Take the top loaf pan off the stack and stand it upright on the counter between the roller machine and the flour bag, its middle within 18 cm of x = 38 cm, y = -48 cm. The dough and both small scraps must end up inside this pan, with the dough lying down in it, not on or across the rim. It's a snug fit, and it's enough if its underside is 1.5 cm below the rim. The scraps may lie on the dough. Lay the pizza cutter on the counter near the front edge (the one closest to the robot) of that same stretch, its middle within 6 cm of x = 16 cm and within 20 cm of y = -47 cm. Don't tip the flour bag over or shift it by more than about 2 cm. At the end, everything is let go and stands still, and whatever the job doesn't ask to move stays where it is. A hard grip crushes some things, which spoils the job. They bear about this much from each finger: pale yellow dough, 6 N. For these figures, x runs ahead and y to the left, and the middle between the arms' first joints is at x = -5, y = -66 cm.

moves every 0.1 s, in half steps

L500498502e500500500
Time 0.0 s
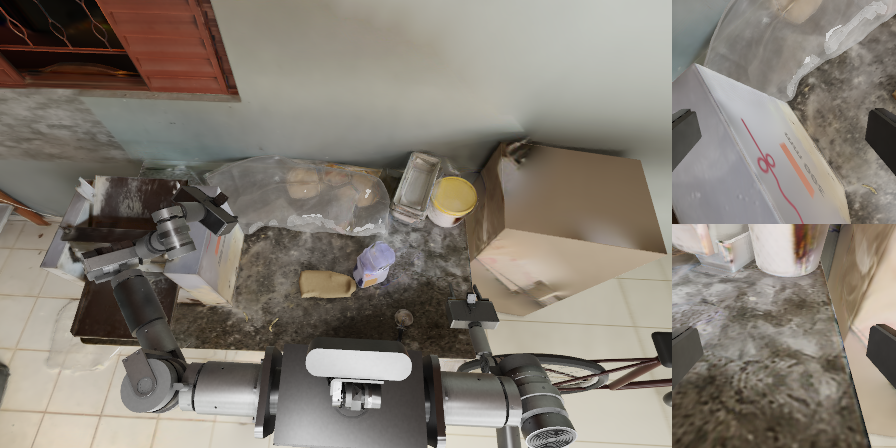C562 R621800342504539592600498496080e624772191 L421720376507585552578528444080e367716338

R500506498 L502492508500496496500e502496502
R500506500 L501484514498494492500e502492504
L501476520495492488500e504488504
L499470526495488484500e504484506
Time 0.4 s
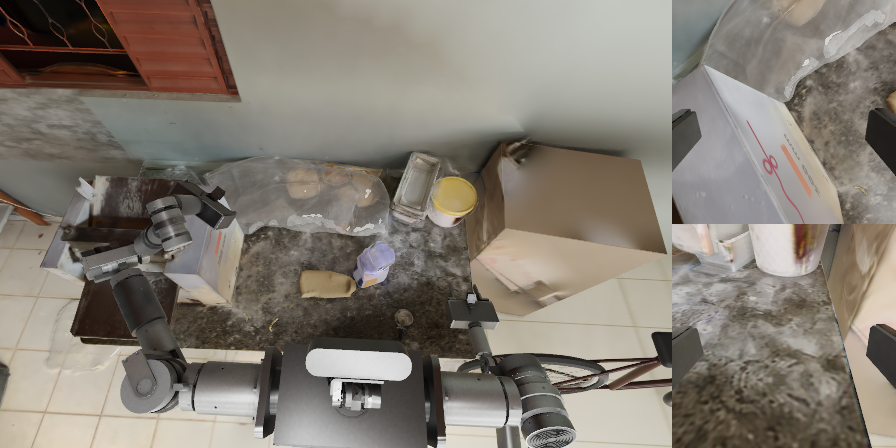C562 R621800342504539592600498496080e624772191 L420718378508586550581524446080e367715338

L498464532495484482500e506482506
L496458536493482480500e508476508
L494454540493480476500e508474508
L490450545491478474500e506472508
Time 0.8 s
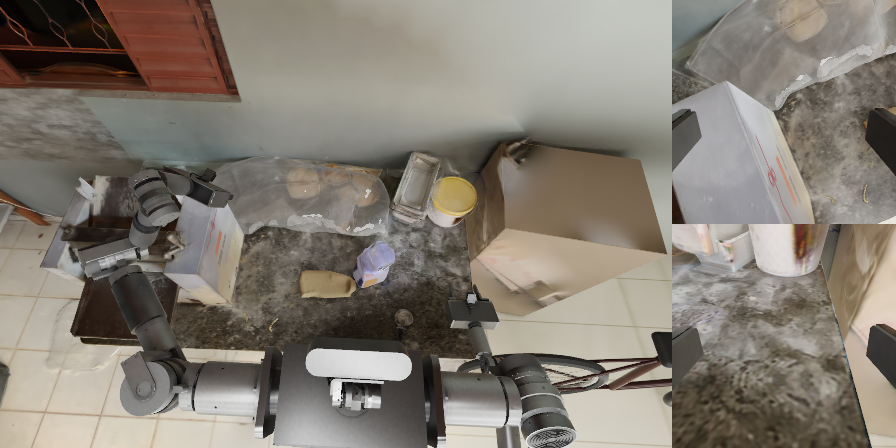C562 R621800342504539592600498496080e624772191 L418708386516587547591506459080e368710340

L486446547489478473500e508466508
L482444549489476471500e508464508
L478442551489472469500e508462508
L476444551487472469500e510460508
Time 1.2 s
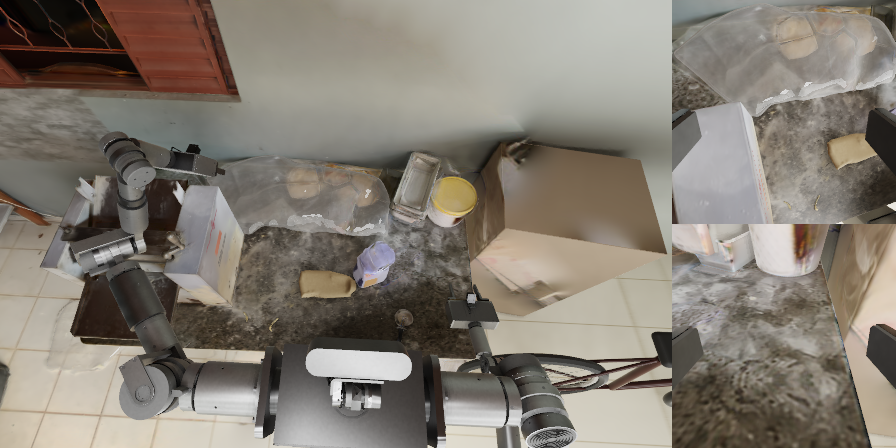C562 R621800342504539592600498496080e624772191 L414699395525587543596485475080e369703341

L474444551484472467500e510456508
L470446549484470467500e510454506
L466450548482470467500e510454504
L466454546480470465500e512452503
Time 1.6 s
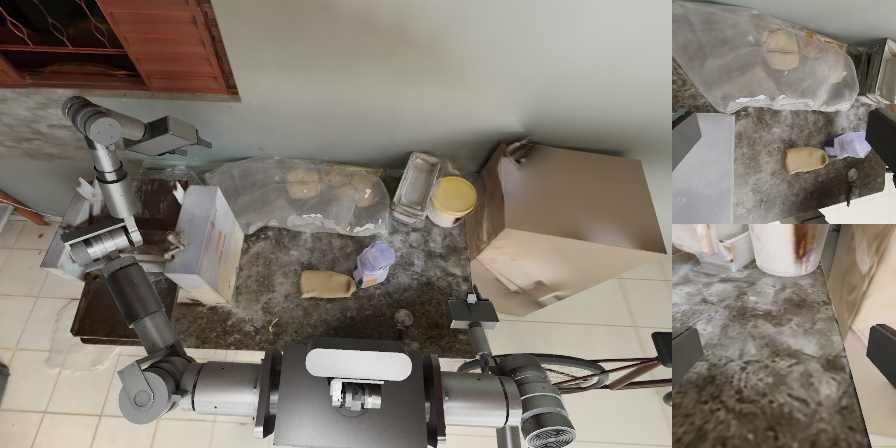C562 R621800342504539592600498496080e624772191 L407688405537584539592460499080e371694342

L466458544480470465500e512450501
L466464540478470465500e510450500
L466472534476470465500e510450498
L465478530476470467500e512450495
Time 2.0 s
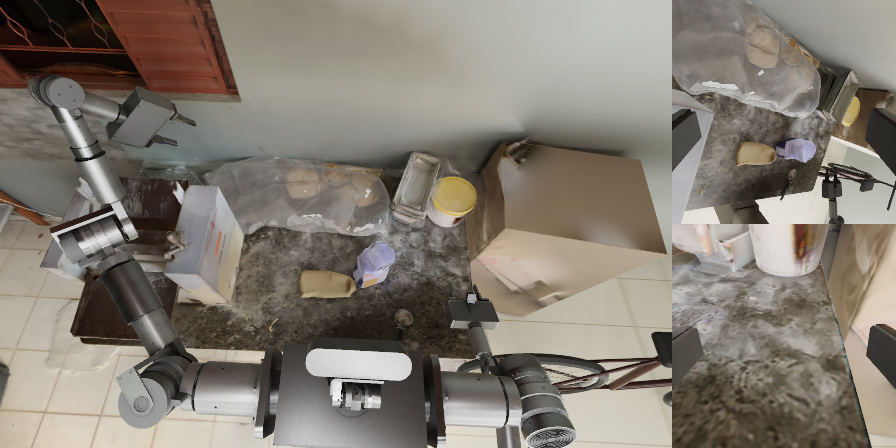C562 R621800342504539592600498496080e624772191 L398681414552578535572438530080e373683342

L469486523474474467500e512450495
L475490519472474467500e512448493
L479494513473474469500e512448491
L482500507473478471500e512452489
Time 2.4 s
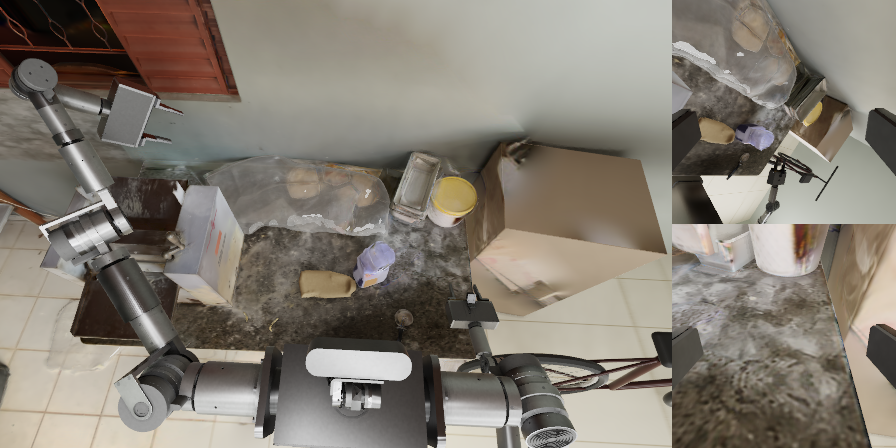C562 R621800342504539592600498496080e624772191 L393680417562572532552433553080e375675340

L490506502473480471500e509452488
L490510498471478473500e509456488
L502510494473482475500e509456488
L503516488473484477500e509458488
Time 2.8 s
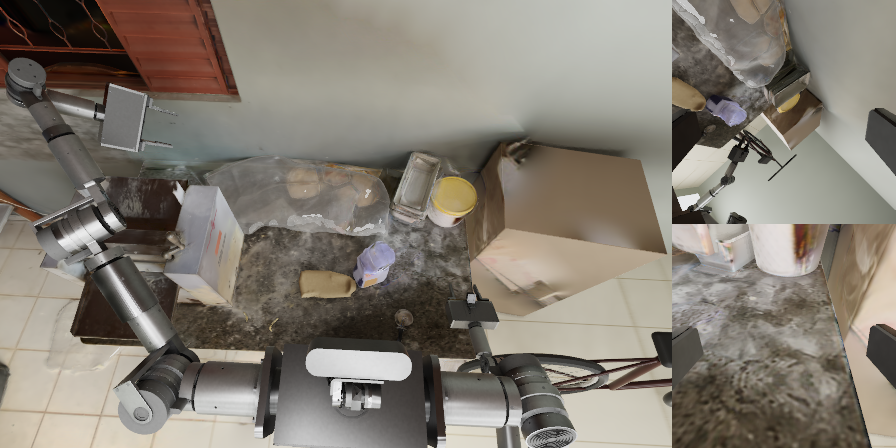C562 R621800342504539592600498496080e624772191 L390683417572564527526439575080e377664337

L507516484473486479500e509460488
L511514481473488479500e510466490
L509516482475488483500e508472490
L511522479477490485500e509466486
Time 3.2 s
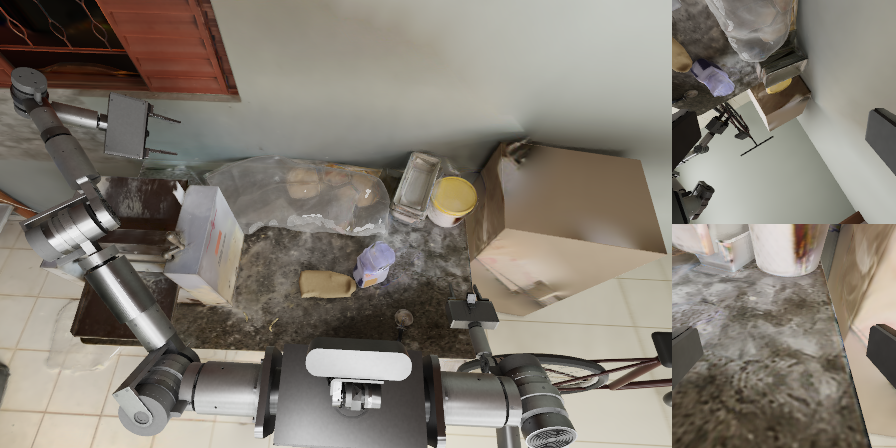C562 R621800342504539592600498496080e624772191 L392686413579558522512450586080e378658335

L517514477479492485500e509470488
L517514477479494489500e507474488
L515512479484494491500e506478490
L513508483488496491500e506480490
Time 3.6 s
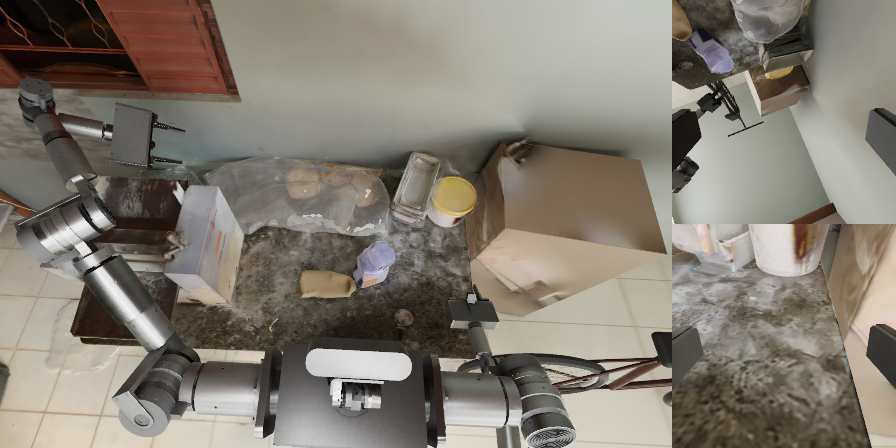C562 R621800342504539592600498496080e624772191 L395690408583552518504463593080e379652332

L511508485488496495500e504486492
L508508492492496496500e504490494
L506504494e504494498
Le502498500
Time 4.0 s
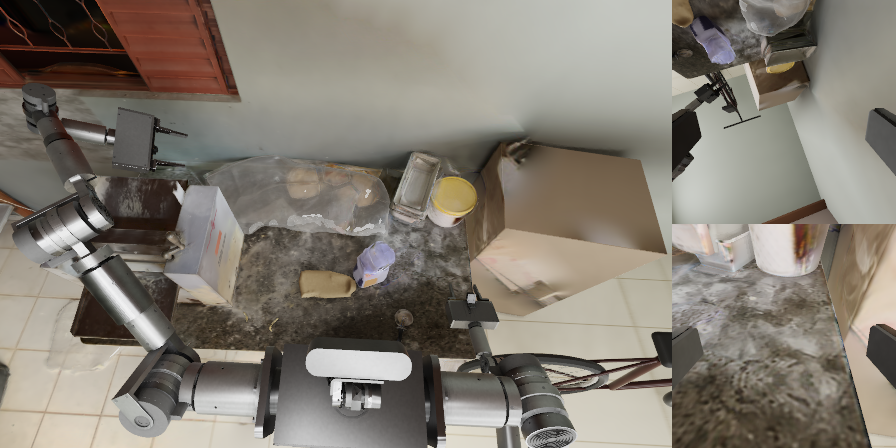C562 R621800342504539592600498496080e624772191 L397691406585550516501468595080e380650331

hold
hold
hold
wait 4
R495488520500500500460 L520508495494500504460
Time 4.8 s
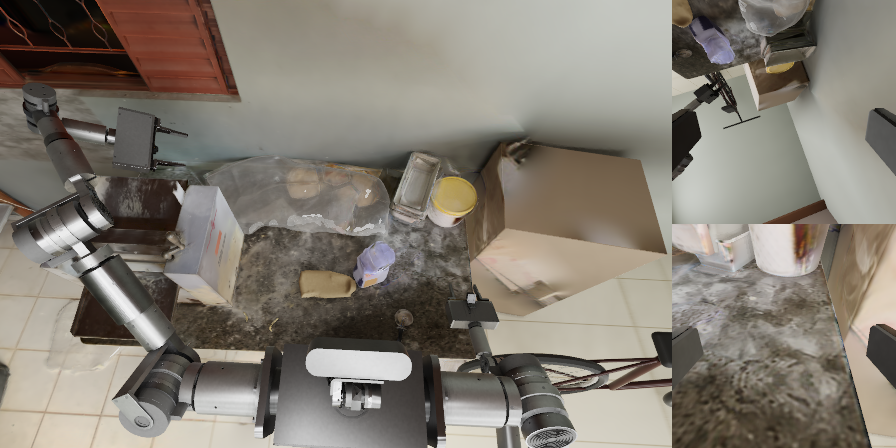C562 R621801342504539592600498496071e623774193 L398691406584551516500469595071e382649331

R490478541500502500460 L542516490488502509460
R483456573502504502480 L573524481483504513460
R478444595500506504500 L591534476479502517460
R475430613502506504500 L609538471477504519470
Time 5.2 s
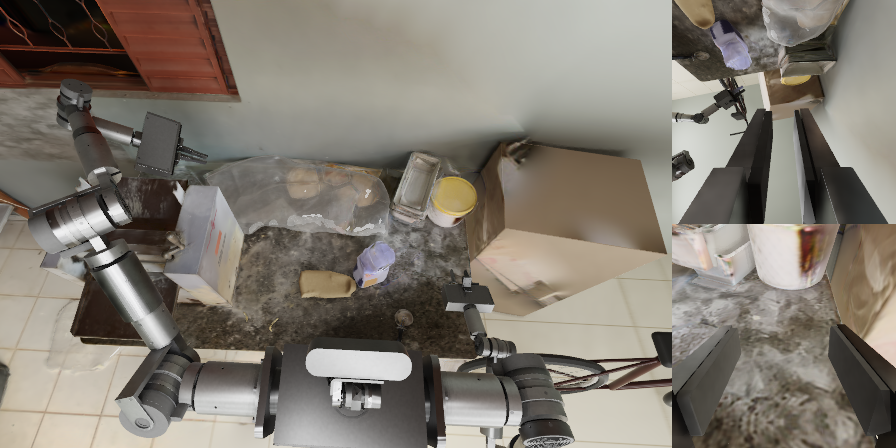C562 R617794357507542590600498494043e614784211 L413697402579561508504482598005e396643331

R472424619504506504500 L617540468475504521490
R464430620504506502500e410538664 L619542468475504521500
R454438622502506502500 L619542468475506521500
R435456615496510500500 L613550469475506523500
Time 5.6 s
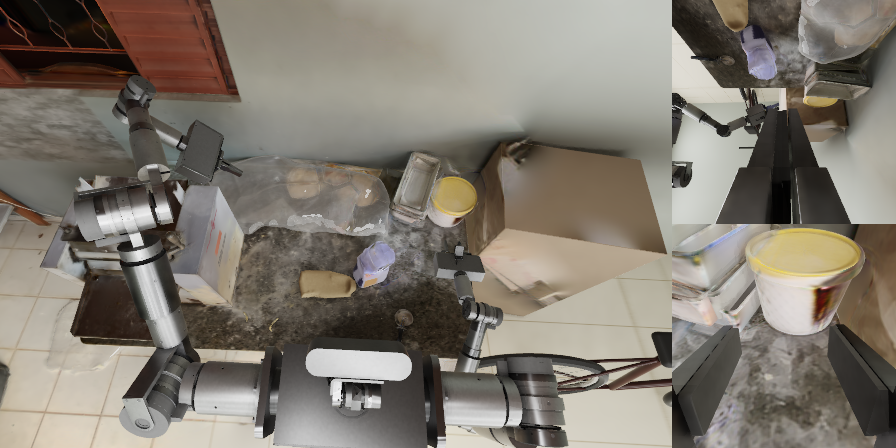C562 R611783380513543589599497488042e596791243 L437706396569572493508502600000e419640331

R421464612492514496500 L611560469475506523500
R409476606490514496500 L597580471497520512500
R401480605488514497500e426456626 L583596474520536499500
R401480603488512495500e456454624 L573602473522538497500
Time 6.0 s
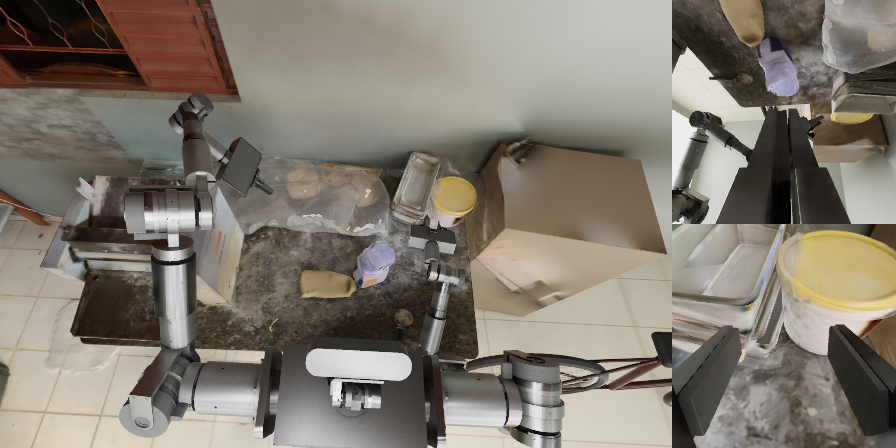C562 R594782402525552582597491476042e575784271 L456723390562577484525499597000e436644331

R409474606490512490500 L565608475522536499500
R411478602490514492500 L563608477522536497500
R403476605488512493500e474418629 L563608475522534497500e524522505
R412480594490510494500e498416626 L563610475522534497500e516522505
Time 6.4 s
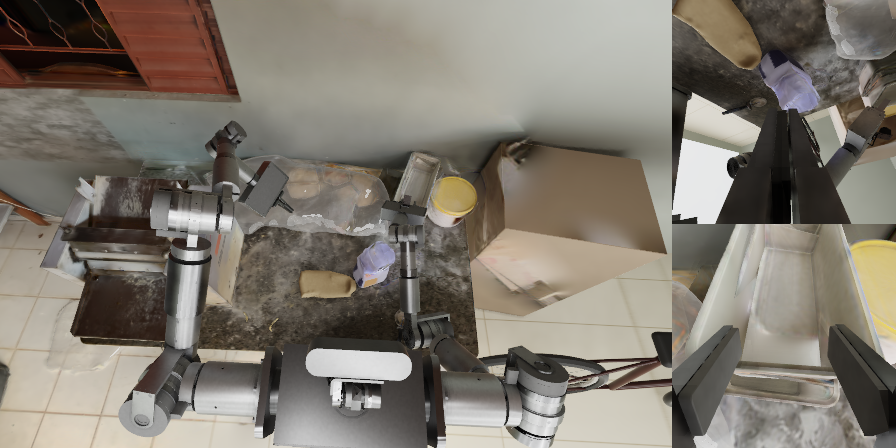C562 R574781422536558573593484468042e567769295 L470746387559579483550481585000e444650332

R428472591492508490500 L567604471522536495500
R445480567492506492500 L563608475522536497500
R456480548496504496500e503426572 L565612473522538497500
R479484527e516462545 L563610473522536497500e507542518
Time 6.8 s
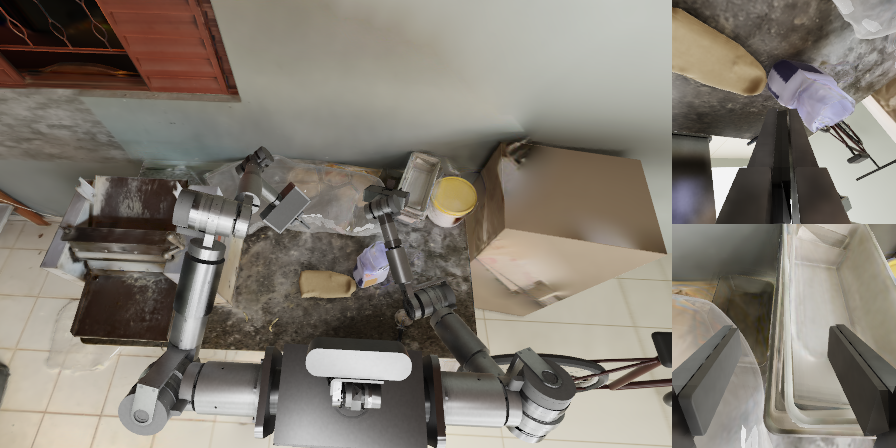C562 R563779434541561568591479464042e566754312 L483769383556581482570465562000e451659334

R501486512 L563610473522536497500e497542520
R504496502 L567606471522536493500
L563612471522536495500
Re519498513 L563610471522536497500
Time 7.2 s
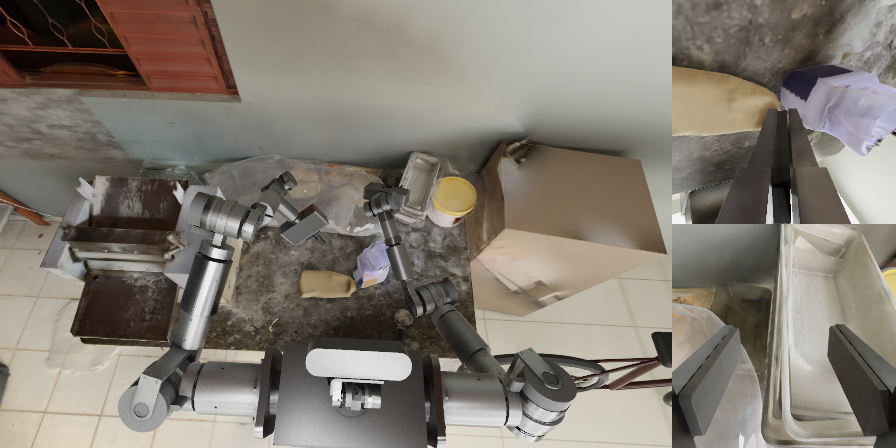C562 R563778434541560568591479464042e567753314 L495792378554583483582454533000e453670338

Re521498515 L563610471522536497500e507572518
R506494504 L557600473518532497500e497568518
L555586471514528495500
R498502498 L539564480512520497500
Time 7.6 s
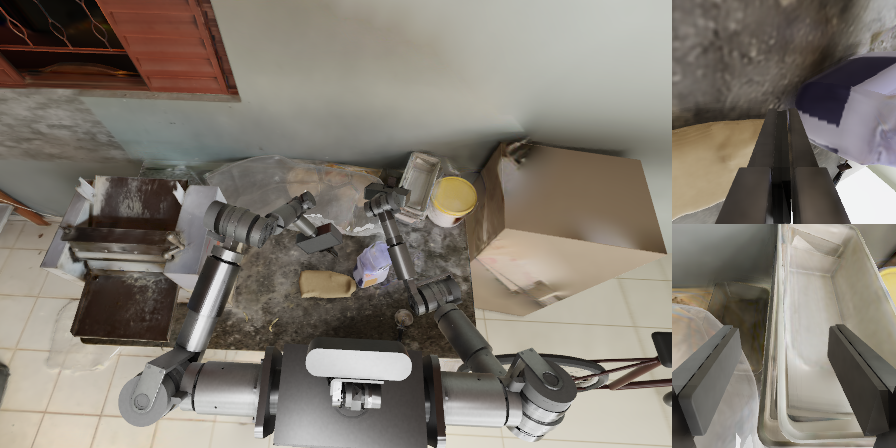C562 R565778435542560568590478464042e569753315 L506809375552584484585449509000e455682340

Re521498513 L527548483508514500500
Re517498513 L512524491504508500500e486520509
R504496504 L504506498e478506511
L504498498
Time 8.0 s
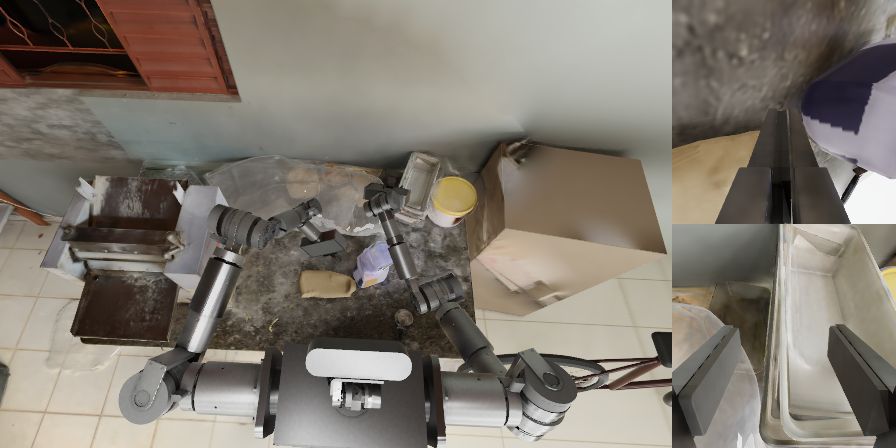C562 R564778435542560568591478464042e571753316 L510815373551584483586448500000e455687341

hold
hold
hold
hold
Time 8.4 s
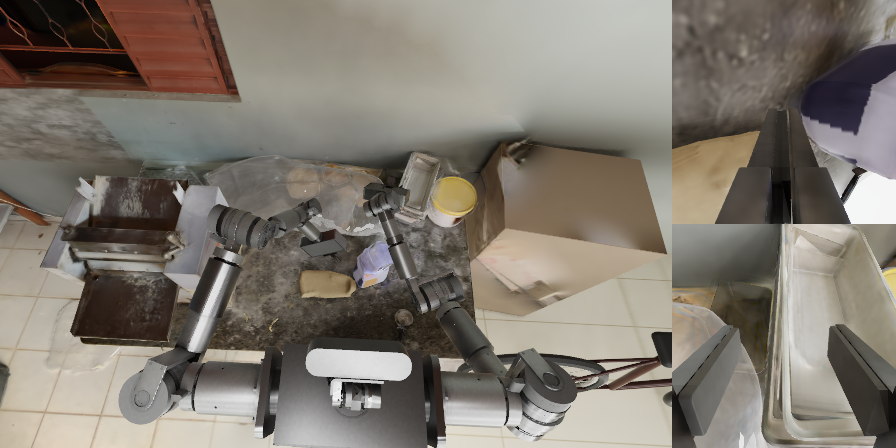C562 R564778435541560568591478464042e571753316 L510815373551584484586448500000e454687341

hold
hold
R507514514 L498524494
R513528529500502500500 L495548488498500498500
R524540539 L497548488e477544515
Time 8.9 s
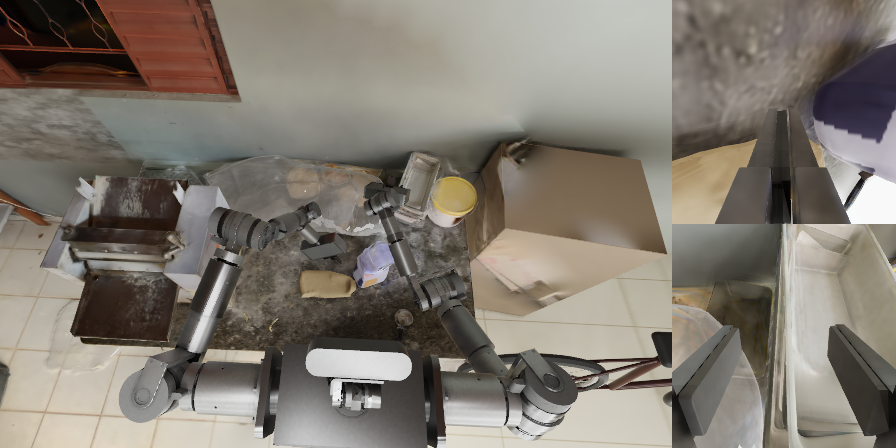C562 R565782439542560568591478464042e572751318 L509821371551584483585448500000e453691342

R530550545498502498500 L498542490e475538513
R528542537 L502526494
R521534527 L500518496
R515524517 L500510500
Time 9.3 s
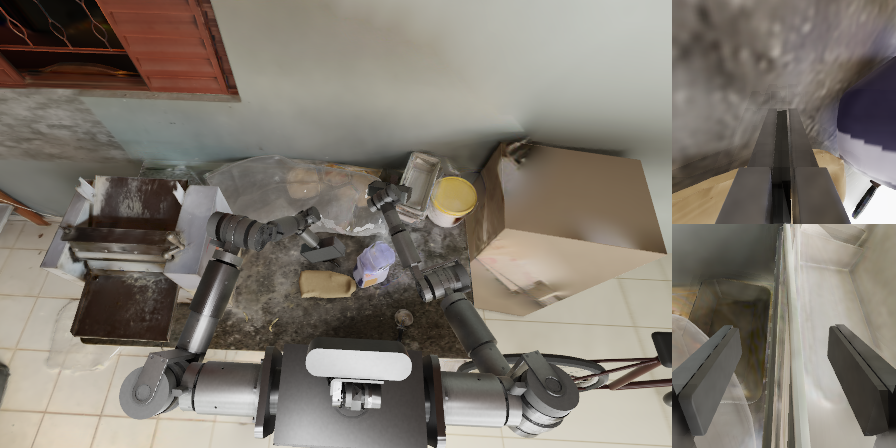C562 R570791446543560567590478463042e574745323 L509826371552584483585448501000e450696343

R513516513 L500506500
R511516512 Le486504505
R511516512 Le484502507
R506508506
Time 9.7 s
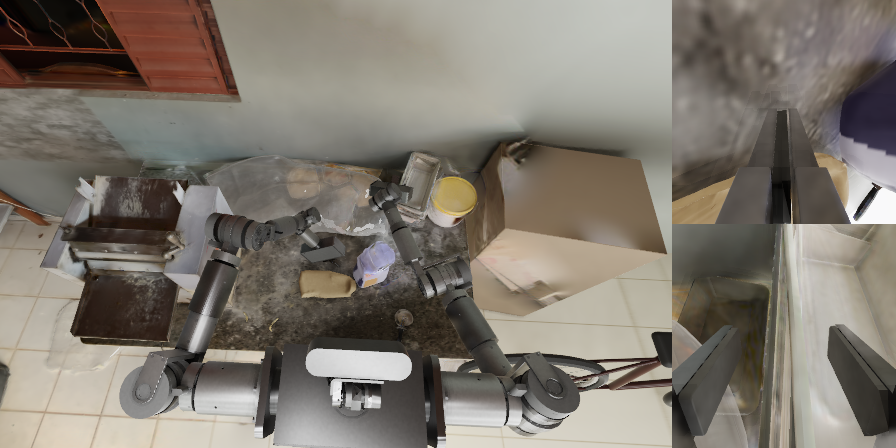C562 R572794448543560567590477463042e574742325 L509827371552584483585448501000e449697344

hold
hold
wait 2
L500502500
hold
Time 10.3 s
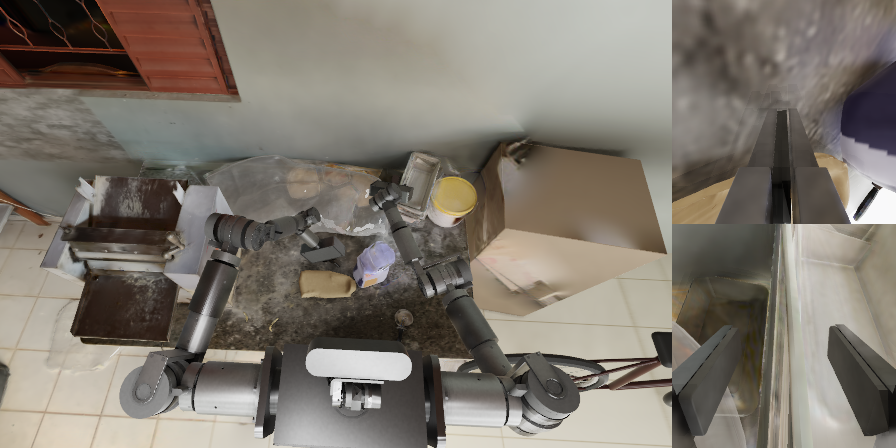C562 R572794448543560567590477463042e574742325 L509827371552584483585448501000e449697344

L500504500
L500504500
L500504500
hold
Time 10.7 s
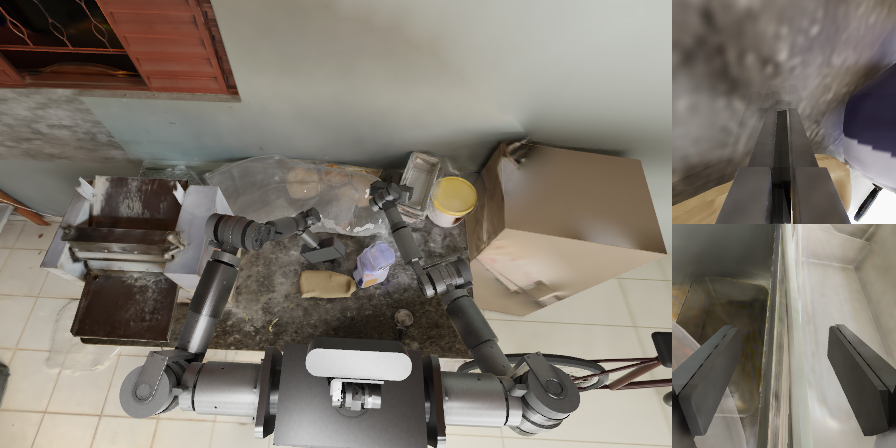C562 R572794448543560567590477463042e575742325 L509828371552584483585448501000e449698344

L500504500
L500504500
L500504500
L500504500
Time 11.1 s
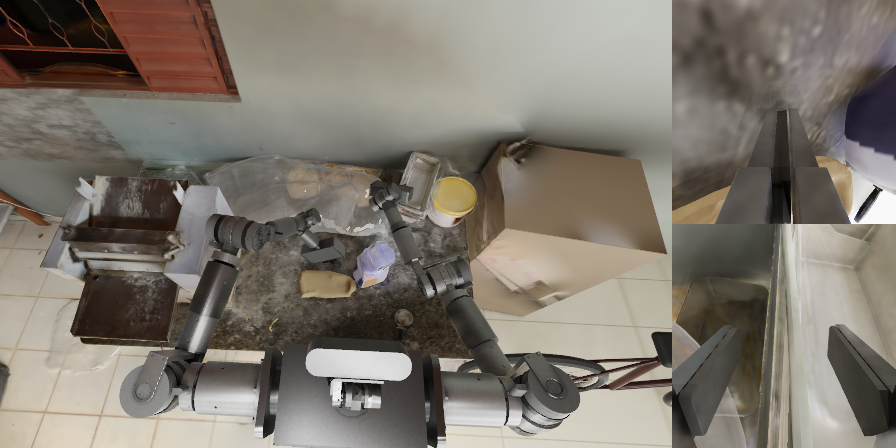C562 R572794448543560567590477463042e575742325 L509828371552584483585448501000e449699344

L500504500
L500504500
hold
L500504500
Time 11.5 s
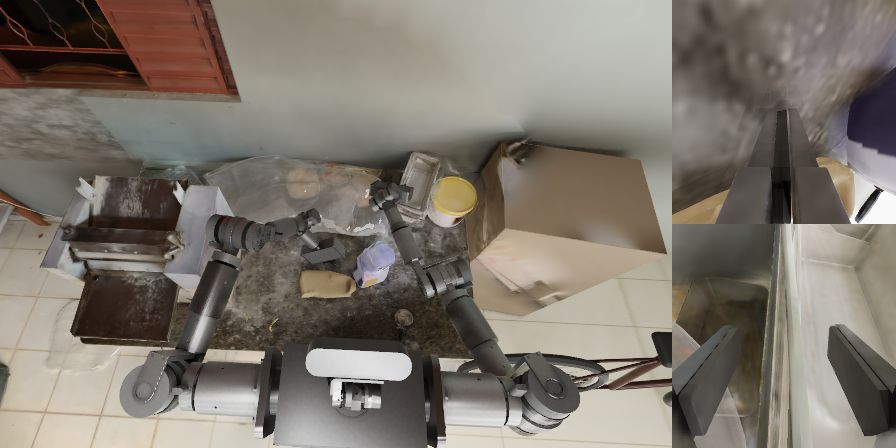C562 R572794448543560567590477463042e575742325 L509829371552584483585447501000e449699344

L500504500
L498504500
L498504500
L500504500
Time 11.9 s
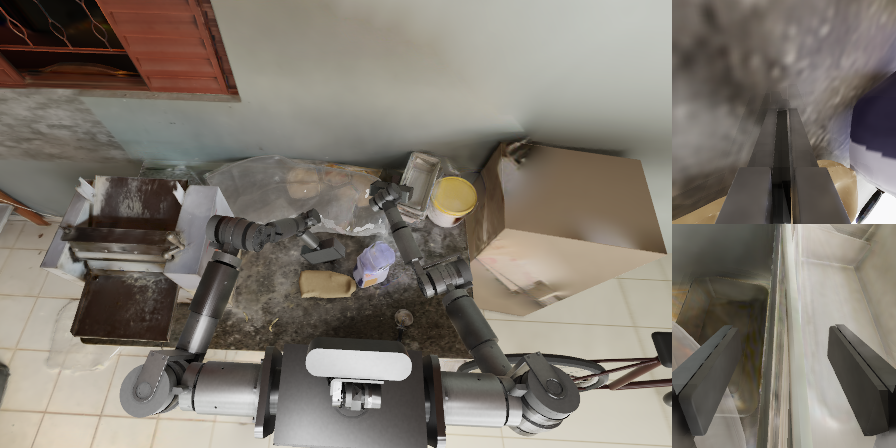C562 R572794448543560567590477463042e575742325 L509830371552584482585447501000e449700344

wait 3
L500498500
L498496498
L498496500
hold
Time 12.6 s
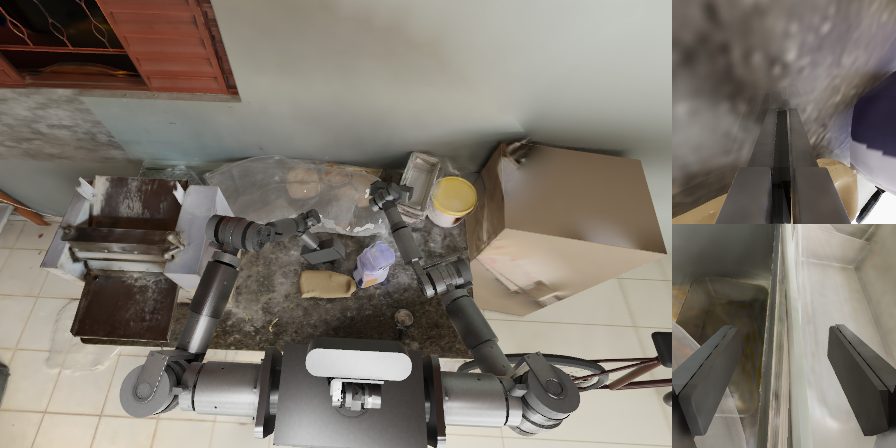C562 R572794448543560567590477463042e575742325 L509829370552584483585448501000e449700344

hold
hold
R506504500500500500460
R512508497500500500460 L498498500502500500500
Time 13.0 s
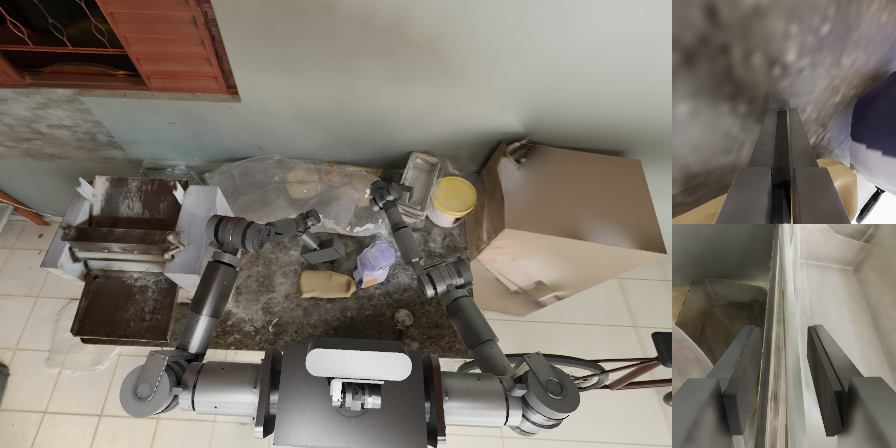C562 R572794449543560567590478463022e575742325 L509829371552584483585448501000e449700344

R508506498500500500479 L498498494
R502506498 L495498488
R500488500 L495498488
R500474498 L497498488
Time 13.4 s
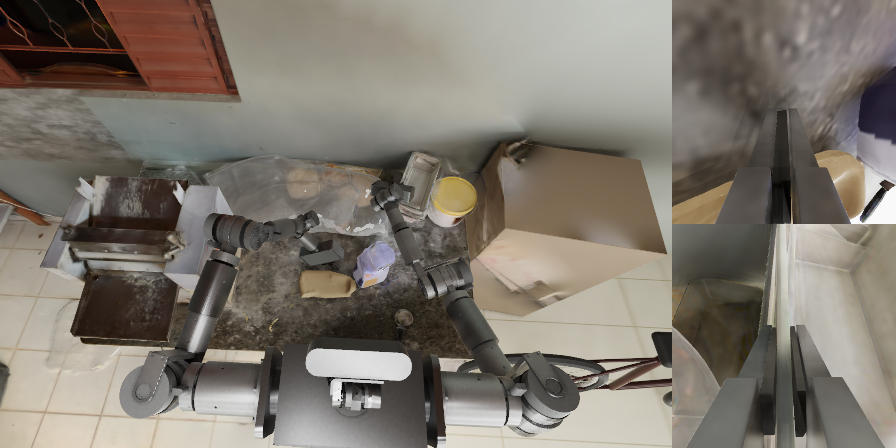C562 R573793448543560568590477463005e575744324 L508829368551584483585448501000e448698344

R496454494 L497498488
R494436492 L500498490498502500500
R477426475502496500497 L498498490
R460418460504490500497 L498500490
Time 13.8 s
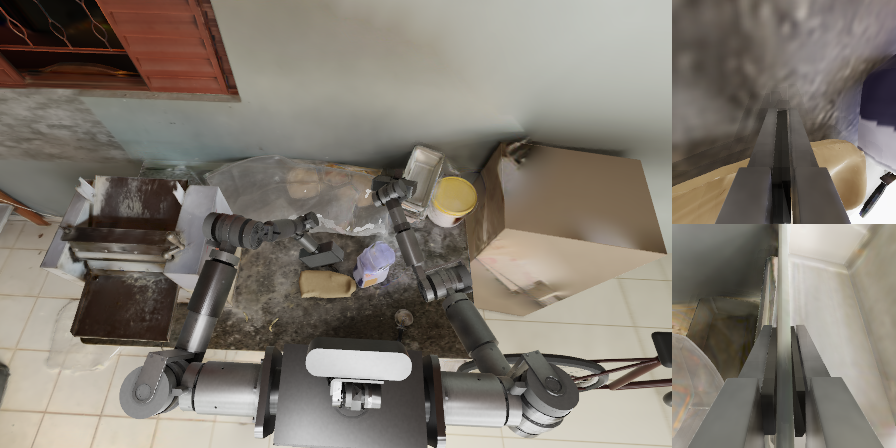C562 R571778444542560568591477465005e575747322 L507829366551584482585448501000e448697344

R445436439506484502497 L497498488498500500500
R434458425506480500497 L500498490496502502500
R445476437504484500497 L499500488
R460488452504490502497e513534479 L498500490
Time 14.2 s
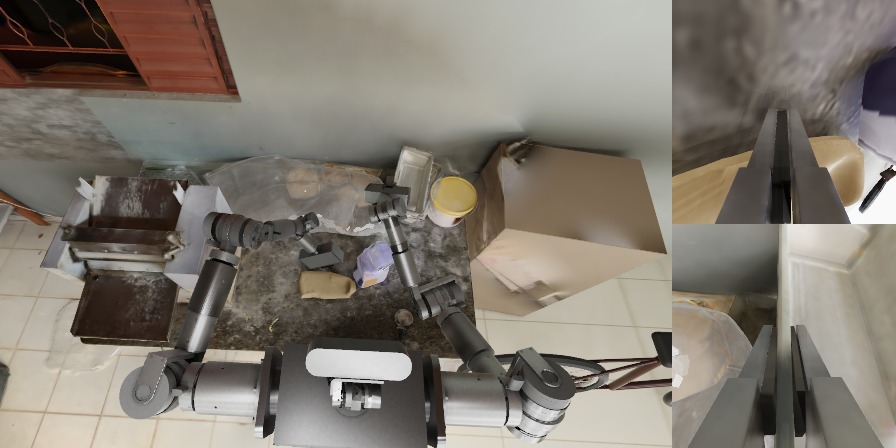C562 R559770431533558575594479475005e573758313 L507828365551584481586448501000e448696344

R479494475e524516499 L497498488498500500500
R500498496 L499498488496500500500
R504498502 L499500488
L498500490498502502500
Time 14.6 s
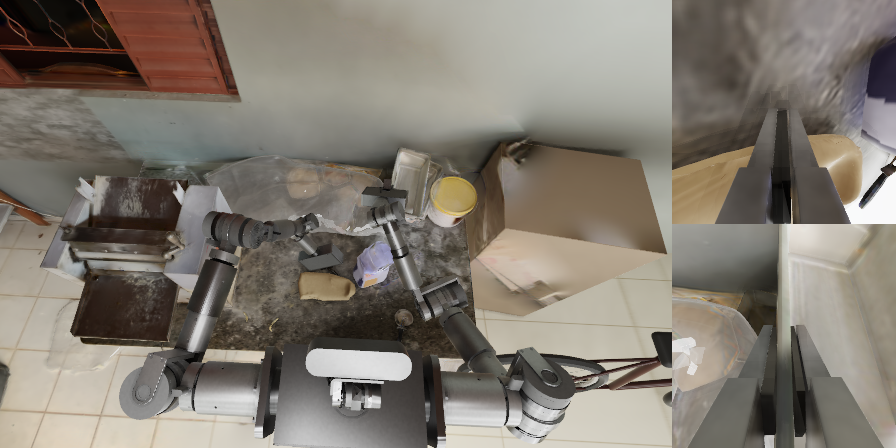C562 R558769429532557576595479476005e575760312 L507828363551584479586449502000e448695344

L495498488
Re519496513 L499498488498502502500
Re523496515 L499498488
R504496502 L500500490498500500500
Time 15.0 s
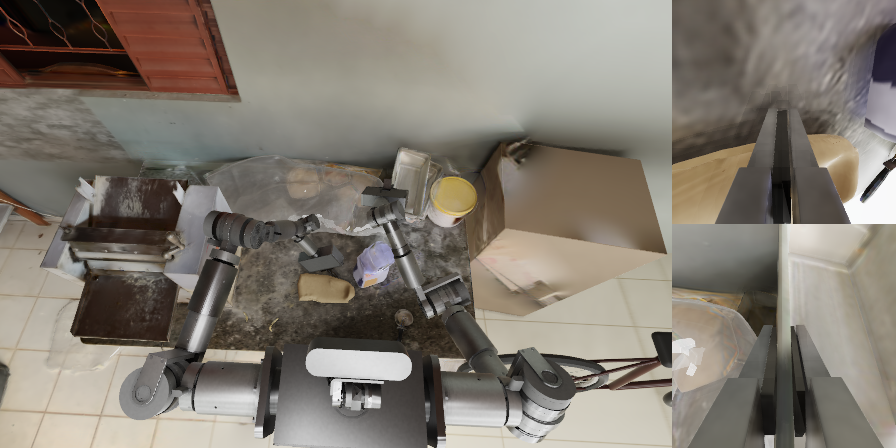C562 R558769429532557576595479476005e578760314 L507828360549584477586450502000e449694344

L497498488
L497500488498500502500
L497498488496502502500
Re517496511 L497498488
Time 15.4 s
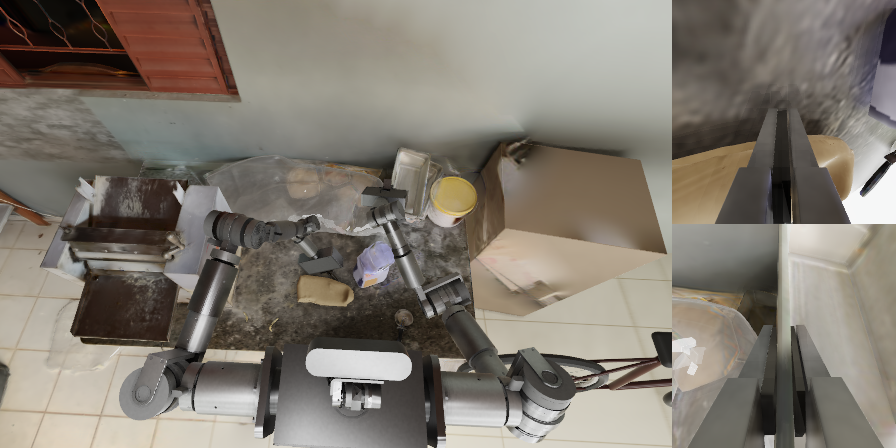C562 R557769429532557576595479476005e578760314 L506828358549584475587450502000e449694344

Re517494513 L498500490
R502498502 L496500490498500502500
L496498490
L497498488498502502500
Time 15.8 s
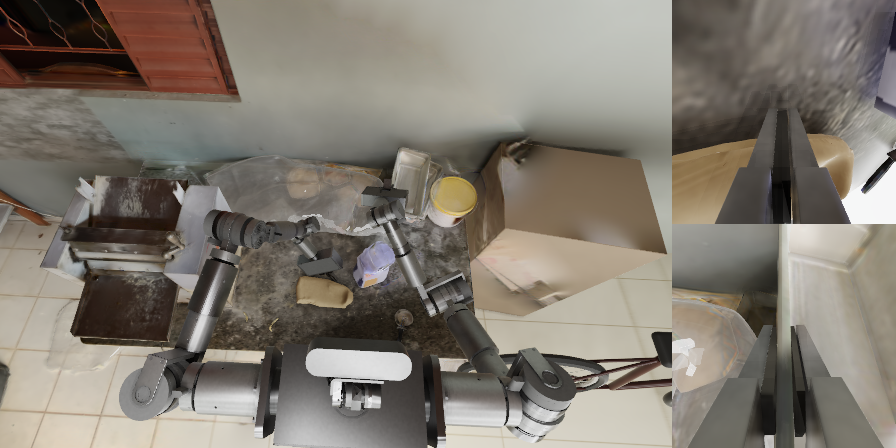C562 R558769429532557576595479476005e580759315 L505827356548584474587451503000e449693343

L497498488
L498500490498500500500
L497500488496500500500
L497500488
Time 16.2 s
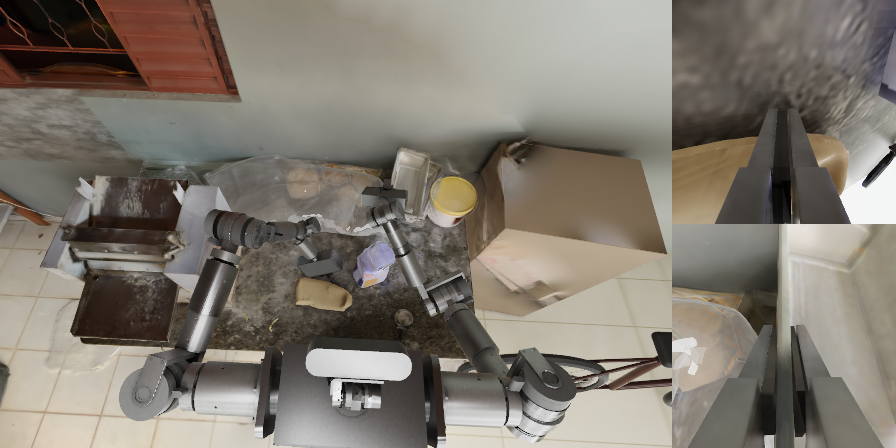C562 R557769429532557576595479476005e580759316 L505827354547584472588452503000e450693343

Re510496508 L497500488498502502500
Re512496509 L497498488
R502496502 L497498488498500502500
L495498488
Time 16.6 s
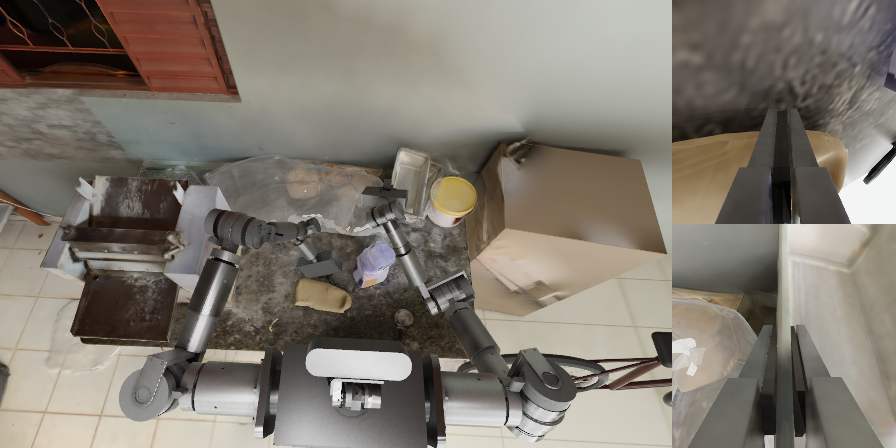C562 R557769429532557576595479476005e581759317 L504826352546584470588453504000e451692343

L497500488498502502500
L497500488
L497500488498502502500
L497498486
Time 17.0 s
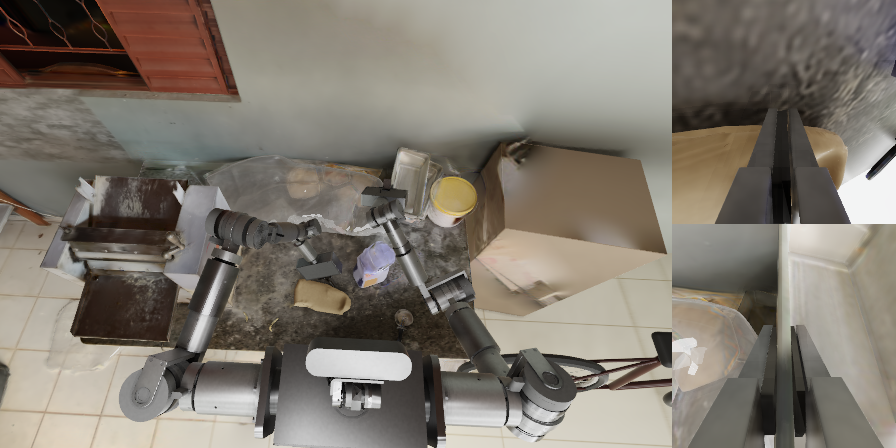C562 R557769429532557576595479476005e581759317 L504826350544584469589454503000e451691343

L497500488e494498502
L495500488498500502500
L495498486
L495498486496502502500
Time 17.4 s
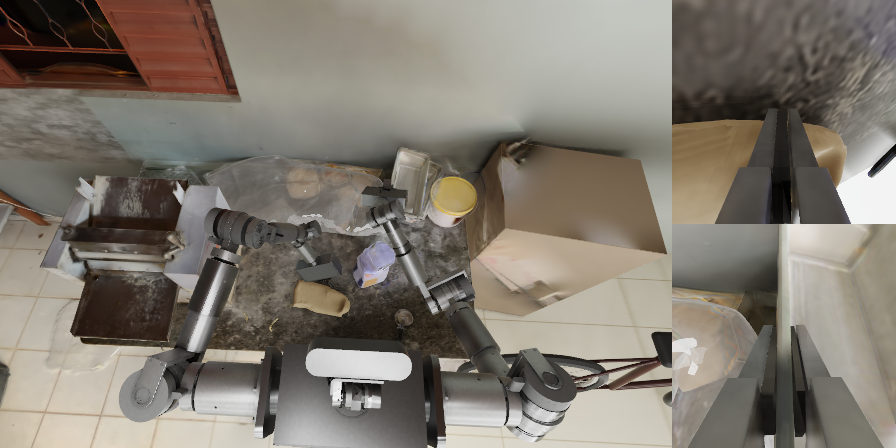C562 R557769429532557576595479476005e581759317 L503826348544584468589455504000e451690343

L502496500
L507496512
L509478516
L509462518
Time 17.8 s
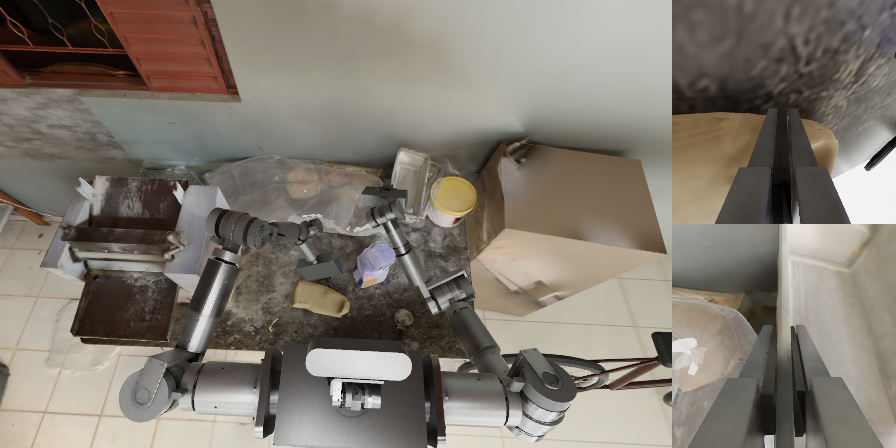C562 R557769429532557576595479476005e581759317 L504823348542584465590456504000e452689342

L509446520
L507436518
L505448512
Re508498506 L502464508
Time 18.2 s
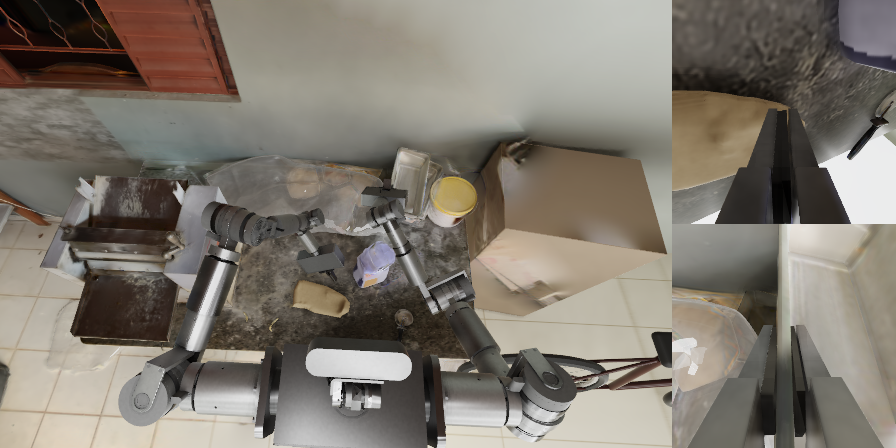C562 R557769429532557576595479476005e582759317 L505812351542584466590456504000e452681341

Re508498506 L502482504
L502496502
hold
hold
hold
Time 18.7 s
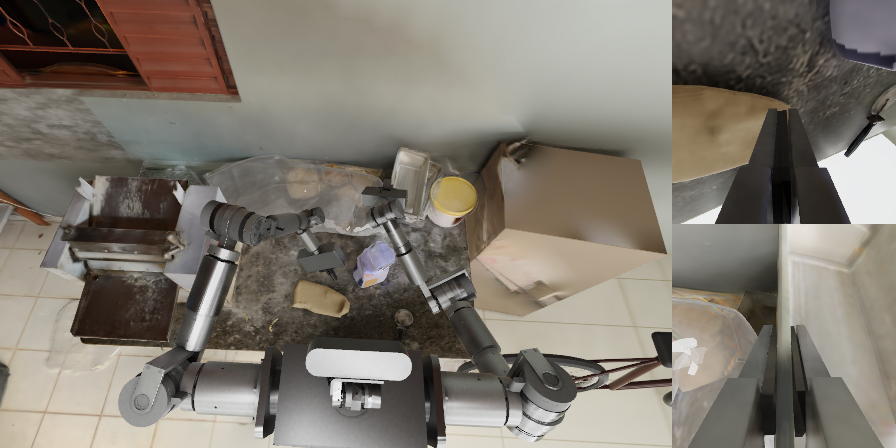C562 R557769429532557576595479476005e582758317 L505811352542584466590456503000e452680340

hold
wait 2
R483500487500492500497 L480500491504504502534
R465500474500484500497 L459500482508508506534
R442502455500474500497 L435498471511514512519
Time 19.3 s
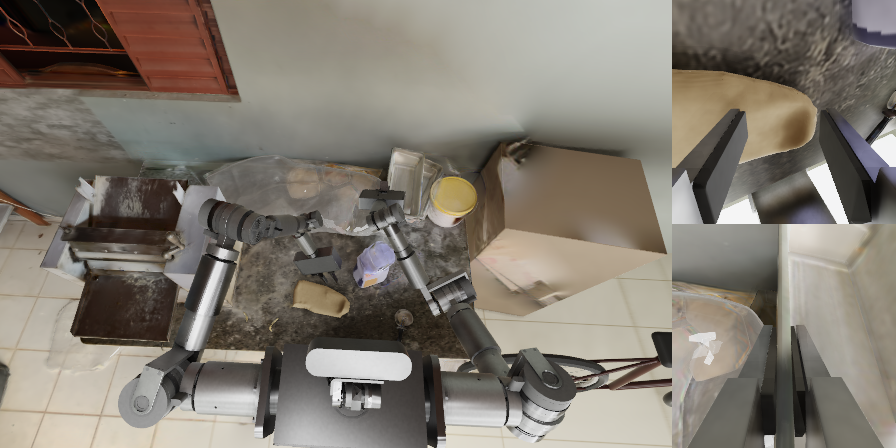C562 R554768427527556578596479482005e583760316 L501811349540586467591458500034e452677339

R423504442498466498497 L416500464515518513500
R413504432498462500497 L404500454517522515500
R404504426500460500497 L395500445517522517500
R402504424500460500497 L399508443519522519500
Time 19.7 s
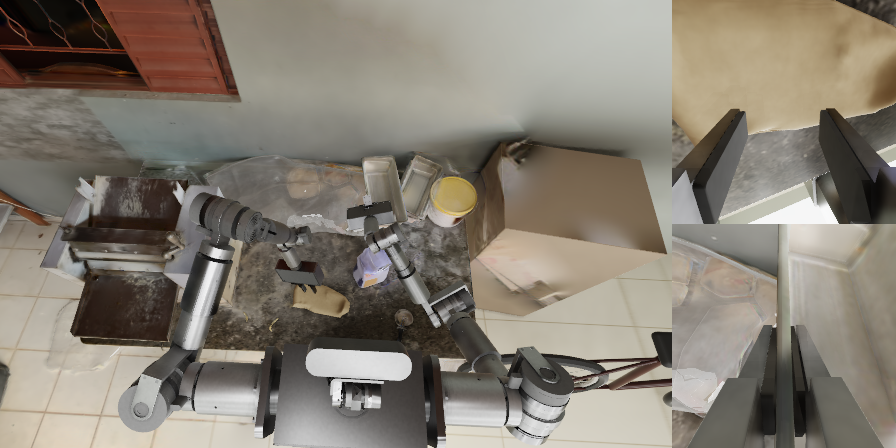C562 R535767413505556582597478510005e584768309 L481812340525593473593469480034e452666336

R402504424500458500497e517522483 L403516434519524519500
R404504424500458500497e522518489 L410528426517524517500
R408506424500458500497 L416534422517522517500
R408516422500452500497 L426536423515520517500e530522493
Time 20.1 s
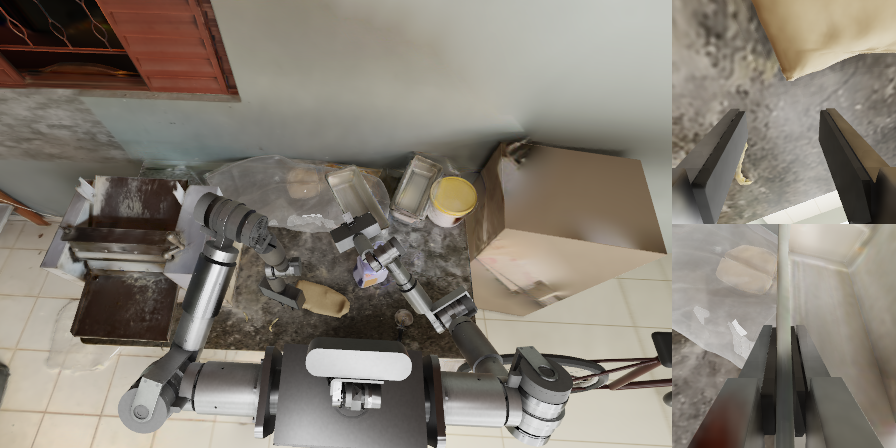C562 R511768394474556578587478545005e588773305 L459819325506599487590489459034e457664333

R412528420500448500497 L433534427513520515500e524534501
R420538418500446500497 L449526444509516512500
R422546418498446500497 L466518454504510508500
R428558421498444498497 L483510477502504504500
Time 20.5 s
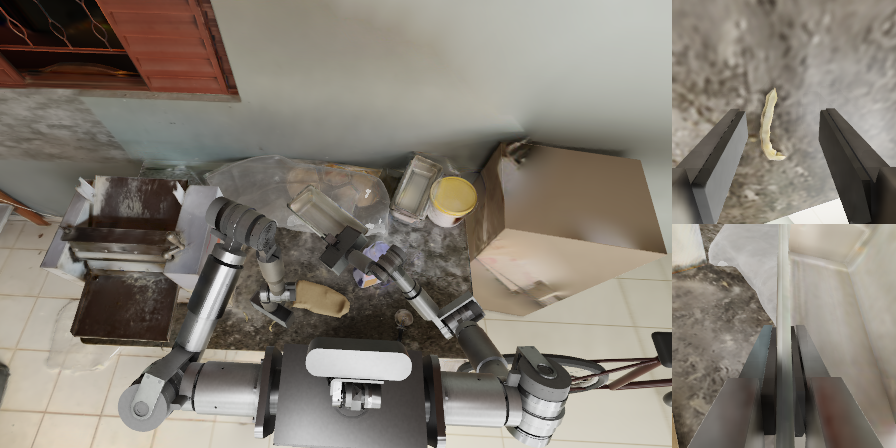C562 R494774378447556564565478573005e595776302 L450824316498600495586499450034e460669333

R432564425500442498497 L495504488
R449584442498458498497 Le490500506
R466604460498476498497 Le488500507
R481612477498490500497
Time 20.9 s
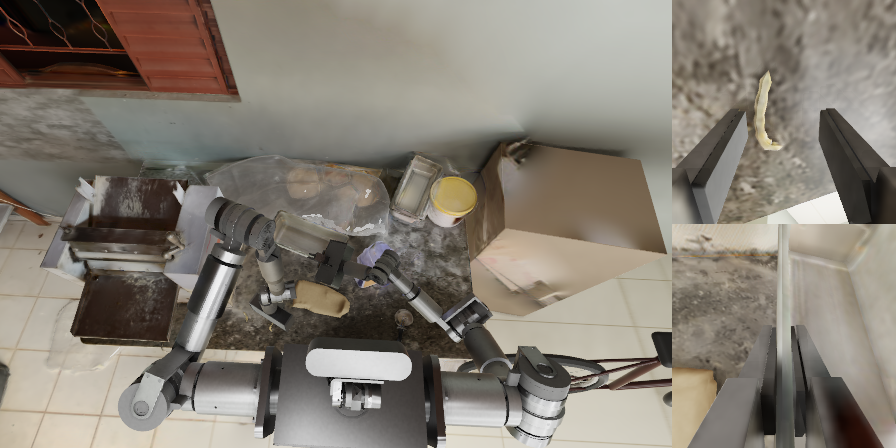C562 R481790365429555543537477590005e602779300 L450824313497600494586499449034e459670334

R495618486
R500600492
R502580494
R502552496
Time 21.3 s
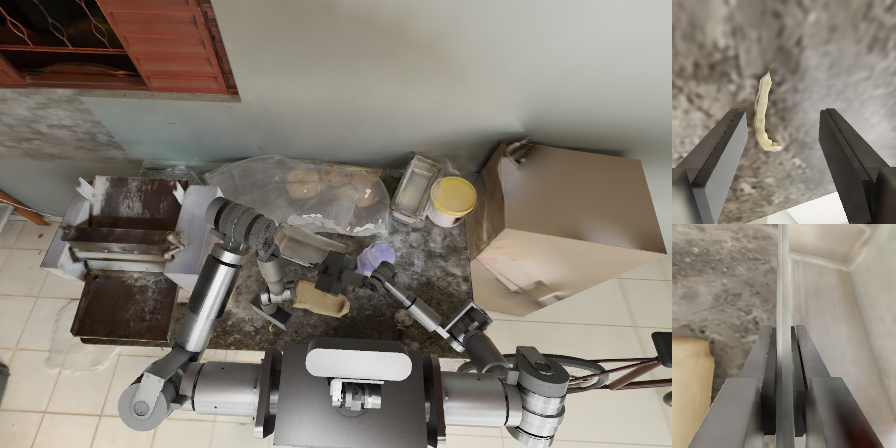C562 R480811364429556542536478591005e604783293 L450824313497600494586499449034e459670334

R502536498
R500526498
R500524498e491508482
R500514498e491508484
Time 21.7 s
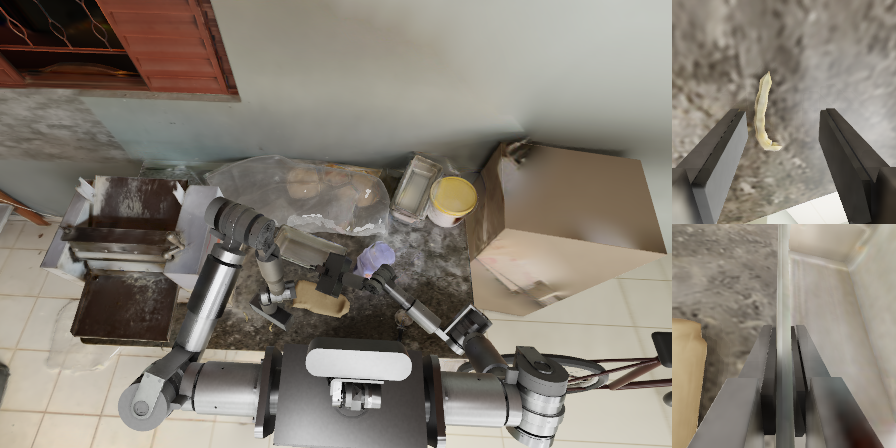C562 R481816364429556542536477590005e604784291 L450824313497600494586499449034e459670334

R502506500
hold
hold
R500502498500500500523 L488512499
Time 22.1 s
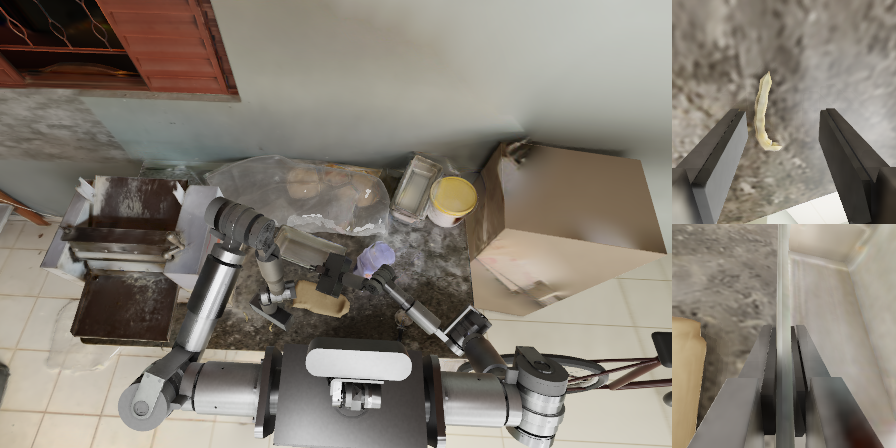C562 R481816364429556542536477590011e604785290 L449825314497600494586499449034e458671334

R500502498500500500523 L478524495
R510476494500500500509 L484524491
R521452487 L492518490
R527424483 L496514494
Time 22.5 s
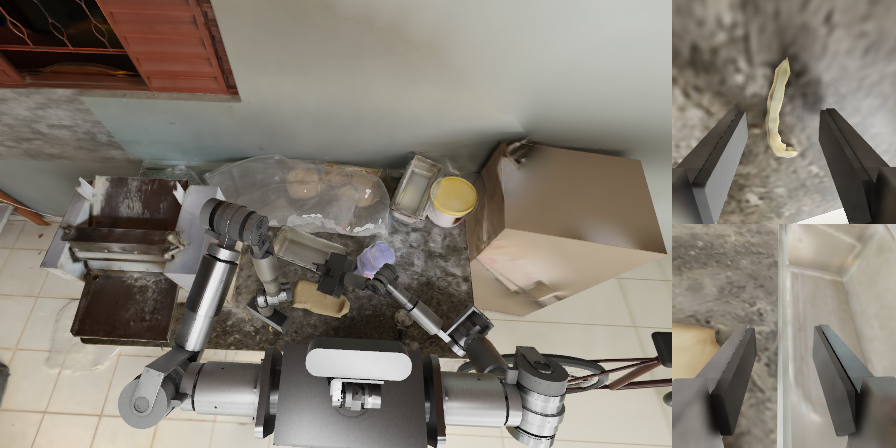C562 R483809361428556542536478591027e605785290 L446829312497600494586499449034e454676339

R535408482 L498514498
R527416489 L500510498
R520434493 L500506498
R510466498e496500500
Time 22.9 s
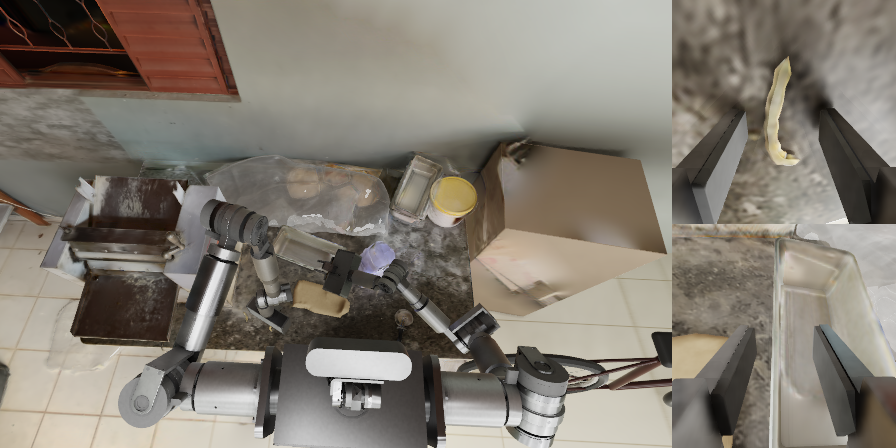C562 R488796359428556542536479591027e608784292 L446831312497600493586499450034e453678339

R502490500e494502494 Le488500507
Le488500505
hold
hold
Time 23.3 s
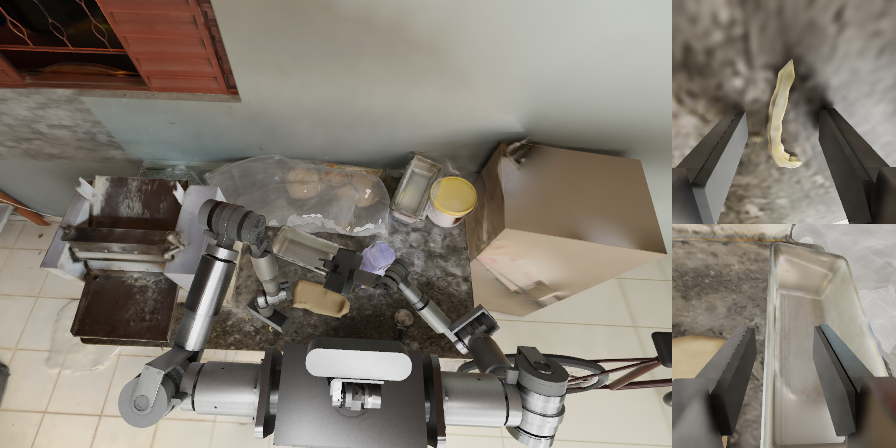C562 R489794359428555543537478590027e608784292 L446831313497600494586499450034e452678340

hold
hold
hold
hold
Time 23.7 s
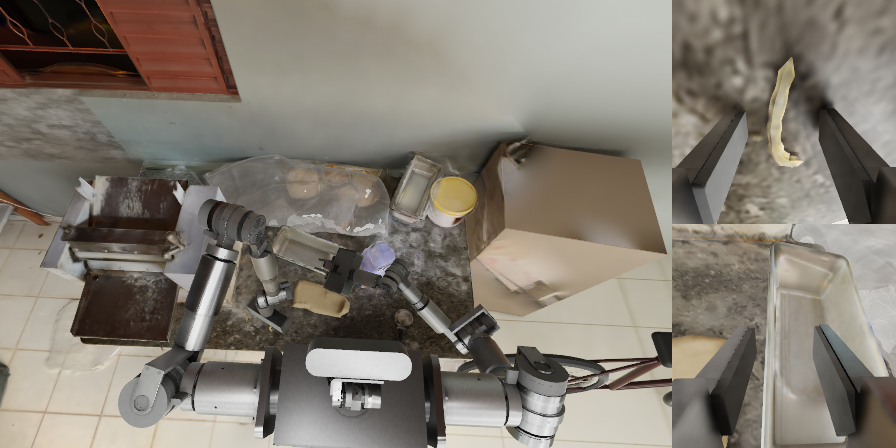C562 R489794359429555543537478590027e608784292 L446831312497600493586499449034e452678340

hold
hold
hold
L500502500
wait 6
L500498500
hold
hold
hold
hold
L500500500500502502495
L500500500500502502495
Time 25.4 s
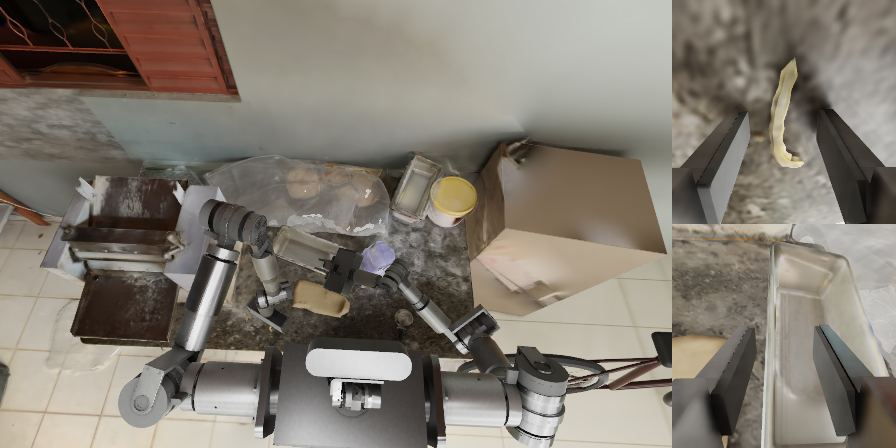C562 R489794359429555543537478590027e608784292 L446831313497600494586500449031e453678340

L500500500502500500495
L500500500500500500495
L500500498498500500495
L500500504502500500495
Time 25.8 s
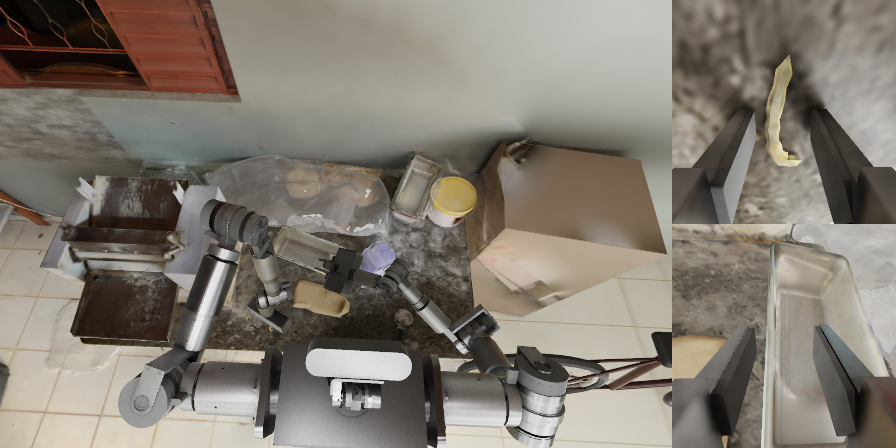C562 R489794359429555543537478590027e608784292 L446831312497600493586499449026e453678339

L502500500500500500495
L500498498500500500495
L500500502500500500495
L500500500500500500495
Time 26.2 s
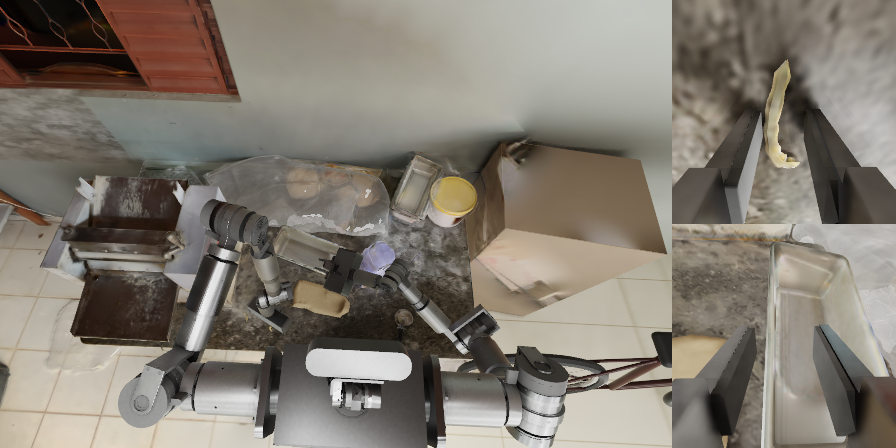C562 R489794359429555543537478590027e608784292 L446831313497600494586500449019e453678339

L500500500502500500495
L500500500500500500495
L500500500500500500495
L500500502500500500495
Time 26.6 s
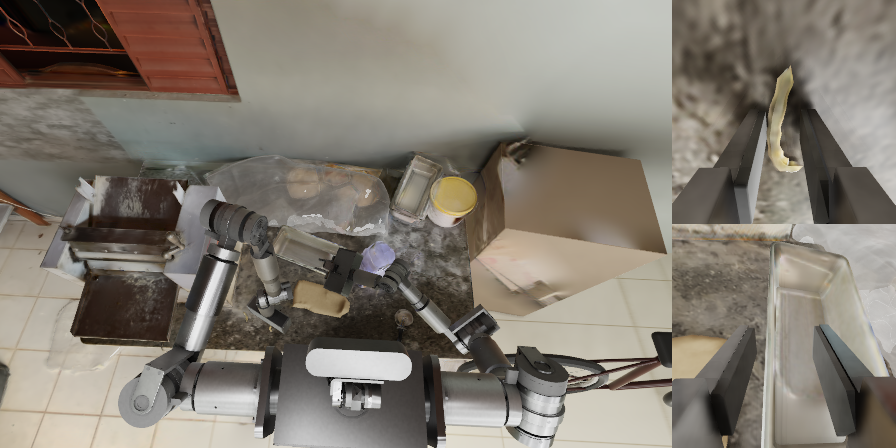C562 R489794359429555543537478590027e608784292 L446831313497600494586500449016e453678340

L500500498500500500495
L500500502502500500509
hold
hold
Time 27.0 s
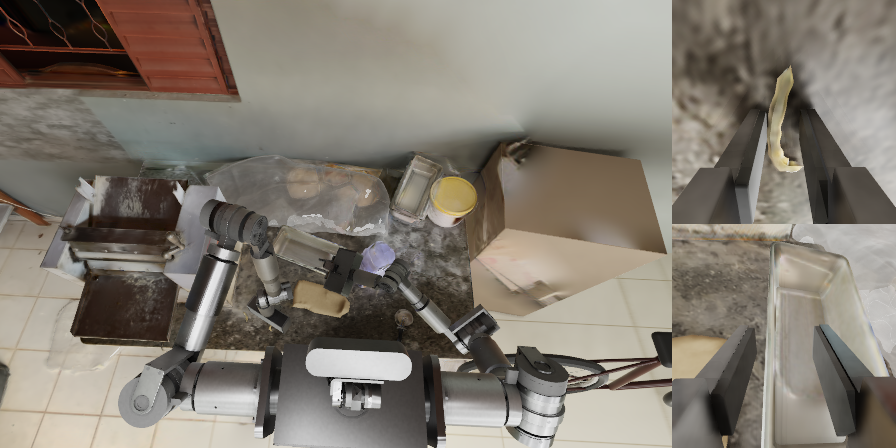C562 R489794359429555543537478590027e608784291 L446831313497600495586500449015e453677339

hold
R519506487492510498536 L502484510
R537512472486520497536 L505468518
R556518449478530495516 L508458544502500498500
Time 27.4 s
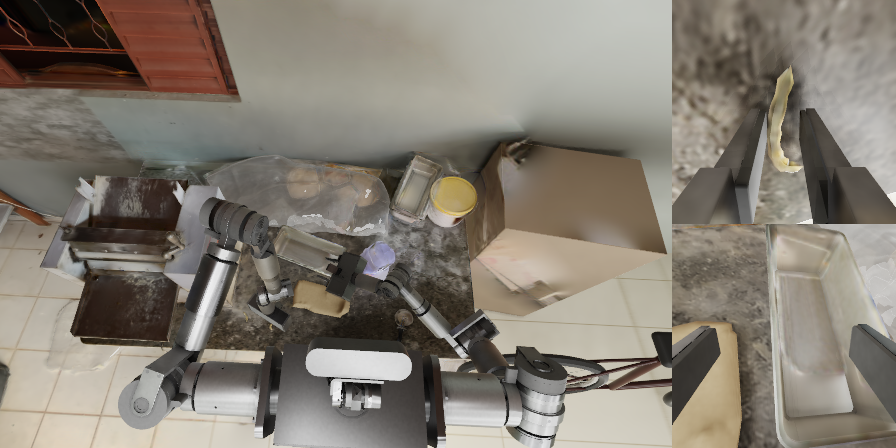C562 R495796355435561545546484587063e607786286 L447827315498600493586498449015e455673337

R573524435472540493500 L511456560504500496500
R585526424468546494500 L514448587508500496500
R590528418464548492500 L519444603510500494500
R588528416464546492500 L519442615512500491500
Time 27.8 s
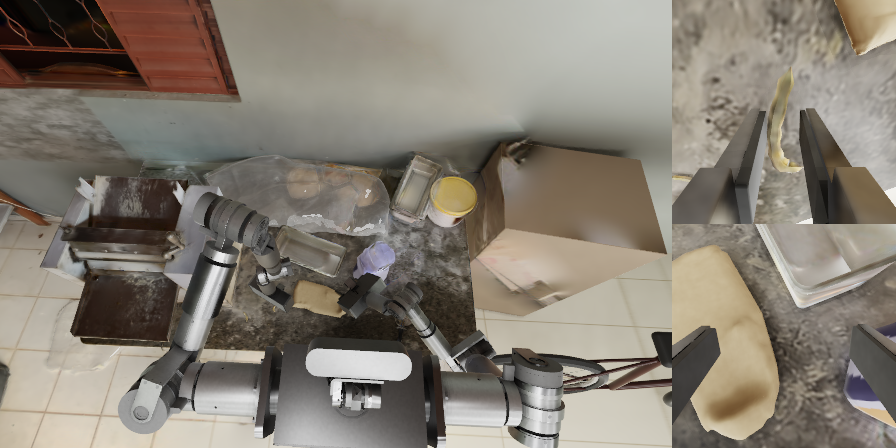C562 R515803340457577547573500568063e603791272 L451816331502600497586496449015e457661331

R588526416466548494500 L522442617510500492500
R588528418464550494500e464512422 L522452623510500492500
R590528416464550492500e465508428 L522462625510500492500
R588528414464550494500 L524476625510498492500
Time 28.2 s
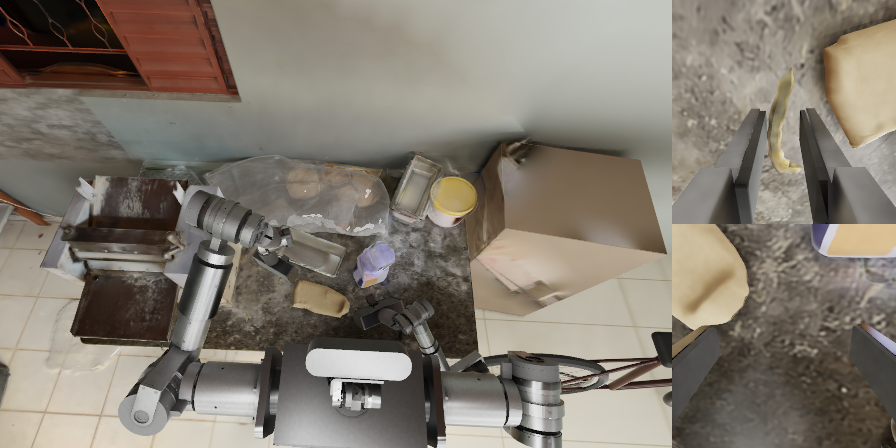C562 R533808325476589538592508539063e597793259 L455808353508600501585494448015e457656329

R588530416464548494500 L524488625510498492500e479520523
R590530418464548492500 L524494617508500492500e479528527
R590528420464548492500 L523498609506500492500
R587528424466546494500 L516512583504500496500
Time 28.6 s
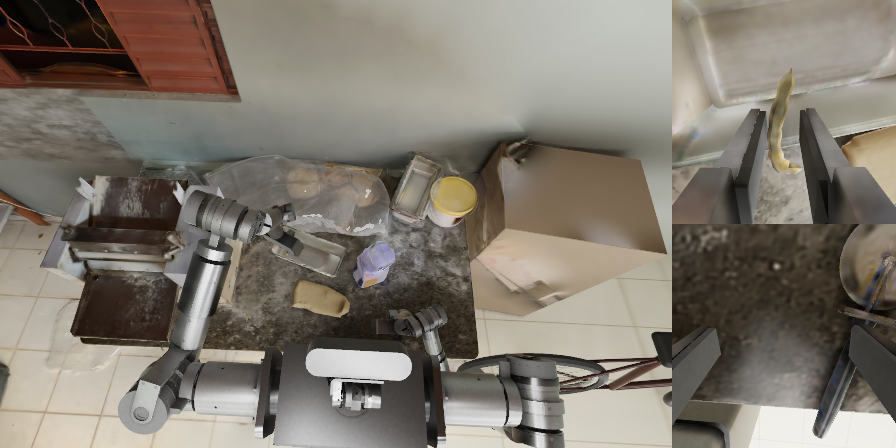C562 R554815305494599515600507496063e595793248 L461806381514599508585492448015e454662334

R577526432470542493500 L513526559504500498500
R558520447478532493500 L510552534
R540514464484522497500 L507574514
R521506481492510498500 L504568502
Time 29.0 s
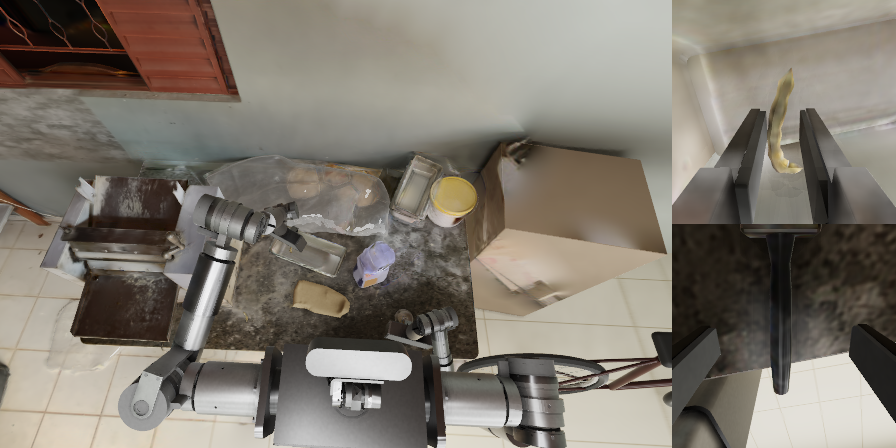C562 R565819295499600501597501474063e595793242 L463817387515598509585492448015e454673338

R506502496e487498489 L502556498
Re486498491 L502542498
L502530498
L500516498
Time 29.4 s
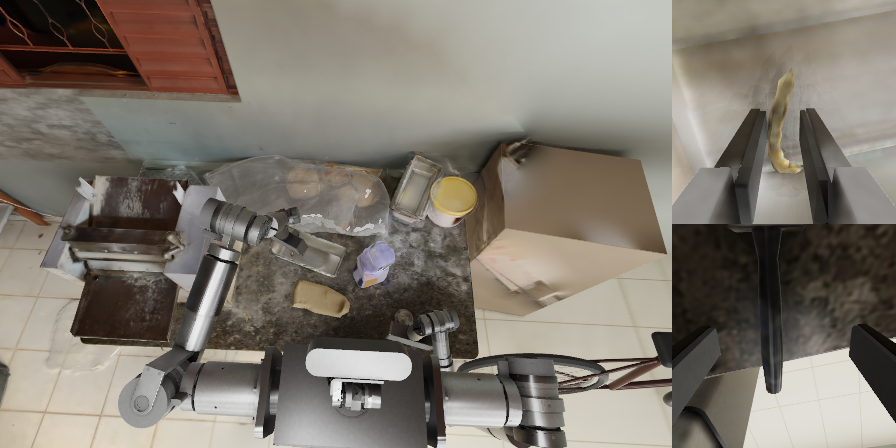C562 R566819295500600500596500473063e594793241 L463824387515599508585491448015e454680340

L498504500
hold
hold
R492518494500506500500 L500500500500500500540
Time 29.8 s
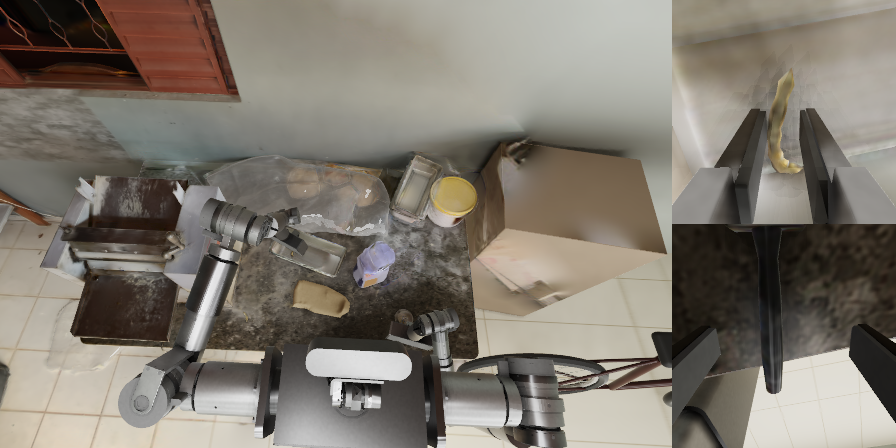C562 R566820295500600500596500472063e594793240 L463824387515599508585492448025e454680340

R481536489500512500500 L500500500500500500540
R485540485498506500500 L498476500500498500526
R491536488498502502500 L498454498500500500505
R498528494 L498428502
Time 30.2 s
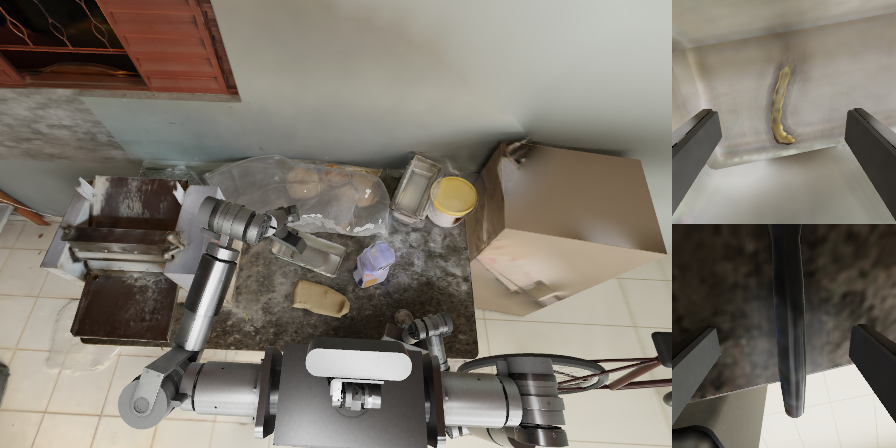C562 R563827294499600501595502468063e594792233 L463818387515599508585492448060e454675339

R502522496 L496414502
R502512498 L492426494
R502504498 L487448485502504502500
L474478461498512506500
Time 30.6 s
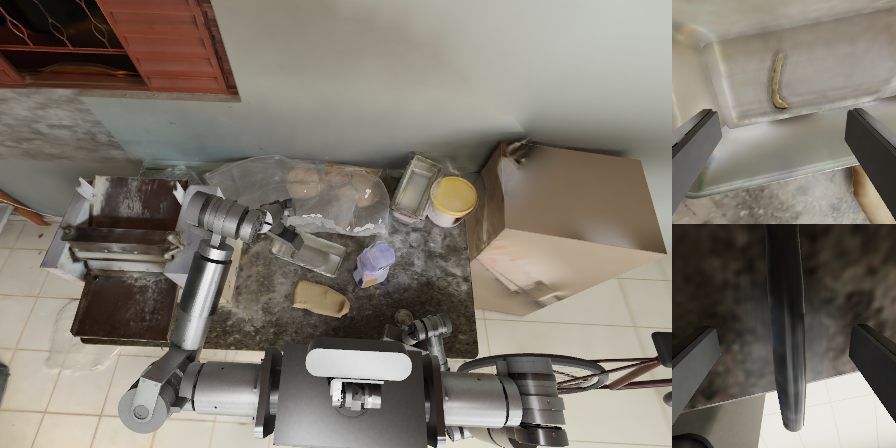C562 R563829293499600500595501468063e595792232 L460806383514599508584493446060e453664335

L463502446494518508500
L448520424492522510500
L442528409493524512500
L439530399493526514500e508500496
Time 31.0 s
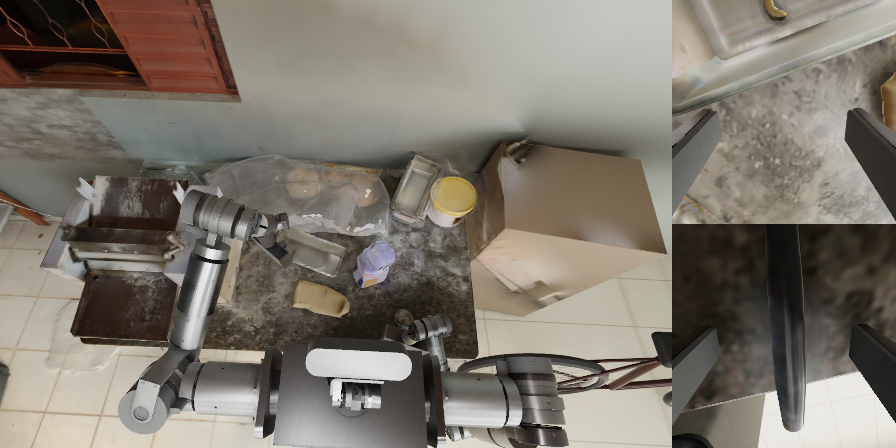C562 R563829293499600500595501468063e595792232 L450810369507600502575496434060e452661334

L437532397491528514500e512506497
L435532399491526514500
L435532397491526514500
L435532393491528514500
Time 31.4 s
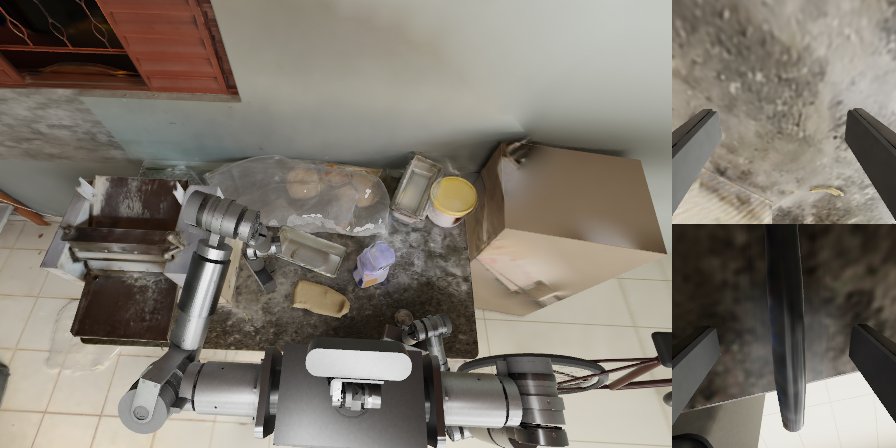C562 R563829293499600500595501468063e595792232 L437816349496600497560500420060e453663335

L435532395491528514500
L441530403491524512500e516536507
L448528410493522512500e514540509
L457522432494516510500
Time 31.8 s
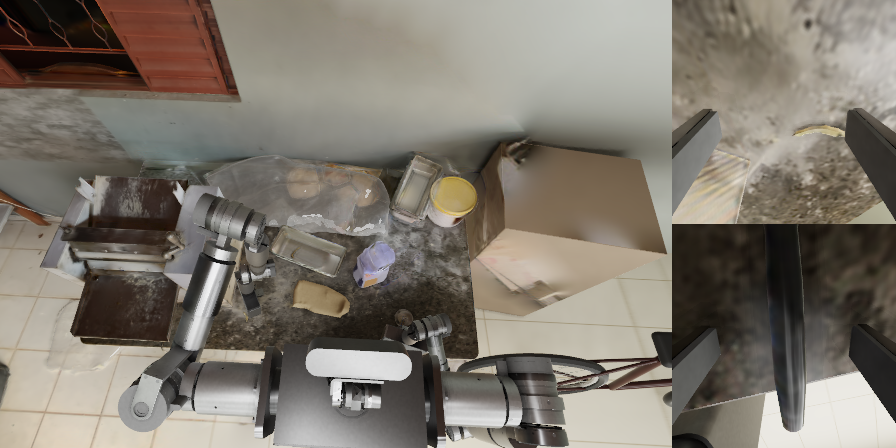C562 R563829293499600500595501468063e595792232 L423823328484599494541501409060e455670337

L471514447494512506500
L487508473496506504500
L498502492
hold
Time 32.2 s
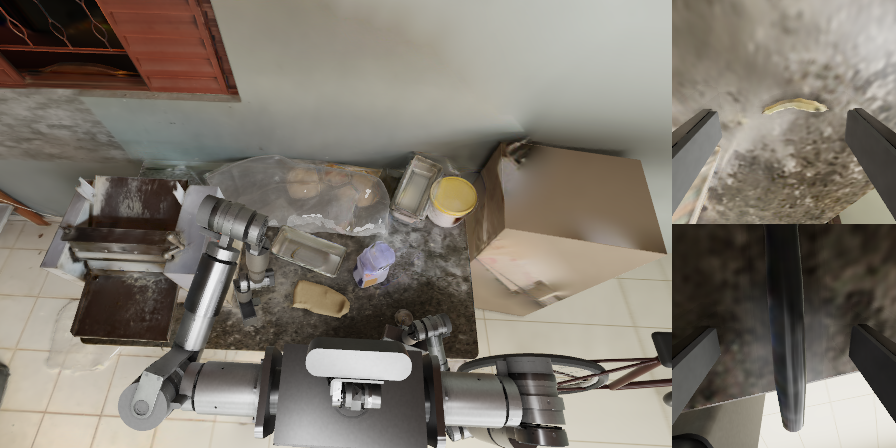C562 R563829293499600500595501468063e595792232 L420824322482598492537499407060e455673338

hold
hold
R500500500500500500495 L489512488
R500500500500500500495 L479522479502498500500
R500500500500500500492 L483522479
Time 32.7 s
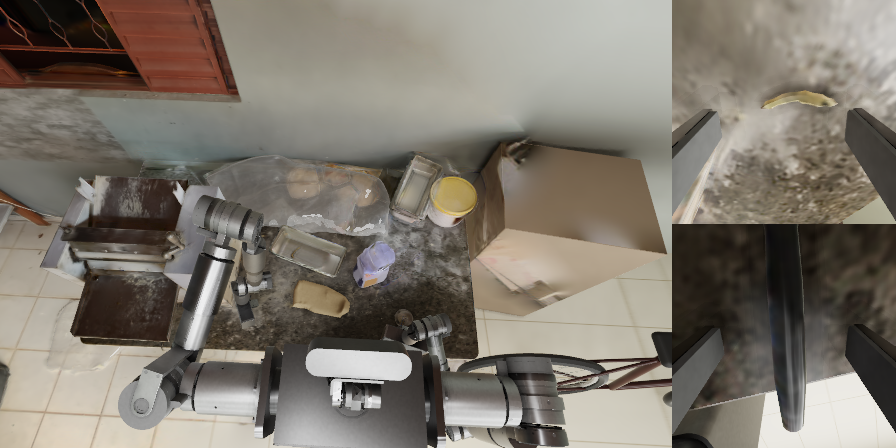C562 R563829293499600500595501468058e595792232 L417827321481598493538501407060e451676340

R500500500500500500492 L491518482
R500500500500500500492 L496514492
R500500500500500500492 L498512496
R500500500500500500492 L498508498
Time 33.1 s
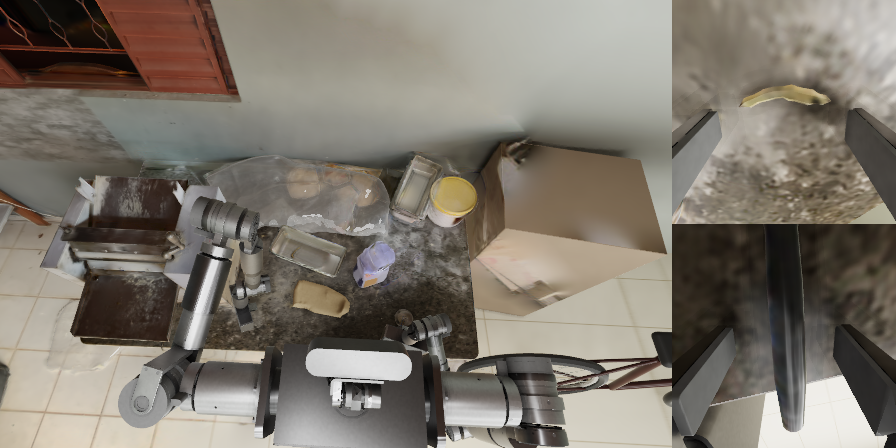C562 R563829293499600500595501468046e595792232 L416830318481598493538500408060e449679342

R500500500500500500492 L500506498
R500500500500500500492
R500500500500500500492
R500500500500500500492
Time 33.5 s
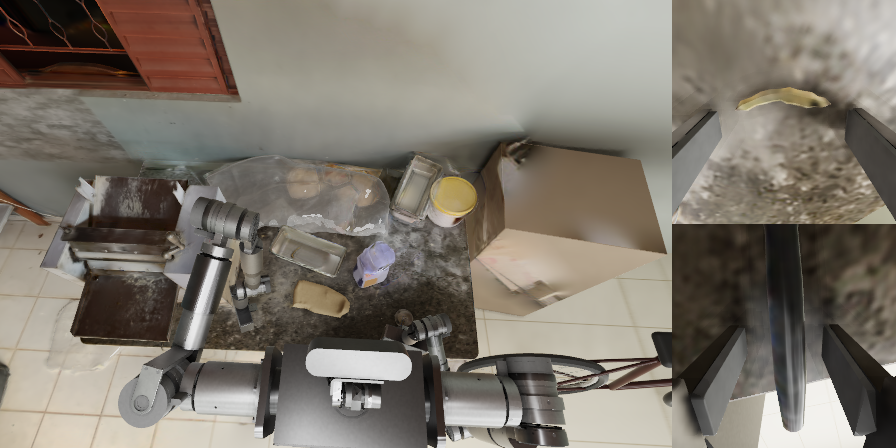C562 R563829293499600500595501468035e595792232 L416830318481598492538500408060e449679342

R500500500500500500492
R500500500500500498492
R500500500500500500492
R500500500500500500492
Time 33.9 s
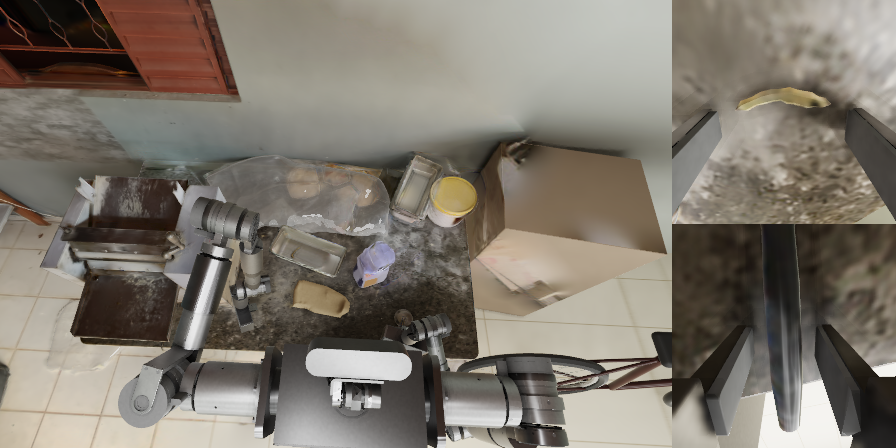C562 R563829293499600500595501468029e595792231 L416830318481598492538500408060e449679342

R500500500500500500495
R498500500500500500495
R500500500500500500506
hold
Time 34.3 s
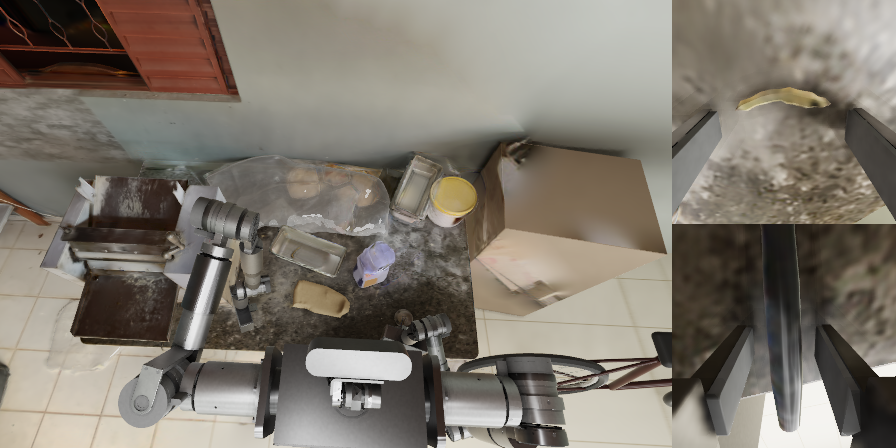C562 R563829293499600500595501468029e595792231 L416830318481598492538500408060e449679342

L500502500
hold
hold
hold
hold
hold
hold
hold
hold
hold
hold
L500502500
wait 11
L500498500
hold
hold
hold
hold
hold
L502496500
L502494500
L504496502
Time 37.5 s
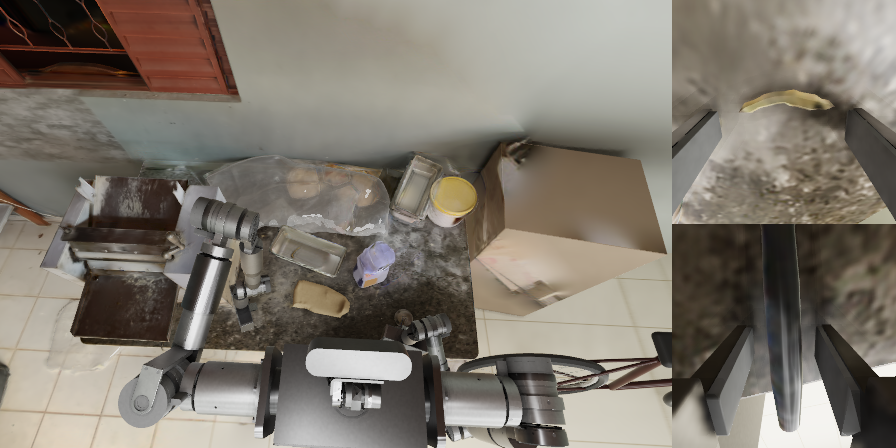C562 R563829293499600500595501468029e595792231 L417830319481598493538500408060e449679342

L508498504
L506502504
L502504502
hold
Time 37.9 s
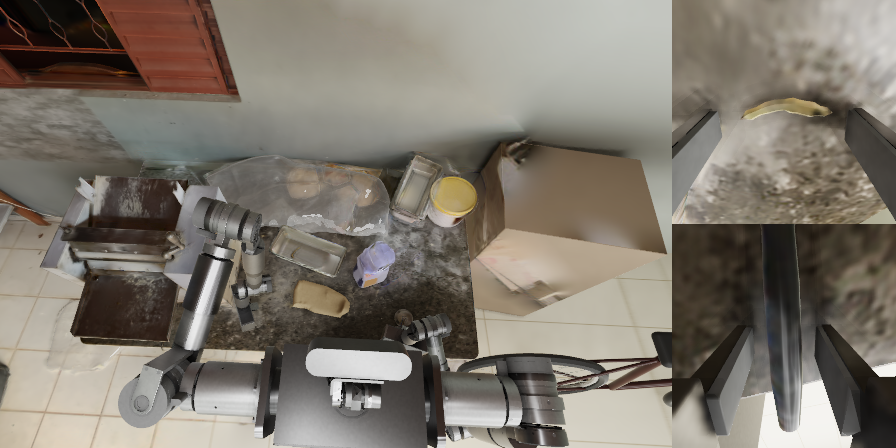C562 R563829293499600500595501468029e595792231 L417830319481598493537500407060e450679342

hold
hold
hold
hold
L500502500
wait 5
L500502500
hold
hold
hold
hold
L500500500
L500498500
hold
hold
hold
hold
L500500500500500500495
L498500500500500500495
L498500500500500500495
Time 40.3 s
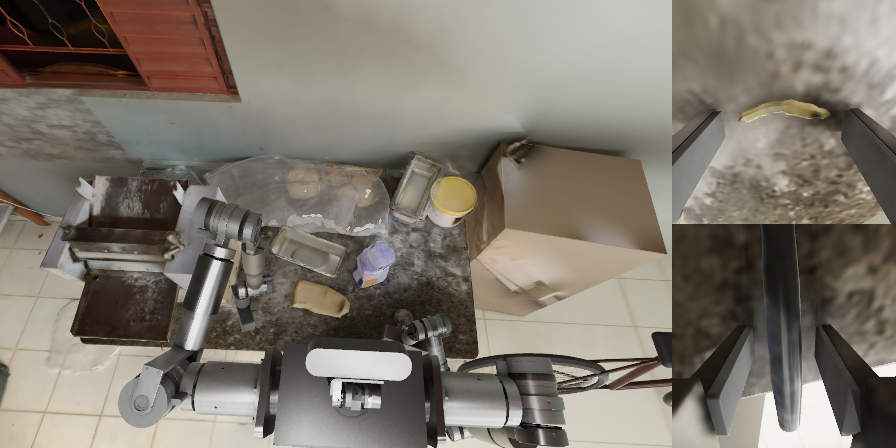C562 R563829293499600500595501468029e595792231 L418831319481598493538500407056e450680342

L500500500500500500495
L500500500500500500495
L500500500500500500495
L500500500500500500495
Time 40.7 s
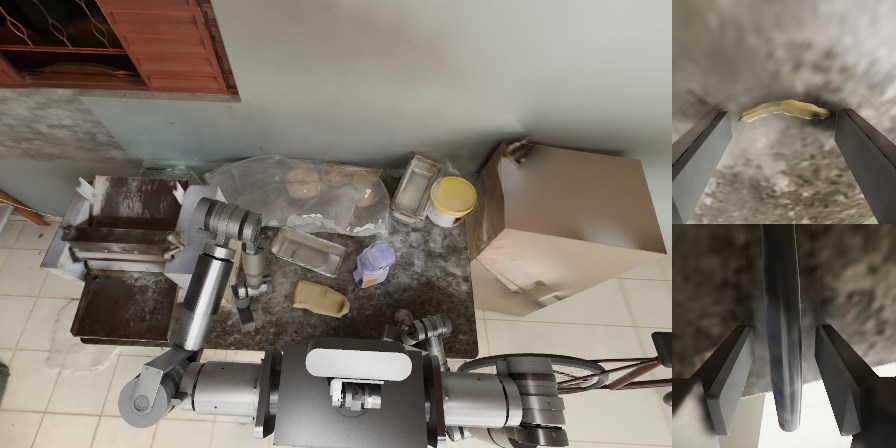C562 R563829293499600500595501468029e595792231 L418831319481598493538500407050e450680342

L500500500500500500495
L500500500500500500495
L500500500500500500495
L500500500500500500495
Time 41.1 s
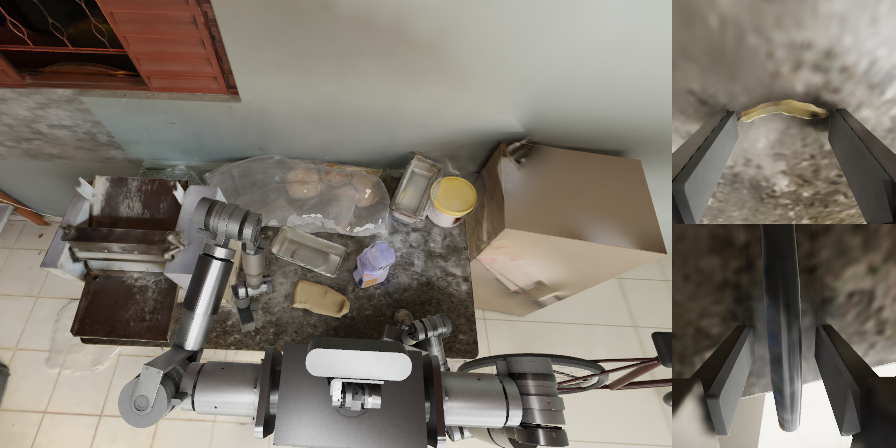C562 R563829293499600500595501468029e595792231 L418831319481598493538500407043e450680342

L500500500500500500495
L500500500500500500495
L500500500500500500495
L500500500500500500509
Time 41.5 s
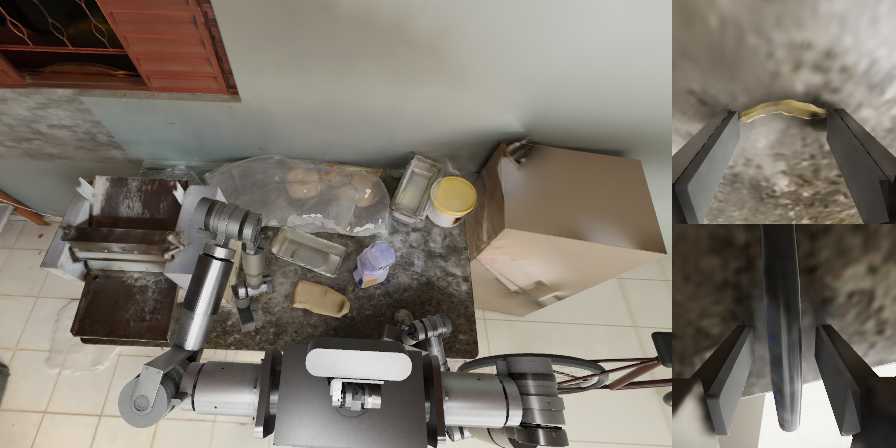C562 R563829293499600500595501468029e595792232 L418831319481598493538500407042e450680342

hold
hold
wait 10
R500482500 L514488505
R500462500 L529476511
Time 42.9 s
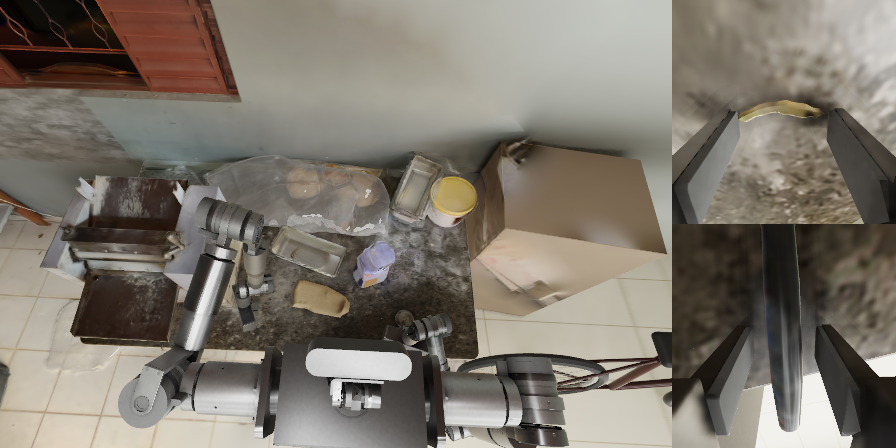C562 R564828292499600499595500468029e595792232 L419830319482598492538499408042e451679341

R482450505500486500500 L540466532502498498500
R468444507500472500500 L544460546504496496500
R437450517502446502500 L550450576508492490500
R413464520502426502500 L552444592509486486500
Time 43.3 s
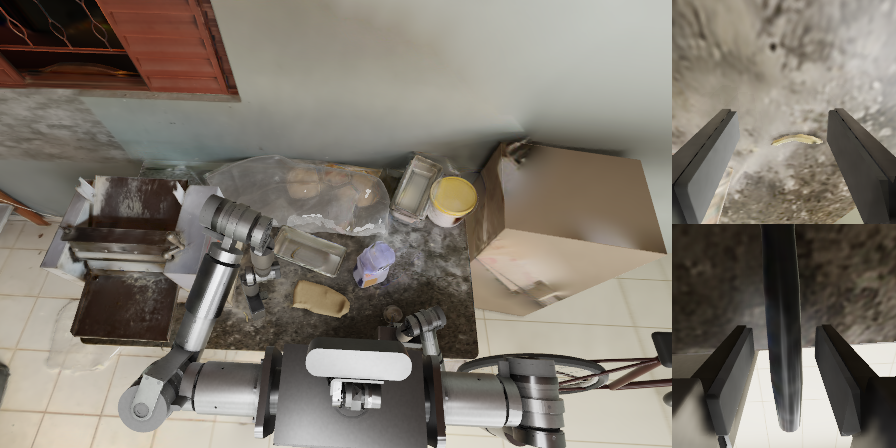C562 R554817293499600499600501498029e590792246 L430820329487599493543499410042e458667334

R409478520502416500500 L557438605511482483500
R411488520502410500500 L559438607511484483500
R411496518502408500500 L563448611511484483500
R411498518502408500500 L565460609511484483500
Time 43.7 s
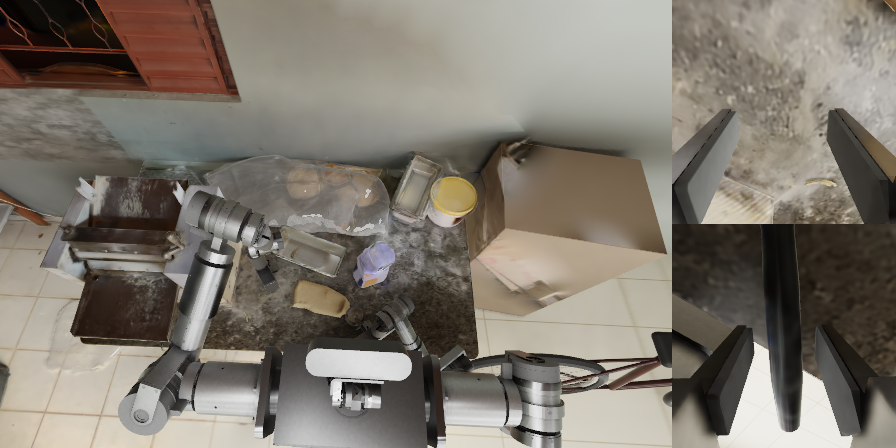C562 R535815296500600499578501562029e585790262 L443809351500600499554499416042e457658330

R411506516502412500500 L571476609509486486500
R413512518502416500500 L575486607507486488500
R427528513502426500500 L573492605507488488500e499522512
R437542513502434500500 L571498599507488488500e491526518
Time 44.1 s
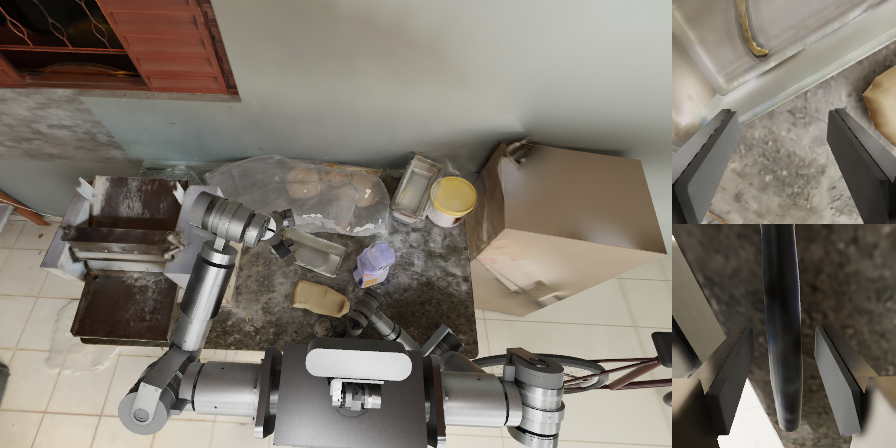C562 R517820299499600500527500596029e580786274 L458806374510599506564498423042e457660331

R462546508500464498500 L558510575505490488500
R484542505500494498500e509500512 L545518558506494492500
R494532500e514502507 L527548531502496496500
R502524502 L515572517
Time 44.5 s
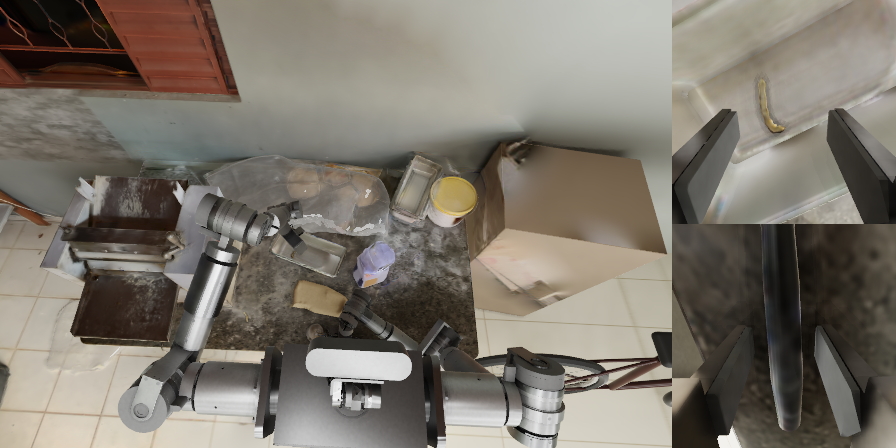C562 R513827299499600500518500598029e581786277 L467809385515598509566497425042e457667335

R502512500 L506572502
R502504498 L504562498
L504544498
L502532496
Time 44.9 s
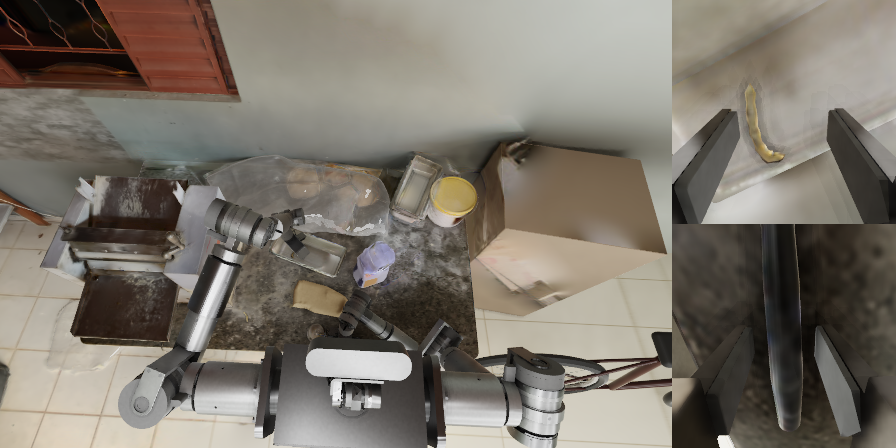C562 R513828300500600500518500598029e581786277 L468823385515598508567496426042e457679338

L500516498
L500506498
hold
hold
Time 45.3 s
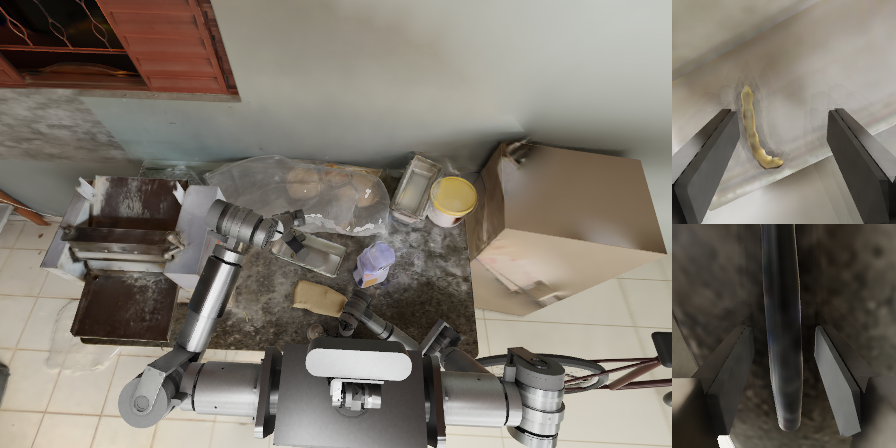C562 R513828300500600500518500598029e581786277 L468824385515598508567496426042e457680338

R500500500500500500528 L498476500500500500490
R500500502500500500528 L498450500
R500500500500500500511 L496422502502500500473
L494408500502500500475
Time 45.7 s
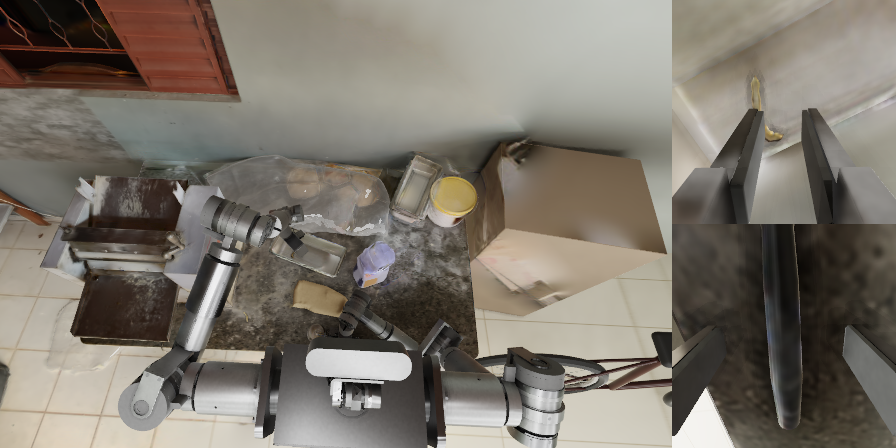C562 R513828300500600500518500598057e581786277 L467813385515599508567496426014e457671336

R500474500 L486424493500502502492
R500450502 L477448483498506502500
R503446514502500502500 L458478460496514506500e478464495
R503450522502500506500e502486538 L439500441492520508500
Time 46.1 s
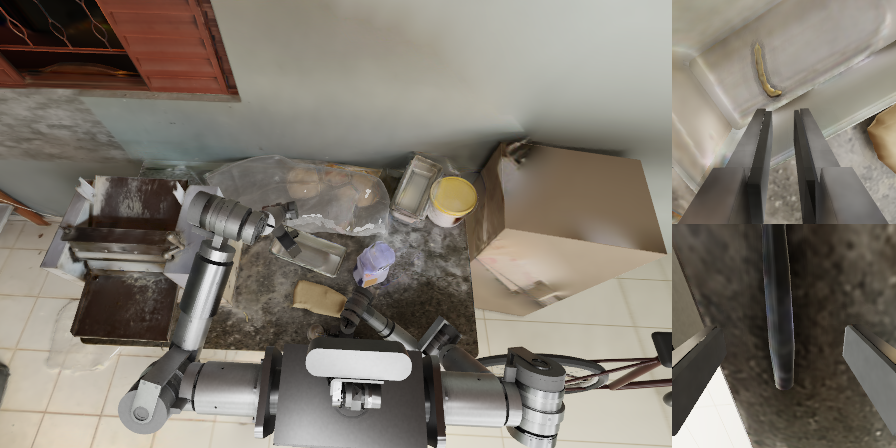C562 R514820300499600500518500598057e581785280 L460805378512599505561497421010e454661333

R514472547503504514500e536494538 L426510423488524511500
R528492577507506518500 L414516414489526513500
R538502592507508520500 L413520406489528513500
R543504596505510524500 L417522406489528513500e502504502
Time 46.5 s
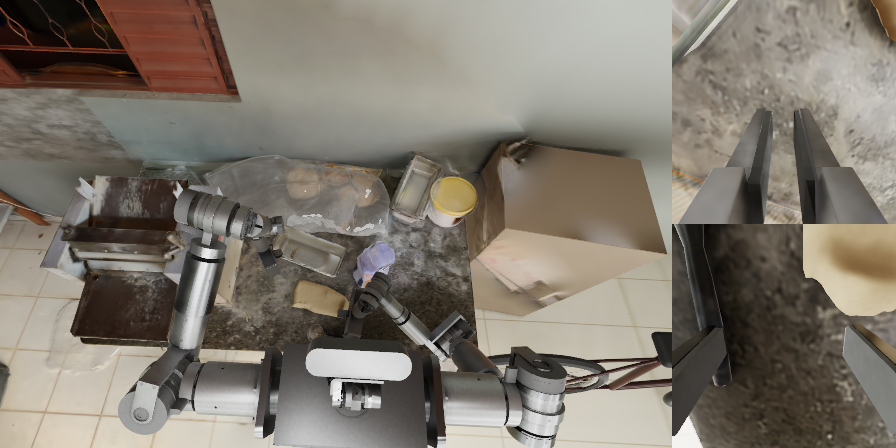C562 R518817316484599504521500598057e590785286 L442809359503600495542494410010e450659334

R538506578503508518500 L425530399489526513500e516514501
R531506559503506512500 L429536399489526515500
R515502529502504506500 L435540389487526513500
R508502508 L439542391488526511500
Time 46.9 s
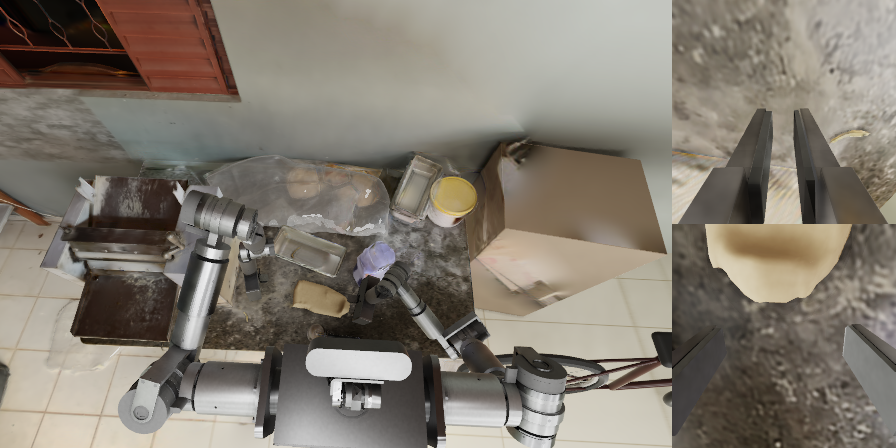C562 R523818326476597507525499597057e599786287 L427816339491599489523491403010e452664336

L441542395489526513500
L445540400487526513500e530558509
L454534426490516508500e509550514
L460532450496504504500
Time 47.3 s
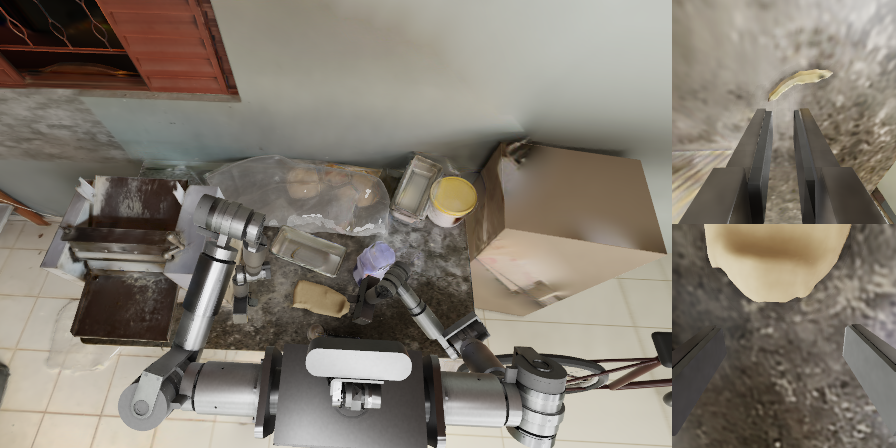C562 R523818326476597507525499597057e599786287 L417823323482597485509486401010e454673338

L477528469
L485524483
L492520492
L498516496
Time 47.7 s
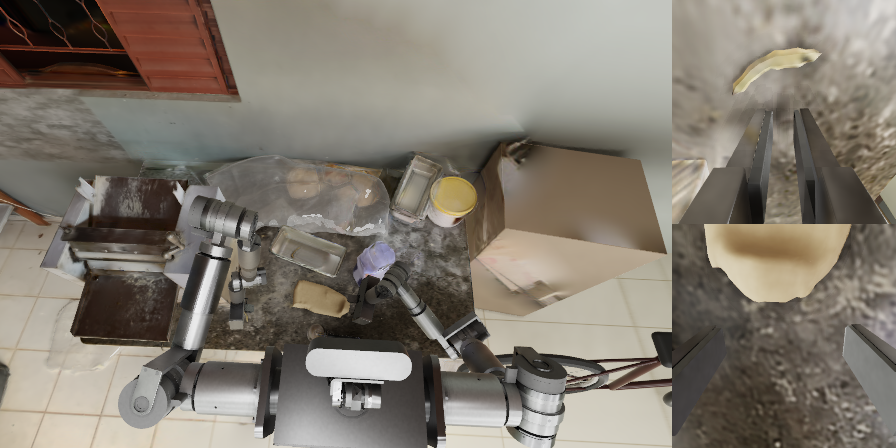C562 R523818326476597507525499597057e599786287 L413829318482597484510485402010e448678342

L500510498
L500506498
hold
hold
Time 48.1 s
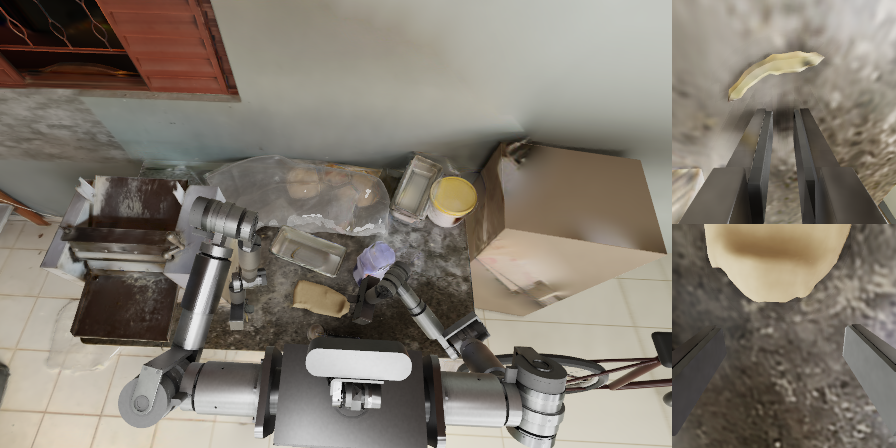C562 R523818326476597507525499597057e599786287 L414830318482597484510485402010e448680343

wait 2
L508500504502498500500
L514500507504496498500
L520500509504496496500
L524502509504494496500
L500500500500500500500
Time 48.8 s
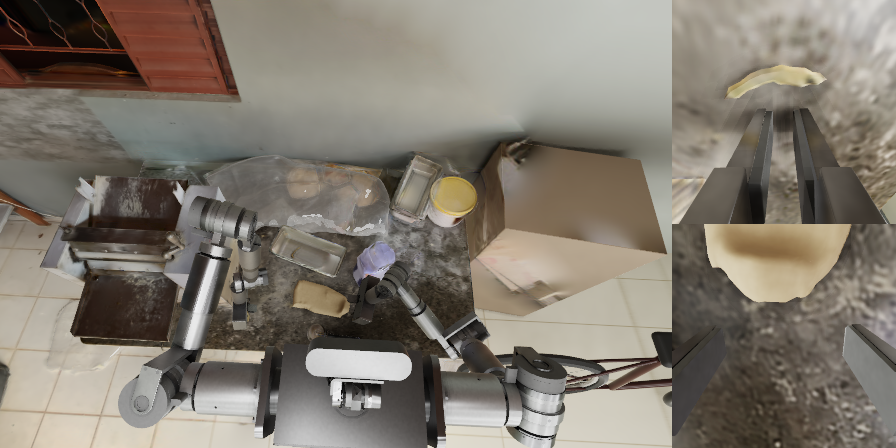C562 R523818326476597507525499597057e599786287 L416830319484598485512487402009e448679343

L500500500500500500500
L510502508
L506502504
hold
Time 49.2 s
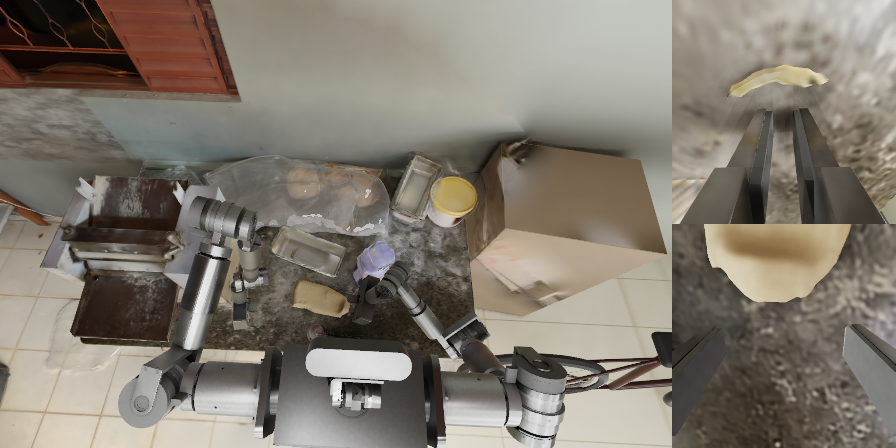C562 R523818326476597507525499597057e599786287 L416830319484598485513487402009e448679343

hold
L502498500
L500496500
L508498504
L514498507502498498500
L518500509
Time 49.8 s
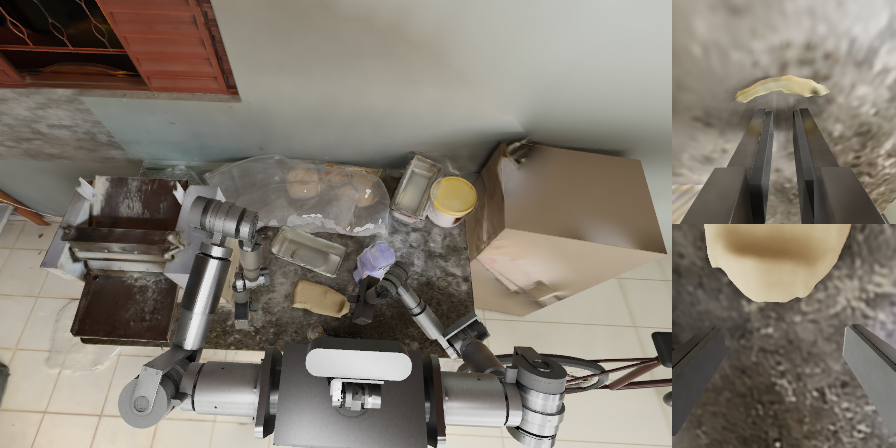C562 R523818326476597507525499597057e599786287 L418830320485598486513487402009e448678342

L520500509502496498500
L521500511
L520500509504496498500
L521500511
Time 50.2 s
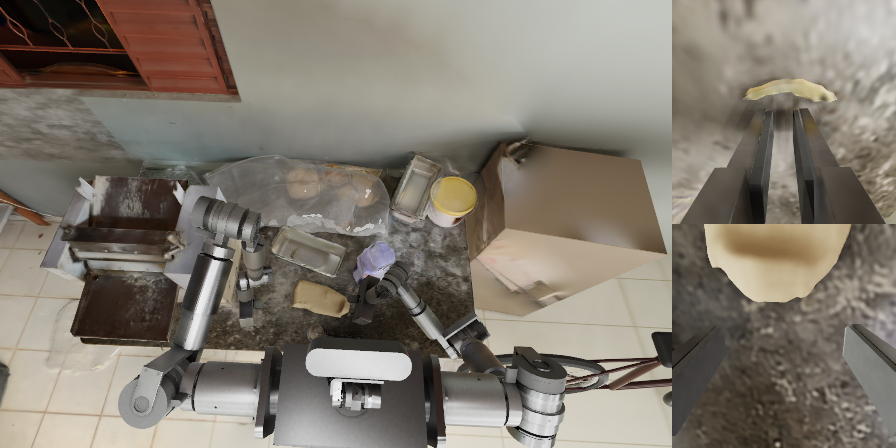C562 R523818326476597507525499597057e599786287 L422830322487598487515489402009e450678341

L522500509502496498500e520498491
L520500509
L517500511504498500500
L514500507
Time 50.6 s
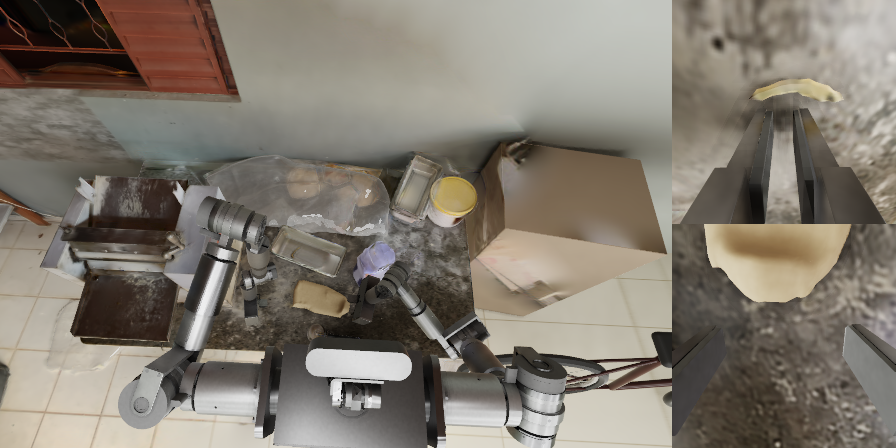C562 R523818326476597507525499597057e599786287 L426830323488599488518491402009e453677340

L512500505
L504482504
L496464502e492464492
L498474502502480500500e484470499
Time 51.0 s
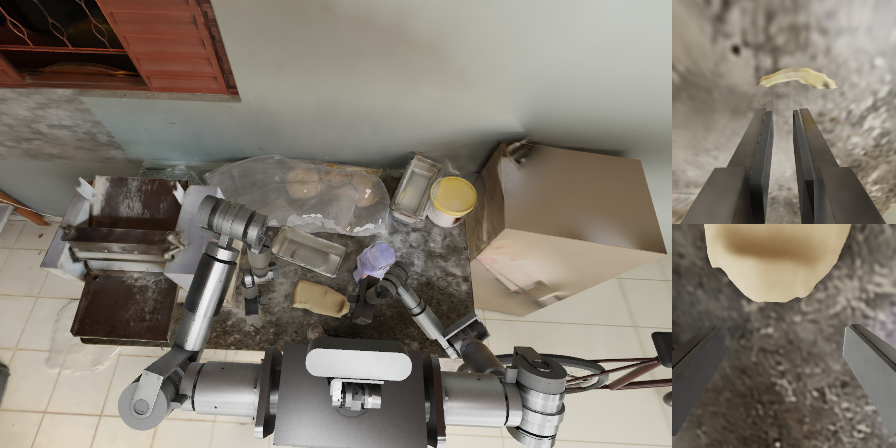C562 R523818326476597507525499597057e599786287 L427827324488599489518491402009e455674338

L504490500504462500500
L506496502506440500500
L508498502506424500500
L508498504506418502500
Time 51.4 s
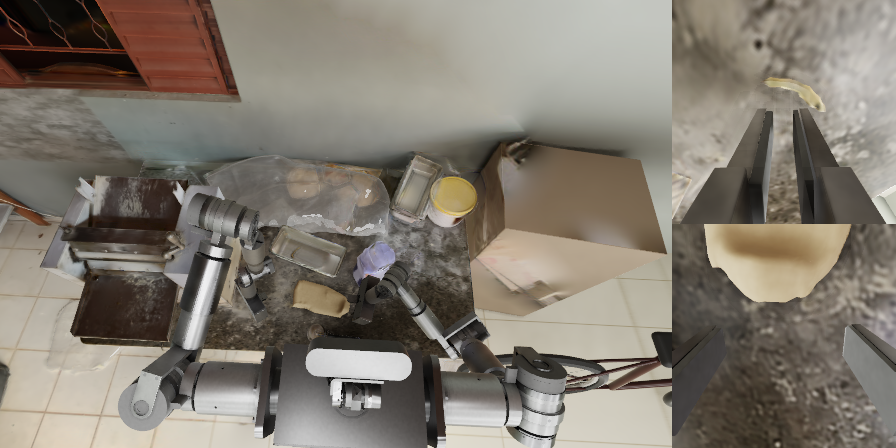C562 R523818326476597507525499597057e599786287 L429825324493599488557495418009e450671339

L510498504508414502500
L510498504508414502500
L512498501506414500500
L510500504506422500500
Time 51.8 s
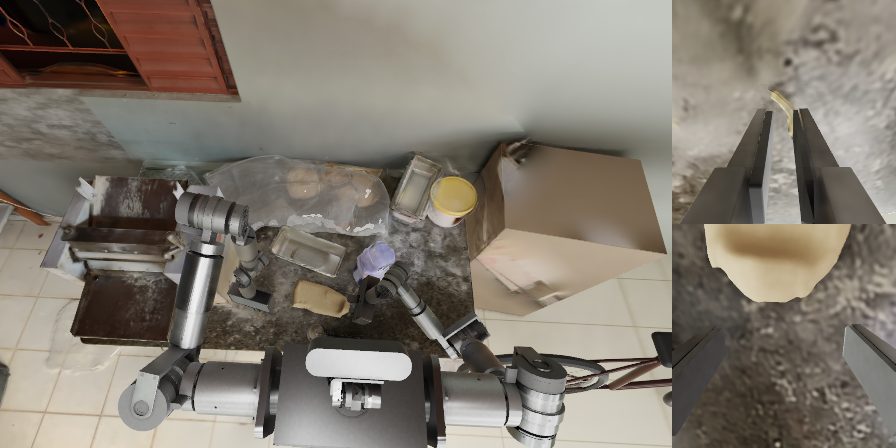C562 R523818326476597507525499597057e599786287 L432825326499600492598499479009e442670342

L510500502506426500500
L508500500504444500500
L510498498502462498500
L506500498500480498500
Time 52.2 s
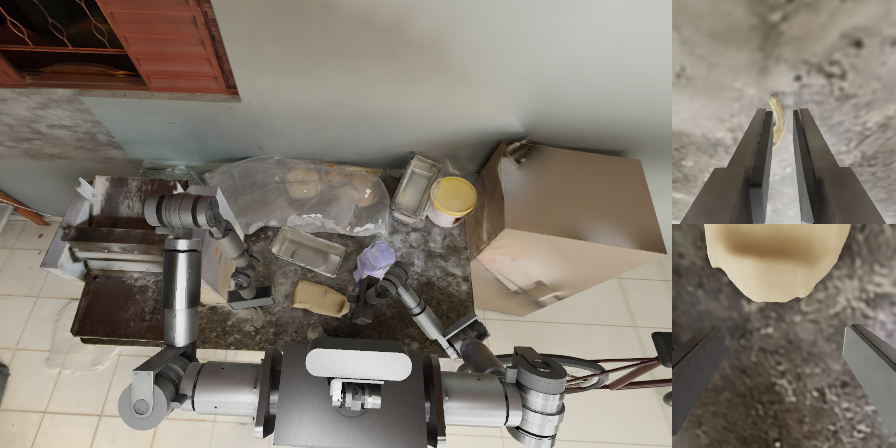C562 R523818326476597507525499597057e599786287 L432825327500600495599501515009e426670345

L506500498500494498500
hold
hold
hold
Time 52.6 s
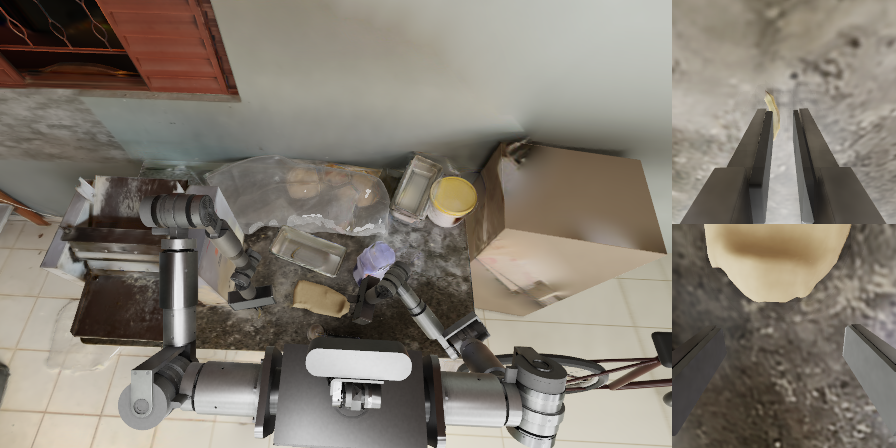C562 R523818326476597507525499597057e599786287 L433824326501600495598500518009e422671346

hold
L497512488500500498523
L493524478500500498523
L501524476498498496506e446542511
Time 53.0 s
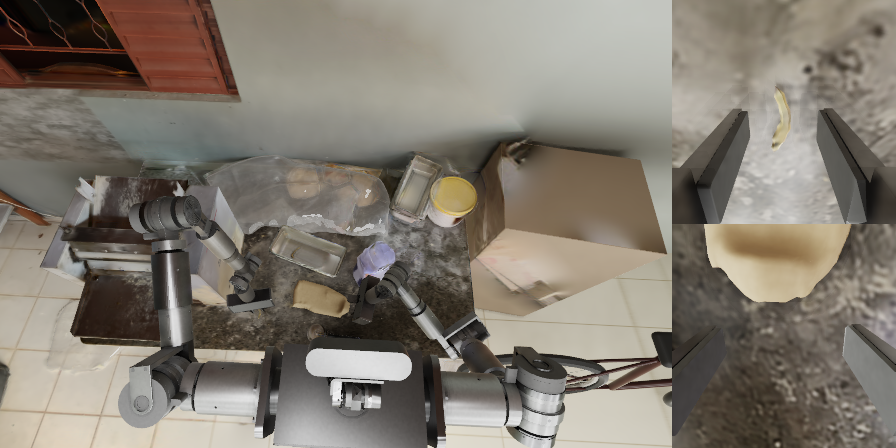C562 R523818326476597507525499597057e599786287 L432827325501600496598500518032e413675348

L501518484e478528507
L500514494
L502512498
L500510498
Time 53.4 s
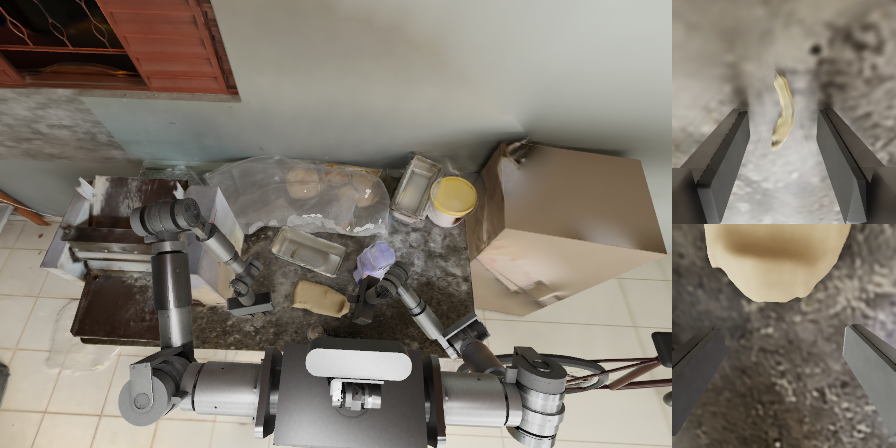C562 R523818326476597507525499597057e599786287 L432830322502600495598499518032e411679349

L500506498
hold
hold
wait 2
Le508498500
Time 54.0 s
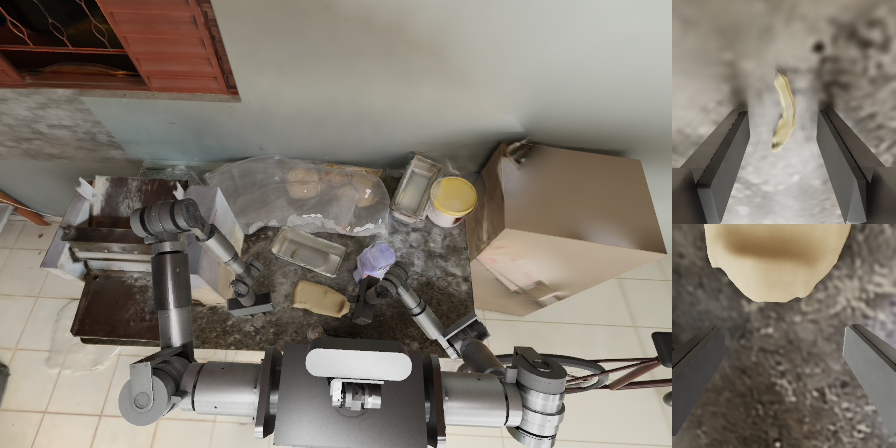C562 R523818326476597507525499597057e599786287 L432831322502600495598499518032e410680349

L500502502e508500500
hold
hold
hold
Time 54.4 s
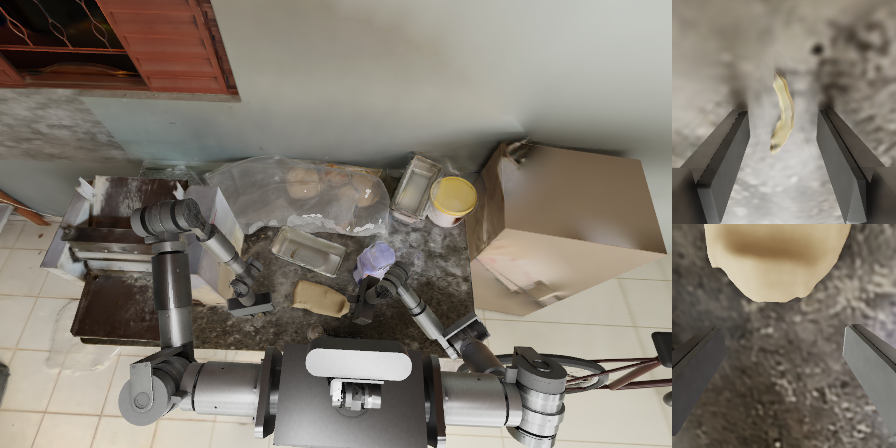C562 R523818326476597507525499597057e599786287 L432831322502600495598499519032e411680349

hold
L500500500500500500495
L500500500500500500495
L500500500500500500495
L500500502500500500495
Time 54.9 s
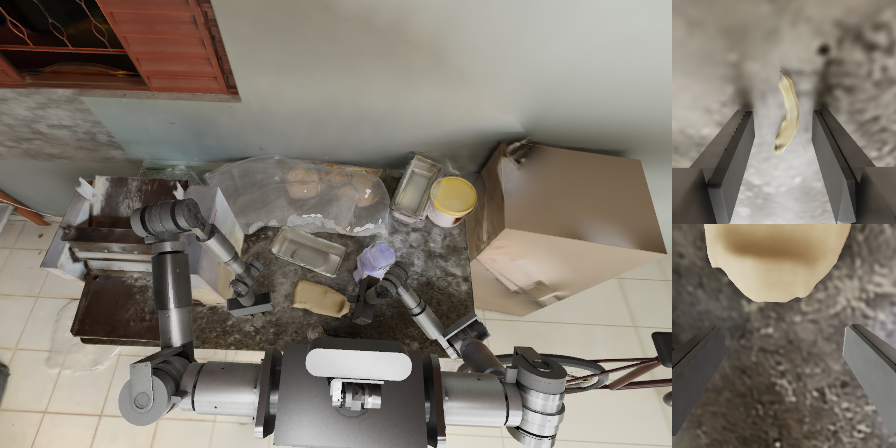C562 R523818326476597507525499597057e599786287 L431831322502600495598499519027e411680349

L500500502500500500495
L502500500500500500495
L502500500500500500495
L502500502500500500495
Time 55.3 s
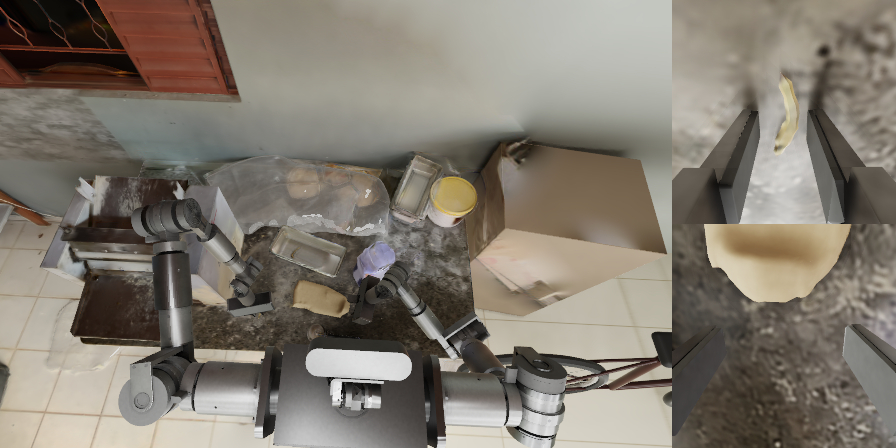C562 R523818326476597507525499597057e599786287 L432831322501600495598500519022e411680349

L500500500500500500495
L500500500500502500495
L502500500500500500495
L500500502500500500495
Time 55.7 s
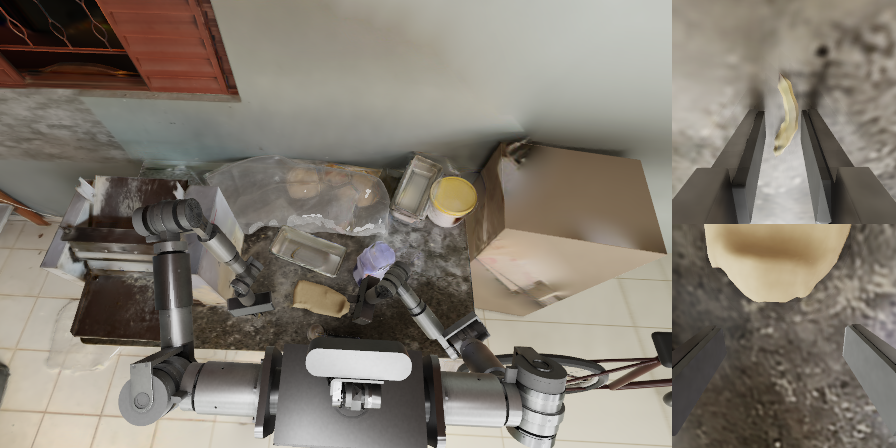C562 R523818326476597507525499597057e599786287 L432831322501600495598500519016e412680349

L502500500500500500495
L500500500500500500495
L502500500500500498495
L498500500500500500495
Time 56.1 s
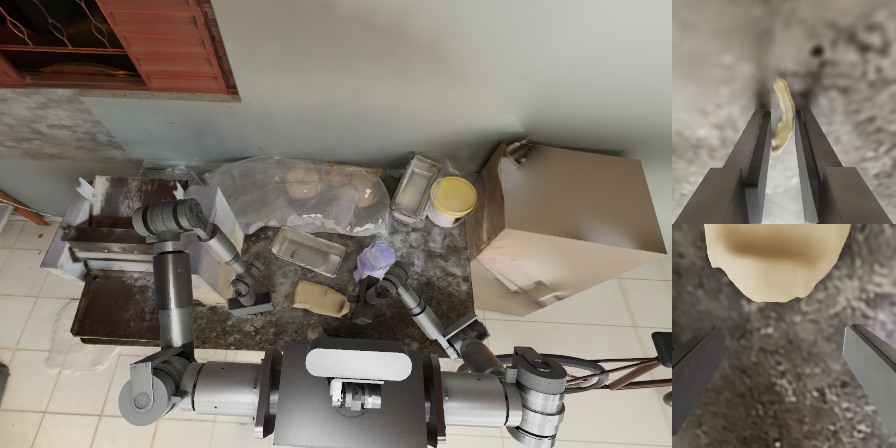C562 R523818326476597507525499597057e599786287 L432831322502600495598499518011e412680349

L498500500500500500495
L502500502500500500495
L502500498500500500495
L498500502500500500508
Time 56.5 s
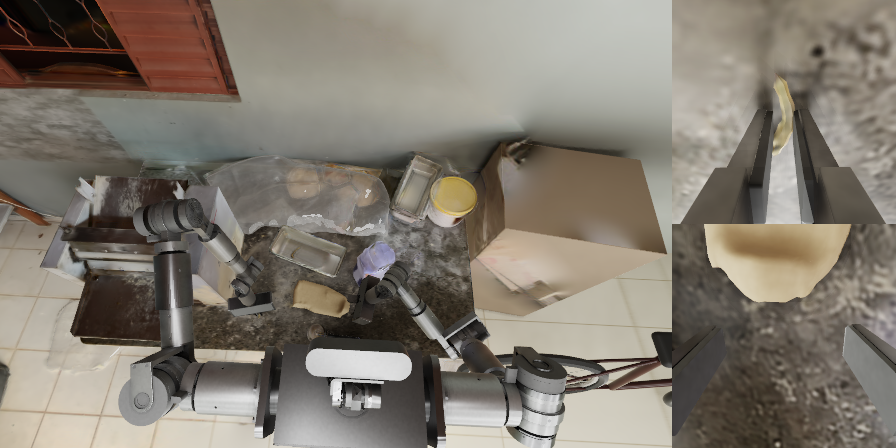C562 R523818326476597507525499597057e599786287 L432831322501600495598500518009e413680349

hold
hold
hold
hold
L502488504
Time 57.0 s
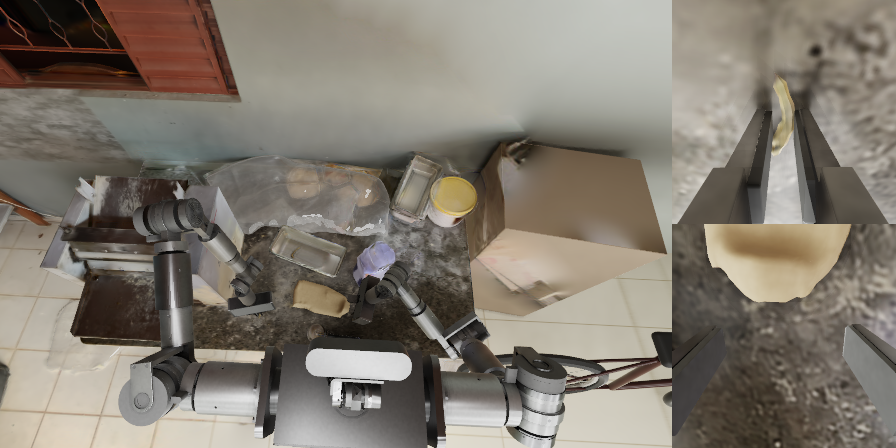C562 R523818326476597507525499597057e599786287 L432831322502600494598499519010e413680349

L504476508
L509468518
L511464522
L503478516e555466485
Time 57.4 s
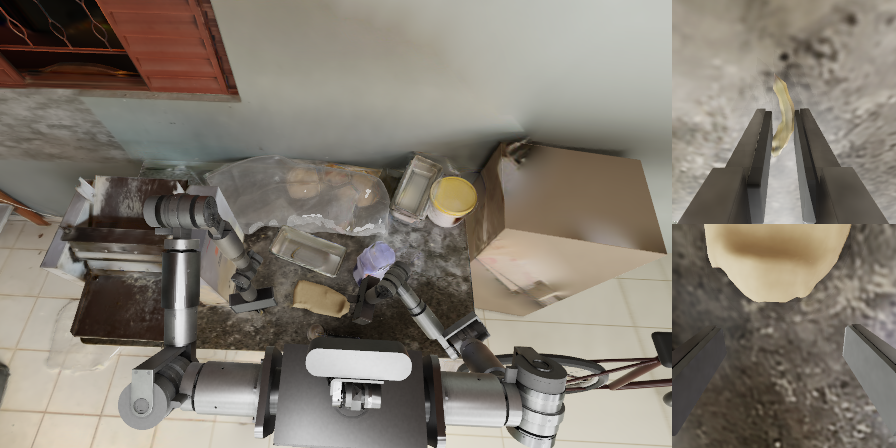C562 R523818326476597507525499597057e599786287 L435825324503600493598498520010e425671346

L494494510504504504500e506492496
hold
hold
hold
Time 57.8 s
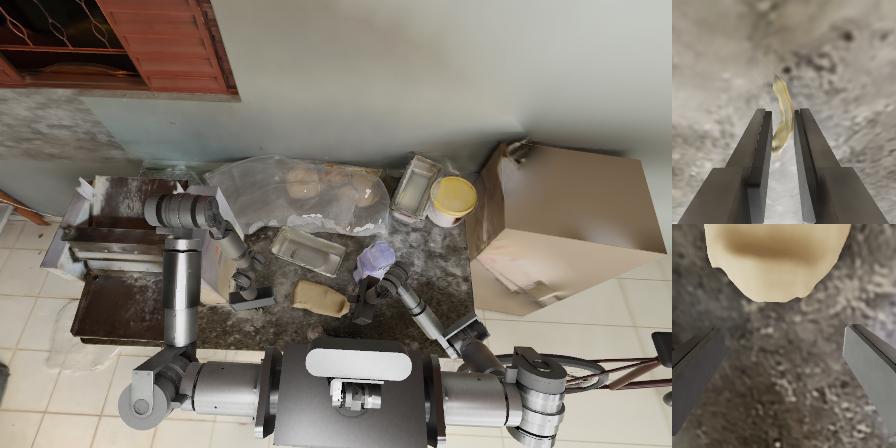C562 R523818326476597507525499597057e599786287 L434824326501600495598499518010e426670346

hold
hold
hold
L509488512
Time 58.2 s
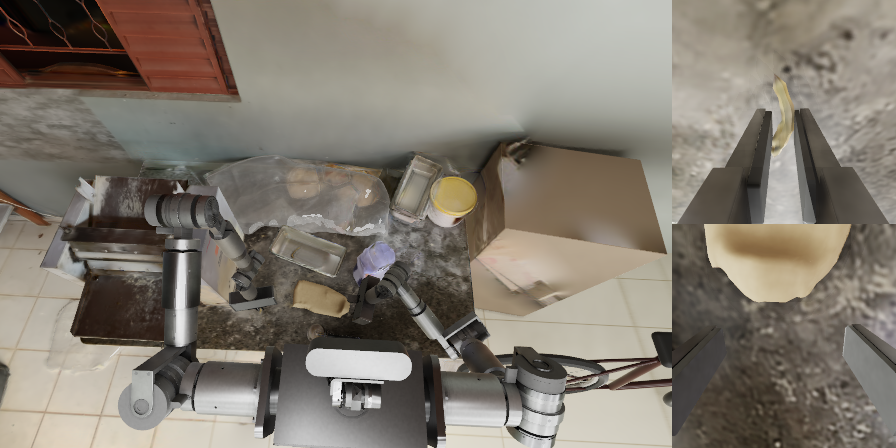C562 R523818326476597507525499597057e599786287 L435824325502600494598499518010e430669344

L515476525
L520464551504506502500e663466432
L533460565506512502500
L558456577508518498500
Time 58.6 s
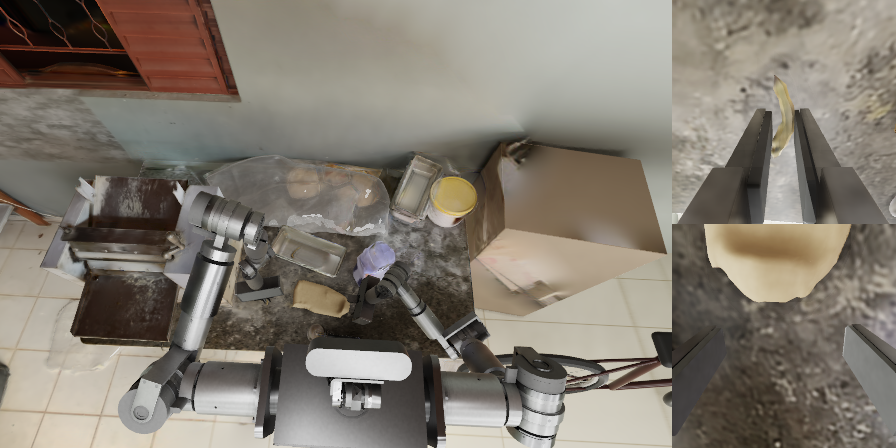C562 R523818326476597507525499597057e599786287 L443817334504600495599496515010e456663333

L572456585512520495500e554468449
L578456590512522495500e524468465
L585458594512522491500
L573470605512520491500
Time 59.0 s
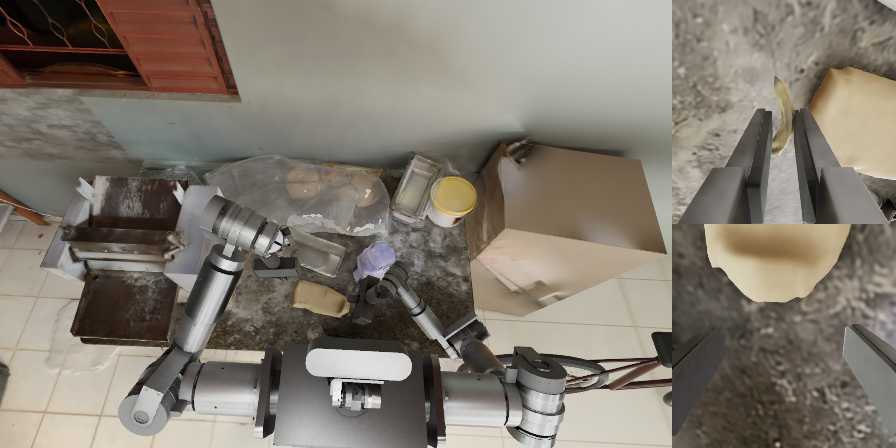C562 R523818326476597507525499597057e599786287 L457809351508600501600492502010e464658325

L561478611512520493500
L549488610510518494500e481516523
L543494608508516494500e472524533
L534510582506512494500
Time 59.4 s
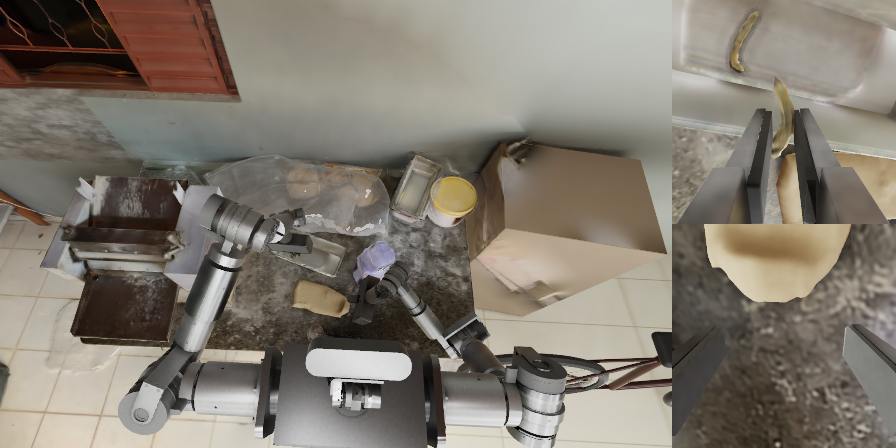C562 R523818326476597507525499597057e599786287 L469806377514599508598487485010e462662329

L525524561506508496500
L516550533
L509572516e491564528
L506570502e491558526
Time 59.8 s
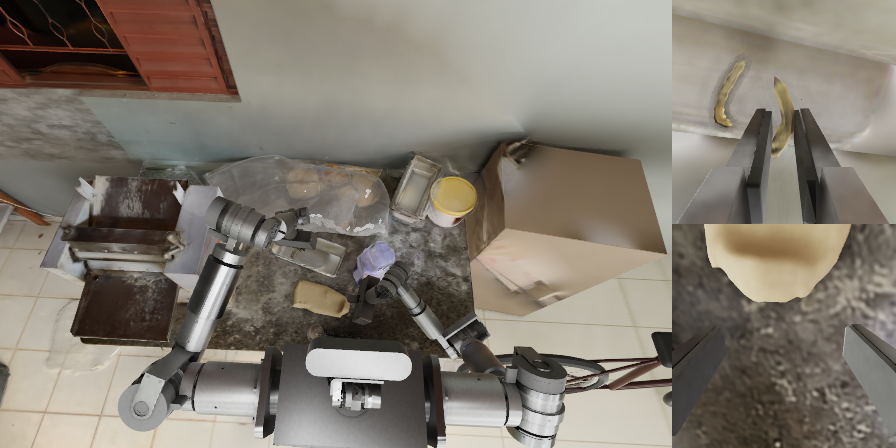C562 R523818326476597507525499597057e599786287 L472816384515598509598487483010e460673334

L504560496
L502542498
L502530498
L500516498
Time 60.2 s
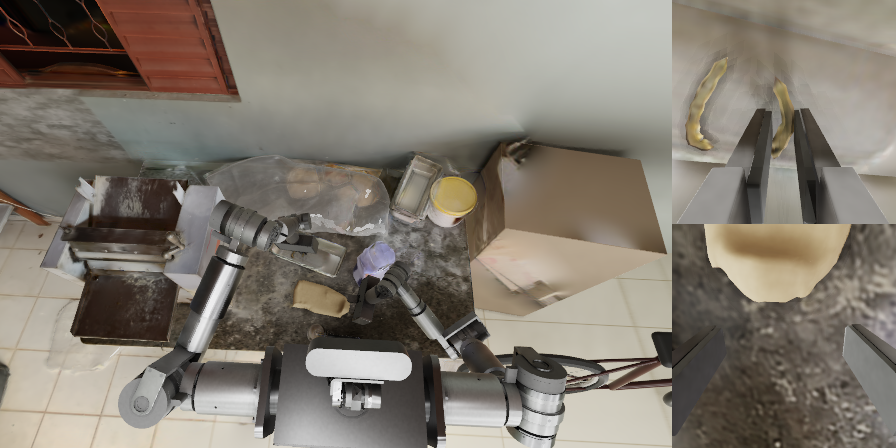C562 R523818326476597507525499597057e599786287 L473824383515598509598486483010e460679337

L500504498
hold
hold
L500500500500500500516
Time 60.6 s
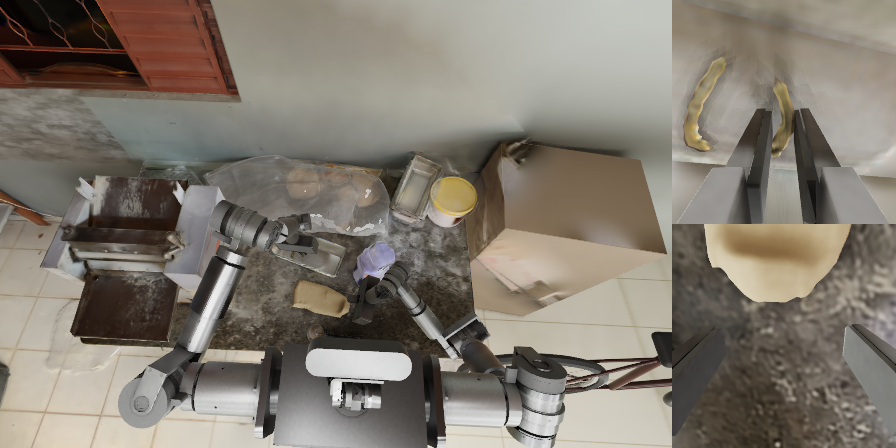C562 R523818326476597507525499597057e599786287 L473824383515598509598486483015e460680337

L500500502500500500516
L498500500500500500505
L500500500
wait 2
L498478500
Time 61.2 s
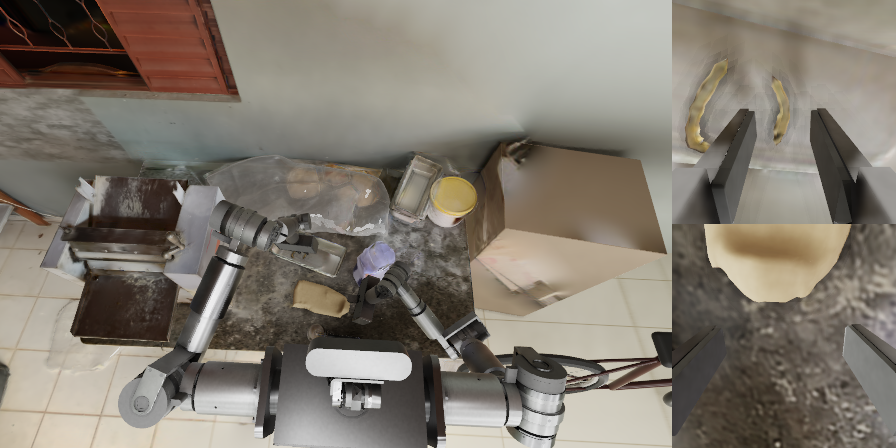C562 R523818326476597507525499597057e599786287 L473824383515598509598486483026e460680337

L496454498
L496428500
L496410502
L496422506
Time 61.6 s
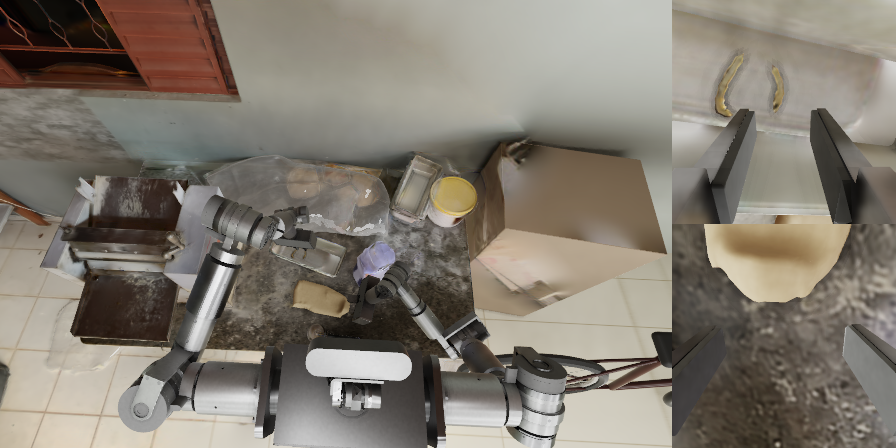C562 R523818326476597507525499597057e599786287 L472810383515598508598486483026e459668333

L496440506
L498468502
L500488502
hold
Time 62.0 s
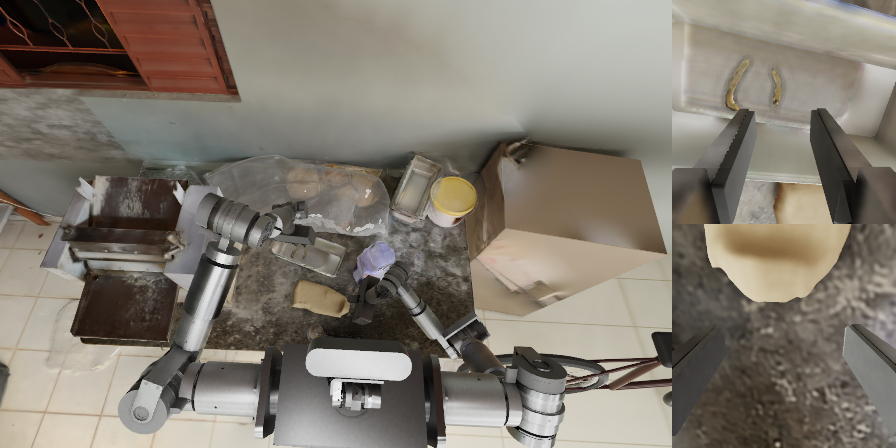C562 R523818326476597507525499597057e599786287 L471804383515598509598487483026e459662331

hold
hold
L491504478498502500474
L484508457496504498474
L473506429492506498494
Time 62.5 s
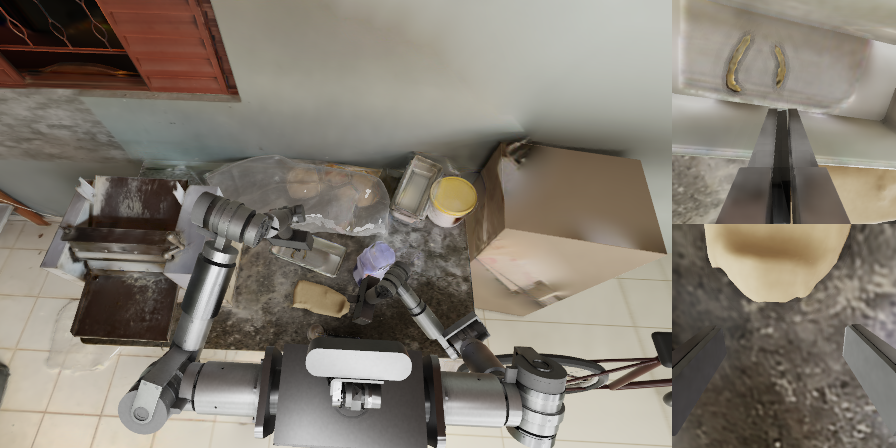C562 R523818326476597507525499597057e599786287 L469805378515599507597486481000e457661331

L464504408490506496500
L461512400490506496500
L463516400488506497500
L468538411490506496500
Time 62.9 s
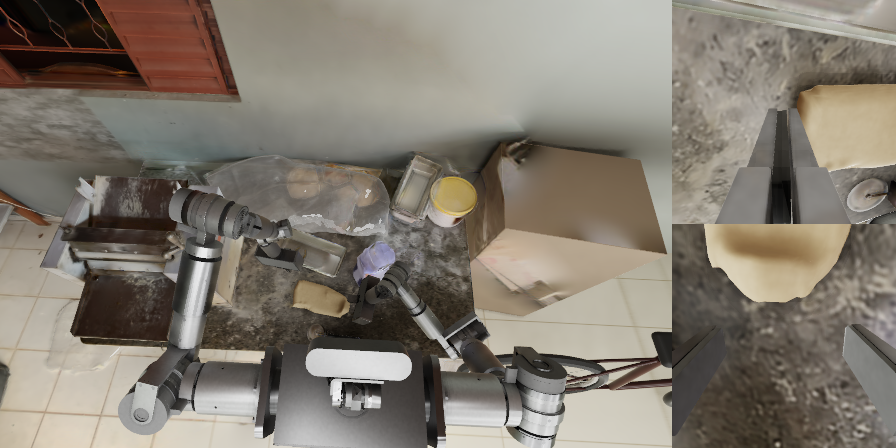C562 R523818326476597507525499597057e599786287 L461807358517598499596483477000e448656334

L475558431494504498500
L484558451494502498500
L488550465
L495528480
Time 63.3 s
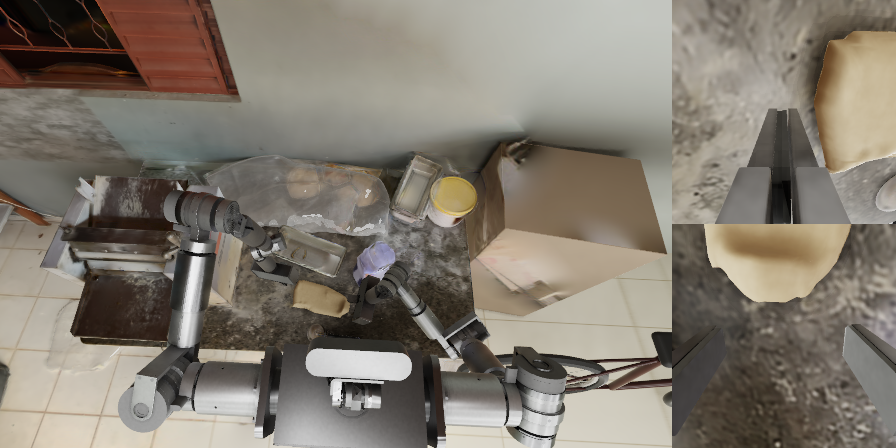C562 R523818326476597507525499597057e599786287 L457819348519598496595481475000e440664340

L500508490e506508502
hold
hold
hold
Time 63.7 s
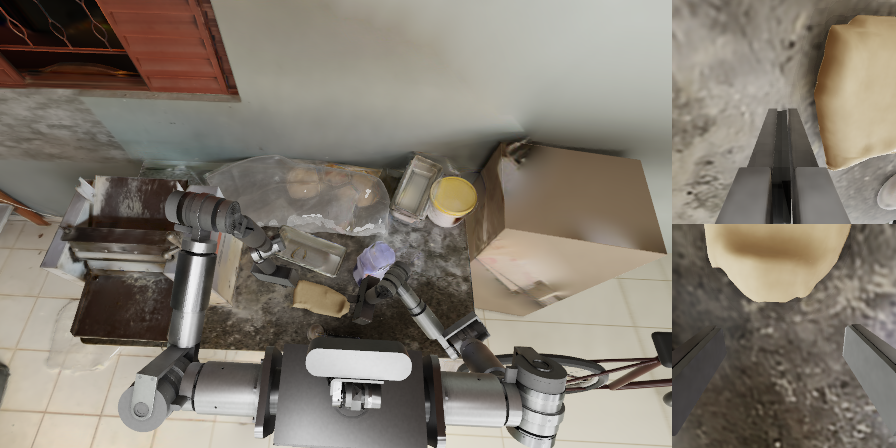C562 R523818326476597507525499597057e599786287 L457819346519598495595480475000e440666341

hold
R492518496500498502500 L504518502498498500500
R482534495 L508536504
R486538495 L508540502
R486536497 L510540498
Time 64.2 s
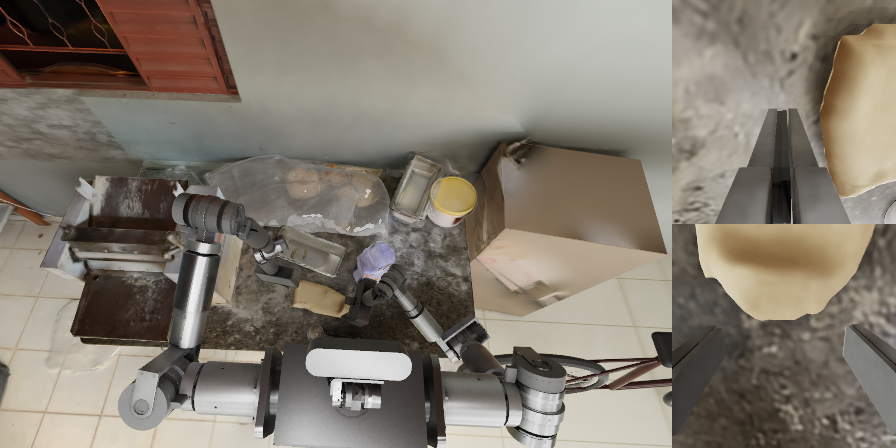C562 R521824326475597507524499597057e600787285 L459825348519598495595480475000e441671342

R492526498 L506528496
R496516498 L504518496
R496512500 L504512498
R496512500 L504512498
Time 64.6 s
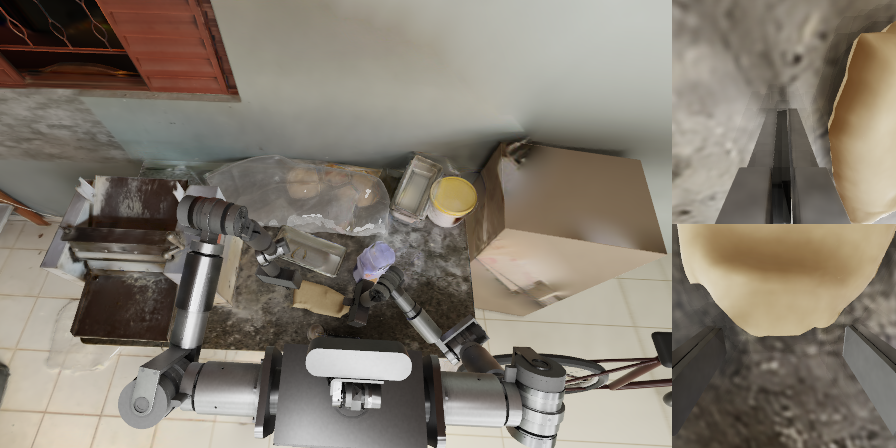C562 R519827326475597507524500597057e599787283 L459829347519598495595480476000e442674343

R498506500 L502508498
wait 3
R500502498
L500502500
R500504500
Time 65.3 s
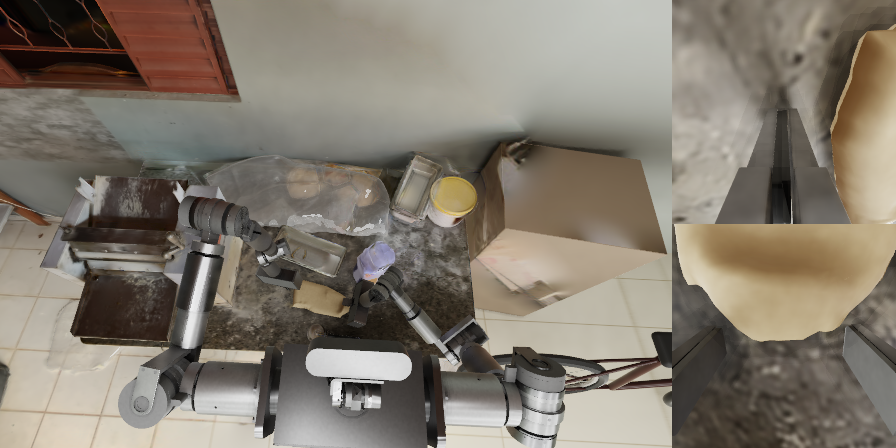C562 R519828326475597506524500597057e599787283 L459830347519598495595480476000e442675343

L500504500
R502504500
R500504500 L500504500
R500504498
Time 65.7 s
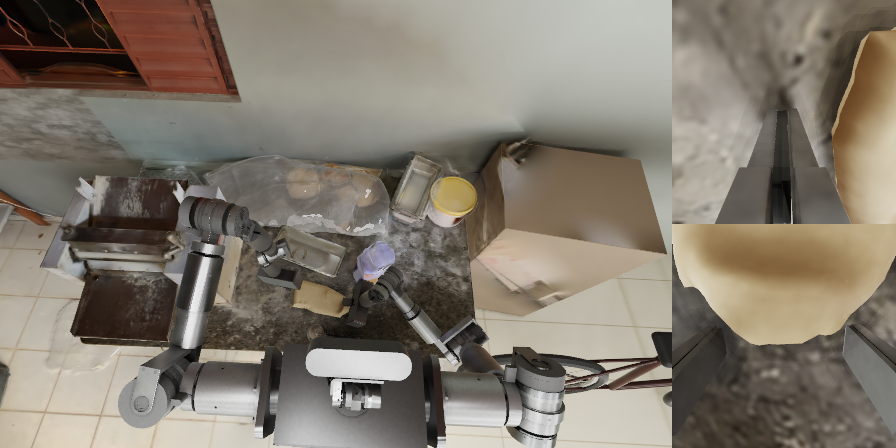C562 R519829326475597506524500597057e599787283 L460830347519598495595480476000e442676344

R500504498 L500504500
L500504500
L500500500
hold
L500498500
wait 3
R500502500
hold
R500504500
R500504500
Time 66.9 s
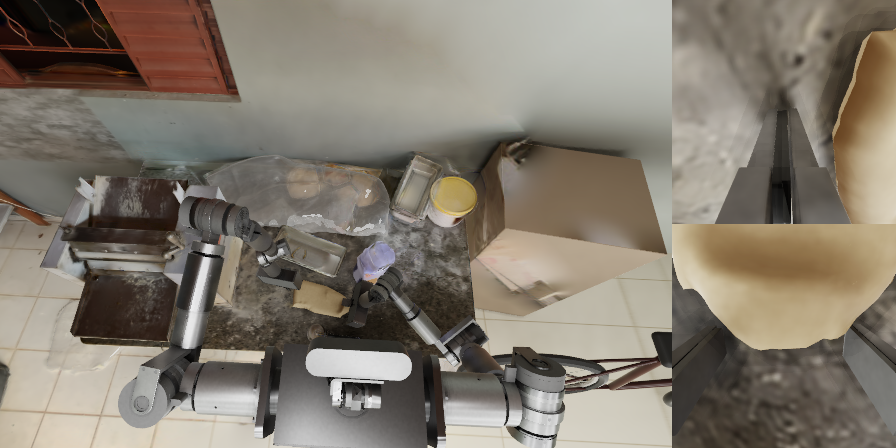C562 R519830326475597506524500597057e599787283 L460831347519598495595480476000e442676344

R500504500
hold
R500504500
R500504500
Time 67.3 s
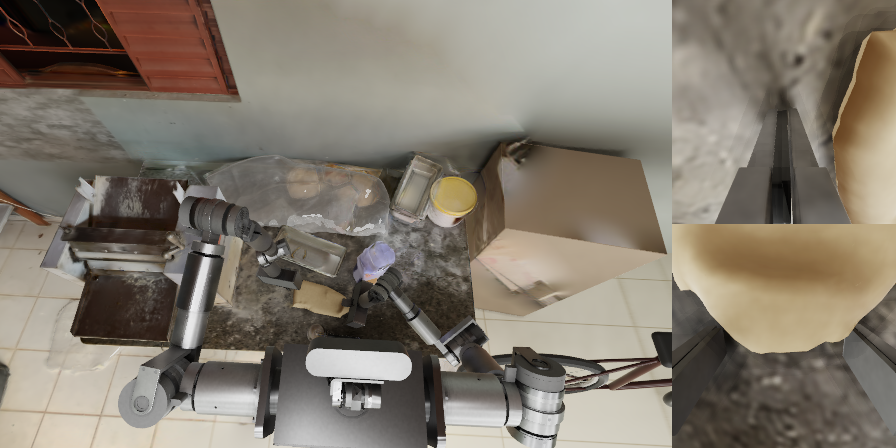C562 R518830326475597506524500597057e599788282 L460831347519598495595480476000e442676344

R500504500
R500504500
hold
R500500500
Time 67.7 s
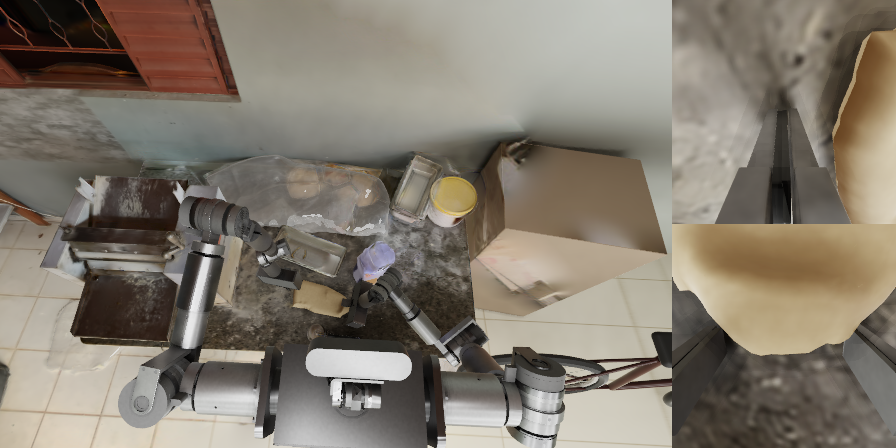C562 R518830326475597506524500597057e599788282 L460831347519598495595480476000e442676344

hold
R500500500
R502498500
R502496500
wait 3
R500498500 L500496500
R500494500 L500494500
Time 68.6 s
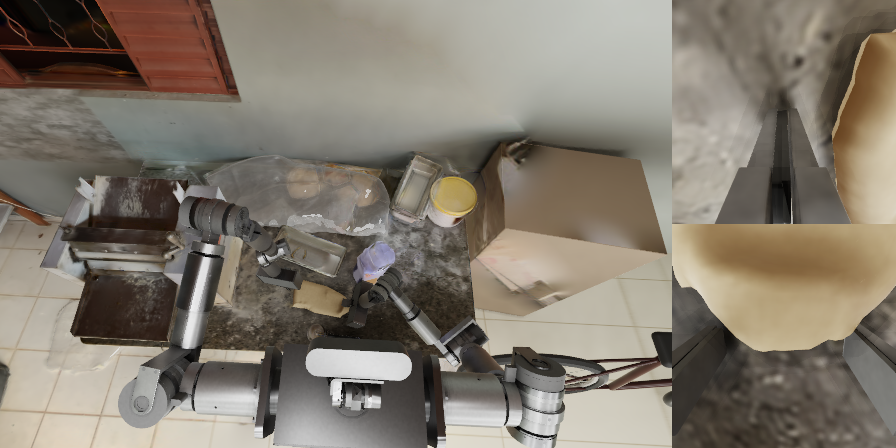C562 R519830326475597506524500597057e599788282 L460831347519598495595480476000e442676344

R498496502 L500496500
R494498504
R494498504
R496498504
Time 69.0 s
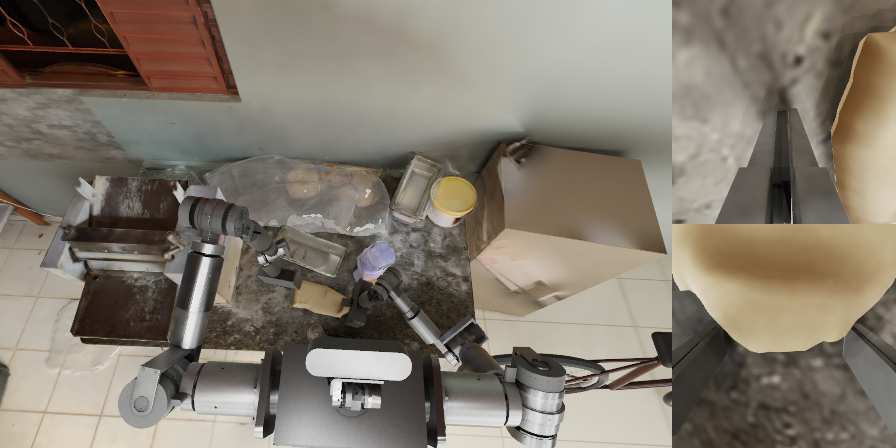C562 R518830326475597506524500597057e599787283 L460830347519598495595481476000e442676343

R496500502
R494500502
R492498502
R492498502
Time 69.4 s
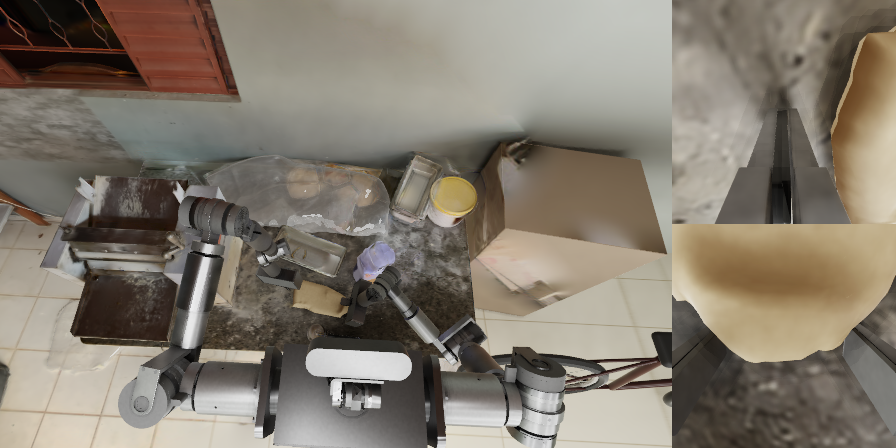C562 R517830327476597506524500597057e598787283 L460830347519598495595481476000e442676343

R494500500
R494500502
R492498502
R492498502
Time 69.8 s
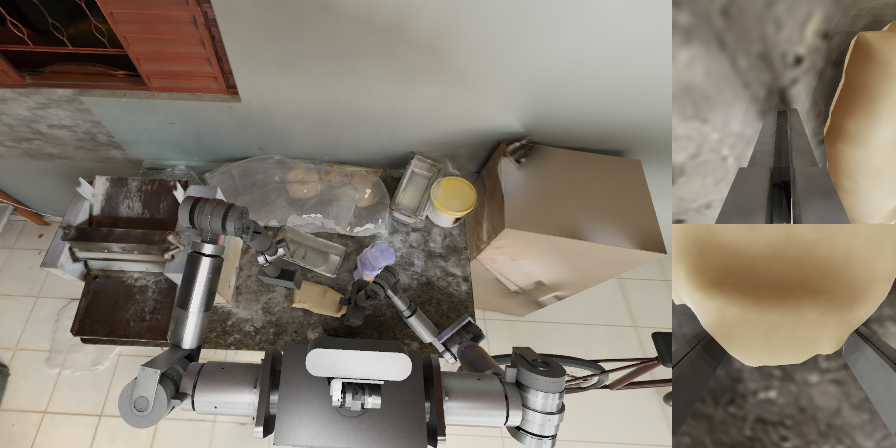C562 R516830327476597506524500597057e597787284 L460830347519598495595481476000e442676343

R496498500
hold
hold
hold
R498500500
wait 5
R498500502
hold
hold
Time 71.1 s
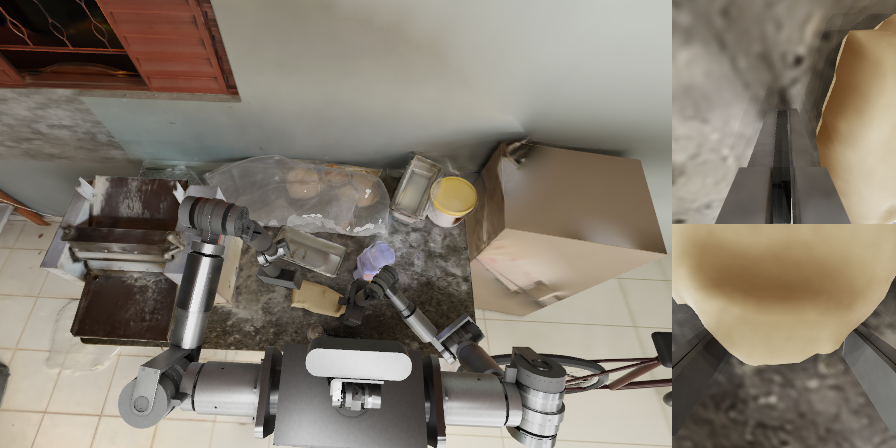C562 R515830327476597506524500597057e596787284 L460830347519598495595481476000e442676343

hold
hold
hold
R498500500
R496500500
hold
hold
hold
hold
L502500500
R498500500
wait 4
R498500500
hold
hold
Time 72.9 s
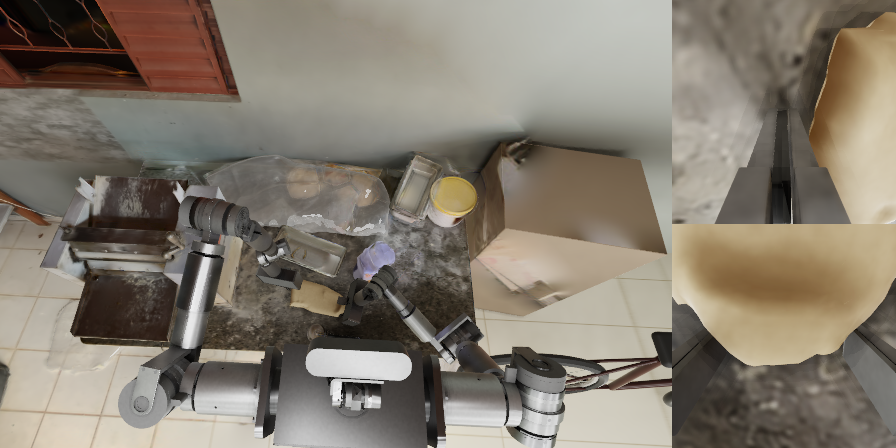C562 R515830327476597506524500597057e595786284 L460830347519598495595481476000e442676343

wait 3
R498500502
R496500502
hold
hold
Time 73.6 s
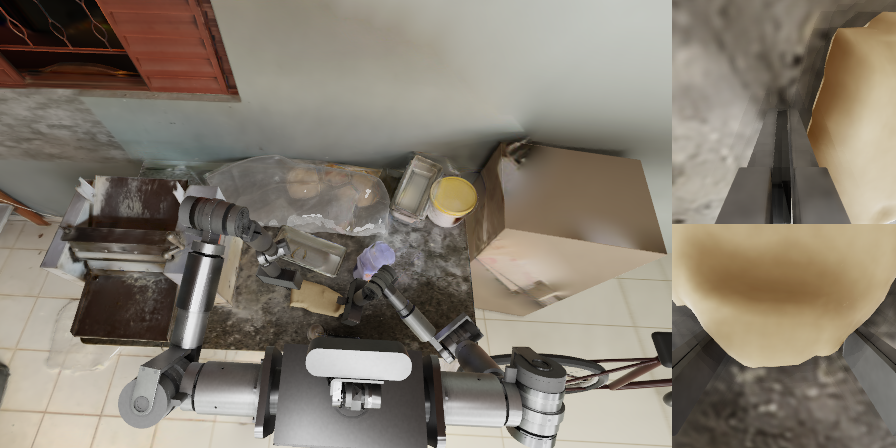C562 R514830328476597506524500597057e595786284 L460830347519598495595481476000e443676343

hold
hold
R500498500 L502500500
L504500498
hold
hold
hold
hold
L500498500
R498500500
hold
hold
hold
hold
R500498500
L502500500
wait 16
R498498500 L500498498
hold
L502498500
R500498500
hold
hold
hold
hold
L500498500
R500498500
R500496500 L500498500
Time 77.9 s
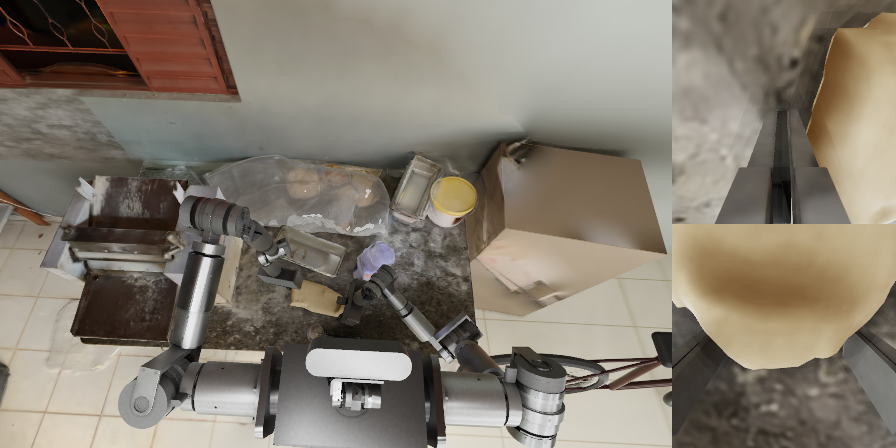C562 R514830328476597506524500597057e595786285 L460829348518598495595481475000e443675343

R500496500 L500498498
hold
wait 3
R500492500 L500492500
R500484500 L500484500
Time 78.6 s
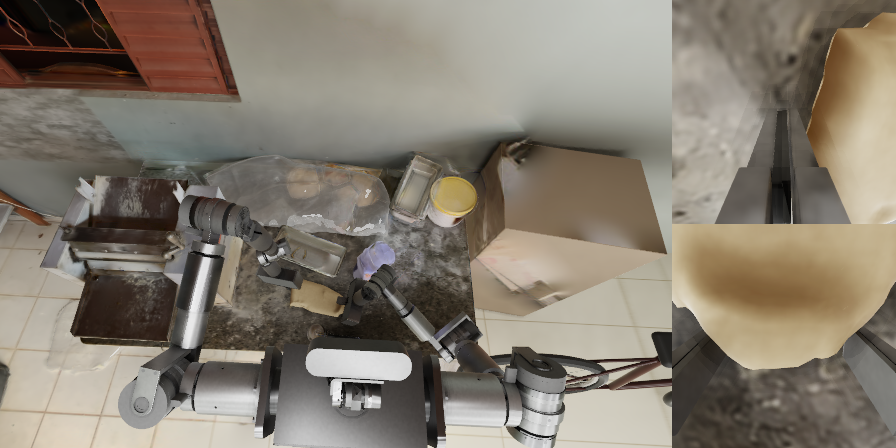C562 R514828327476597506524500597057e594786285 L460828347519598495595481476000e443674343

R500478502 L500478502
R498476502 L500474502
R498478502 L500478502
R498480500 L500482502
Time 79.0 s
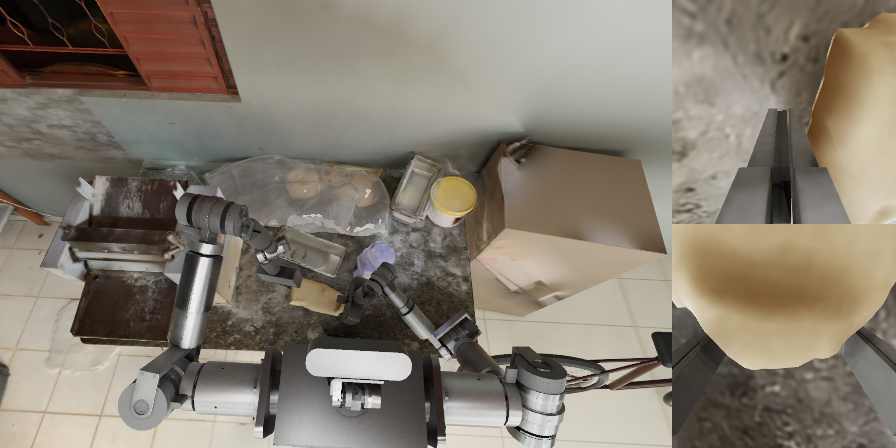C562 R514824327477597506524500597057e593785287 L460824347519598495595481476000e443670341

R500488502 L500490500
R500496502 L500496500
hold
hold
R500490500 L502492500
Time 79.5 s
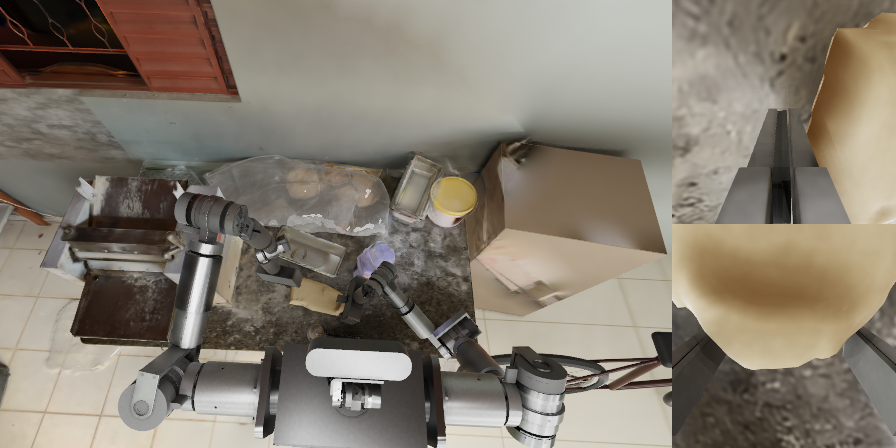C562 R514823327476597506524500597057e593785287 L460823347519598495595481476000e444668341

R500482500 L502482500
R498474502 L500474500
R498470502 L500470502
R498472502 L500472502
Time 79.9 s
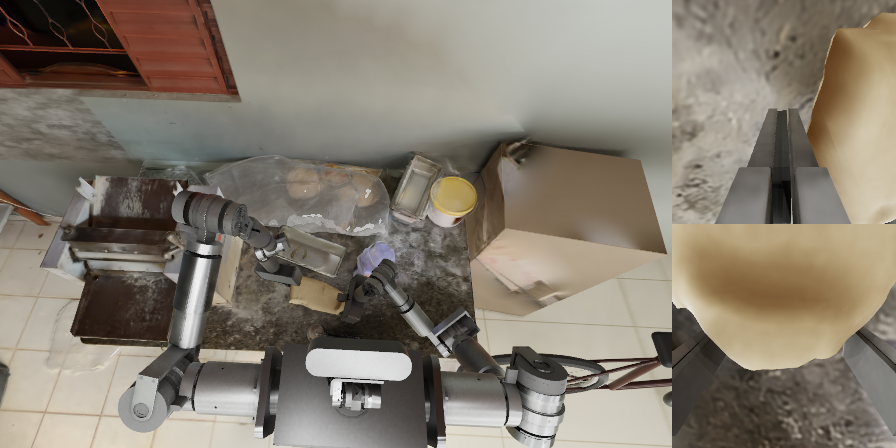C562 R514818327477597506524500597057e592783289 L460818347519598495595481476000e444664339

R498476502 L500478502
R498486500 L500488500
R500496500e506496510 L500496500
Re508498510
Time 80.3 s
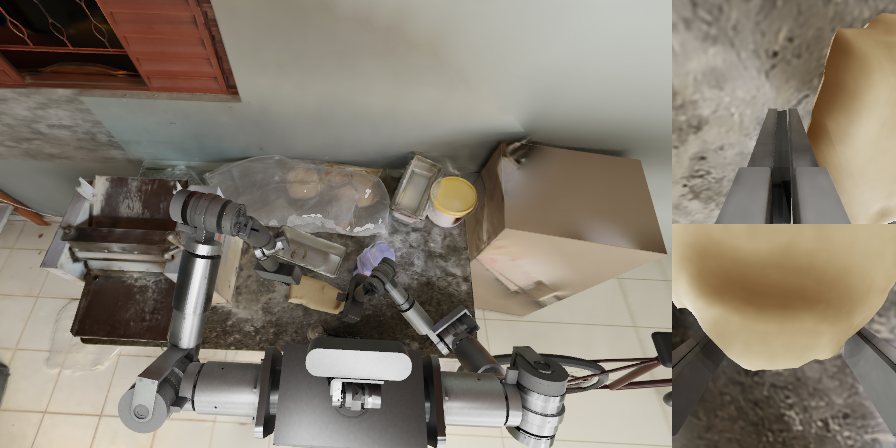C562 R514816327476597506524500597057e592783291 L460816347518598495595481476000e444662338

hold
hold
hold
R500492502 L500492500
R500486502 L500486500
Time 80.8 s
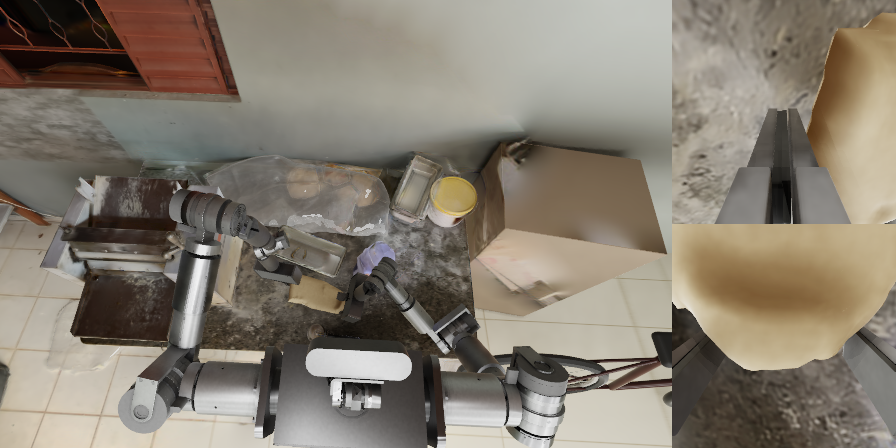C562 R514815327476597506524500597057e592782292 L460815347519598495595481476000e445661337

R498478502 L500480502
R498474500 L500474500
R498476502 L500476500
R500480502 L500482502
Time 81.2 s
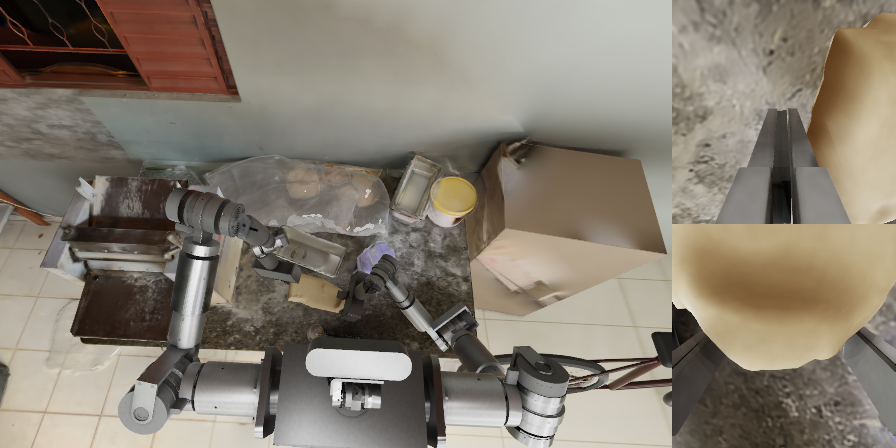C562 R514810327477597506524500597057e590781293 L460810347519598495595481476000e445657335

R500488500e505492516 L500490502
R498496502e507496512
R502500504
hold
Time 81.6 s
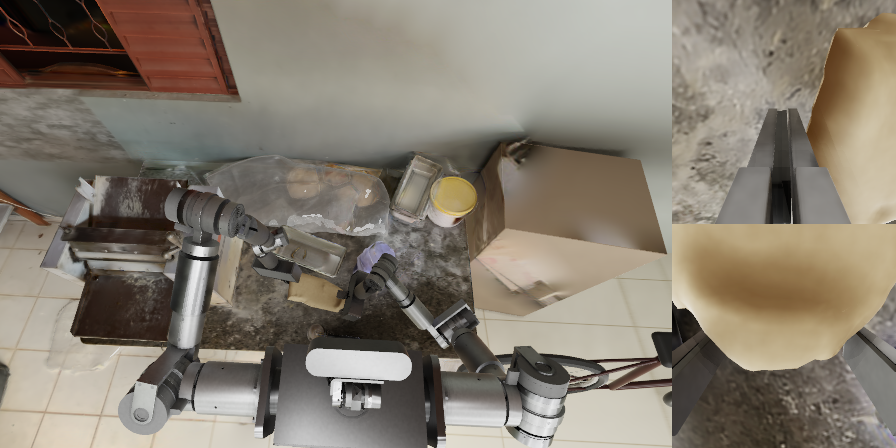C562 R514809328476597506524500597057e591780295 L460809348519598495595481476000e445656334

hold
hold
R500494502 L502494500
R500488502 L500490500
R498488504 L500488502
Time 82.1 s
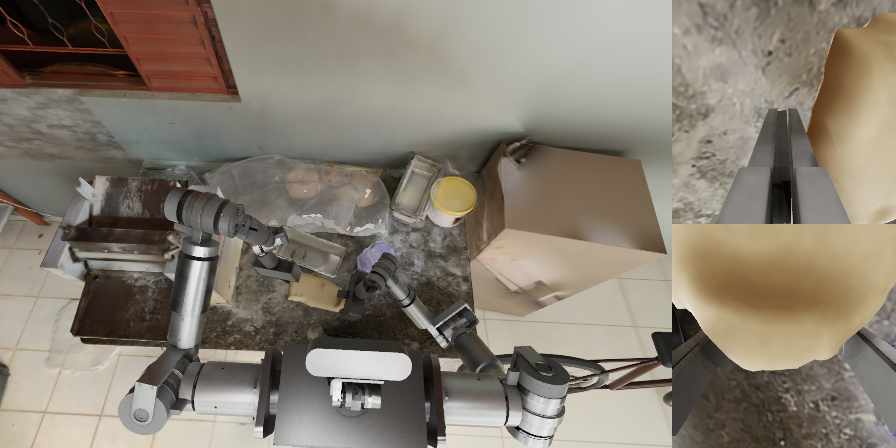C562 R514808328477597506524500597057e591780296 L460808348519598495595481476000e445655334

R498488504 L500488504
R500492502 L498492504
R500496502e504496510
Re506496508
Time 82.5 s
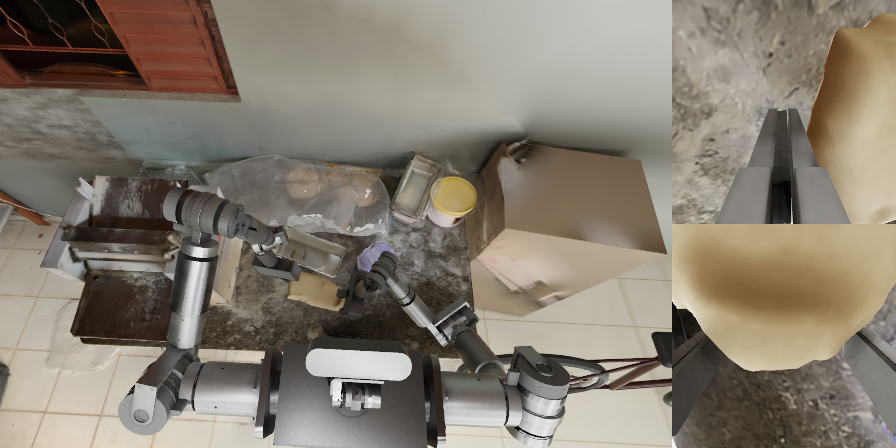C562 R514807328476597506524500597057e590779297 L460807348519598495595481475000e446654333

hold
hold
hold
R498496504 L500496502
R498492508 L500492506
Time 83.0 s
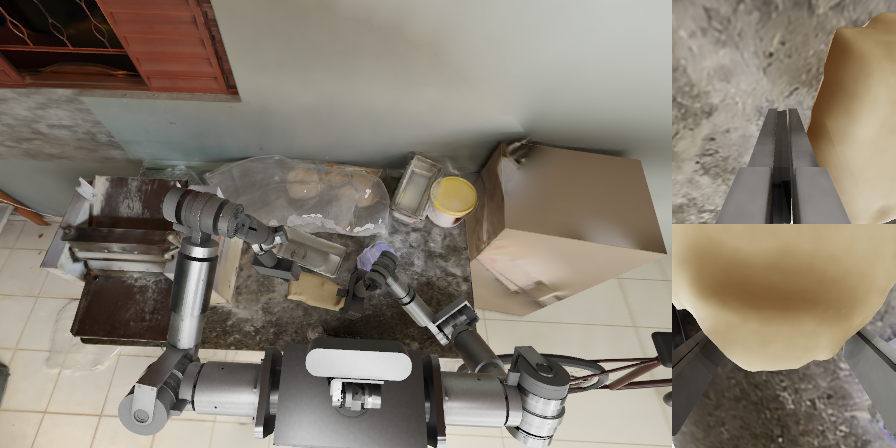C562 R514806329476597506524500597057e591778298 L460806348519598495595481476000e446654333

R497490512 L499490514
R495490516 L497492520500502500500
R497494516500502500500 L497496518
R497496514 L499498514
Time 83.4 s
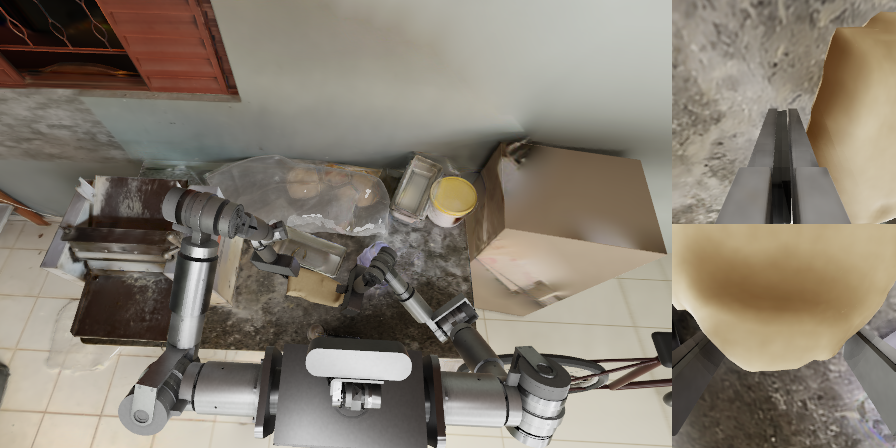C562 R513805332477597506525500597057e590777300 L459805352518598495595481475000e446653333

R498498508e507492514 L498498508
R500498502e509494512
hold
hold
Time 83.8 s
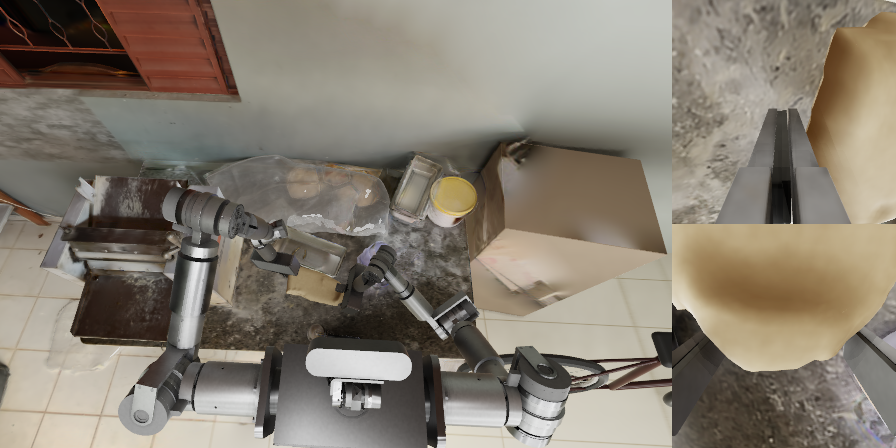C562 R513805332477597506525500597057e590776301 L459805352518598495595481475000e446654333

hold
R498500506 L500500506
R497500514500502500500 L499500514500502500500
R497500520 L497500520
R495498522500502500500 L495500524500502500500
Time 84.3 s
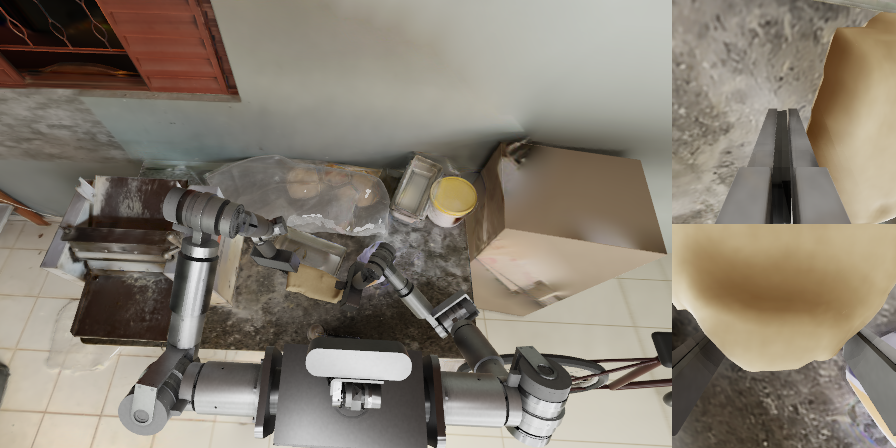C562 R512805334477597506525500597057e590775302 L459804355518598495595481474000e446654333

R495498520 L497502522
R495500516 L497502518
R498500510e509492514 L498500510
Re510494510
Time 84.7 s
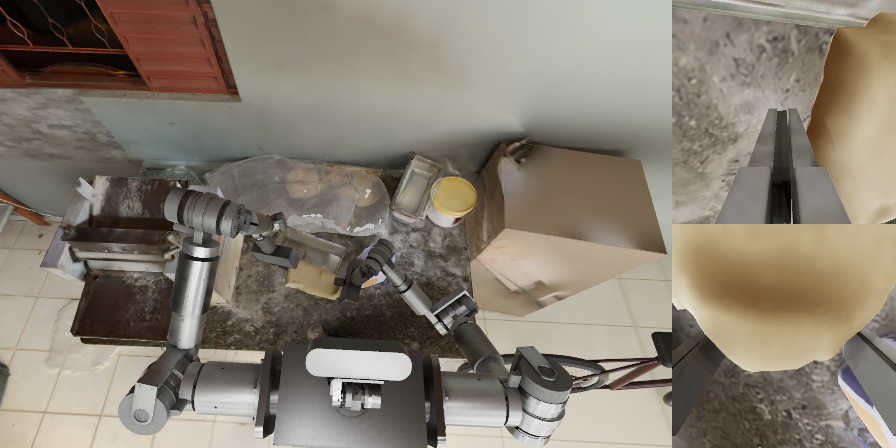C562 R512805338477597506526501596057e590773305 L458805359518598495595481473000e446655334

R502498504
hold
hold
R498500504500502500500 L498500506500502500500
R498500510 L499500512
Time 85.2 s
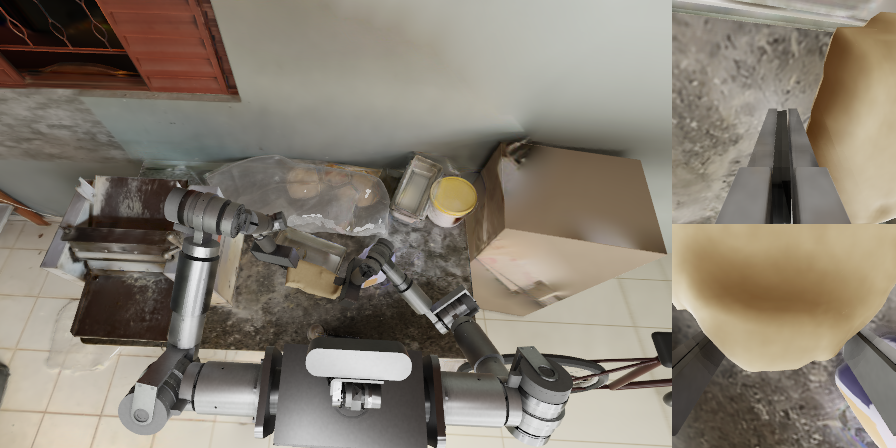C562 R511805338477597506527500596057e590773305 L458805360518598495594481473000e446656334

R497500514 L499502516
R495498518500502502500 L497502520
R497498516 L497500518500502500500
R499500514e505490516 L499500514
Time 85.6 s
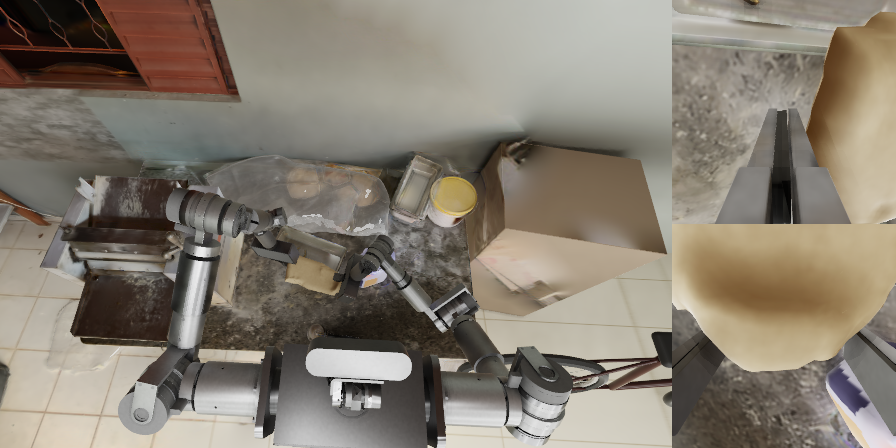C562 R511805342476597506528501596057e590772306 L457805364518598495594481472000e446657335

R498500508e507490514 L498500506
R502498504
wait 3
R500500502 L500500500
R498500502 L502500500
hold
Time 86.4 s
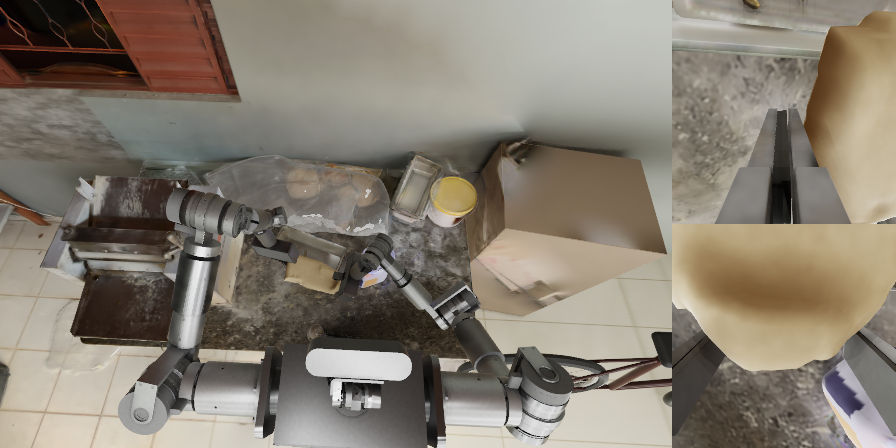C562 R510805342476597506528500596057e590771308 L457805364518598494594481471000e446657335

hold
hold
hold
R498500506 L500500506
R496500510 L499500512
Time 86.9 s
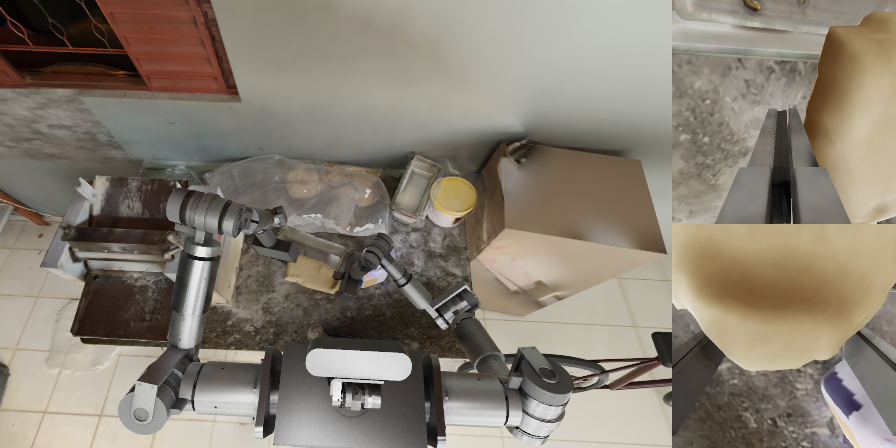C562 R510805343476597506528501596057e590771308 L457805365518598494594481471000e446658335

R495500514502502500500 L497502516500502500500
R495498518 L497502520
R495498516 L497500518
R497500514 L499500514
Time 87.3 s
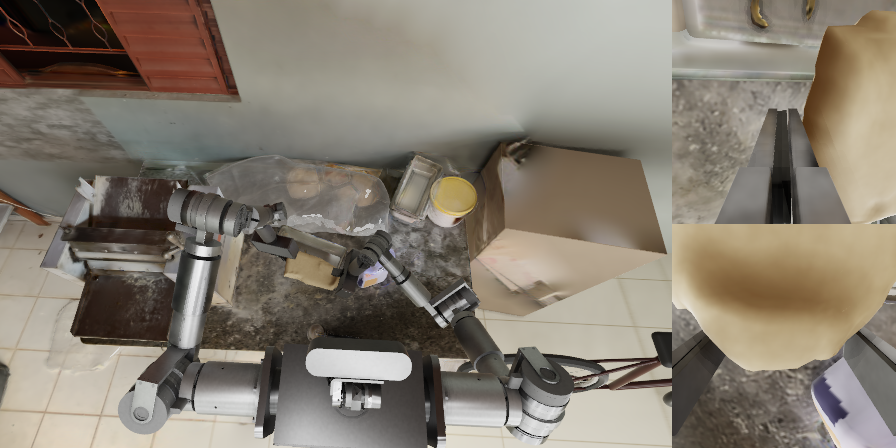C562 R509805346476597507529500596057e590769309 L457805369518598494594481470000e446659336

R498500508 L498502508e512508499
Le512506497
hold
hold
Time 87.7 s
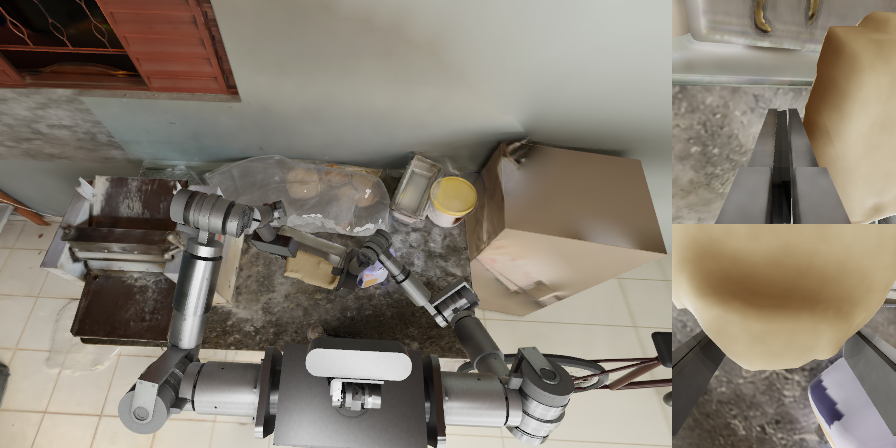C562 R509805347476597507529500596057e589769310 L457805369518598494594481471000e447660336

hold
L502500500
R498500500
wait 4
R498500506500502500500 L500500506
R497500512 L499500514500502500500
R495500518 L497500522
R493500522500502500500 L497500526
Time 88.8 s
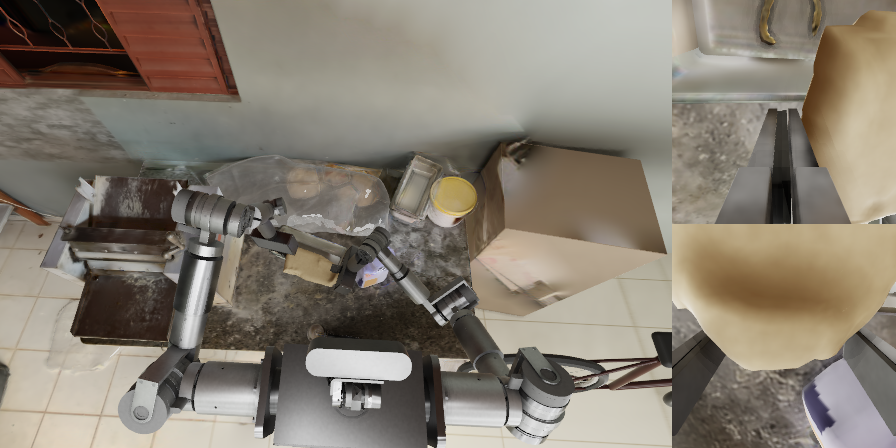C562 R508806350476597508530500595057e588768311 L456805373518598494593481470000e447661337

R495500520 L497502522500502500500
R497500516 L499502518
R498500510 L500500510
hold
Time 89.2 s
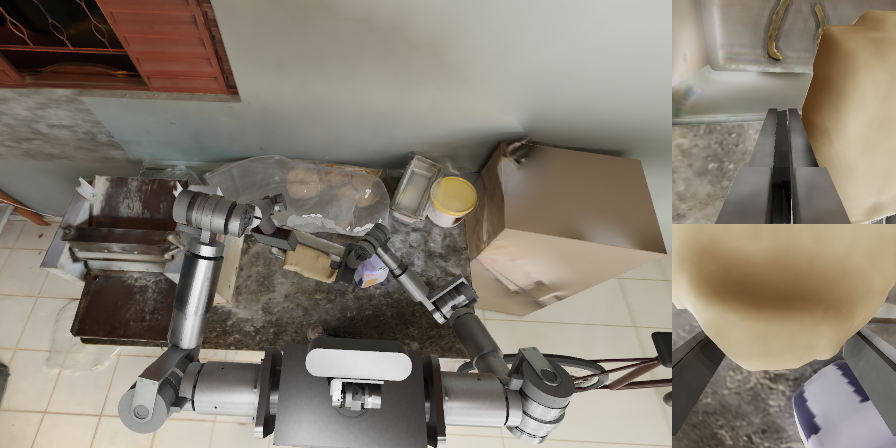C562 R508806353477597508531500595057e588767312 L456805376517598494593482469000e447663338

hold
hold
R496498506 L498500506
R497500512500502500500 L499502512
R495500518 L497502520500502500500
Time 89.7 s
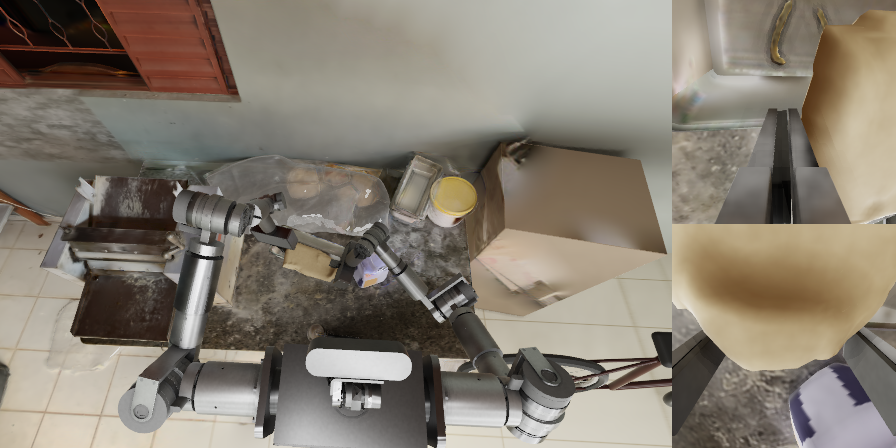C562 R508806354477597508531500595057e587766312 L456805377518598494593482469000e446664338

R495500520 L497502524
R495500522500502500500 L497502526500502500500
R493500522 L497500526e512520503
R493498520 L497502522e514520503
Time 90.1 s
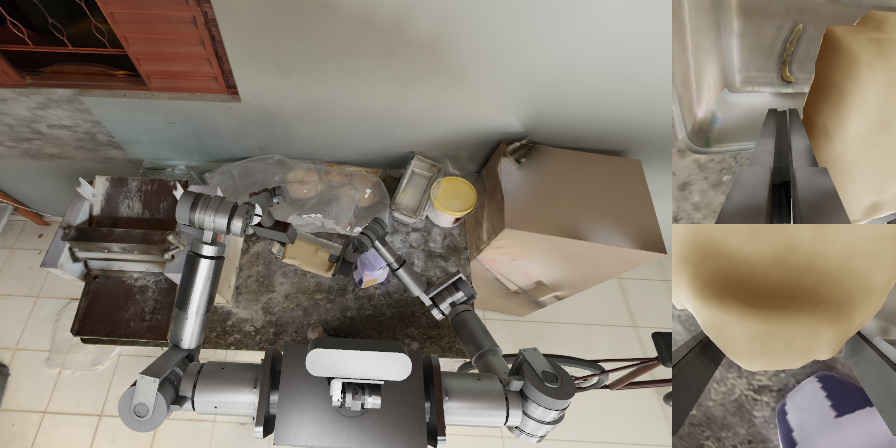C562 R506806359477597508532500595057e586764314 L455805383518598494593481468000e447667339

R497498516500502500500 L497502520500502500500
R498500508 L498502508
hold
hold
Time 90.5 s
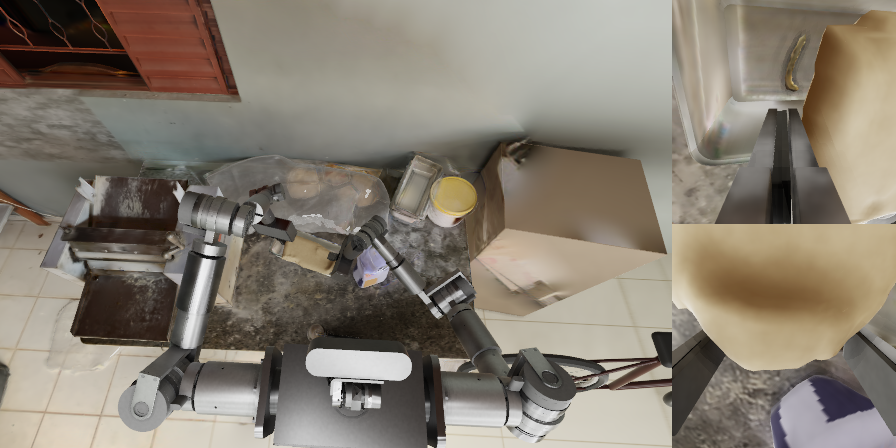C562 R506806361477597508533500594057e585763315 L454805385518598493593481467000e447669340

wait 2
R498500504 L500500506
R496500510 L500500510
R497500512 L501500512
R498500510 L499500512500502500500
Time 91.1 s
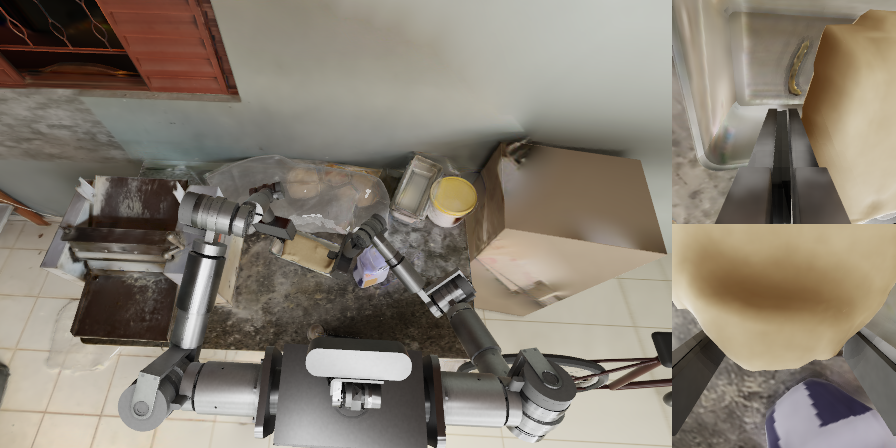C562 R505806362477597508533500594057e584762316 L454805387518598493592481467000e446670341

R498498506 L500500506
Le512504497
Le512504497
hold
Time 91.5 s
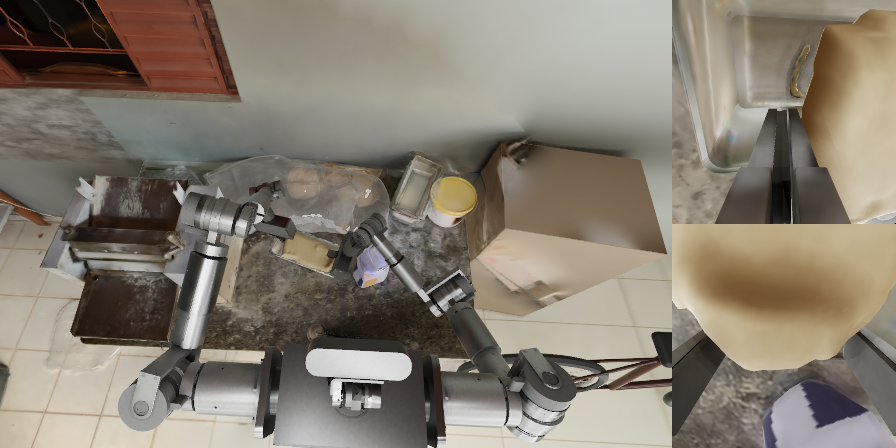C562 R505806363477597508533500594057e584761316 L454805388518598493592481467000e448671341

hold
hold
R498500504500502500500 L500500506
R498502508 L500500510
R496500510 L499502512
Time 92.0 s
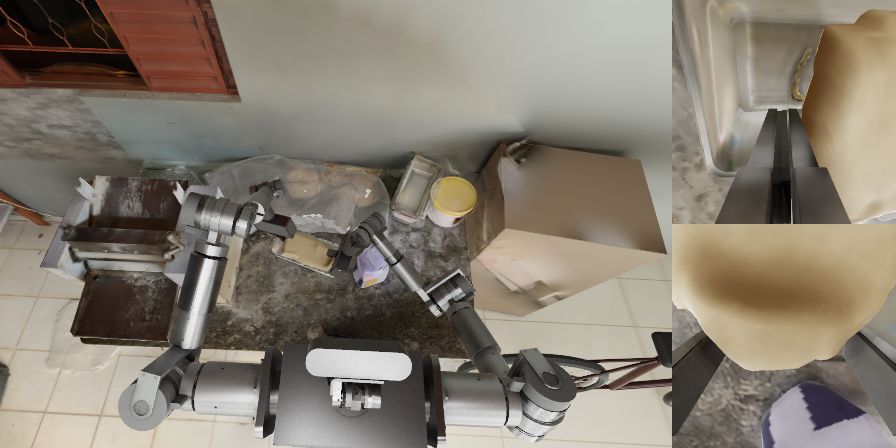C562 R505806364477597508534500594057e584761316 L454805389518598493592481466000e447672341

R496500510 L499502512
R498500506 L500500506
hold
hold
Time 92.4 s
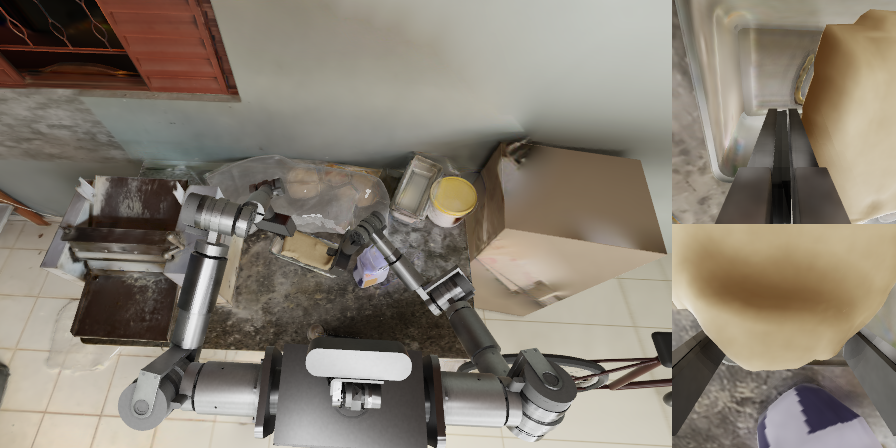C562 R505806365477597509534500594057e583760317 L453805390518598493592481466000e447673341

hold
R498500506 L500500508
R497500514500502500500 L499500516500502500500
R495500516 L497502518
R495500516 L497502518
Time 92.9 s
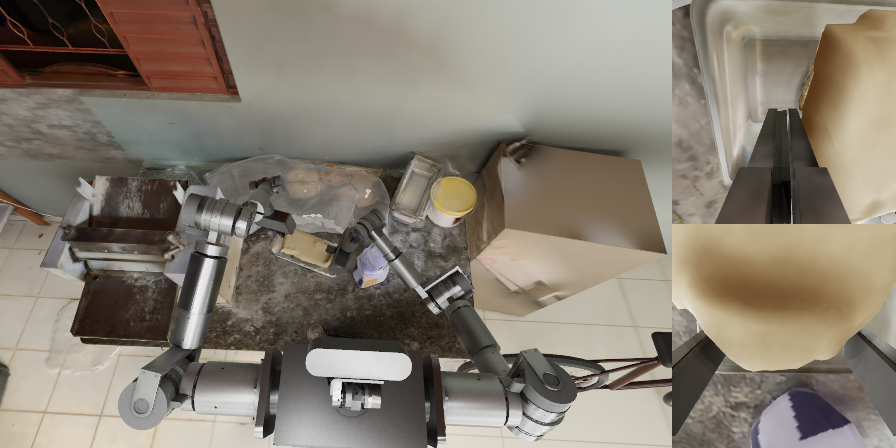C562 R504806368477597509535500594057e582759317 L453805394517598493592481465000e446675342

R498498508 L500502510
Le510506498
Le510504498
hold
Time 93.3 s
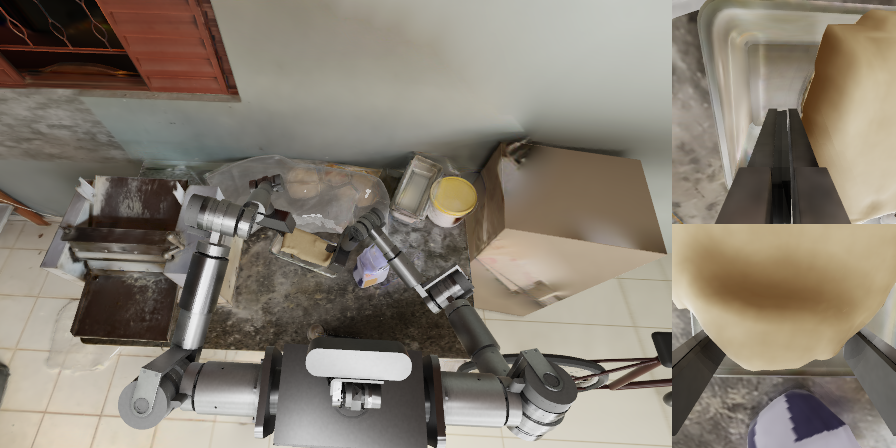C562 R504806369477597509535500594057e582758318 L453805394517598493592481466000e447676342

hold
hold
R498502500
hold
hold
hold
hold
hold
hold
hold
R500502500 L502502500
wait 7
R500502500 L502502498
hold
R500502500
L502502500
hold
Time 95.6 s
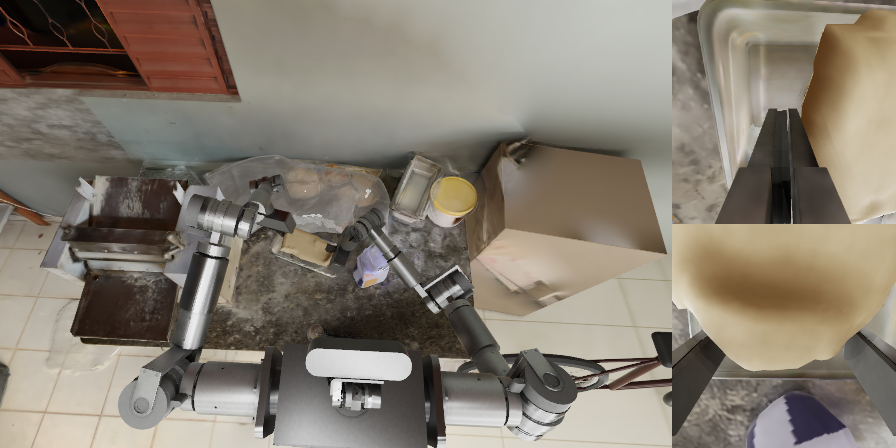C562 R504806369477597509535500594057e582758318 L453806394517598493592481466000e447677342

hold
hold
hold
R500502500
R500504500 L502502500
R500504500 L500502500
L502502498
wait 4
R500504500 L502504500
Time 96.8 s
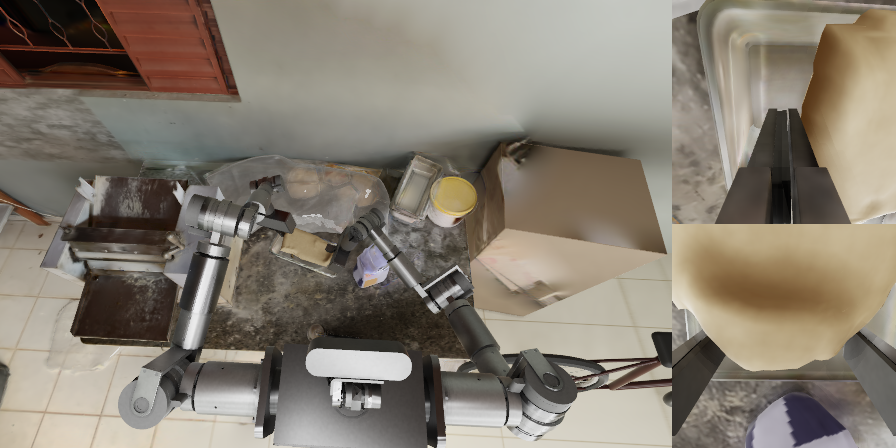C562 R504807369477597509535500594057e582758318 L453807394517598493592481466000e447677343

R500506500 L502506500
R500510500 L500508498
R500510502 L500510498
R500508502500498500500 L502510498
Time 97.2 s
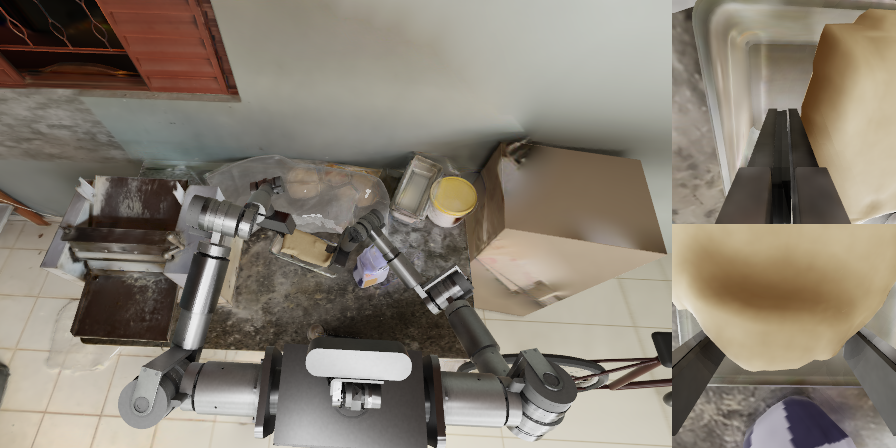C562 R504809369477597509534500594057e582759317 L453808394517598493592481466000e447678343

R502508500 L502508498500498500500
R500504500
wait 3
R500504498 L502502500
R500506500
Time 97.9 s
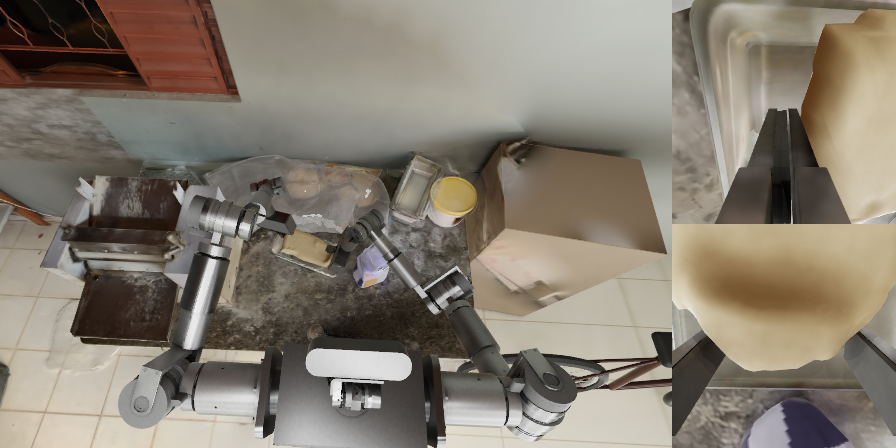C562 R504810370477597509534500594057e582759317 L453809394517598493592481466000e447679343

R500506500 L502504500
R500504500 L502506500
L500504498
hold
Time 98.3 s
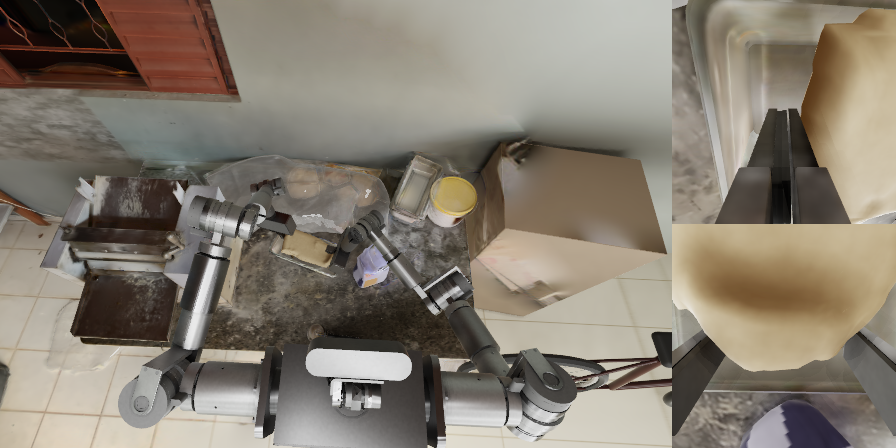C562 R504810370477597509534500594057e582759317 L453810394517598493592481466000e447679343

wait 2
R500504498 L502502500
R500508498 L502506500
R500510500 L502510500
R500508500 L502510500
R500506498 L502504500
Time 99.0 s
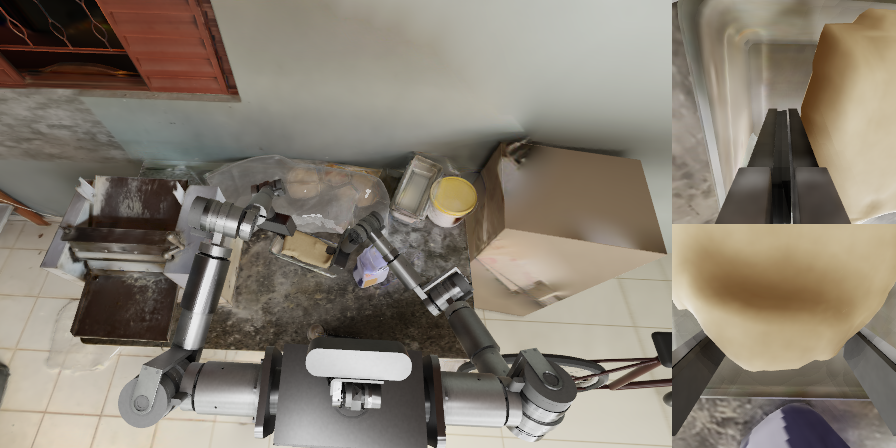C562 R504812369477597509534500594057e582760316 L453812394517598493592481466000e447681343

hold
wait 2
R500504500 L500504498
R500510500 L502510500
R500512500 L502512500
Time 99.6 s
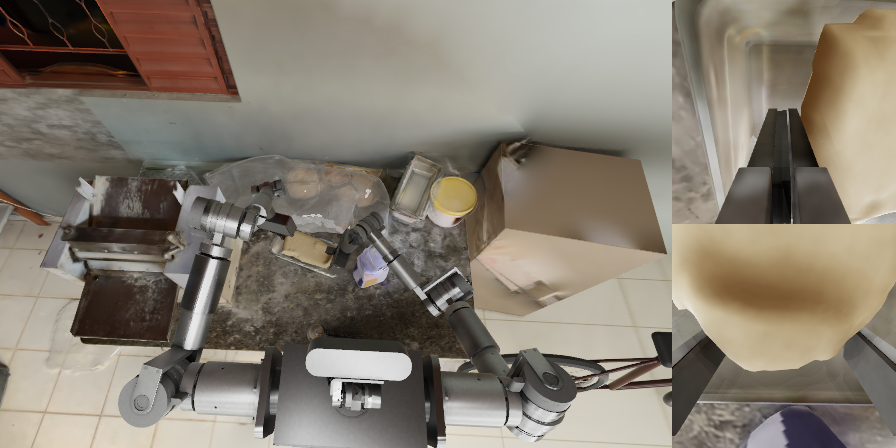C562 R504813370477597509534500594057e582760316 L453813394517598493592482466000e447682344

R500510500 L502512498
R500506500 L502506498
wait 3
R500504498 L502502500
R500506498 L500504500
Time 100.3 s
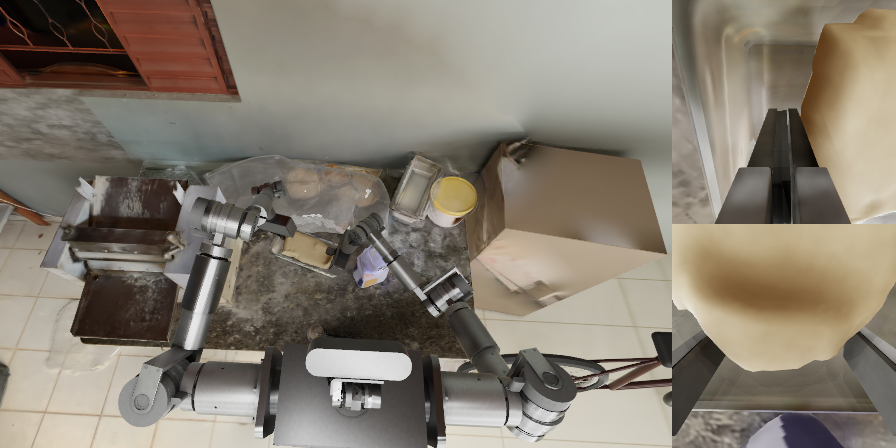C562 R504815370477597509534500594057e582761316 L453814394517598493592482466000e447683344

R500508500 L500508500
R500510500 L502510500
R500510500 L502510500
R500508500 L500508500
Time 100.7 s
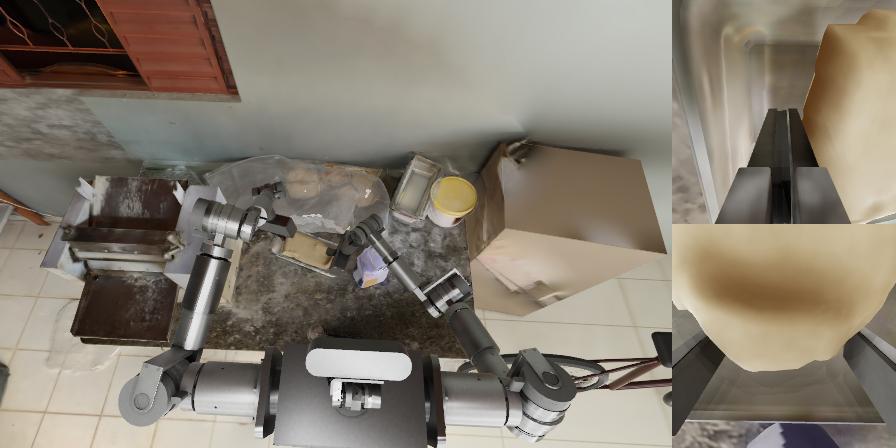C562 R504816370477597509534499594057e582761315 L453816395517598494592482466000e447684344

R500504498 L502504498
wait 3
R500502500
R500504500
R500506500
R500506500
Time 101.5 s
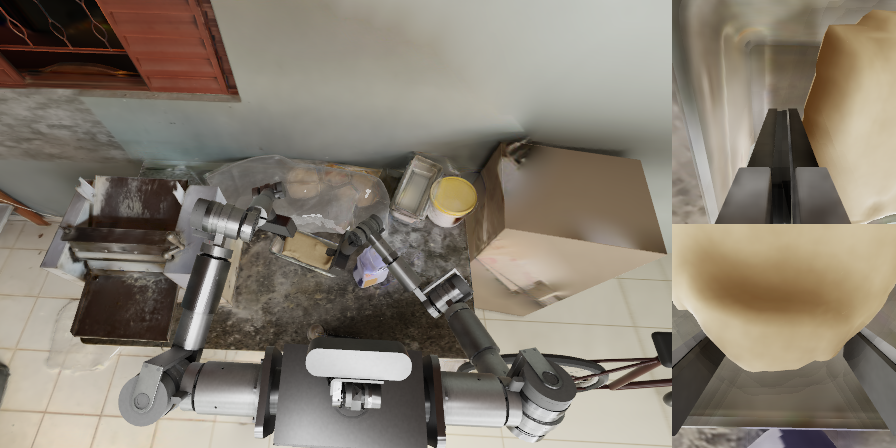C562 R504817370477597509534499594057e582761315 L453816395517598494592482466000e447684344

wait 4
L502498500
R500504498
R500506498
R500504500
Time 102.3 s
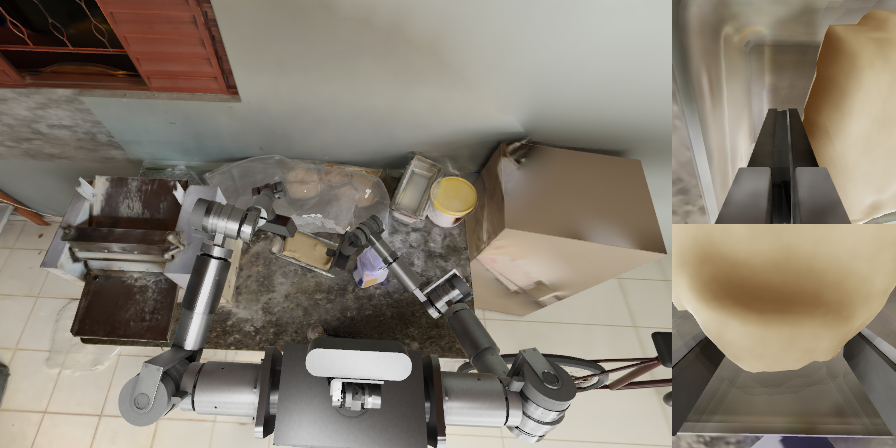C562 R504818370477597509534499594057e582762315 L453816395517598494592482466000e447684344

hold
hold
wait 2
R500502498500500500511
R500502498500500500511
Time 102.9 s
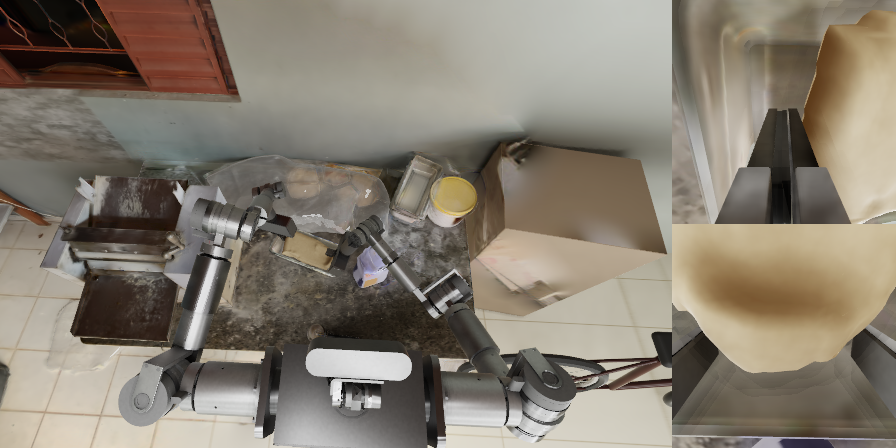C562 R504818370477597509534499594067e582762315 L453816395517598494592481466000e447684344

hold
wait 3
R502498500 L498498500
R506496500 L496496500
R506494498 L494492502
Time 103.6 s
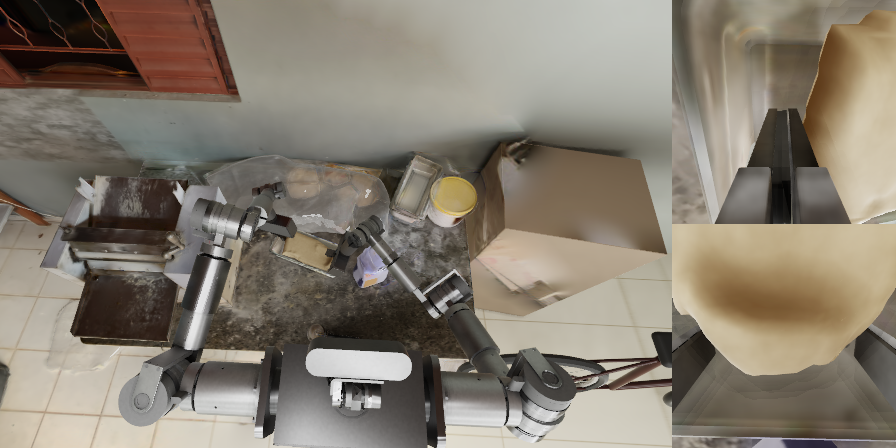C562 R504818369477597509533499594068e583762315 L453816394517598493592481466000e447684344

R504492500 L494486502
R508476498 L490466504
R514462495 L484446507
R516446497 L486430511
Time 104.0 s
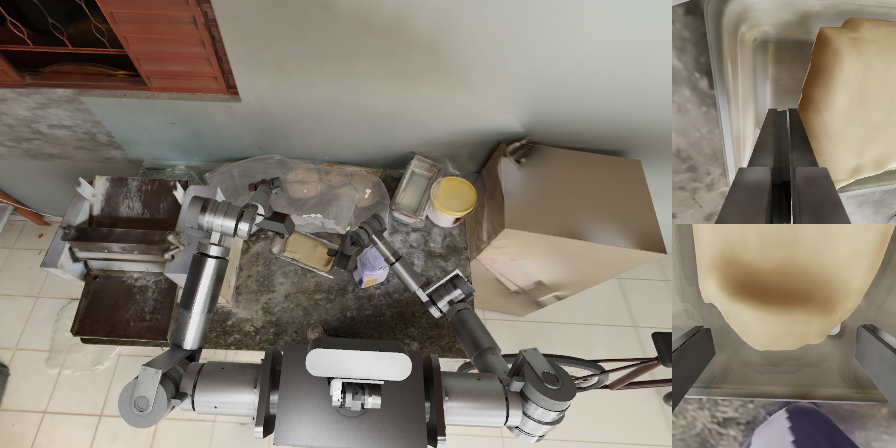C562 R505812368476597509533500594068e584761316 L451808394518598492592480467000e446678343

R518438497 L488424511
R512432497 L490422502
R508430496e488482511 L490422494e511440475
R503434482e484488503 L489424480e513436471
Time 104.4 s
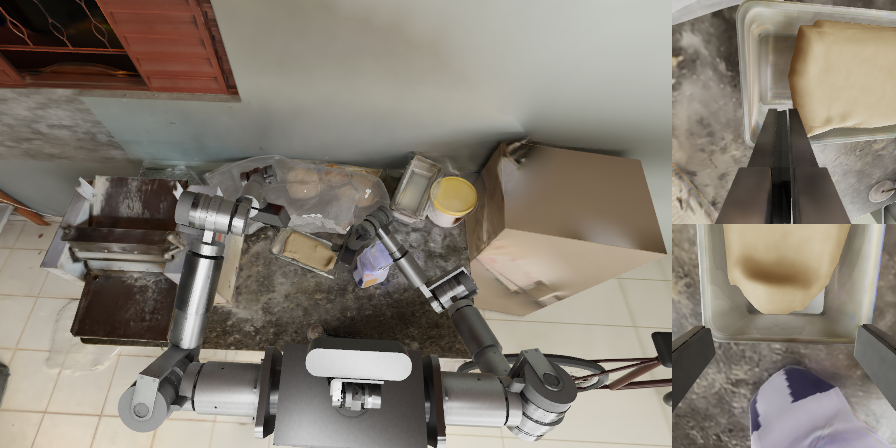C562 R509798367477597509534500594068e585759318 L449793393518598492592480467000e446666339

R497438468 L487428471
R496446460 L487438473
R496450454 L489444474
R496460458 L495470486
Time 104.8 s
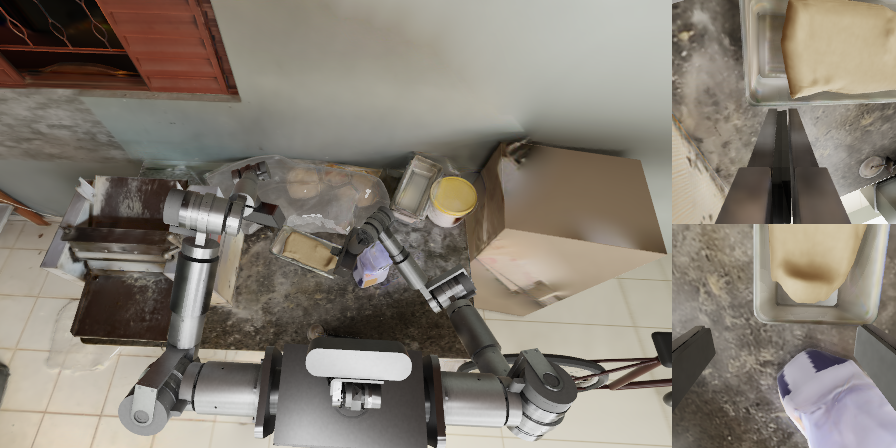C562 R508787358477597509534499594068e583758318 L446781387518598493592481467000e447655334

R496464462 L498490498
R499480480
R498494496
hold
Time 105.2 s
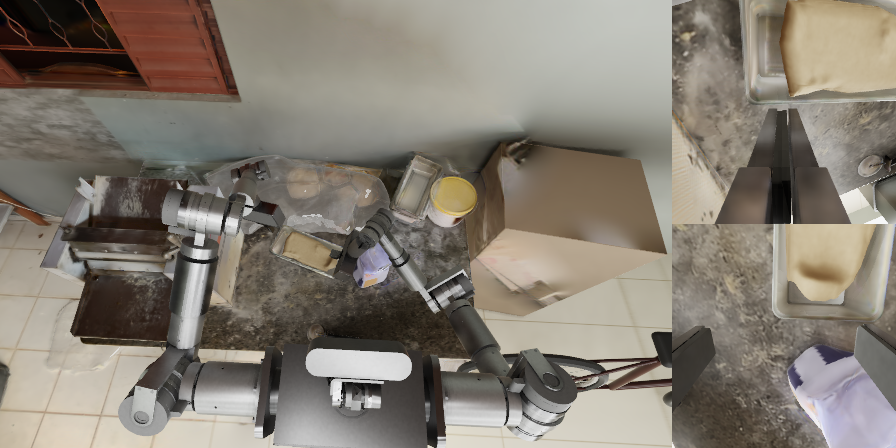C562 R508783354476597510534499594068e582758318 L446780387518598493592481467000e447654333

hold
L500498500500500500540
L500498500500500500540
L500500502500500500540
L500500500500500500521
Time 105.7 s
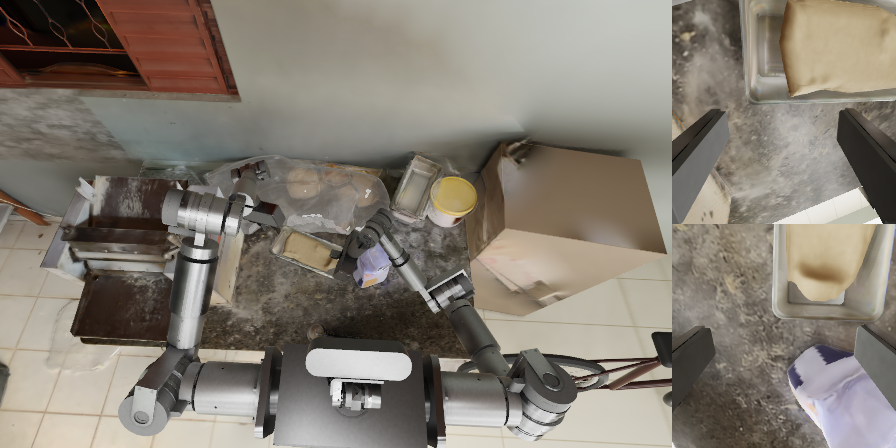C562 R508783354476597510534499594068e582758318 L446780387518598493592481467052e447654333

L500500500500500500508
hold
hold
hold
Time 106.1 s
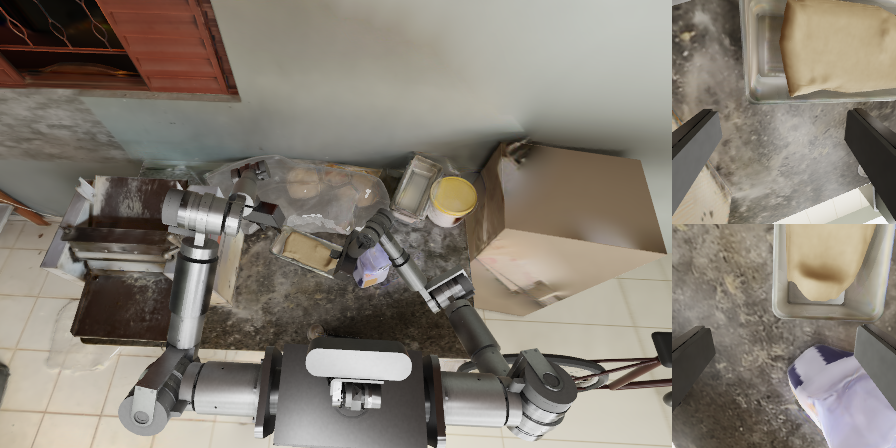C562 R508783354476597510534499594068e582758318 L446780387518598493592481467060e447654333

hold
hold
hold
hold
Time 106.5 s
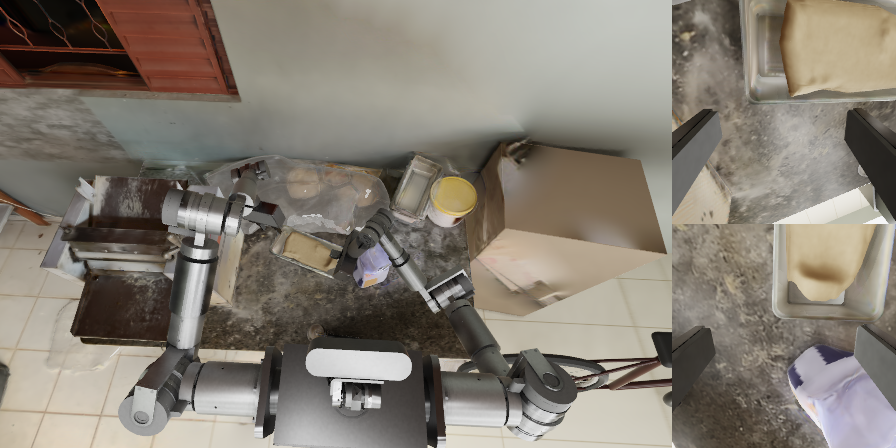C562 R508783354476597510534499594068e582758318 L446780387518598493592481467060e447654333

hold
hold
hold
hold
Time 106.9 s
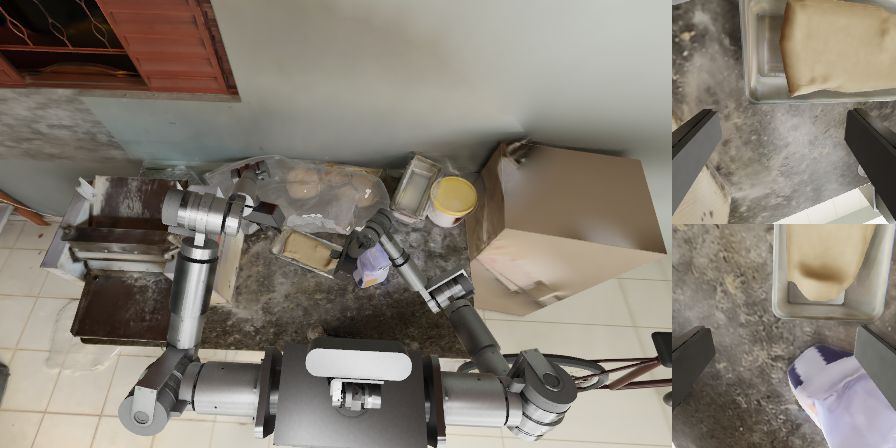C562 R508783354476597510534499594068e582758318 L446780387518598493592481467060e447654333

hold
hold
hold
hold
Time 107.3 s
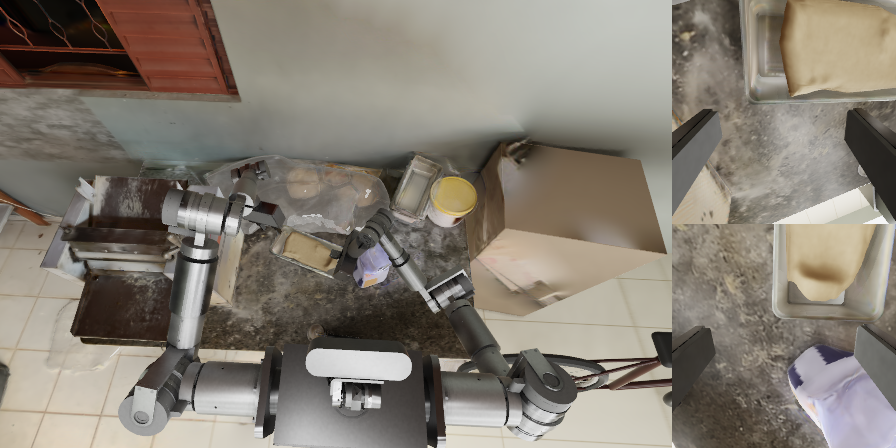C562 R508783354476597510534499594068e582758318 L446780387518598493592481467060e447654333

done
